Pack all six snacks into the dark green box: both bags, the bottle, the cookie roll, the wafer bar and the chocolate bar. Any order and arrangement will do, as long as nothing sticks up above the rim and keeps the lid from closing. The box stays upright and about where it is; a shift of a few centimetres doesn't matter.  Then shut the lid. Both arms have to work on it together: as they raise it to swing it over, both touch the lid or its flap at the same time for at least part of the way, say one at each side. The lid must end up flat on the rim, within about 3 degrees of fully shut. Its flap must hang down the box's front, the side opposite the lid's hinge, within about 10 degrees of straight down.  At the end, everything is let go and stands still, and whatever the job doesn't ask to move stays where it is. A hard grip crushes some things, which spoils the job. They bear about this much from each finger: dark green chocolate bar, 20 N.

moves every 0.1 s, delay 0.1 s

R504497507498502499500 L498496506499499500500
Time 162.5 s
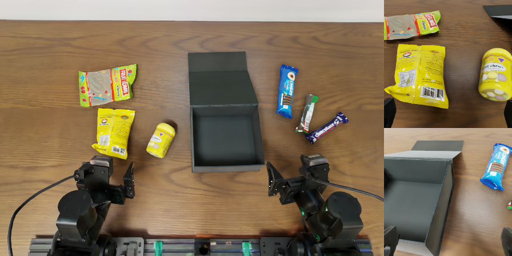C571 R559666288475541588597509523090 L453669286511544589599497489090

R507494514496505499500 L497493512497499500500
R511495526492507499500 L491493525493496500500
R514491535491509498500 L487491534492494500500
R513490528493508499500 L490492526494496500500
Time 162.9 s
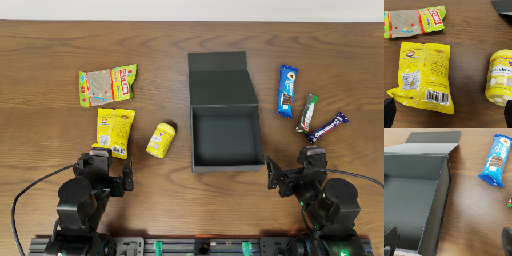C571 R561668295478551583598509519090 L450670292506552585600497495090

R513492528493509499494 L490494527493496500500
R514489533494510498494 L489491534493495500500
R515487540492510498500 L487488543492494500500
R516490540491510498500 L485492544490493500500
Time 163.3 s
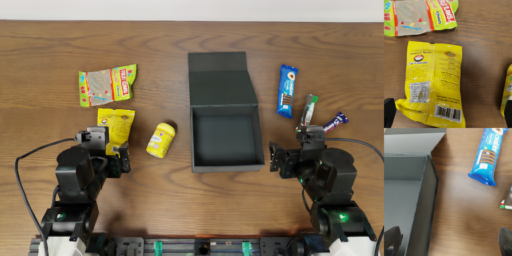C571 R563671303485565575599509511084 L447672301502565576600497499090

R516489541492510498500 L483492544491492500500
R516488542493511498500 L482489546492491500500
R516490541491511498494 L481491544490491500500
R517493540490511498494 L481494544489490499500
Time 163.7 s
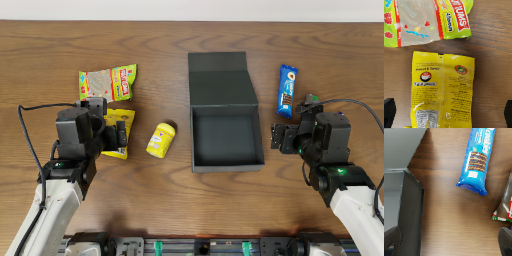C571 R566672315492576565600508502081 L443672315498576565600498505090

R517492540491511498500 L481493544491490500500
R517492541491511498500 L481493545491490500500
R517492540491511498500 L481494543491490500500
R516492538493510497500 L482494540492491500500
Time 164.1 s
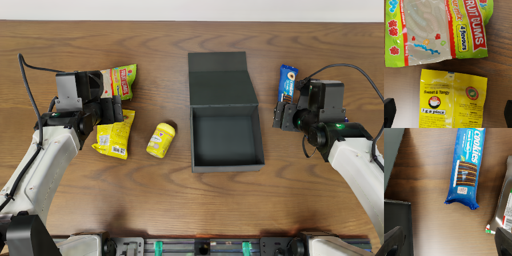C571 R569673327499585552600505493079 L439672328494585552599499512090

R514492530496508498500 L485495529495492500500
R513492526497507498495 L487495525497493500500
R512493523497507498495 L489496521497493500500
R511493523497506498500 L489497521497494500500
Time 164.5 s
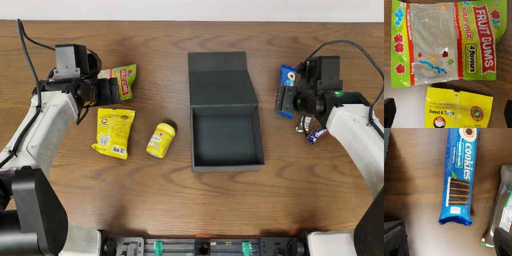C571 R571673334503589545599503488075 L436671336493589545599500516090

R510494520498506498500 L490497518497494500500
R510493518499505499500 L490497516498495500500
R510494516499505499500 L491497514499495500500
R509494514500505499500 L491498512500495501500
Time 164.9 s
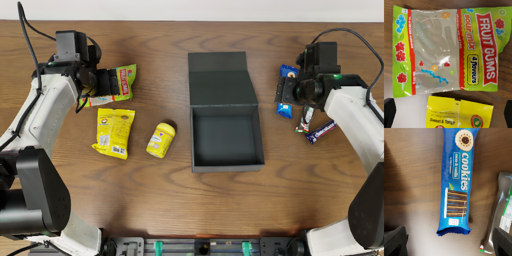C571 R572673338504592540599502485075 L435671340492591541598500518090

R508496513498504499500 L492500511498495500500
R507497512496504499500 L492501511496496500500
R507497513497503499500 L493501511497496499500
R507496511500503499500 L493500509499496500500
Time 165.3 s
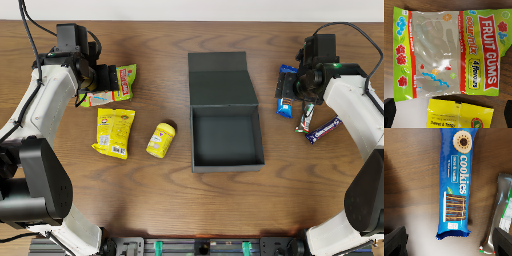C571 R572674340505594534599501484075 L435672342492593536598501519090

R507495508502503499500 L494499506500496500500
R507494507502503499500 L494498505501496500500
R507494506502503499500 L494499505501496500500
R506494507502503499500 L494499504501497500500
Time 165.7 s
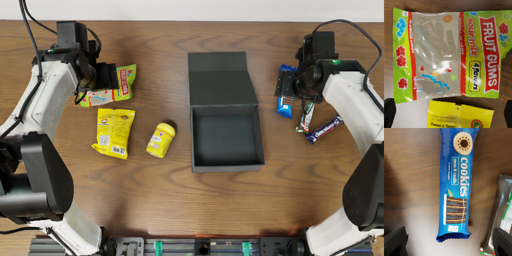C571 R573674341505594534599501484075 L434672342492593536598501520090

R505496505 L495500503
R503498503 L496500502
R502500501 L498500502
L499499502
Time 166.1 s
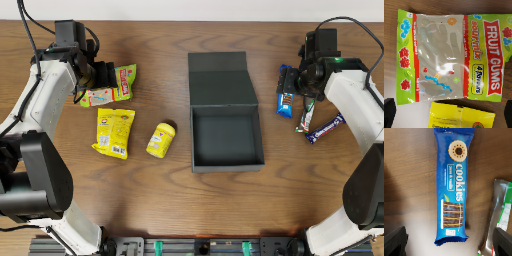C571 R574673342507593535598500481075 L433672343491593536598501522090

hold
hold
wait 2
L500508501499500500500
L499516502
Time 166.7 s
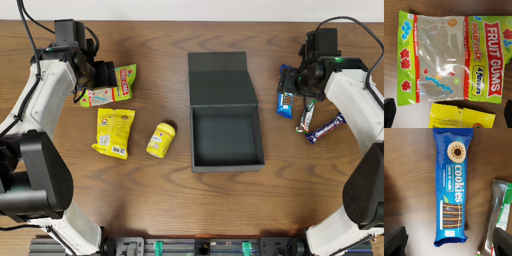C571 R574673342507593535598500481075 L433672343491593536598501522090

L498525507
L498531507
L498540507496499500500
L498545507496499500500
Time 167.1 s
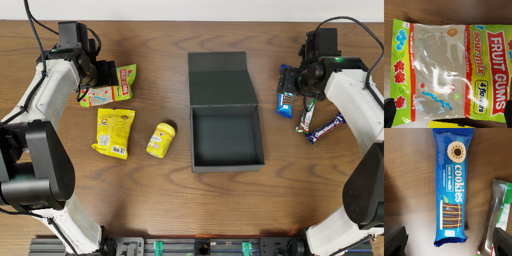C571 R574673342507593535598500481074 L432679348491592537597501522090

L498536504497500500500
L499533502
L499532502
L499536499497500499500
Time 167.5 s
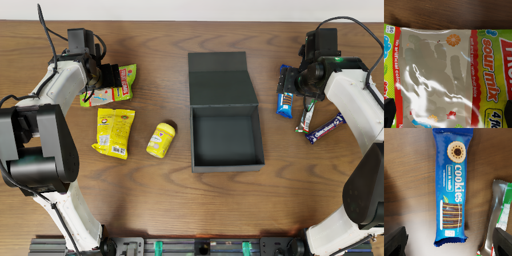C571 R574673342507593535598500481074 L431689353490592539597501523090

L500538494495500499500
L500527494496500499500
L501517495498500500500
L502516493
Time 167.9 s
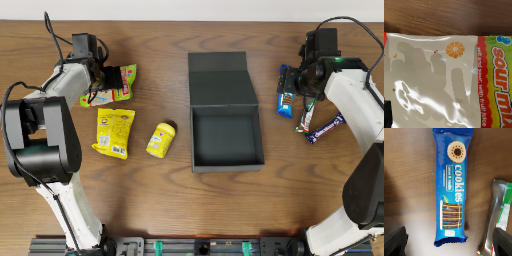C571 R574673342507593535598500481074 L430695355490592539597501523090

L502516491496500500500
L502517489496501499500
L502516489496501499500
L502517489495500499494
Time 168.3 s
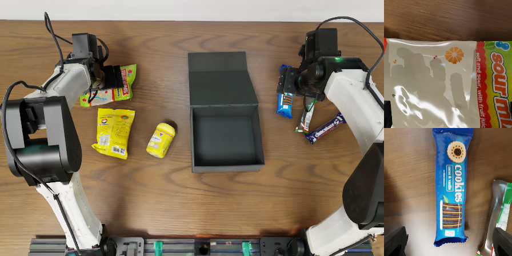C571 R574673342507593535598500481074 L430695356490591540597501523090

L502517488495500499494
L502516488495501499488
L502516488495501499488
L502514489495501499488
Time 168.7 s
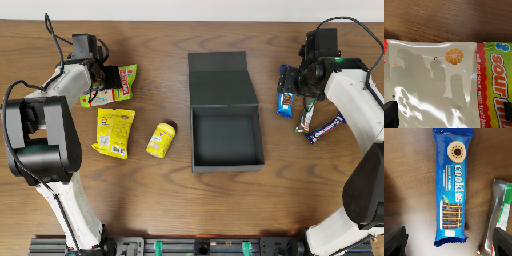C571 R574673342507593535598500481074 L430695355490591540597501523074

L502513490495500499488
L502511492496500500488
L502509494497501500488
L503494498500501500488
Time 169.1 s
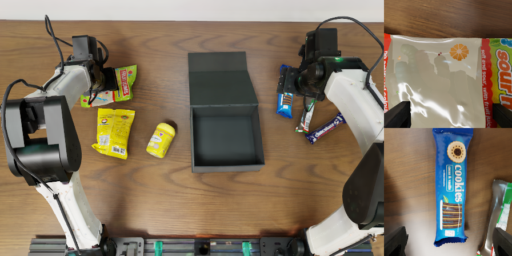C571 R574673342507593535598500481074 L429696354489591539597502524057

L504480502503501500488
L504467503505501500488
L504454504506501500494
L504436505508501500494
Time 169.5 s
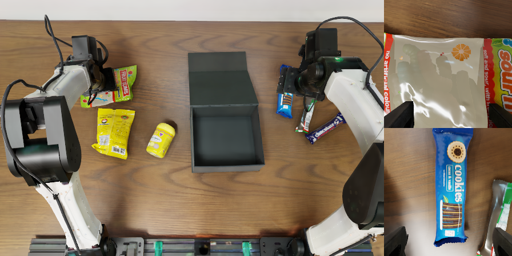C571 R574673342507593535598500481074 L430696352489593536597502524056

L503419511513501501494
L502420520517501502504
L501425528520501502500
L501434528518501502500
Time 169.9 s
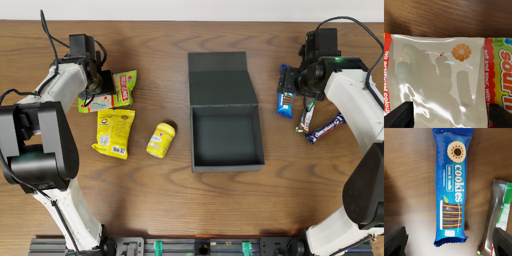C571 R574673342507593535598500481074 L430691348490594532597502524056

L503418524519501502500
L502419524519501502500
L502420528520501502500
L501428529520501502500
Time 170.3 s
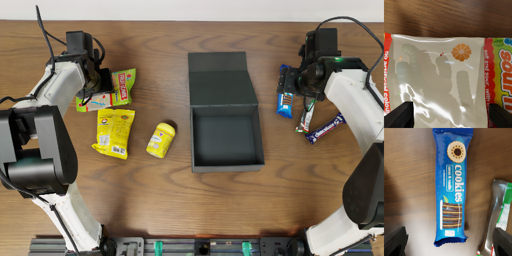C571 R574673342507593535598500481074 L430686348490594533597502524056

L503415522520500503500
L503418521519500503500
L502419525520500503500
L501428527520500503500
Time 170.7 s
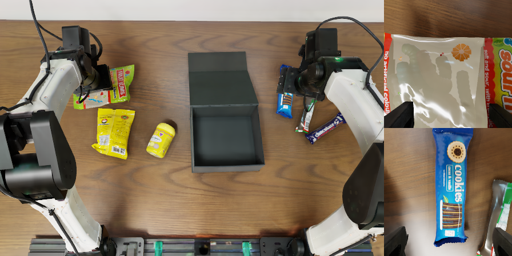C571 R574673342507593535598500481074 L430681348490593535597501524056

L512431513517500502500
L523428503515500502500
L522429505516500502500
L523433504516500502500
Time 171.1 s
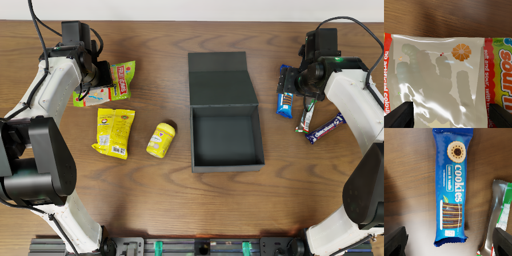C571 R574673342507593535598500481074 L435675346490593536597502523056

L526444498514500502500
L535451492512500502500
L542452492513501501500
L529451499514500500500
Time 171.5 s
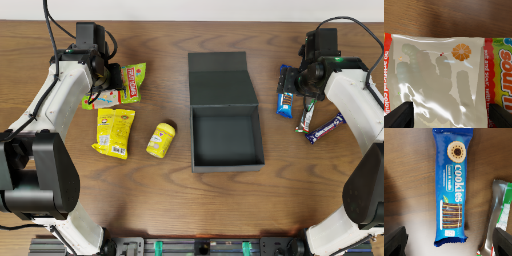C571 R574673342507593535598500481074 L445674341490593535598503521056

L527452499514499500500
L530453497514499500500
L540455493513500500500
L531454498514500499500
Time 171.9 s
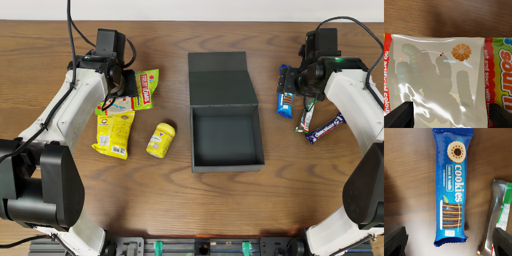C571 R574673342507593535598500481074 L454673336490593534598504519056

L529455499514499499500
L531457497513499499500
L540458493513500498500
L531457498513500497500
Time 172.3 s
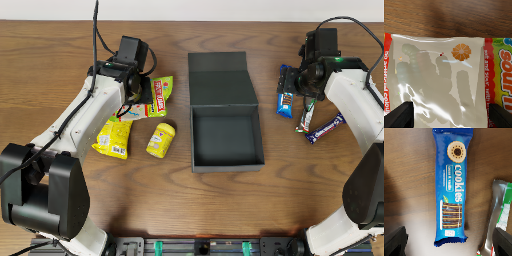C571 R574673342507593535598500481074 L465674331490594533598505517056

L530458500513499497500
L534459500513499497500
L544460498513500497500
L535460502513499496500
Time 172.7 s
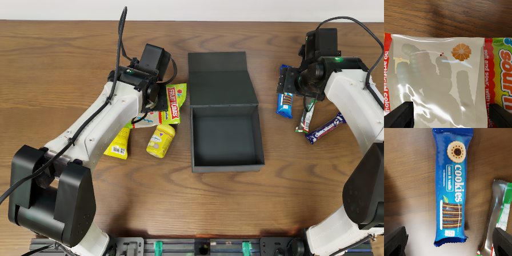C571 R574673342507593535598500481074 L475674327490594532599506514056

L533460503513498496500
L536460502512498496500
L545460499512500495500
L539461504513500494500
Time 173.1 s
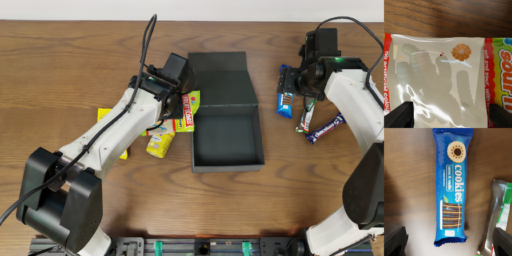C571 R574673342507593535598500481074 L484674322489594532599507513056

L538463504512499494500
L540465502511499495500
L548465498511500494500
L541465503512500493500
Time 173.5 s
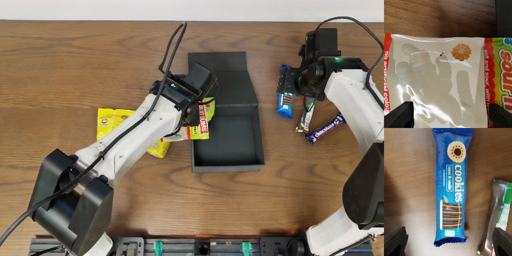C571 R574673342507593535598500481074 L494674317490594531599507511056

L540465502511499493500
L541465500510499493500
L546466498510501493500
L540467500510501493500
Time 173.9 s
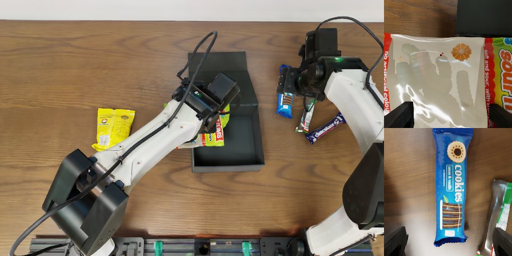C571 R574673342507593535598500481074 L504674312490595531599507509056

L534466503510500492500
L531464505510499492500
L531464505510500492500
L530465505511500492500
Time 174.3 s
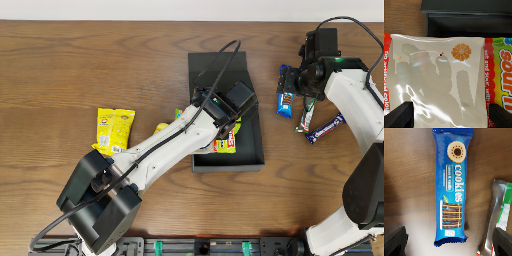C571 R574673342507593535598500481074 L510674310491595530599507508056

L526466506510500492500
L524465507510500492500
L522465507510500493500
L522466505509501493500
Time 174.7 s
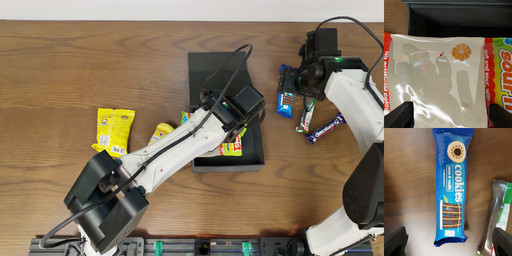C571 R574673342507593535598500481074 L514674308491595530599507507056

L522467504509501493500
L521467505509501493500
L519466507509501492500
L518466510510500492500
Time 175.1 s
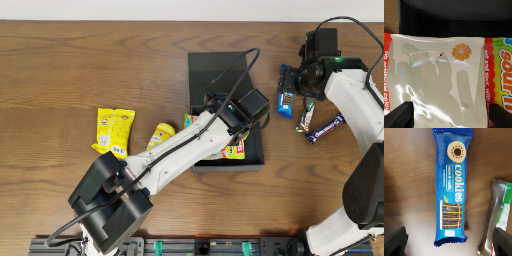C571 R574673342507593535598500481074 L515675306491595529599508506056

L517465510510500492500
L516465510509500492500
L516465510510500492500
L514469509509500493500
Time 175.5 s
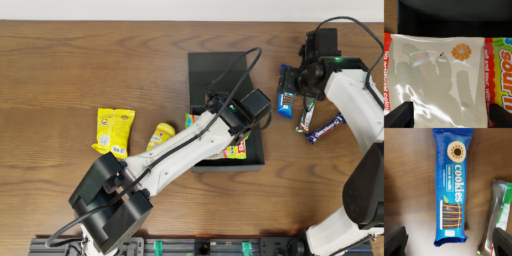C571 R574673342507593535598500481074 L517673307492595532600506506056

L508476506507500495500
L505479505505500495500
L503484503504500496500
L502491502502500498500
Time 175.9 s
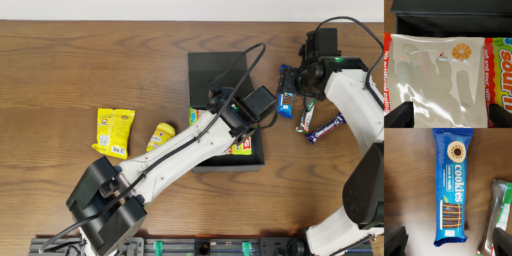C571 R574673342507593535598500481074 L519667308496593536600502506056

L501498501
hold
L500502500
L500502500
L500502500
L500502500
L500502500
L500502500
L500503499
L500503499
L501503503501500503500
L503503506502500505500
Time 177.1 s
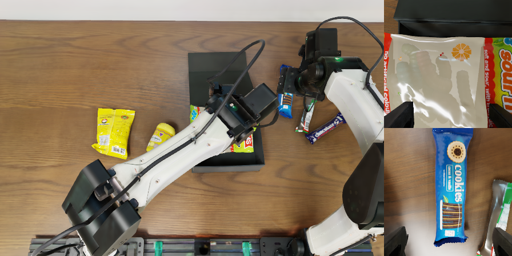C571 R574673342507593535598500481074 L519666309497592538600501507056

L503507506502499510500
L500514504500499514500
L499519504499499517500
L499519505500499518500
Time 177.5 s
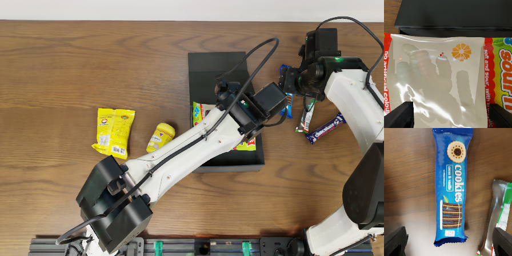C571 R574673342507593535598500481074 L521666311487592538599512506056

L499520504500499516500
L498521502499500513500
L498525499498499509500
L498528497498499506500
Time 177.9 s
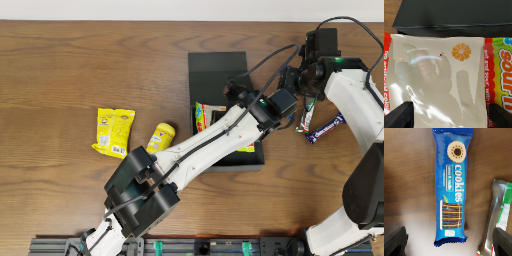C571 R574673342507593535598500481074 L521671312476590537597523506056

L501529496498499505500
L503530496498500505500
L500533496498500505500
L497533498498500505500
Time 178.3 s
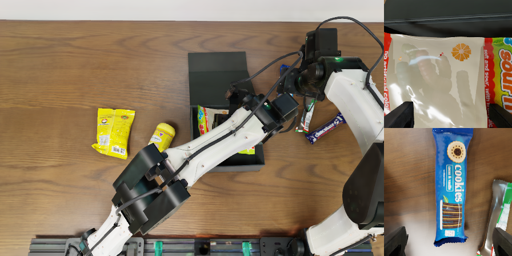C571 R574673342507593535598500481074 L523676312475590537597525506056

L496529497498500503500
L496527496497500502500
L495526495497500499500
L495525495496501496500
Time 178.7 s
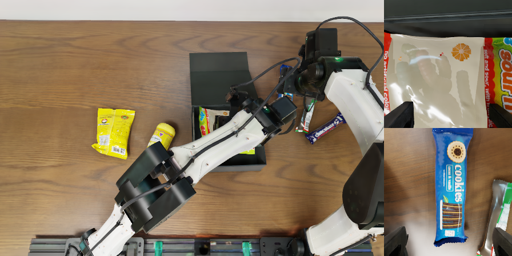C571 R574673342507593535598500481074 L525681313477589539597522507056

L492527494496501491500
L492525495496502487500
L490519496496502486500
L489515497496502487500
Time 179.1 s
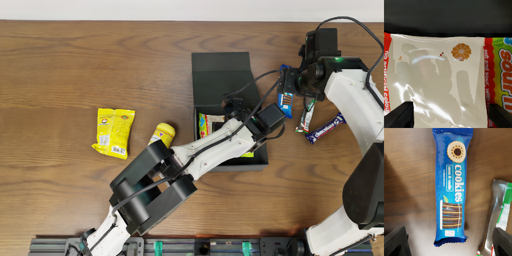C571 R574673342507593535598500481074 L525691313489591540599509507056

L488516496496501491500
L487518496496501496500
L489513496497501499500
L491507497
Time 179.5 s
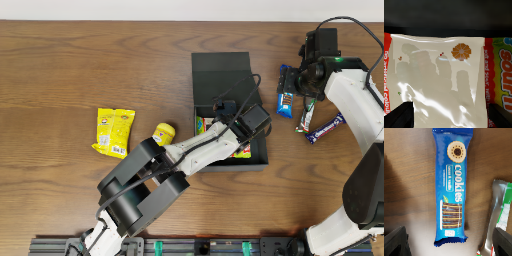C571 R574673342507593535598500481074 L524695313497592539600501506056

L491505497
L490505497
L490505497498500500524
L490506497497500500524
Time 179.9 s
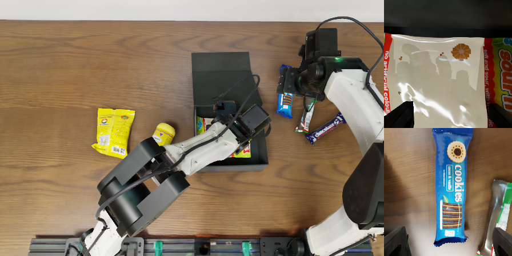C571 R574673342507593535598500481074 L524695313498592540600500506066

L490506496497500501513
L492506496497500502500
L496494497499501500500
L499482498501500497500
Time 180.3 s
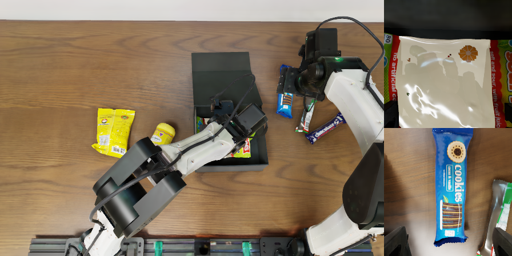C571 R574673342507593535598500481074 L522695313498592539600500506079

L501470499503500495500
L504459503506500493500
L504449503507500492500
L501446501507500492500
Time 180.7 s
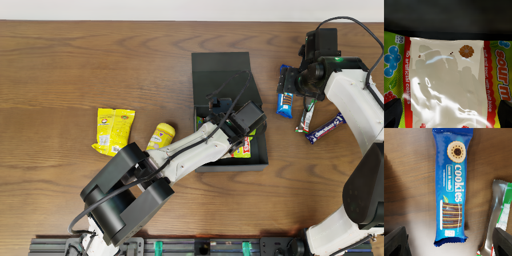C571 R574673342507593535598500481074 L522686312503591541600495505079

L496441499507501491500
L492437498508502490500
L479454497504503494500
L469474496500504498500
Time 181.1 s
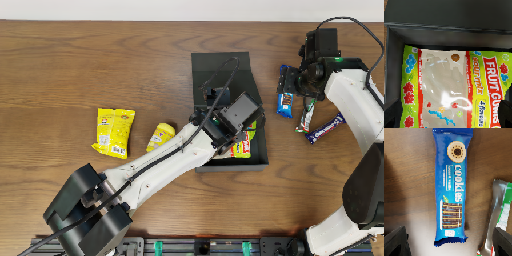C571 R574673342507593535598500481074 L519667312512587548599484504079

L463491495497504502500
L462500494496505503500
L463500494497506502500
L462499495497506502500
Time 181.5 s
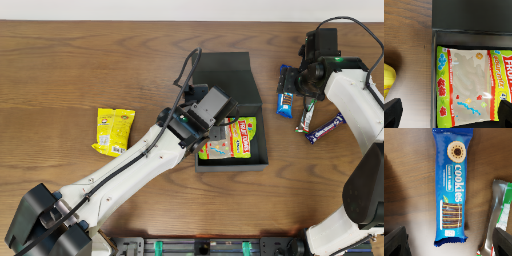C571 R574673342507593535598500481074 L504667310511589543599487503079

L477498497499505501500
L477498497499505502500
L472500496498505502500
L462501496498505502500
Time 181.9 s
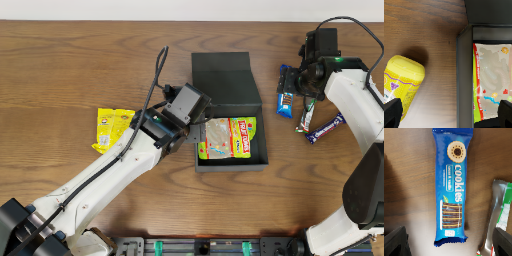C571 R574673342507593535598500481074 L493668309510591540599489502079

L475499497499505502500
L476499497499506502500
L472500497498506502500
L462501496497505503500
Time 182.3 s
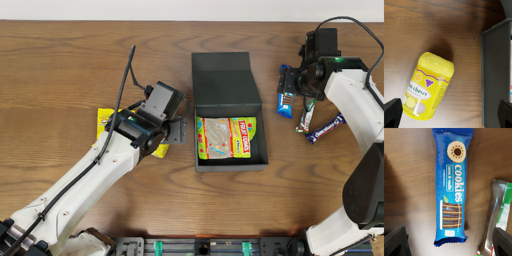C571 R574673342507593535598500481074 L481669307509592537600491500079

L476499498499505502500
L477500498499506502500
L472502497498506502500
L463502497497505503500
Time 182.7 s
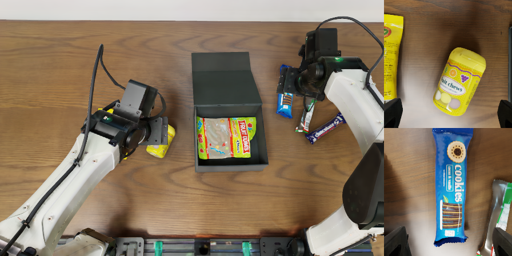C571 R574673342507593535598500481074 L470670306506594535600493499079

L475500498499505502500
L477502499498506502500
L473504498497506502500
L467506499496505502500
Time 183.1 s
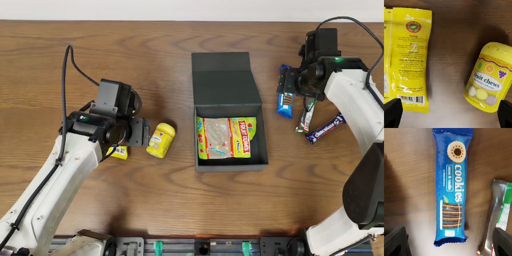C571 R574673342507593535598500481074 L459671305504595532600496499079

L477505499496505502500
L482504500497505502500
L485503500497504501500
L484504501497503501500
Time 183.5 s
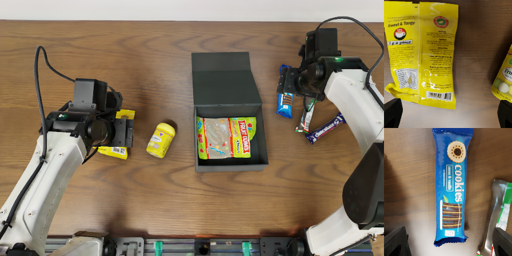C571 R574673342507593535598500481074 L450672304503596529600498497079

L487503501497503501500
L490503502498503501500
L494502503498503500500
L495502503498502500500
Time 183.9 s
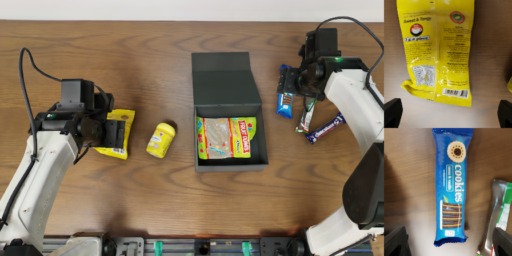C571 R574673342507593535598500481074 L445673304502596528600499496079

L495502503
L494501503499500501500
L493501503
L495501503
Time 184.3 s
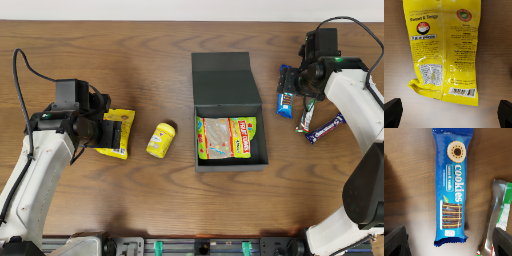C571 R574673342507593535598500481074 L443673303501596527600499496079

L497501503
L499501503
L500501503
L500501503
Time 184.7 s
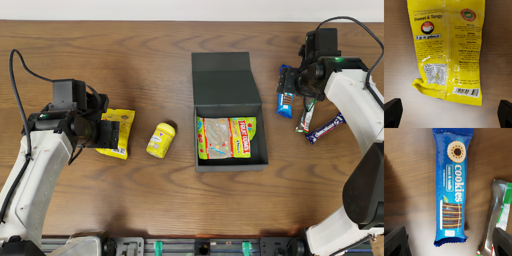C571 R574673342507593535598500481074 L442673303501596527600500496079

L500500503
L500499503
L500497503
L500496504
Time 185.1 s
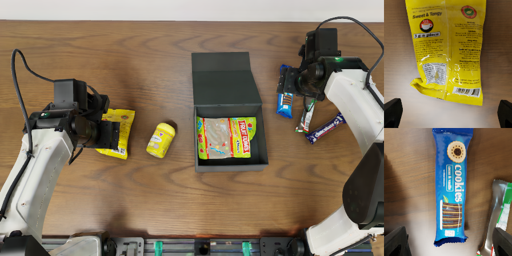C571 R574673342507593535598500481074 L442674303501597525600500496079

L500497503
L500498502
hold
hold
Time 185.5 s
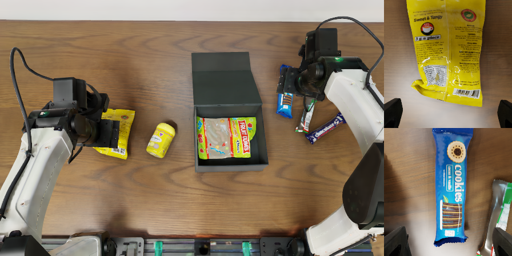C571 R574673342507593535598500481074 L442673304501597526600500496079

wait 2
L501509500498499500500
L501518500497499500500
L502530503497498500500
L503539505498497500500
L504548500496497500500
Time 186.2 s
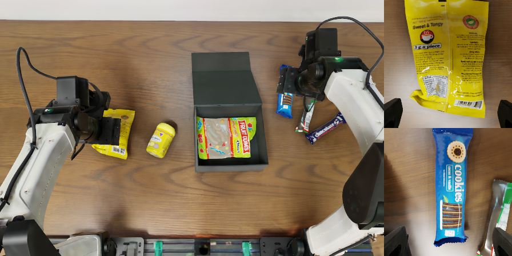C571 R574673342507593535598500481074 L442679308501596527600500497079

L505551498496497500500
L505537495496498500500
L504532492496498500500
L503530495
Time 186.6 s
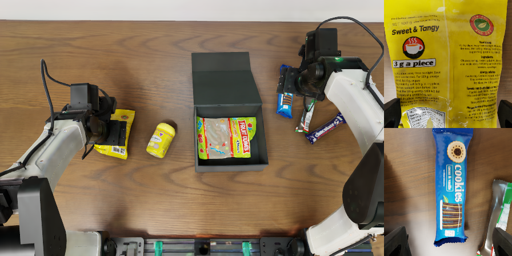C571 R574673342507593535598500481074 L442691310502597525600499498079

L503527496499499500500
L503522495499499501500
L503513495
L504512491
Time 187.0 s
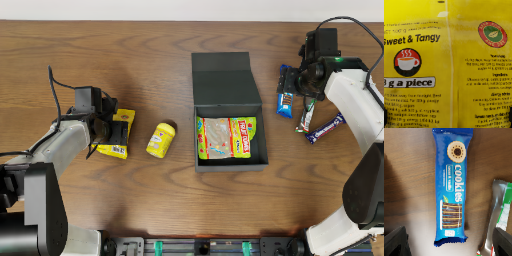C571 R574673342507593535598500481074 L442696312501596528600500498079

L504512489497499500492
L504512489497499500492
L505511488496499499484
L505511488496499499484
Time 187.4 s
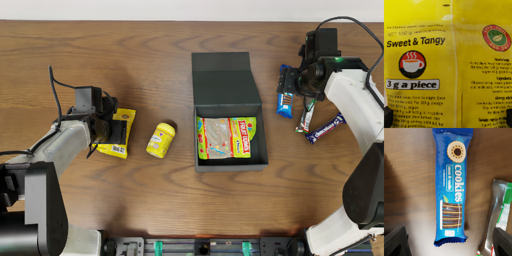C571 R574673342507593535598500481074 L441696313500596529600501499065

L505511487496499499484
L504511487495499499484
L502511487495499499484
L501511487495499499484
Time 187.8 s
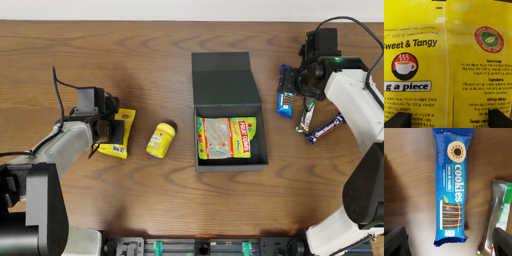C571 R574673342507593535598500481074 L443696313499595530600501498042

L500499492498499499484
L499486497502499499484
L499473499505499499484
L499461501507499499492
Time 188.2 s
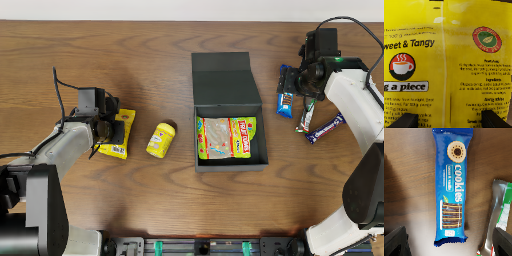C571 R574673342507593535598500481074 L443695311500596528600501498038

L499443508512499500492
L498429515517499501492
L501416519521500501490
L501430524520500501490
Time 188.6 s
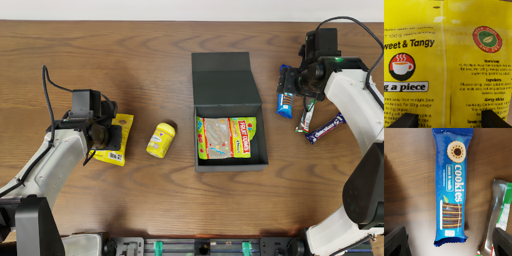C571 R574673342507593535598500481074 L444684306500596530600500499038

L505427522521501501490
L515440515515507501490
L524443513513514501490
L532456514510519501490
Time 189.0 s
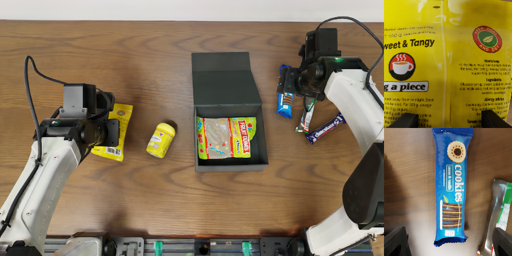C571 R574673342507593535598500481074 L448672307502593536600501494038

L537468511507524502490
L542474509506526502490
L544476509506527502490
L531477511507519501490
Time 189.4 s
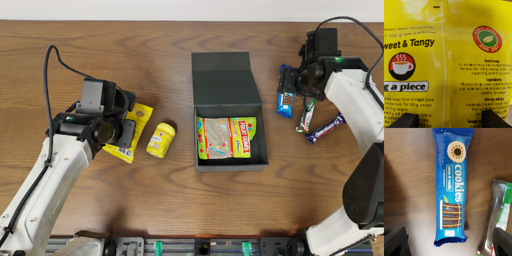C571 R574673342507593535598500481074 L461670306509594533595501470038

L531476511507519500490
L536476511507521500490
L531476512508518499490
L534477510507520499490
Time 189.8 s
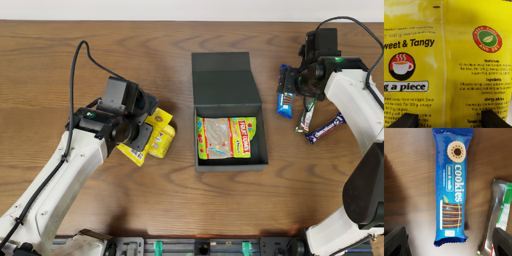C571 R574673342507593535598500481074 L471671305514595529588501453038

L538477509507522499490
L534477510507519499490
L536477509507519498490
L539477509506521498490
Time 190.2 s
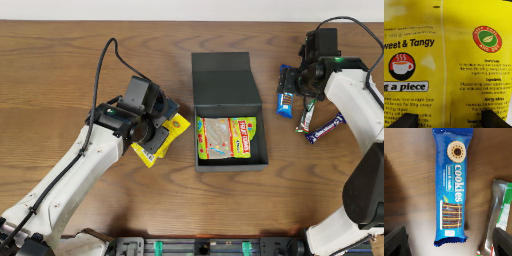C571 R574673342507593535598500481074 L480671304517595524579501438038

L534477510506518498490
L537477509506520498490
L541477507506522498490
L536477508507519497490
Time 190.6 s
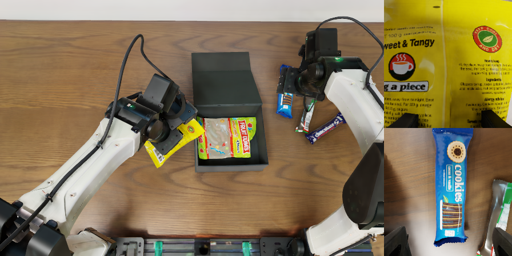C571 R574673342507593535598500481074 L490671304520596518565501424038

L537478507506520496490
L541478507505522497490
L536478508506518496490
L539478507506520496490
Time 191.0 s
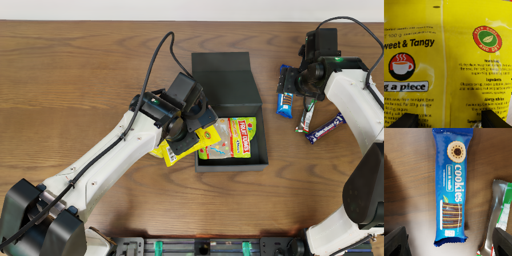C571 R574673342507593535598500481074 L501672302522597512550499413038

L542477506505522496490
L538477508506519495490
L537479506505519495490
L534478506505518495490
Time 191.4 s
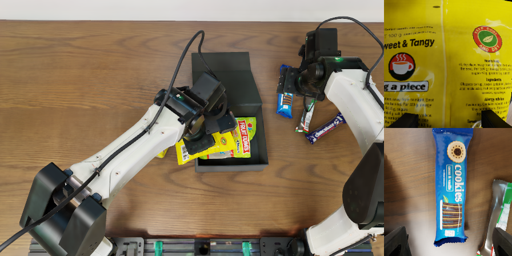C571 R574673342507593535598500481074 L509672302523597506535498406038

L538478507505519495490
L529478506505514494490
L525478507506513494490
L523478507505511494490
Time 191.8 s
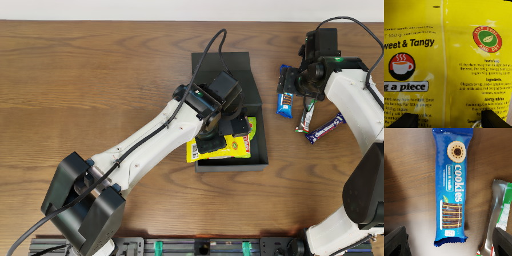C571 R574673342507593535598500481074 L517672301523597502522497403038

L525478507505511495490
L523479506505510495490
L521478507505510494490
L520478507505509494490
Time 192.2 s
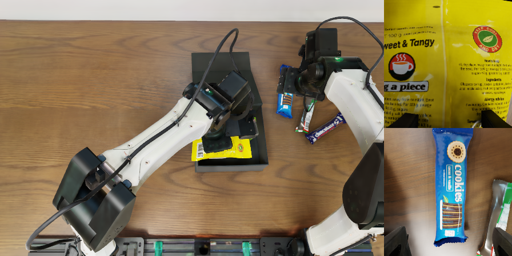C571 R574673342507593535598500481074 L521673301522597500515496401038

L518478508505508494490
L517480505504508495490
L517481504504508496490
L516480505504507495490
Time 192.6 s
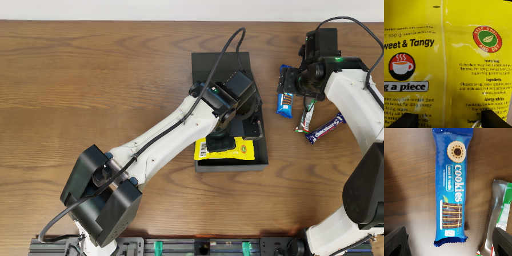C571 R574673342507593535598500481074 L523673300521598498510496401038

L514479507505505495490
L512478508505504494490
L511478508505504494490
L511479508505504494490
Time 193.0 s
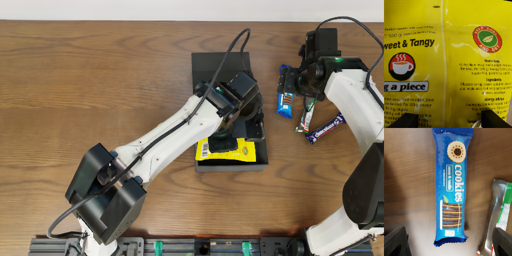C571 R574673342507593535598500481074 L524673300521598497508495400038

L511479508505504494490
L509482506504503495490
L505488503503502497490
L502492501
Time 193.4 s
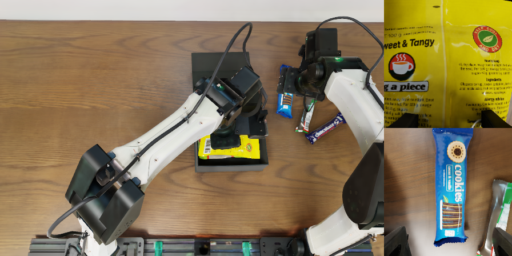C571 R574673342507593535598500481074 L526670302524597500505498400038

L501494500
L501494500
L501494501
L501494501
L500494500
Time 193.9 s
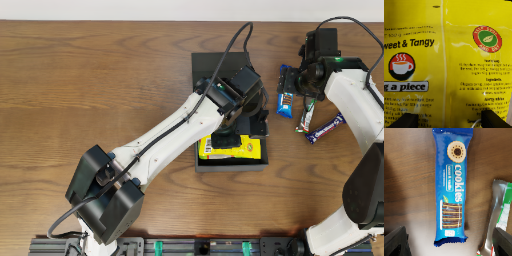C571 R574673342507593535598500481074 L526669302525597500505499400038

L500495500
L500496500
L500497500
hold
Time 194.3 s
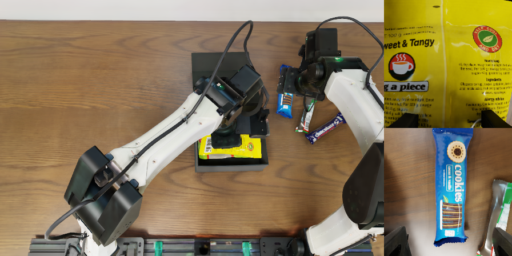C571 R574673342507593535598500481074 L526668302525597501505499400038

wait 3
R501509502499500500500 L503508499499499500490
R502518504 L507516497498499501490
R505531510 L506529497
R507541512 L503543497498499502490
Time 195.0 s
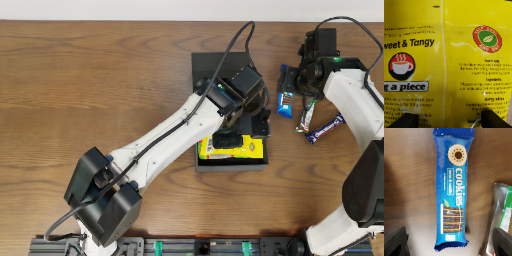C571 R574675345507592538598500481074 L529668302528596503503502400038

R506535505496500501500 L496543495496498504490
R505537502495499501500 L492550492494498506490
R504538507 L494555494495498505490
R504536505 L493554493494498506490
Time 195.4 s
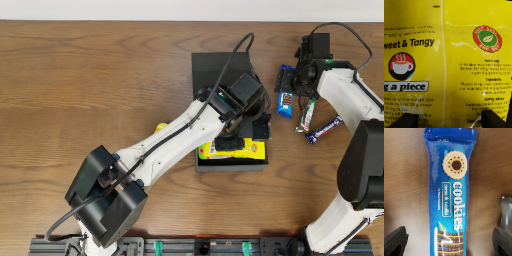C571 R576685350507593537598500481074 L530675303530595505503504400038

R503537501496500500500 L491557490493498507490
R502534501 L492556491494498506490
R501528502499500500500 L493548493495498505490
R501522500499500500500 L493541493495498505490
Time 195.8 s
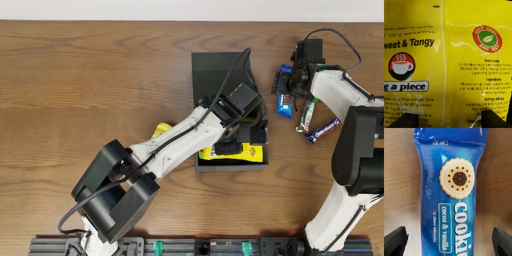C571 R577695352507593536598500481074 L531685303529596504503503400038

R501514497 L493532494496498504490
R501510496 L493529494496498504490
R500509495 L491528492495498505490
R500509495 L491527493495498505490
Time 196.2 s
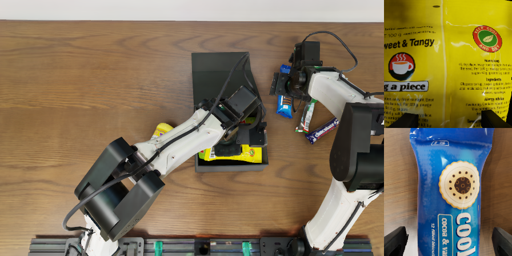C571 R577696353507593537598500481074 L531686303530595505503504400038

R500509495498500500492 L491527493495498505518
R500509495498500500492 L491527493495498505518
R501506497499500500484 L493511495497498503511
R500502499500500500484 L496491498501498499500
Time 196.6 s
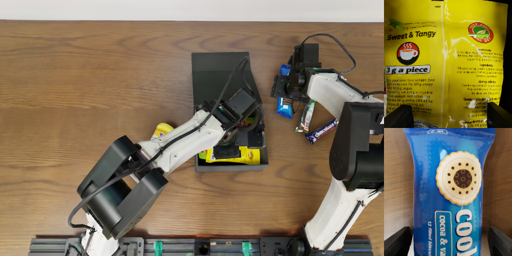C571 R577698351507593535598500481060 L530690302528596502504501400055

R500500500500500500484 L500471501504499496500
R500500500500500500484 L502457503506499494500
R501485504503500500484 L501441503509499492500
R501470507506500500484 L500433503510499490500
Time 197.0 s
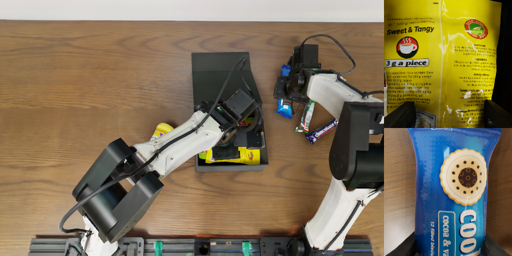C571 R577698352507593535598500481040 L529683301530595505505503400055

R501457508508500500484 L492434505510496491500
R501445509509500500484 L484439506509493493500
R501431511512500500492 L477459508505487497505
R500424513513500499492 L474475510501482501505
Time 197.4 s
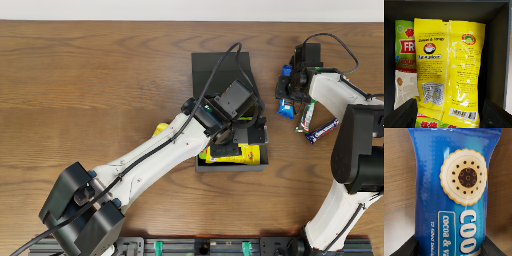C571 R577693350507594535598500481039 L528666300537592513509510401057

R500427515514500499492 L474489511498481503500
R496429509513499500490 L470495511497480504505
R491432500511497501490 L468495511497478504505
R490438499510497501490 L469495510498480504500
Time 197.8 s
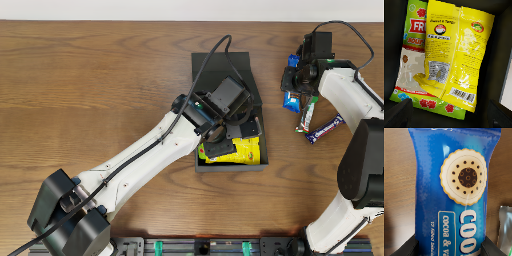C571 R577680349507592538598500481039 L520667302531594514526505404064

R485444499511490500490 L465496509497478504500
R481452495509482500490 L461497510496476505500
R476460489507476499490 L457499511495474506508
R473468483505473499490 L457500511495473506508
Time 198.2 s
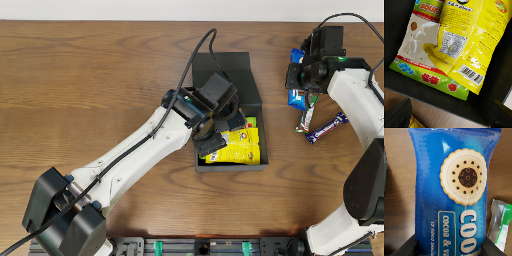C571 R574670347502590543600501492039 L511668303522597512546501411068

R469476479504471499490 L457499511495473506508
R466480477504470499490 L457499511495472507505
R464481476504469499490 L457498511496472507507
R464482475505469499490 L458498512496472506505
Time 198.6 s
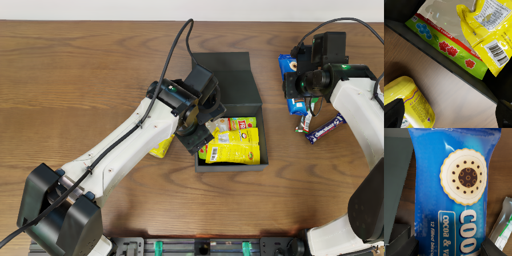C571 R568669339492591541598501518039 L499670304513599508568497426078

R465482475505469499490 L458498513496473506506
R465483475505470499490 L458499513496473507500
R465483475505470499490 L461499512496475507505
R465484474504470500490 L463500512496476507500
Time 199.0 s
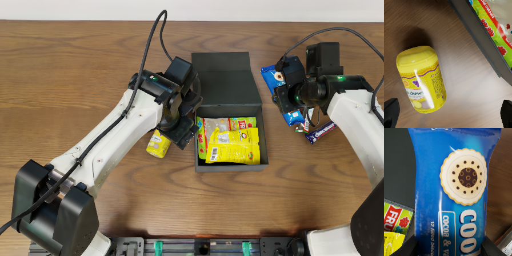C571 R559669331482591537590499544039 L487670306506600504585497447085

R466484474504470500490 L470500509497481505500
R467485475505470500490 L477499507498486504500
R466485474505470500490 L485498505499492503500
R466486474504470501490 L489498505500495503500
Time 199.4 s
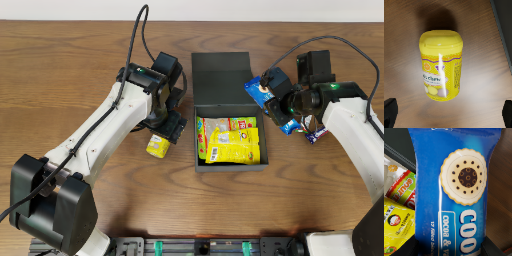C571 R552670322474592530574499567039 L481671306503600500592497460087

R466486474504470501490 L492498506501497502500
R467488474504470501490 L492497506501498502500
R467488473503470501490 L492497505500498502500
R468489473503471501490 L492497505501498502500
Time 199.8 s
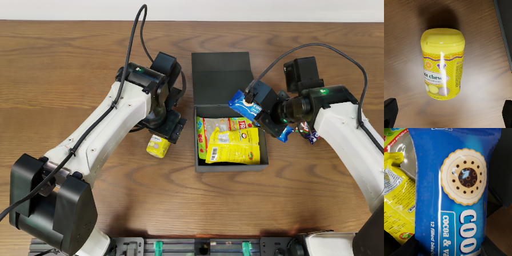C571 R544671314469593519552500585039 L480671306503600499592497461087

R468488474503471502490 L494498506
R468489474503471502490 L496498504
R469488475503472502490 L498499502
R471487478504475503490
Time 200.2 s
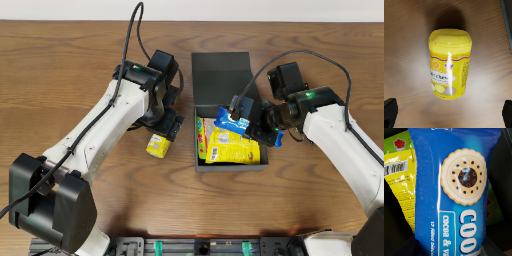C571 R536672306466594508527501596039 L479670308501600501593499462087

R476487483504479503490
R480487485503483503490
R482487487503485503490
R483487489503487503490
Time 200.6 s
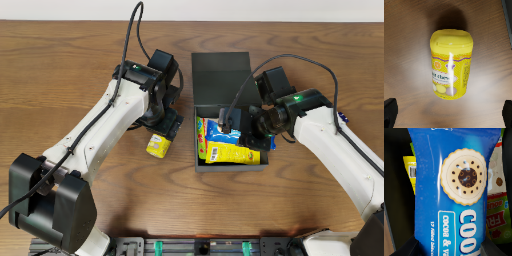C571 R532672301466594503509500600039 L479670308501600501593499462087

R484487490502489503490
R485487491502490503490
R485487492502491503490
R486488492502492503490
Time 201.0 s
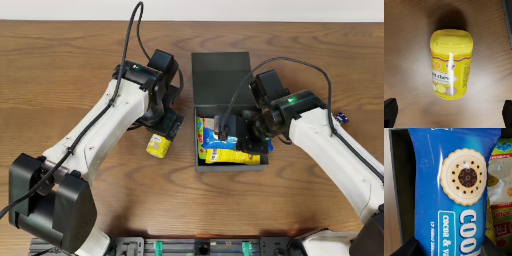C571 R530672298467594500501500600039 L479670308501600501593499462087

R487488493501493503490
R489488495501495503490
R490488497502496504490
R490488499502497504490
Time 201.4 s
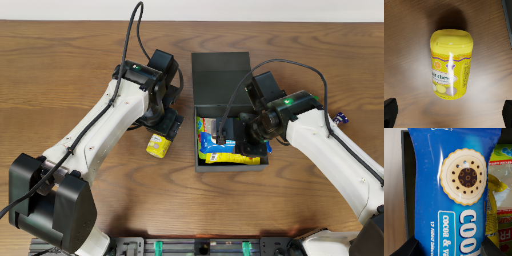C571 R529672297467594498497501600039 L479670308501600501593499462087

R491488498502497504490
R491488497501498504490
R492488499502498504490
R494489501502499503490
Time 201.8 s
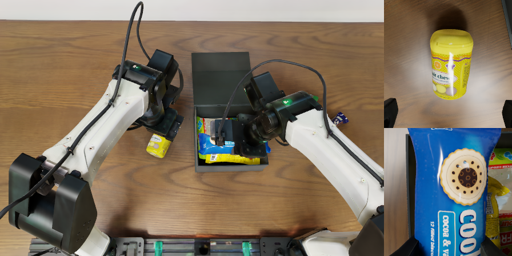C571 R527671296466594497496502600039 L479670308501600501593499462087

R496490502503499502490
R498493501
R499496501
hold
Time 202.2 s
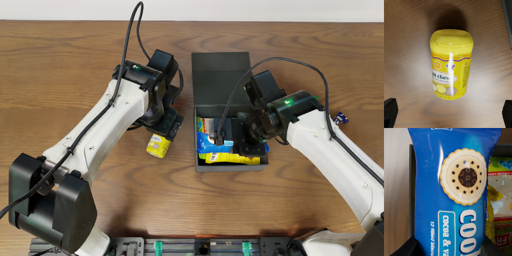C571 R526669296464593499495499600039 L479670308501600501593499462087

hold
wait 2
R500503498499500503490
R498505496498500506490
R499511494497499510490
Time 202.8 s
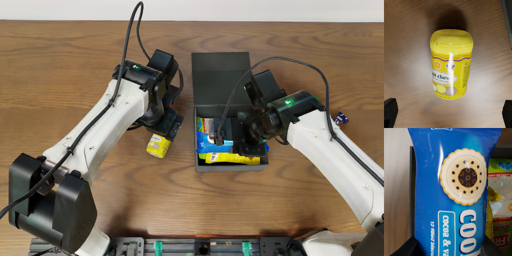C571 R525669296462592498494499600039 L479670308501600501593499462087

R499518494496499512490
R503523494496500513490
R504524494495501513490
R505526493495501508490
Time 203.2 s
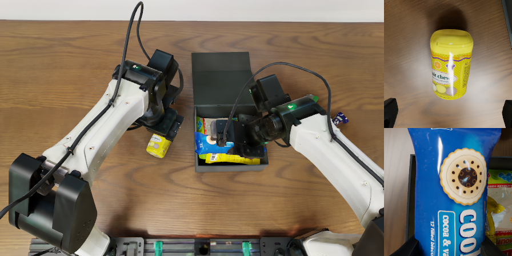C571 R525673296450587498493498600039 L479670308501600501593499462087

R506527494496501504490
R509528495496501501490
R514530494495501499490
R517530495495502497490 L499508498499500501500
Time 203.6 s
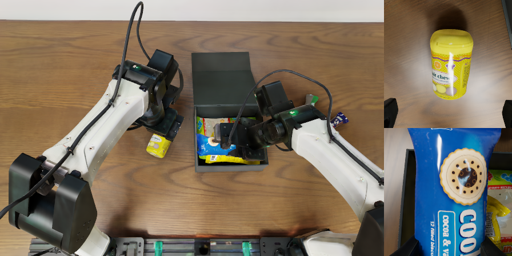C571 R526677296447585499493497600039 L479670308501600501593499462087

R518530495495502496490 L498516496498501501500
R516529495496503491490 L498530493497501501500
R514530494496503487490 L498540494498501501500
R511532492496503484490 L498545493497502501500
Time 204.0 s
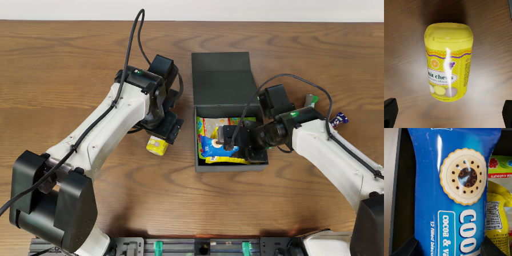C571 R529681297451587500493497600039 L478678307501600500593499462087

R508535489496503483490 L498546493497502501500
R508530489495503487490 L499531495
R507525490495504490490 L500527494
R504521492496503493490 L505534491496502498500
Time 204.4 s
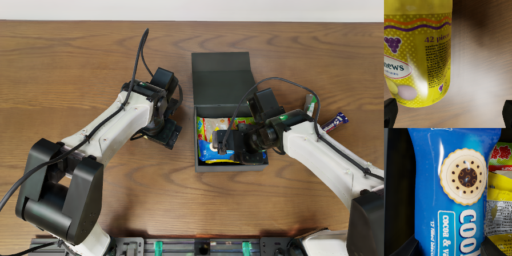C571 R528685296460592500493497600039 L476686308496600503593505463087

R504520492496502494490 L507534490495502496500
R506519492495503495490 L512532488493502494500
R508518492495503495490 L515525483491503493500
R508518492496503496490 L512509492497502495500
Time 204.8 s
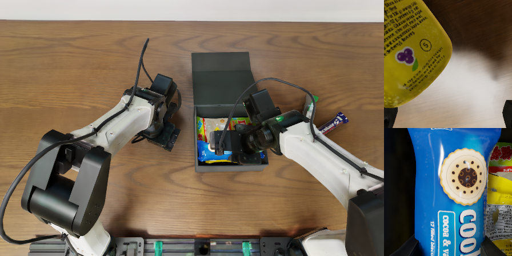C571 R527686296461592500493496600039 L475695307496600500593503464087

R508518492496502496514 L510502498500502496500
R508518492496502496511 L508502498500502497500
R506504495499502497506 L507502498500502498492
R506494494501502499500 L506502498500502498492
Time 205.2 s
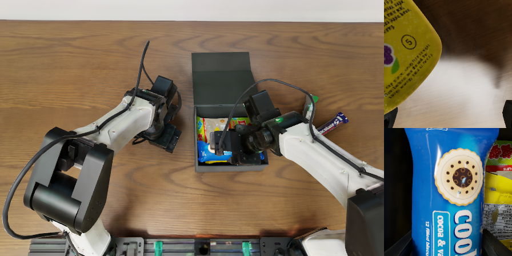C571 R527687296461592501493496600049 L476695307499600500593501464083

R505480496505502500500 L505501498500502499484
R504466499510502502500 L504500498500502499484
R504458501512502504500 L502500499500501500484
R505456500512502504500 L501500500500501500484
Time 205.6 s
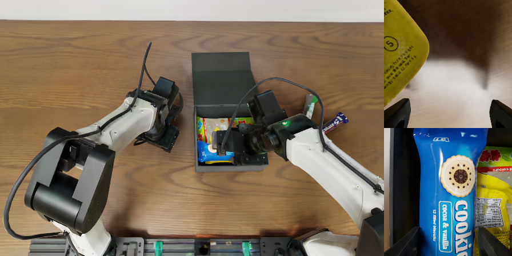C571 R528678296459591509494488599049 L478695306500600499593500462060

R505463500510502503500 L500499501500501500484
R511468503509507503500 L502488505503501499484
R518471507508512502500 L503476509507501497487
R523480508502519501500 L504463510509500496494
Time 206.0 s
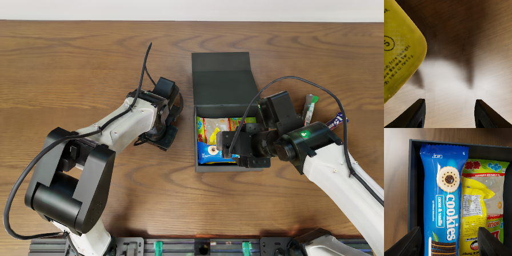C571 R529668295455587519498478598049 L478695306500600500593500462036

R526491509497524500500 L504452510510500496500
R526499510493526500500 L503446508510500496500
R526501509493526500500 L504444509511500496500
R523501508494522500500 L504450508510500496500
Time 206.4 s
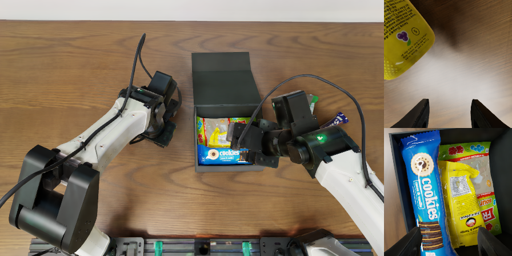C571 R536666297460588524520483597049 L478683307503600507593500462035

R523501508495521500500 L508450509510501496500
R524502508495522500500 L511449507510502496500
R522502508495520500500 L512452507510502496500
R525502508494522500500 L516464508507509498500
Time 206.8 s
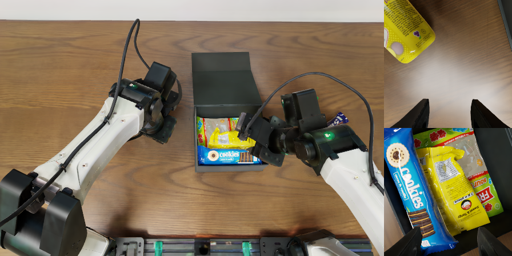C571 R541667299464589527538488592049 L480670307506599513592500460035

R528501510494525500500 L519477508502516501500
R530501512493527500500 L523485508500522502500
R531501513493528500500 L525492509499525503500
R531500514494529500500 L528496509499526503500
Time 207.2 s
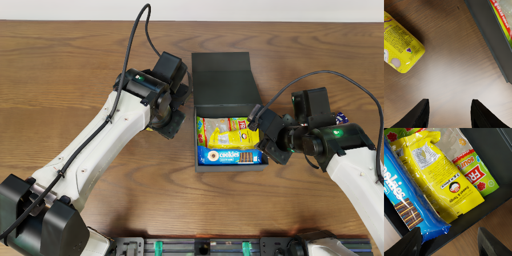C571 R548668302469591528558495581049 L487665309507599512583501444035

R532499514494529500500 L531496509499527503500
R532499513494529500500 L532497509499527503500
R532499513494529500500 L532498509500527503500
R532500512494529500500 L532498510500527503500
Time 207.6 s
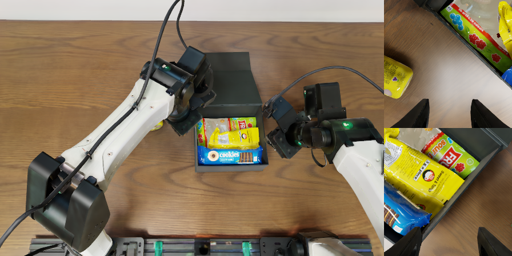C571 R556668305476593529578501562049 L497666311506600508565502424035

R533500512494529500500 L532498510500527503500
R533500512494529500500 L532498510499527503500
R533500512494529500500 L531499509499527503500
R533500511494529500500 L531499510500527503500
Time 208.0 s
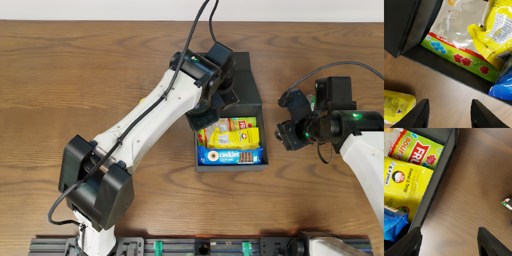C571 R564669308483595528592505539049 L508666314504600504541502409035

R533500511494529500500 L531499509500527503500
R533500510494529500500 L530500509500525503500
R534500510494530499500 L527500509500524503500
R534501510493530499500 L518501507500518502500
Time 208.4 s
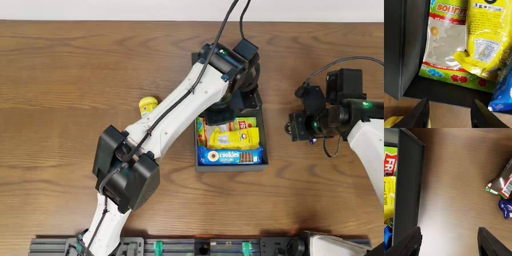C571 R572670311488596524599509512049 L519667316502600501517500401035

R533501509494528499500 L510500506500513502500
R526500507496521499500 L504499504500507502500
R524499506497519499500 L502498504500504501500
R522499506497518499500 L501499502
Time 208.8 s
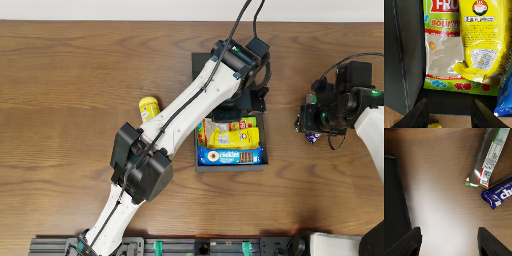C571 R578671313492598521599510490049 L522667317501600500507500400035

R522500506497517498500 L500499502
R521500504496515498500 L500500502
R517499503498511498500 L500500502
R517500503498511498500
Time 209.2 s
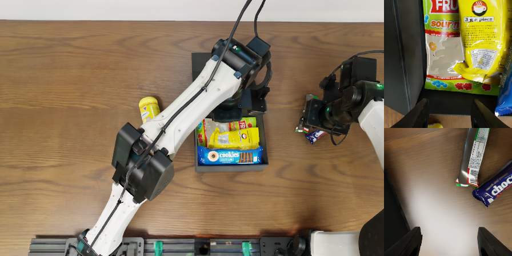C571 R581671314494598518597510477049 L522667317501600500506500400035

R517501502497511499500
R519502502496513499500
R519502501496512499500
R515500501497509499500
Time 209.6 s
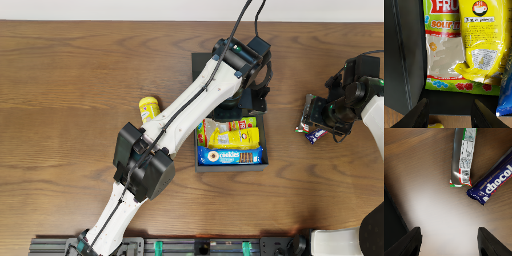C571 R584672315494599515594511468049 L522667317501600500506500400035

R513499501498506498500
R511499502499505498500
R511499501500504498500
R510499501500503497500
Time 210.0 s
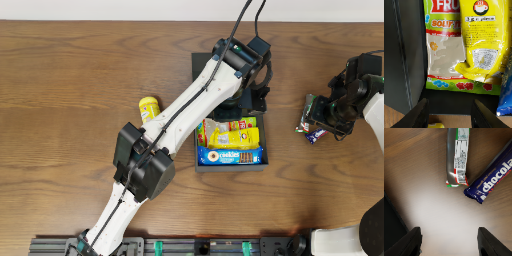C571 R584672315494599514593511465049 L522667317500600500506500400035

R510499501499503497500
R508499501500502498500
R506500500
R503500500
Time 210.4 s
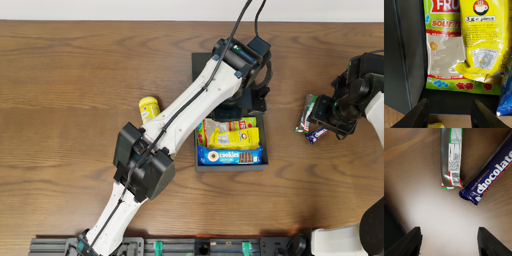C571 R587672315496599514592509462049 L522667317500600500506500400035

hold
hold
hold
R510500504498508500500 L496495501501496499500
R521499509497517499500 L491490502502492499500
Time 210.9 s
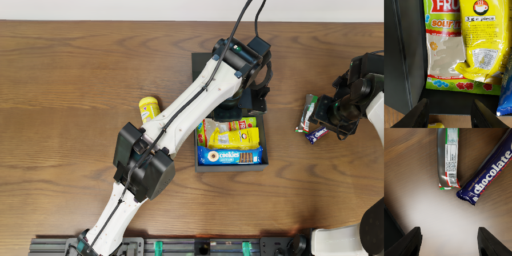C571 R587672315497599514592509461049 L522667317500600500506500400035

R527501509495523500500 L485491503502486499504
R526502507494526500500 L479490503501480499500
R524503506494527501500 L475487507503475497507
R523503507494528501500 L472483511504472496505
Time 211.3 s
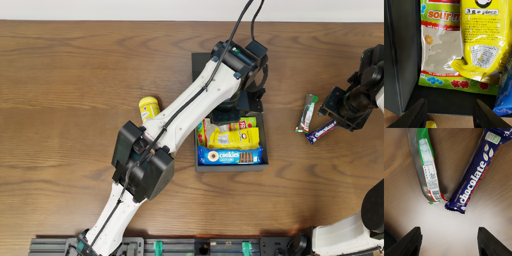C571 R596672319500600508580505440049 L518670317498600497518498402041

R522503506494527501500 L471482510504470497506
R520502506495525501500 L471485509503470497505
R514503502496519501500 L472488509503470497507
R508503498496513501500 L471488509503470497505
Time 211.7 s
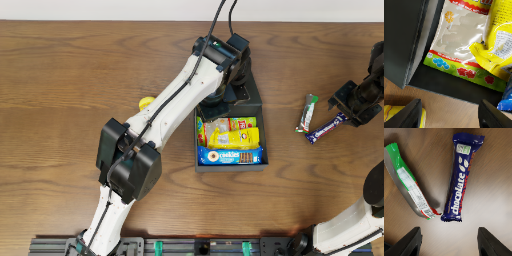C571 R603673322500600502562502421049 L510669319499600498543499410050

R503502497497507501500 L472487508503470498506
R501501498498504501500 L472487508504470498500
L472488508504470497506
L471488508504469498505
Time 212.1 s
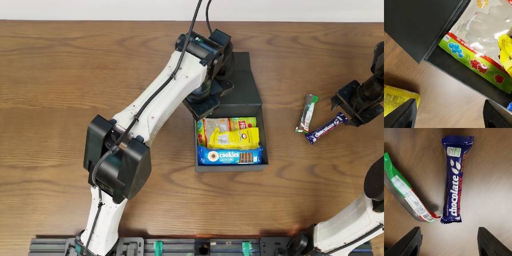C571 R604673321499600500557501418049 L502670321499600498565499424057

L471488508503469498506
L472489508503470498500
L472490508504470498506
L471490508504470498505
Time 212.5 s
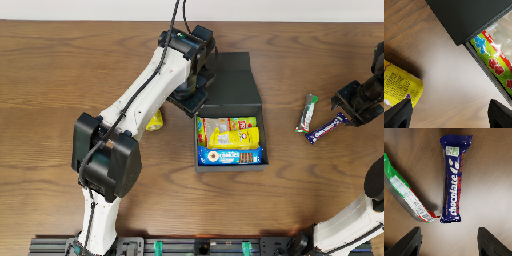C571 R604674321499600499557500418049 L494671324498600497583499445065

L472489507504470498507
L472489507503470498505
L472490507503470498506
L472491507504469498500
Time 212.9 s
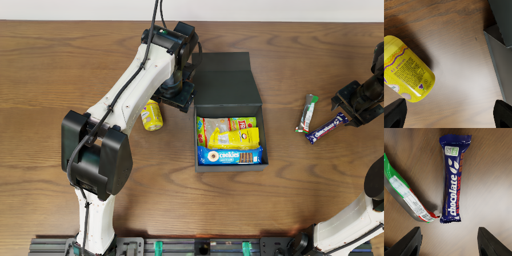C571 R604674321499600499557500418049 L486672326498600496595500469074

L472491507504469499506
L472490507503470499505
L474489507504472499507
L476490506504474498505
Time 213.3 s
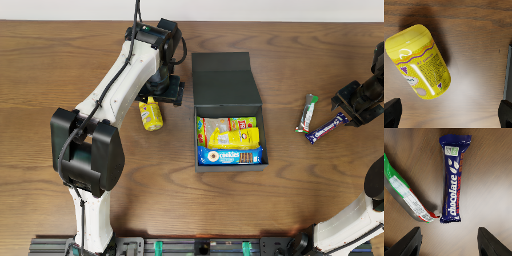C571 R604674321498600499557500418049 L478672328499600496600501495082

L479490505503477498500
L486489502503484499500
L488489502504486499500
L489489502504488499500
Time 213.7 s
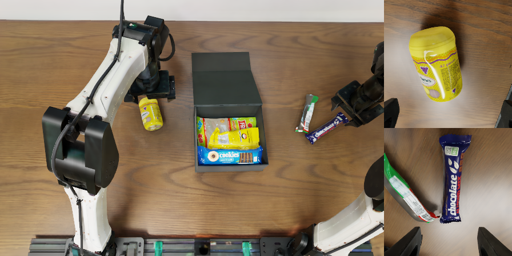C571 R604674321498600499557500418049 L474673329499600496599502511084

L487489502504487498500
L485489503504487499500
L487489502503489499500
L489489501503490499505
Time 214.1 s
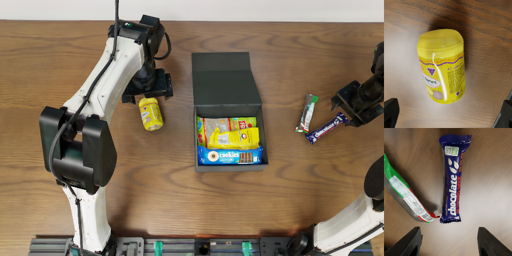C571 R604674321498600499557500418049 L472673330499600496598502520084

L490489501504490499505
L491489501504492498500
L492489501503493499500
L493489500503495499500
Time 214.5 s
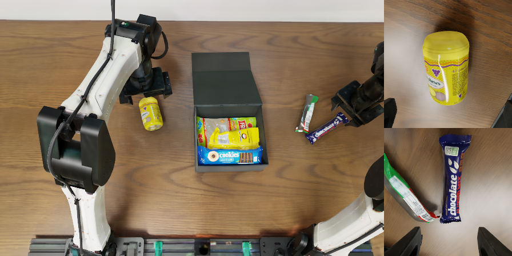C571 R604674321498600499557500418049 L470673330499600496597502524089

L494489500504495499500
L494489500503496498500
L494489500503496499500
L495490500503497499500
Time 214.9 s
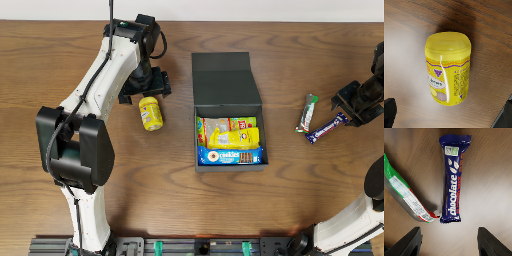C571 R604674321498600499557500418049 L469672330499600497597502526089

L498492499502498499500
L500496499
hold
hold
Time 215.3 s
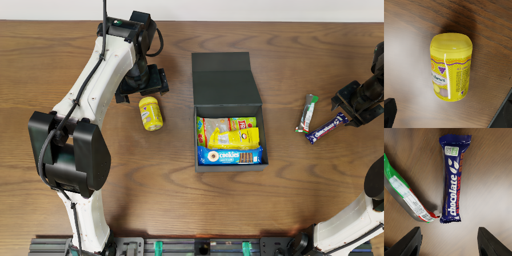C571 R604674321498600499557500418049 L469670330500600499596501528089

hold
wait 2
L501506498
L501511496501499500500
L502523493499499500500
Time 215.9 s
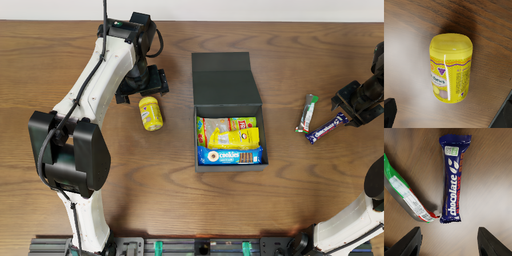C571 R604674321498600499557500418049 L469672330500600499596500528089

L503531491
L504528492
L504531490497500501500
L505534493
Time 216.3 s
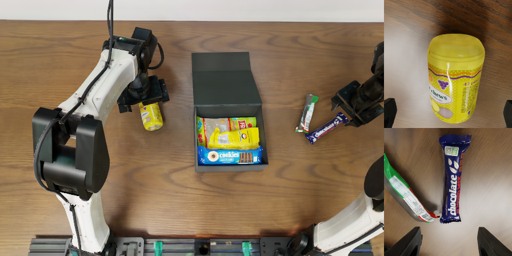C571 R604674321498600499557500418049 L468682328500600499595500530089

L504531492
L503531492496501501500
L504533494497501501500
L504530497497501501500
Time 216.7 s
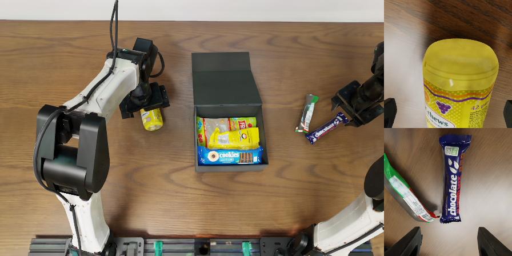C571 R604674321498600499557500418049 L468689328501600502595499531089

L504526496496501501500
L504520496496501501500
L504517495496502501500
L504516494496502501500
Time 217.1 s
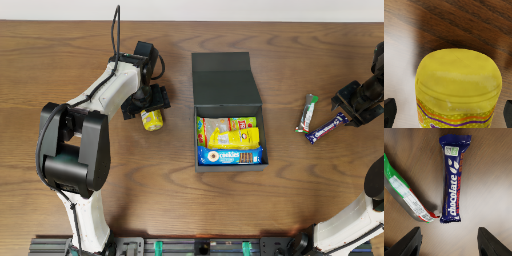C571 R604674321498600499557500418049 L469692329501600503595498531089

L504516494496502501500
L504516494496502501492
L504515494496502501492
L504513495496502501484
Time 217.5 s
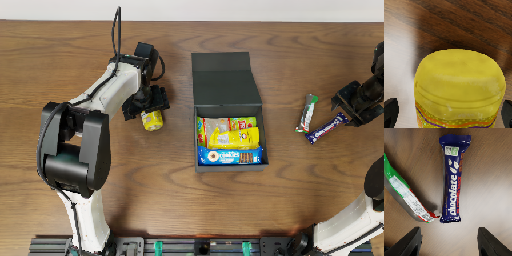C571 R604674321498600499557500418049 L469694328501600502595499531081

L504508496497501501484
L502503499499501501484
L501499500500500500484
L501486505503500499484
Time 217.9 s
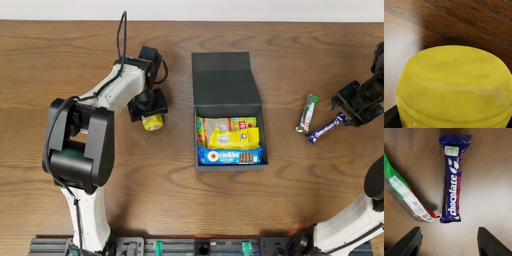C571 R604674321498600499557500418049 L470696327500600499596500530059

L502472509507500499484
L502460511509500498492
L502448512510500498492
L503432513513500497492
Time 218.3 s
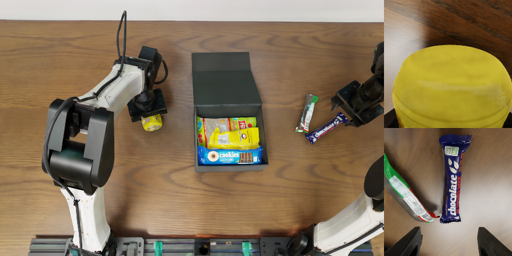C571 R604674321498600499557500418049 L470693326500600498596500530058

L504422515516500497490
L509417511517501496490
L514416508517502496490
L517440505512510497490
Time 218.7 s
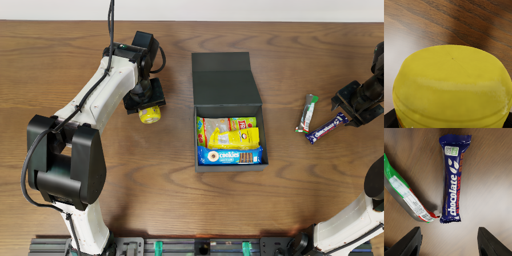C571 R604674321498600499557500418049 L471675327502600507596496528058

L518463504507516499490
L517478501503522501490
L518482500503526501490
L520486501503528501490
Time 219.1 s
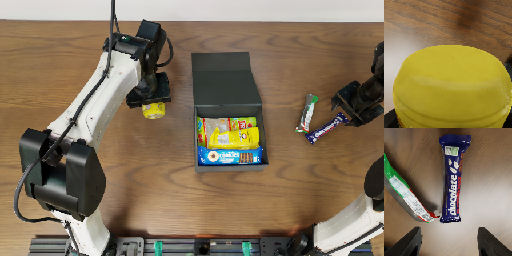C571 R604674321498600499557500418049 L477667326503600509599496511058

L521490500502528501490
L523492499502528501490
L524492499502528501490
L525491499502529501490
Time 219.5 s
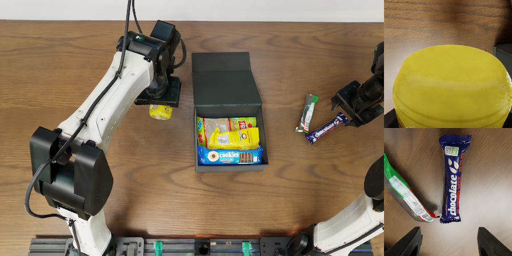C571 R604674321498600499557500418049 L484667325504600507599497484058

L525491500502529501490
L525492500502529500490
L525492499502528500490
L525492498502528500490
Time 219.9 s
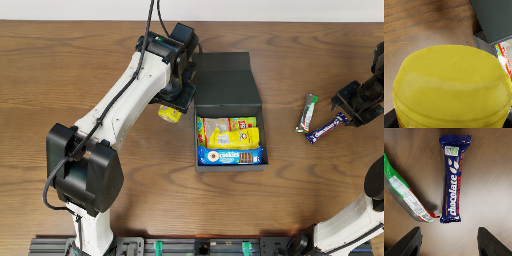C571 R604674321498600499557500418049 L492668323504600505591499457058

L526492498502529500490
L526492499502529500490
L525492499502529500490
L525492499502528500490
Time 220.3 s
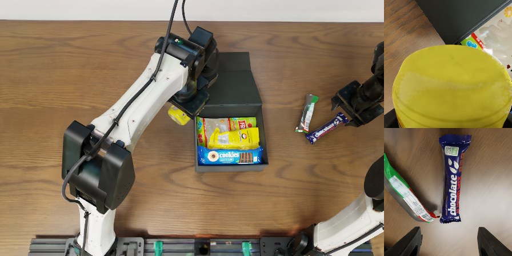C571 R604674321498600499557500418049 L500668322503600503575500434058

L525492498502528500490
L525492498502528500490
L525492498502529500490
L525492498502529500490
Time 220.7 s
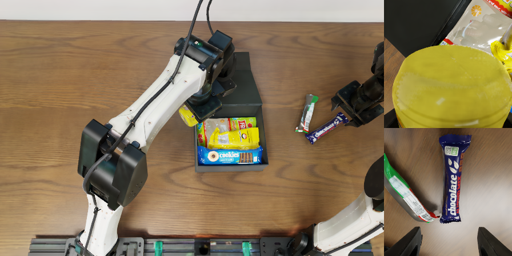C571 R604674321498600499557500418049 L508669320502600501555500416058

L525493498502529500490
L523493499502527500490
L520493500502524500490
L516492501502521500490
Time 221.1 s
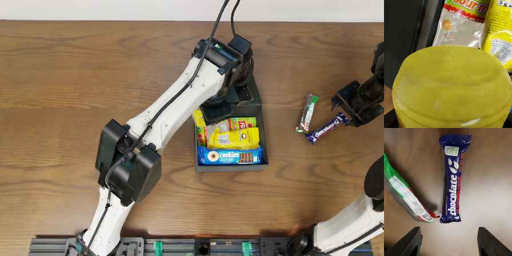C571 R604674321498600499557500418049 L515669318501600499531499405058

L513492501503517500490
L512492502503515499490
L510492501503513500490
L509492502502512500490
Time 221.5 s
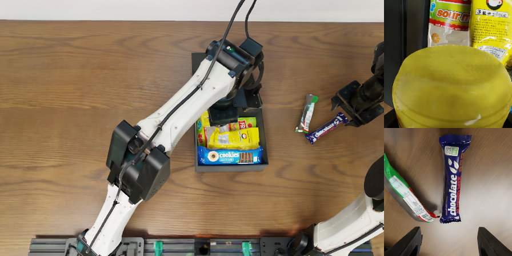C571 R604674321498600499557500418049 L519669317500600499516499401058

L507492502502509500490
L506493502502508500490
L504492500502507500490
L503492500502506500490
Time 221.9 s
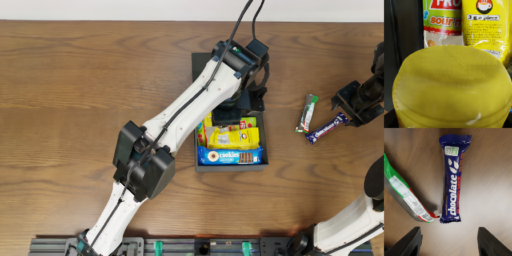C571 R604674321498600499557500418049 L521669317499600498509498400058

L502492501502504499490
L501492503502503499490
L501492503502502499490
L501492504502502499490
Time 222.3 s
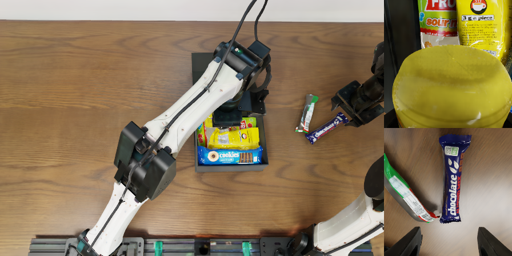C571 R604674321498600499557500418049 L521669316499600498507498400058

L501492504
L501494503
L499497502
L499498501
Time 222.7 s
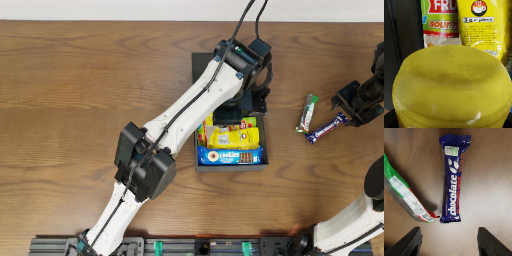C571 R604674321498600499557500418049 L522668317500600499505499400058

L499498501
L499498501
hold
hold
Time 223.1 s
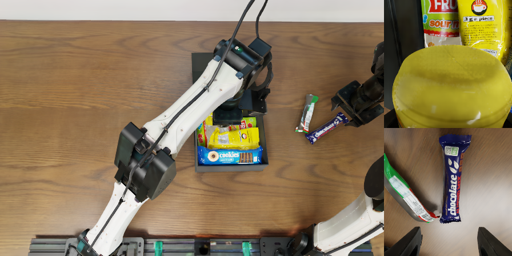C571 R604674321498600499557500418049 L522668317500600499505499400058

R499509498 L499501500501500500506
R499517497499500500500 L498504499
R498531493 L497518498
R498541492497501501500 L497528498499500500500
R498546491496501501500 L495532497
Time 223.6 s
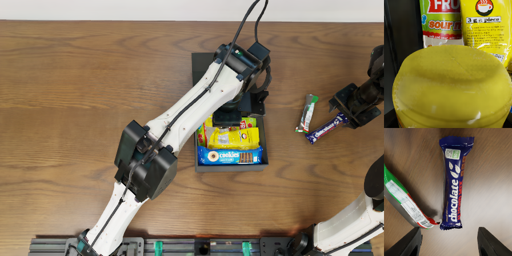C571 R604680321499600500557501418049 L522675317498600498505498400058

R498546491496501501500 L496531498499499500500
R498535491497501501500 L496523497
R498530492 L497520499
R499529494 L497525501
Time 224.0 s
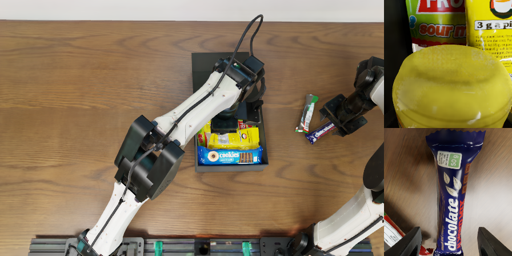C571 R604692320498600498557500418049 L522685317498600498505498400058

R499524496500501500500 L498520502500500500500
R499518496 L498515502500500500500
R500510497 L497512501
R500506497 L496512499
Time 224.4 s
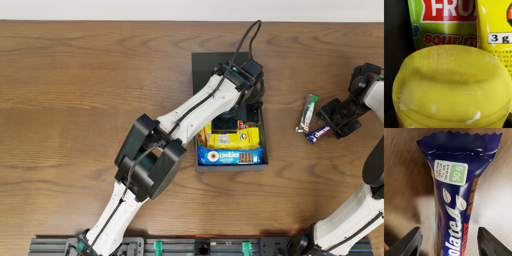C571 R604697320498600499557500418049 L523688319500600501504501400058

R500505497500501500495 L495511498
R500505497500501500495 L495511498
R499505496500501500493 L495511498498499501514
R499505495499501500493 L495511498498499501509
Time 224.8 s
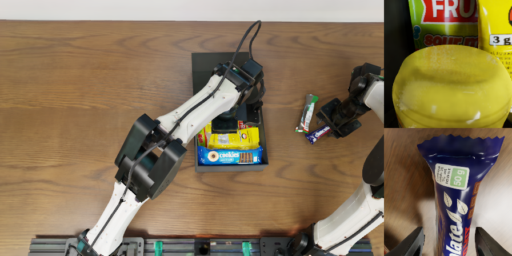C571 R604698320498600500556500417042 L523688319500600500504500400063

R499504496499501500493 L496497500500499499500
R500501499500501500493 L498483502503499497500
R500501499500500500493 L498470503505499496500
R500501499500500500493 L499457504506499494500
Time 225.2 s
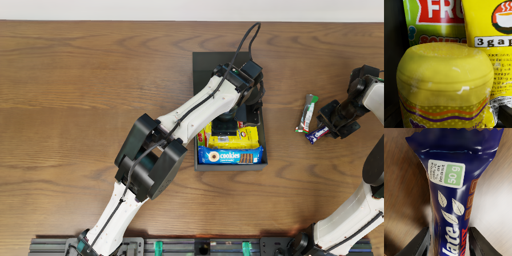C571 R604699319498600499556500417031 L522689318500600500504500400067

R501488503503500499493 L500440504508499491500
R503476507506500497493 L500428504509499488500
R503464509508500497493 L498440506504494487500
R503453509509500496493 L495457509498490486500
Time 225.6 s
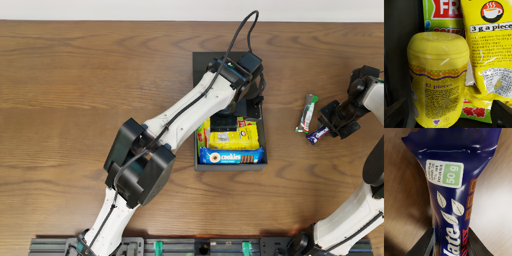C571 R604697320499600500556501417025 L521675320507600506506506400067

R503444509510500496493 L494475509493486486495
R503440510511500496495 L494482507490484486495
R503448512510500496506 L500484504491486487500
R501447510511501495500 L501486503491487487500
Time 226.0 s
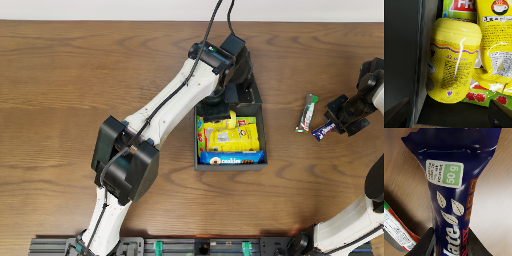C571 R604685320501600505556504417024 L517672323516599501519497402063

R498445507510501495500 L500490503491487488500
R496441506510501495500 L497492504490486489500
R484448505509505496500 L495493505489486489495
R472459500506508497500 L495494506489485489495
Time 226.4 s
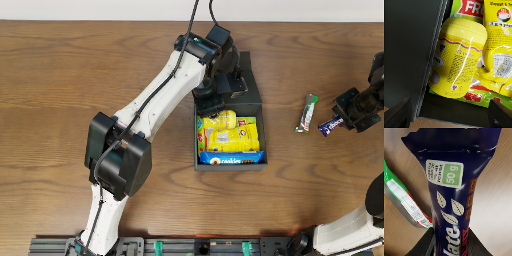C571 R603673319502599510553507415024 L514671325524597495530488406060

R464469497503510498500 L497495506489486488500
R461479497502511499500 L497494506489486488500
R460486496502512499500 L497494506489486488500
R458491494501512499500 L497494506489486489500
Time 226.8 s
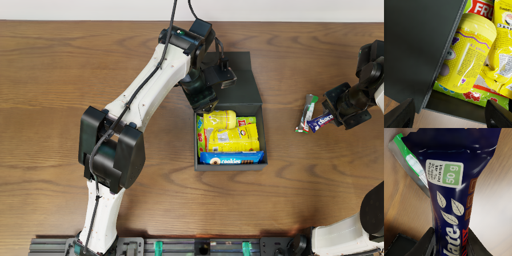C571 R590669318502599510545508411024 L510672328533594490541476412058

R457494493499512500500 L497494506489486489495
R458495494499513500500 L497493507489486489495
R458496494499513500500 L497493507489486488500
R472495495499510499500 L500492505492489490500
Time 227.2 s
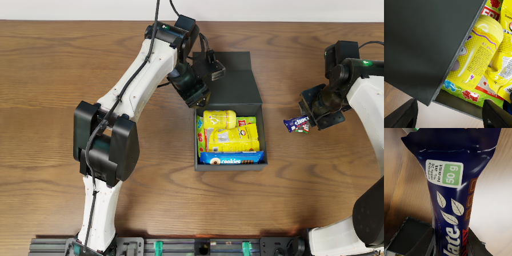C571 R575670317500600507536506407024 L506672330542590487550465421054

R471494496500510499500 L500492505492489490495
R467493497500510499500 L499493504491489490495
R458493498500510500500 L497495506489487490500
R470493499501508499500 L498496505491490492500
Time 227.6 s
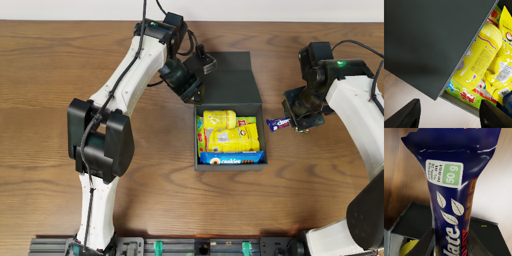C571 R564670315499600505528505404024 L504672332550586486555457429049

R470493501501509500500 L498496505491489491500
R465494500500510500500 L499493506491489490500
R457494500499510501500 L496492507490487489500
R468494501500508500500 L498494506491490491500
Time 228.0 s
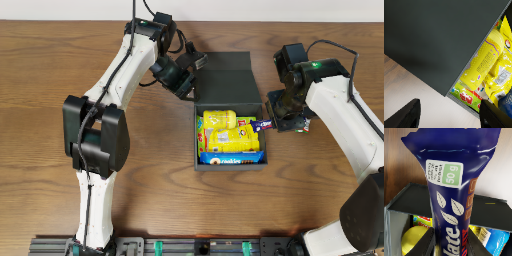C571 R553670314499600503521503402024 L501672334556582485559448438049

R468494501501508501500 L498494506491489490495
R463493499500509501500 L498494507490488489495
R457494498500508501500 L495493507489487489500
R456494498500508502500 L493495510488484488500
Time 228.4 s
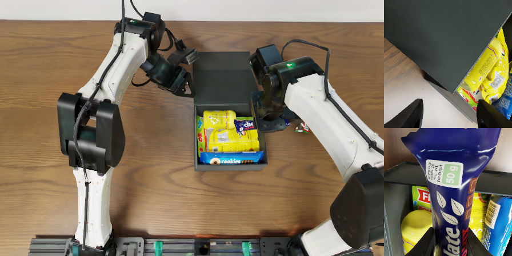C571 R543671313499600502513502401024 L498672336563576486561440448045

R458495498500509502500 L492496511486482486500
R468495497500507501500 L493497510484480485495
R477495495499505500500 L493498509483480484495
R487495497 L495501509482480484494
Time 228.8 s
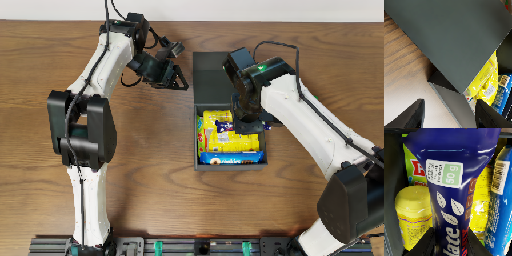C571 R533672311499600500506500400024 L494673340573568491562429466040

R490494500 L496502508481480483500
R492493501 L497509509481479483500
R492493501 L498515509480479483500
R493493501 L502520505479480484500
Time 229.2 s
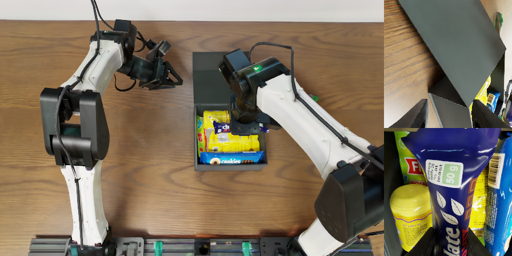C571 R532672311499600499504499400024 L491678346582557501557419485037

R493493501 L505520502479482485500
R494495501 L506516498480485487500
R497497500 L506513497482488490500
L506511497486491491500
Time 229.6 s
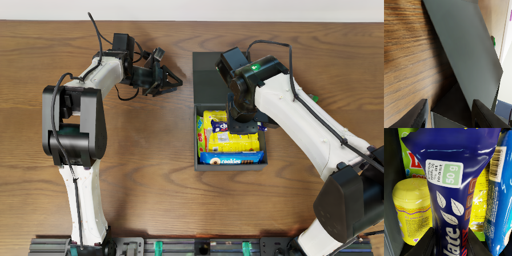C571 R531670311498600500505500400024 L492685348587549509549413502037

L505509497488493493500
L506509496489495494500
L506508496491496494500
L506507496493497495500
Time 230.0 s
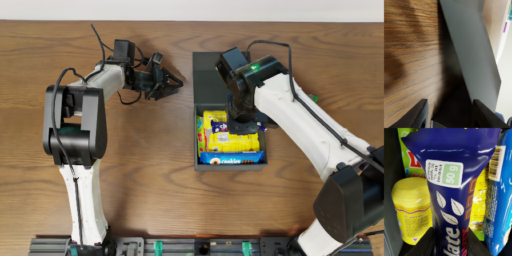C571 R531670311498600500505500400024 L493689349587547513546412510037

L507505496495499496500
L508504498497500496500
L508503500499501497500
L507503497498501497500
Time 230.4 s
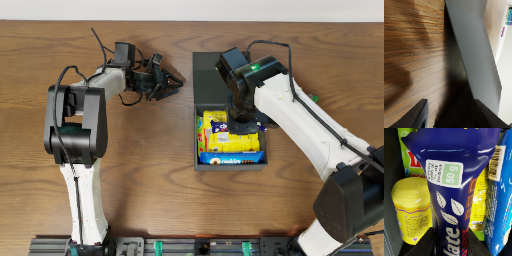C571 R531670311498600500505500400024 L493690350588546515545411511037

L507501496498501497500
L507499496498501497500
L507499495497501498500
L507499495497502498500
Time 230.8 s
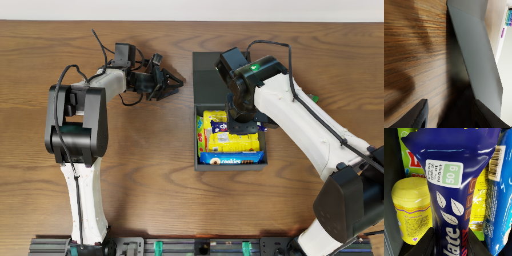C571 R531670311498600500505500400024 L493691350588546516544411510036

L507499495497502498500
L506499495498502498500
L505498497
L503498498
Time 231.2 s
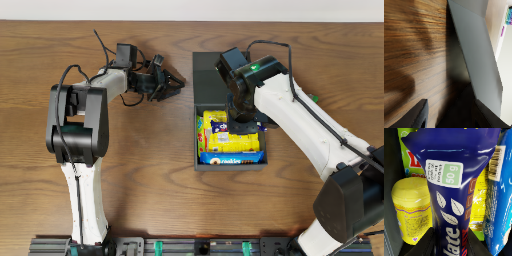C571 R531670311498600500505500400024 L494691349588545514544411511036

hold
hold
hold
hold
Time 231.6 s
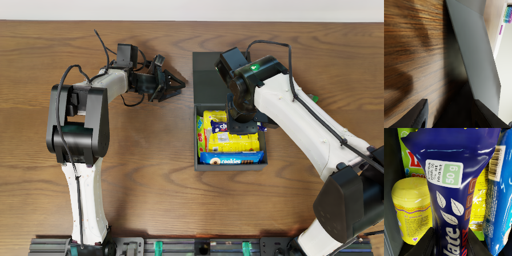C571 R531670311498600500505500400024 L494691349589544513543410512036

hold
R501506499
R502512498499500499500
R502522497
R503531496497500498500
R504540495496500498500
R504545494496501498500
R505542493497501498500
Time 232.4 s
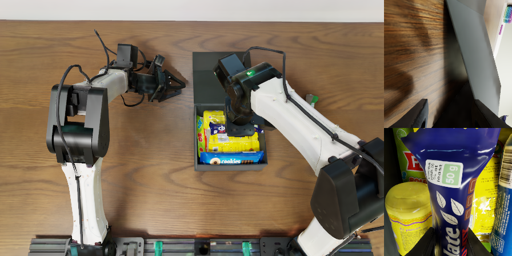C571 R530679312498600501505501400024 L494691349589544513543410512036

R505538493497501498500
R504527495498501499500
R503519497499501499500
R503513497
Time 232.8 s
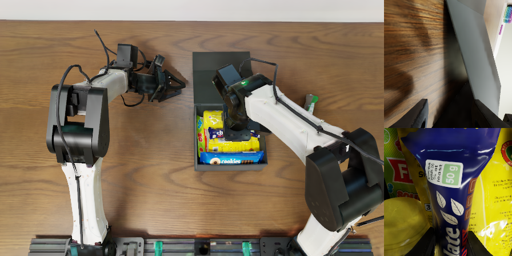C571 R530687312498600501505501400024 L494691349589544513543410512036

R504511496
R504511495
R504511494
R504512494498501499514
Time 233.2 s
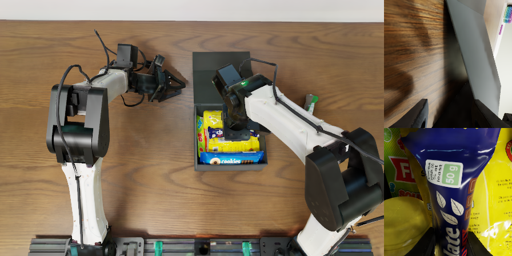C571 R530687312498600501505501400024 L494691349589544513543410512036

R504512495498501499509
R504511496
R504510499
R503498500502501500500
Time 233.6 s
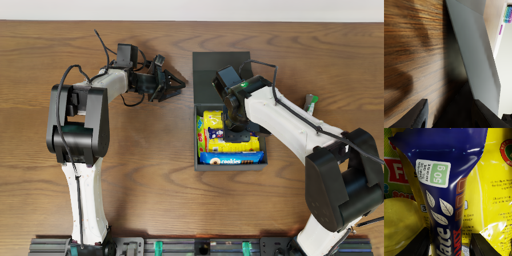C571 R530688311498600500505500400033 L494691349589544513543410511036

R503486502505501501500
R502473503508501503500
R501460505510500504500
R501444505513500506500
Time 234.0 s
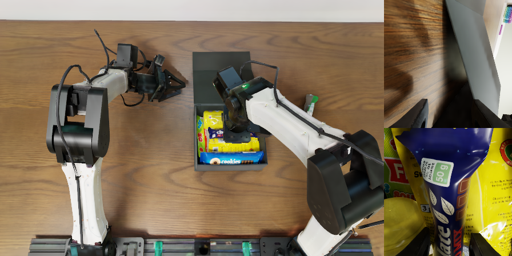C571 R530685311496600504505504400033 L494691349589544513543410511036

R500435504514499508500
R507435506514494508500
R512439510514490508500
R523462513507483505500
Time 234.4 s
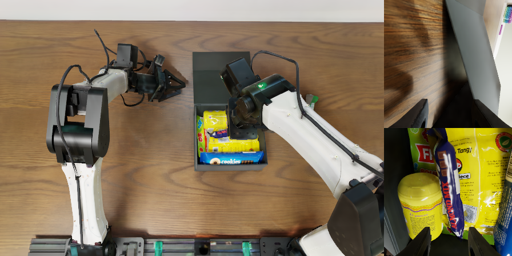C571 R531669313489598516507516402033 L494691349589544513543410511036

R531483514500477502500
R521492510499480501500
R522495511499477501500
R526495511499475501500
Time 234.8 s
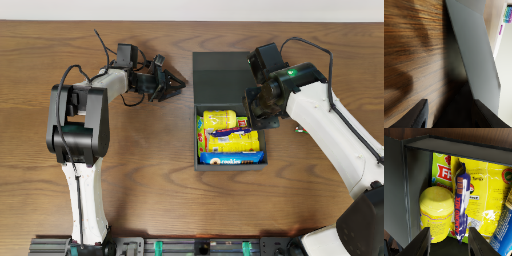C571 R540667316488598512522515404033 L494691349589544513543410511036

R525493512500479501500
R527494513500477501506
R529495513500475500506
R526494512500479501500
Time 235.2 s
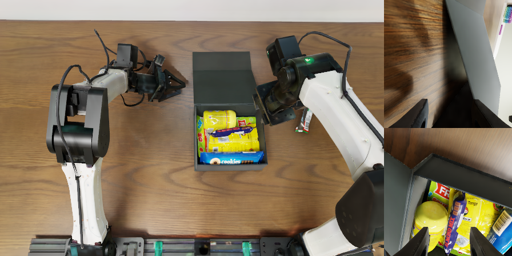C571 R550669320487599507540511409038 L494691349589544513543410511036

R528495513500478500500
R531494514500477500500
R528494513500480500500
R531495512500478500500
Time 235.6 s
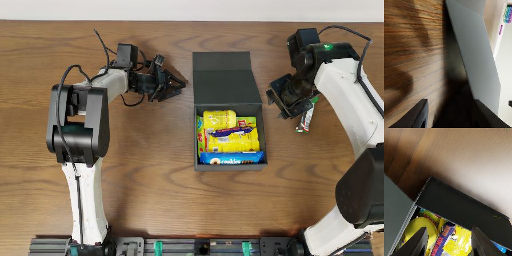C571 R561670324489599501555507417038 L494691349589544513543410511036

R533495513500476500500
R529495512500480500500
R532496512500478499505
R535496513499476499505
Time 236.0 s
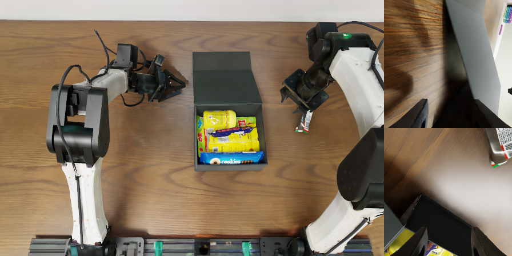C571 R569671327489599496570505428041 L494691349589544513543410511036

R532495512500480499500
R533496511500480498500
R530495510500481498500
R530495511500482499500
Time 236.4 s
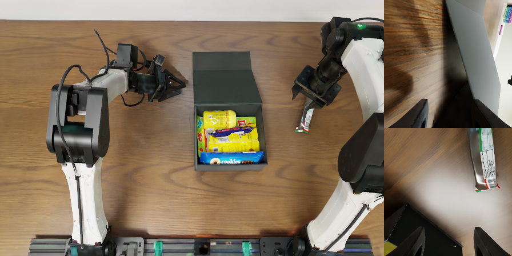C571 R579672331491599492582502442043 L494691349589544513543410511036

R523495507500486499500
R520494506500488499500
R517493505500489499500
R518494506500490500500
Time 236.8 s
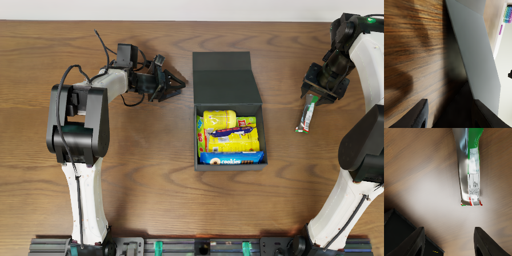C571 R585673333493599489588501452043 L494691349589544513543410511036

R517495504500492500500
R515495503500493500500
R514494503500493500500
R512493502500494500500
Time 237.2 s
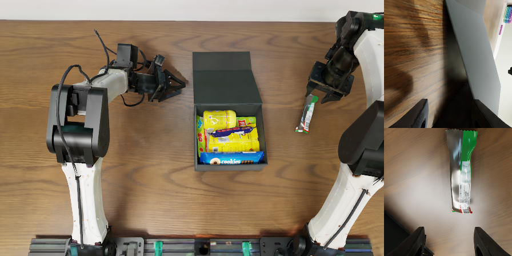C571 R588673334494599488591500458043 L494691349589544513543410511036

R512494502500495501500
R512494500499495501500
R510495500500496501500
R507494500500497501500
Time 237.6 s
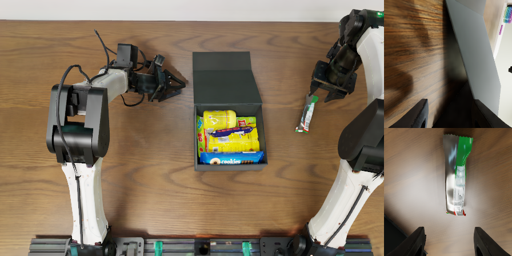C571 R591674335495599486592500462043 L494691349589544513543410511036

R505493500
R505493500
R504494500
R504494499
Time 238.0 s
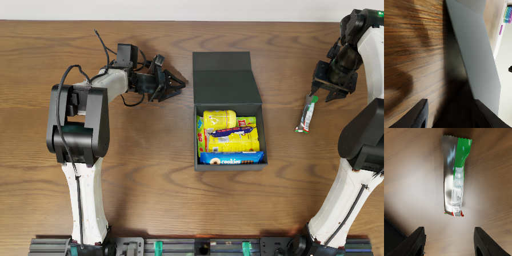C571 R591673335494599485593500463043 L494691349589544513543410511036

R504495500
R502496500
R501498501
R499499500
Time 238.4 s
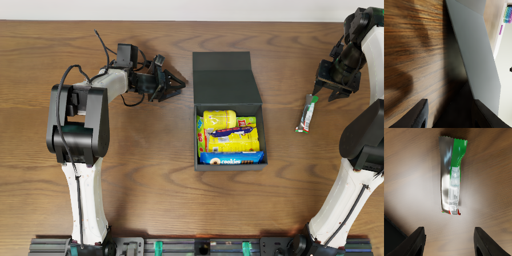C571 R592672335494599486593500464043 L494691349589544513543410511036

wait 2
R499502498501501500500
R499504496502501500500
R498518492
R498526492502502500500
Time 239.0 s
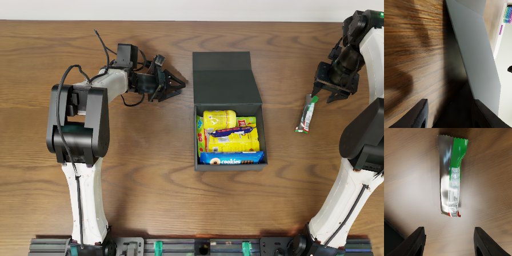C571 R592677334494599485593500464043 L494691349589544513543410511036

R498515493
R497515492501502501500
R498519495502502500500
R498524493501503500500
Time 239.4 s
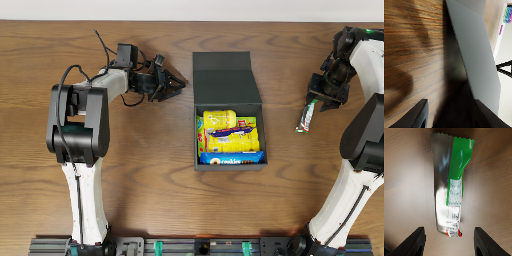C571 R592688332494598484593500464043 L494691349589544513543410511036

R498524493
R498524494500502500500
R498518496501502500500
R498514498
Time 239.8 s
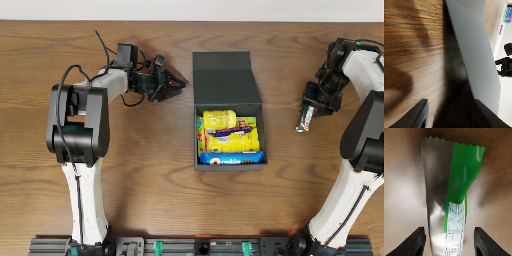C571 R592695332494599485593500463043 L494691349589544513543410511036

R498509498
R498507498
R498507497500502501495
R498506497500502501495
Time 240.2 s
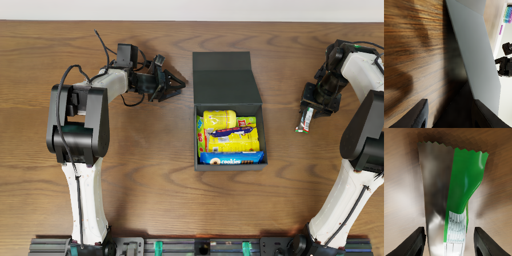C571 R592696332494599486593500463041 L494691349589544513543410511036

R498506496499502501495
R499504497499501500495
R499502498500501500495
R499501499500501500495
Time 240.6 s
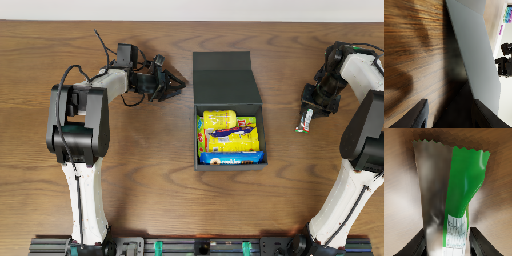C571 R592698331494599486593500462033 L494691349589544513543410511036

R499500499500500500495
R500499501500500500495
R500499501500500500495
R500499501501500500495
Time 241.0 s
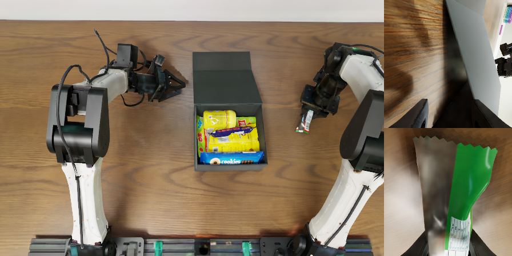C571 R591698331494599485592500462026 L494691349589544513543410511036

R500499501501500500495
R500499500500500500495
R501486504503500499495
R502473508507500499495
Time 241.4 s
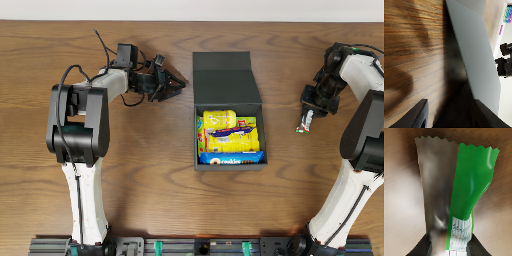C571 R591698331494599485592500462023 L494691349589544513543410511036

R502461509508500498495
R502449511510500498508
R501435510512500498500
R501427511513500497500
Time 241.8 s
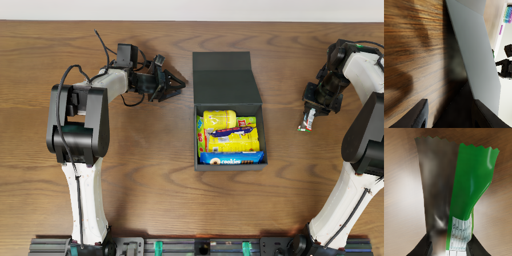C571 R591690331495599488592500462023 L494691349589544513543410511036

R494425504513501498500
R488428499513502498500
R478443493509510500500
R470457491505518501500
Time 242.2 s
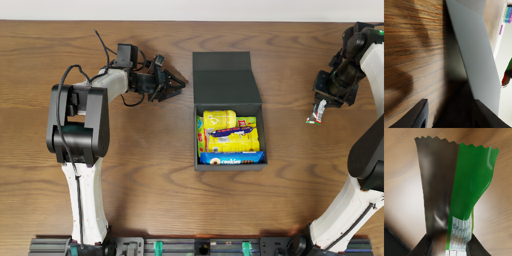C571 R590672329496600496591502458023 L494691349589544513543410511036

R460473489503522502500
R454483486501525503500
R465487487501520503500
R466489488501521503500
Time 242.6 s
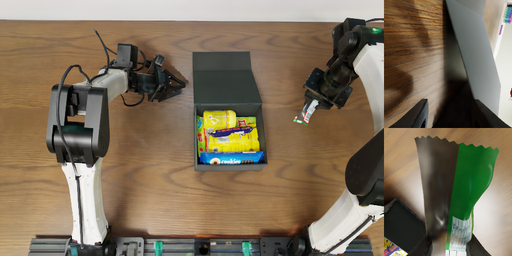C571 R578668325493600495580503440023 L494691349589544513543410511036

R464490486502522502500
R467490489502518502500
R464489488502519502500
R463490487502521502500
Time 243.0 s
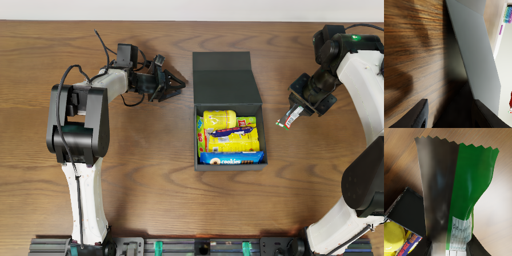C571 R569668321491599495567503426023 L494691349589544513543410511036

R467491488502518502500
R465490488502520502500
R463491486501522502500
R468491488501518502500
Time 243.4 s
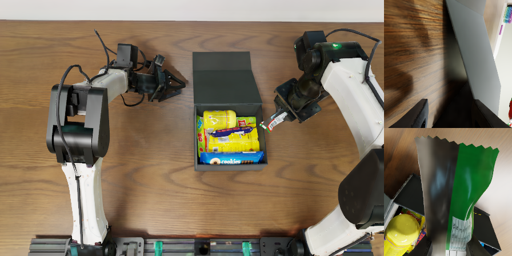C571 R558669317489599495553502415023 L494691349589544513543410511036

R466491487501520502500
R464492486501522502500
R469492487501519502500
R469492487501520502500
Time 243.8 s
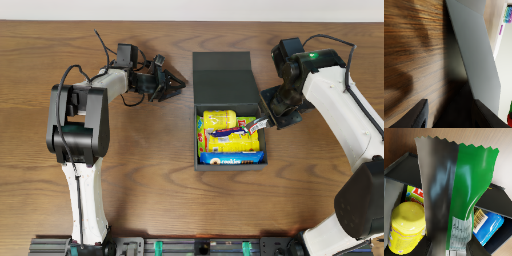C571 R547669312487599495536500407023 L494691349589544513543410511036

R470493488501520502500
R470493487501518501500
R473493488501516501500
R478493490501514501500
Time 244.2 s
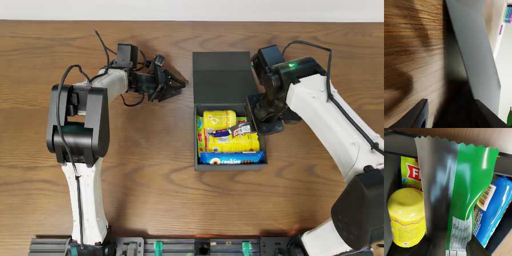C571 R539670309486599496520499402023 L494691349589544513543410511036

R481493492502512501500
R484493493502509501500
R486493494502507501500
R489492495502505501500
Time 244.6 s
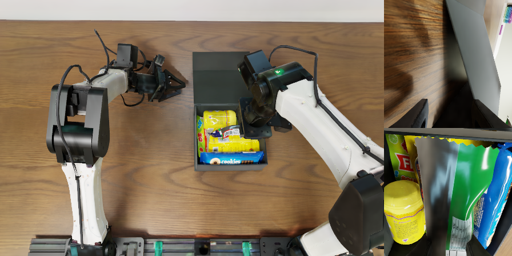C571 R534671307486599497509498400023 L494691349589544513543410511036

R489493496502504501500
R489494496503503501500
R488494496503502501500
R490494495
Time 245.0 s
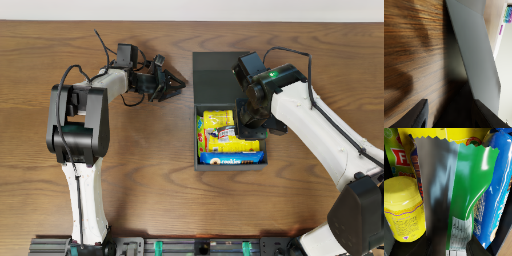C571 R532671307486599497505498400023 L494691349589544513543410511036

R493493497
R495493498
R496493498
R496493498
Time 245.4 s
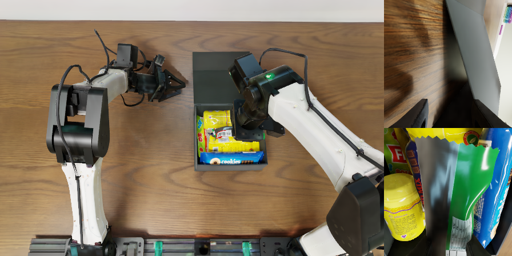C571 R531671306486599497503498400023 L494691349589544513543410511036

R496493498
R497494498
R498495499
R499497499
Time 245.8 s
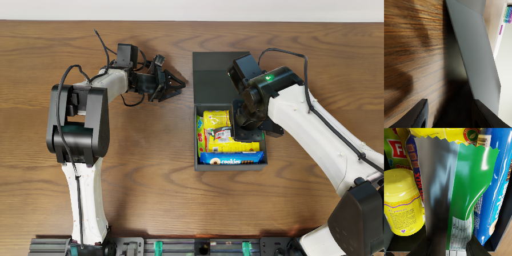C571 R530670306485599499505500400023 L494691349589544513543410511036

hold
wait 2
R501505499499500499500
R502511497
R502518497498501499500
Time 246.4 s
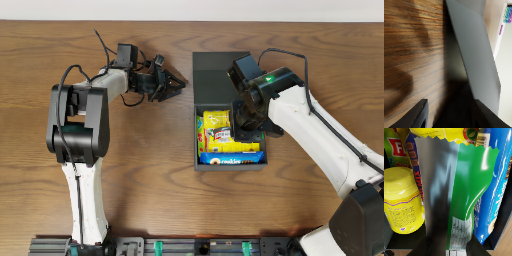C571 R530671305485599499505500400023 L494691349589544513543410511036

R502523497
R501527497
R502532496
R502532495497500498500
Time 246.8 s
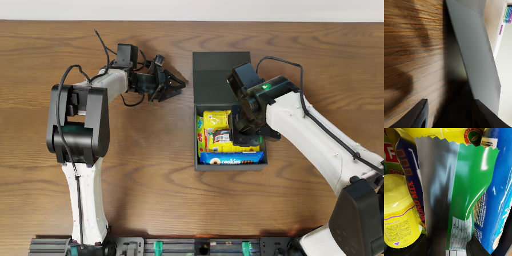C571 R530678305484599501504501400023 L494691349589544513543410511036

R502531495497500498500
R501525498497500498500
R501520499497500498500
R501515500497500498500
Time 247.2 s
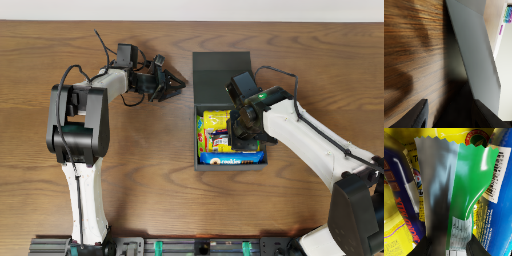C571 R530683305483599502504502400023 L494691349589544513543410511036

R502512499497500498500
R502512498497500498500
R502512498497500498500
R502512498497500498514
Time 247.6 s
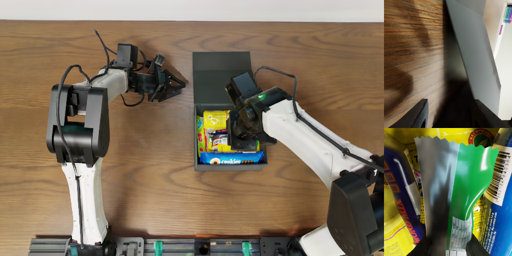C571 R530683305483599502504503400023 L494691349589544513543410511036

R502511498497500498510
R502509498497500498500
R501505499
R500491502502500501500
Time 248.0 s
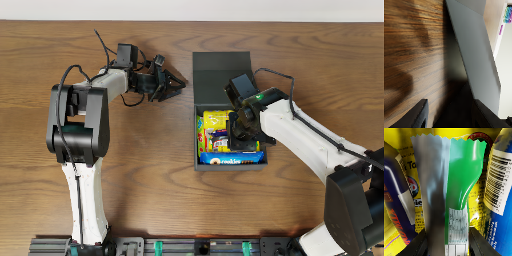C571 R530686305484599500504500400033 L494691349589544513543410511036

R499479504506500502500
R498466506509500504500
R497453508513500506500
R499444505514499507500
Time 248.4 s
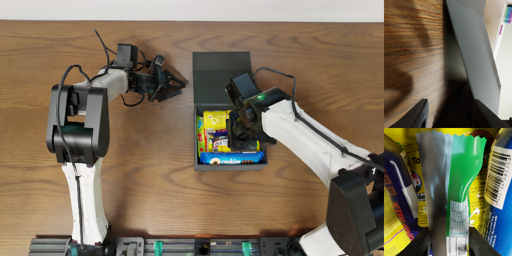C571 R529681305482598504504505400033 L494691349589544513543410511036

R501441503514498508500
R507450511516493509500
R511459519519487510500
R518479526517483509500
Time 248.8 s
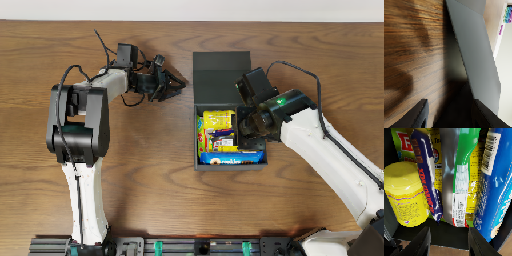C571 R531668307475595517507519402033 L494691349589544513543410511036

R521496529515480508500
R516503517509483505500
R516503518511482506500
R517502525514481508500
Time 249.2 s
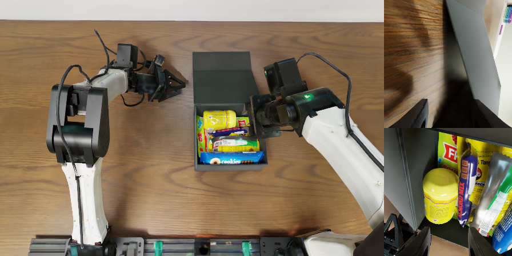C571 R537667316466590526518533408033 L494691349589544513543410511036

R515501519511484506500
R514498520511484505500
R514493525514483506500
R516491527514485506500
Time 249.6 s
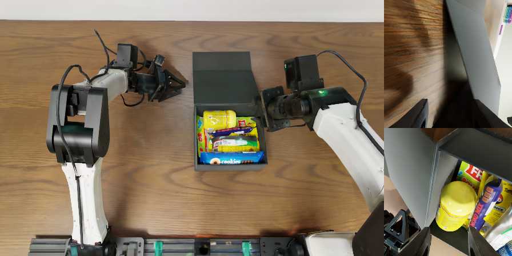C571 R543669324457585531527545415033 L494691349589544513543410511036

R518490530517484507500
R519486536520481508500
R515486529517484506500
R516487529519483506500
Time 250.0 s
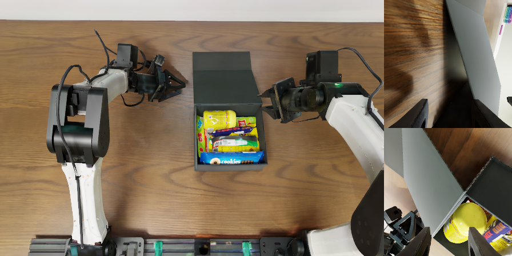C571 R550671332448579534534555424033 L494691349589544513543410511036

R518486533521481507500
R517486529518485507500
R518489528519484507500
R518488531522482507500
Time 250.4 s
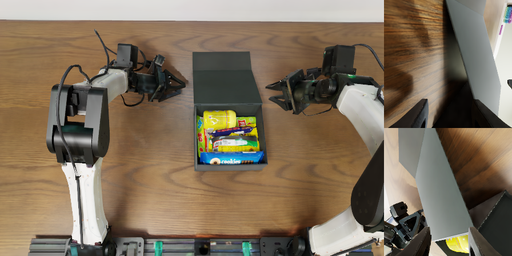C571 R555671339439571536539566436033 L494691349589544513543410511036

R520495536525481508500
R518501533526480509500
R509510526525480510500
R503513522524482510500
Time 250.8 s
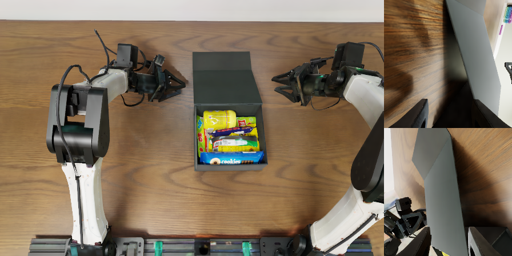C571 R561677349428559537542579456033 L494691349589544513543410511036

R499508515520486508500
R498504510515489507500
R499501509513492506500
R500501509511494505500
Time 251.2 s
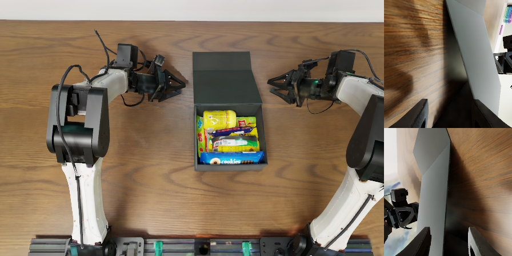C571 R560685351421550535541586470033 L494691349589544513543410511036

R500501507509495505500
R501499506508496504500
R501498506508496504500
R501497506507497504500
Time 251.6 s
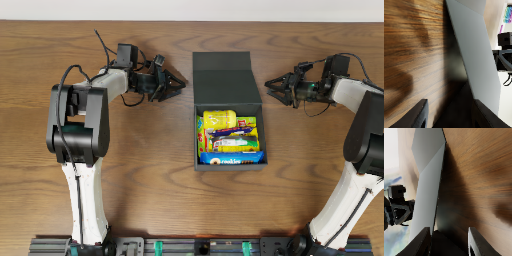C571 R559689351418547533540588474033 L494691349589544513543410511036

R501497507507498502500
R501497508506499501500
R500498507505500501500
R500499505503500501500
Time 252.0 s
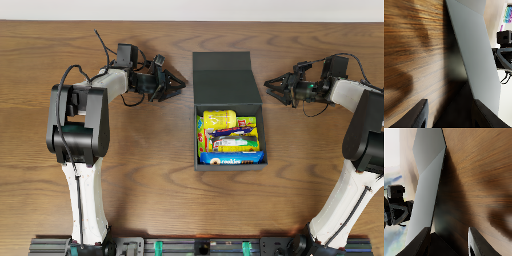C571 R559689354418546536541589479033 L494691349589544513543410511036

hold
hold
hold
hold
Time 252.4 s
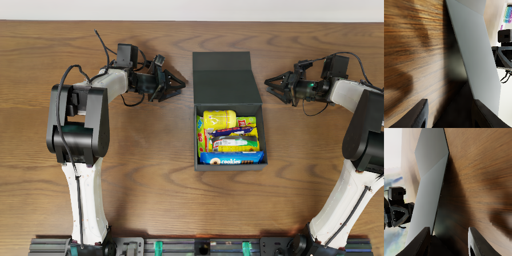C571 R559690354419545536540589479033 L494691349589544513543410511036

hold
hold
R500498500
R500497500
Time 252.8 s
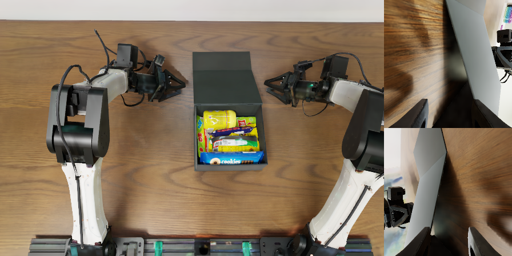C571 R559690354418545536540589479033 L494691349589544513543410512036

R493494500 L507502501498499500500
R487490500501500500500 L514503501
R478492498 L524503502
R469490498499501500500 L531505501497500501500
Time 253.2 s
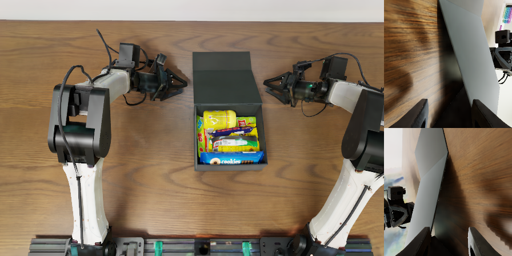C571 R557691354418544536539590479033 L498690350589543514543410510036

R471490500500501500500 L527505500496500501500
R478489501500501500500 L521504500497500500500
R486485503 L510502504
R491485502 L503501505
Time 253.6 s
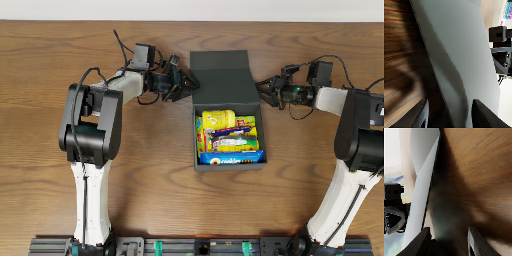C571 R550693353417544535538590477033 L506691349589544511542410511036

R494478504505498499482 L501496506503500499477
R494471507509497499482 L502490507506501497477
R495464509512496499483 L502485507508502496481
R496457510515495499491 L500485505510503497487
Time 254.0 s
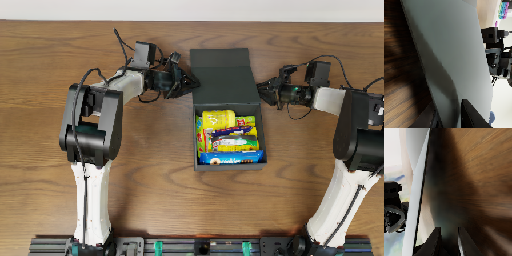C571 R549693352417543535537590478008 L507687351591539511538408510017

R496452510518495499500 L499482503513504497490
R497450510520494499500 L500481501516505498492
R497451508520494500500 L500478500519505498493
R498453506519494499500 L500477499520505498494
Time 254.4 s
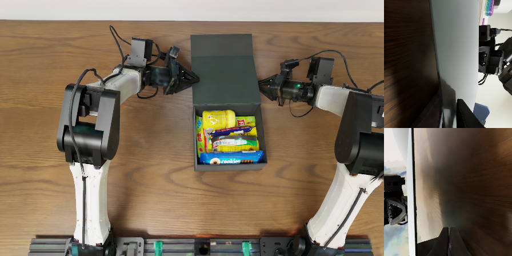C571 R548686354415538536537592490003 L507681352594531511531405502010

R499454504520495499500 L500478497521505498500
R500454502521495498500 L499480495520504499500
R499456498524493497500 L499478494524505498500
R498454495528491496500 L499475492528505498500
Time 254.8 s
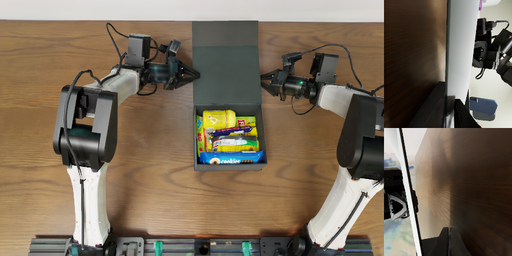C571 R547680354414534537539592504003 L507675352596526511527405484008

R497452492531490495500 L499474490530506498500
R497451489533489495500 L499474488530506498500
R497452487533489495500 L499474487530506497500
R496453485534489495500 L499475485530505497500
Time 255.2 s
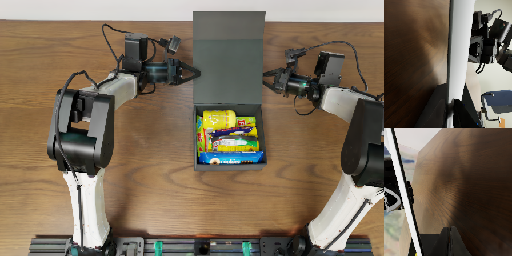C571 R548674352413530539543585531002 L508669350598519512522413455006

R496454483534489494528 L499477484528504497510
R496456481533489494528 L498478483527503497510
R497455479534488495518 L499480483526502497511
R496454477535488495506 L499480483526501498505
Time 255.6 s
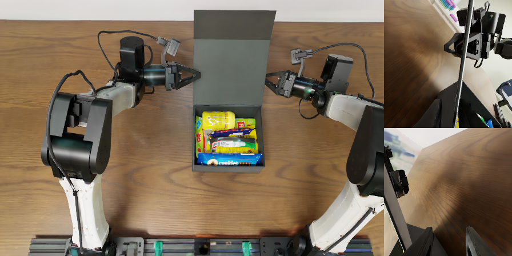C571 R550669349413526543548569554032 L508664346599511512516431430018

R506458478534488494508 L499481482526501499506
R515461481532488493506 L500481482527500500500
R524468484531488493500 L499482482529500501500
R535472491534491491500 L500482482530500502500
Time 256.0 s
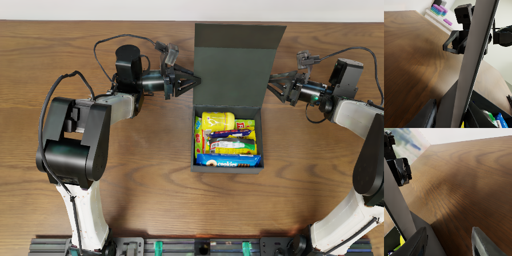C571 R553665342410521539544556571040 L507661340599507512514450415023

R537473497534494490500 L500480481532500503500
R534478499532496489500 L501479480534500503500
R523486498526496490494 L502479478536501503500
R516491495520497491494 L502482478536501504500
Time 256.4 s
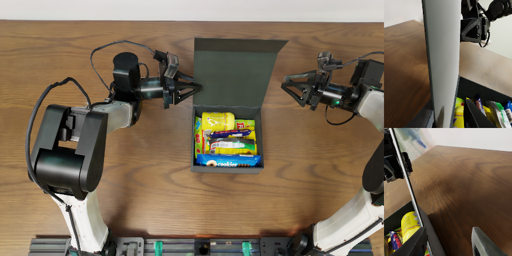C571 R564660340410519539543540581037 L508659334599507513514475404023

R509492498516498492500 L501486477535501504500
R507492502514499494500 L501488476535500504500
R505492503509499496500 L500492475535500503500
R505492503506500498500 L500494475535500503500
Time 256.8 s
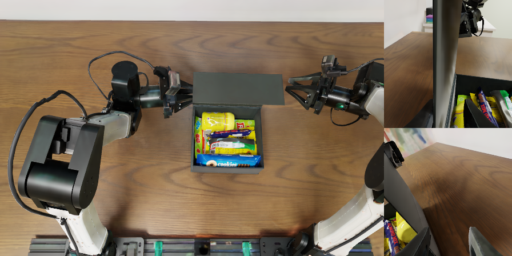C571 R565660338410519538543529586034 L508657326599507512512506401023

R506492504505500498500 L500499475534500504500
R505493503 L500502474534500504500
R504494503503501499500 L500508476532500504505
R502497501 L500515477528500504505
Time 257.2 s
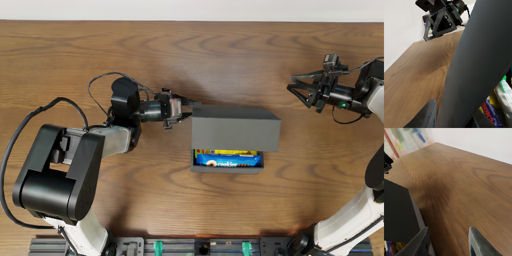C571 R566659339410519539543525587034 L508661317599508512509534406026

R501498499 L500517477526500504500
R500498498 L500518478525500504500
R500498498 L499520480523499503500
R499498498 L499523482522499503500
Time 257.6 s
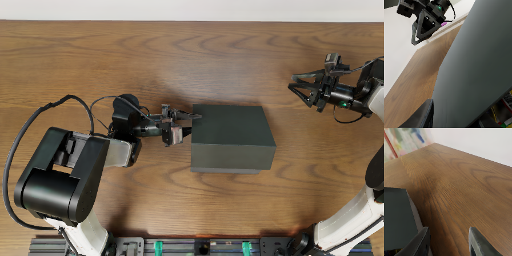C571 R566659340410519540543524587034 L509665310599507512506558419028

R499498498 L499524485517499503505
R499498498 L500522488515500503505
R499499498 L499516491513500502500
R499498499 L499512491511501501500
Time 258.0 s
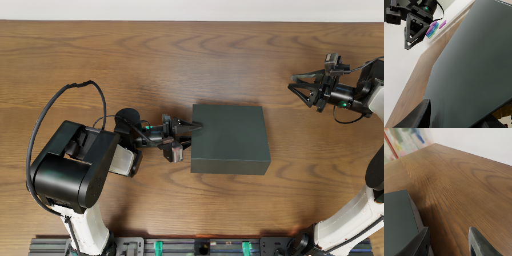C571 R566659339410519540543526586034 L509672306599507512504571429033

R499498499 L494501492509501500500
R500497500 L489493493507502500500
R500497500 L478491496505500500505
R500498500 L471489497504500500505
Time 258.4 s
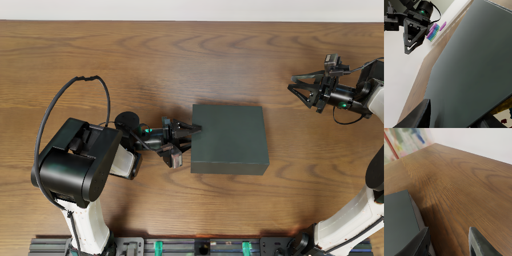C571 R566659339410519540544526586034 L507672305599507512502575434035

L474488500504499499500
L481484502505498499509
L486483503504497500509
L487482505504496500500
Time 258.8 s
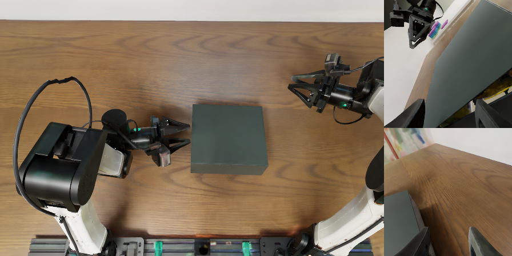C571 R566658339410519540544526586034 L500670306599507514504575434046

L488484505504495500500
L489487505503496500500
L490489505502496500500
L490489505502496500500
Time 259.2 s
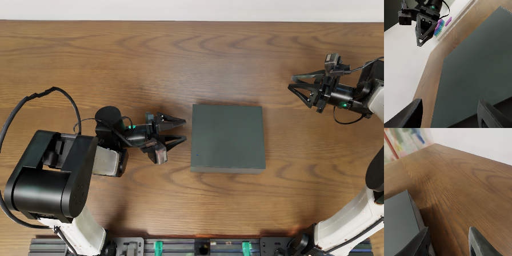C571 R566658339410519540544526586034 L498667307598507517506576435046

L490492505500495500500
L489494505499495500500
L490495504499496500500
L492495503499496500500
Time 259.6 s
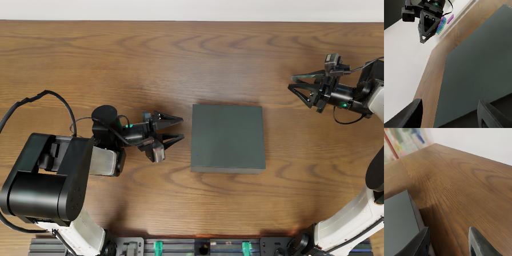C571 R566658339410519540544526586034 L496667308598508519507575434046

L494494502
L495493501
L495494501
L495494501
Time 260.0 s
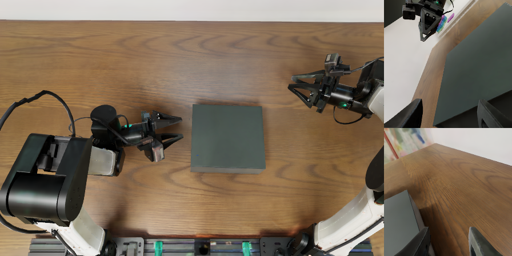C571 R566658339410519540544526586034 L496666309598507520508575434046

L496497501
L497499501
hold
hold
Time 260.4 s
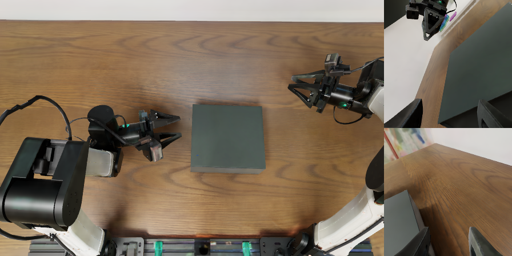C571 R566658339410519540544526586034 L495665309597507522509575434046

hold
hold
hold
hold
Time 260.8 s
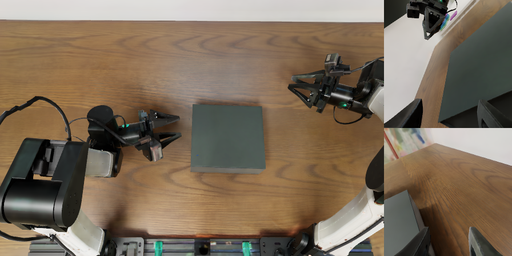C571 R566658339410519540544526586034 L495665309597507522509575434046

hold
hold
hold
hold
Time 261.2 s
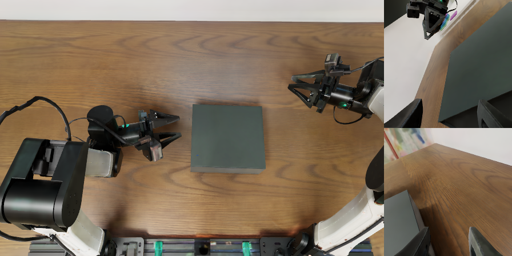C571 R566658339410519540544526586034 L495665309597507522509575434046

hold
hold
hold
hold
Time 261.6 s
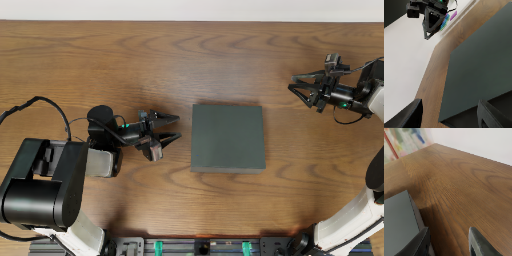C571 R566658339410519540544526586034 L495665309597507522509575434046

done
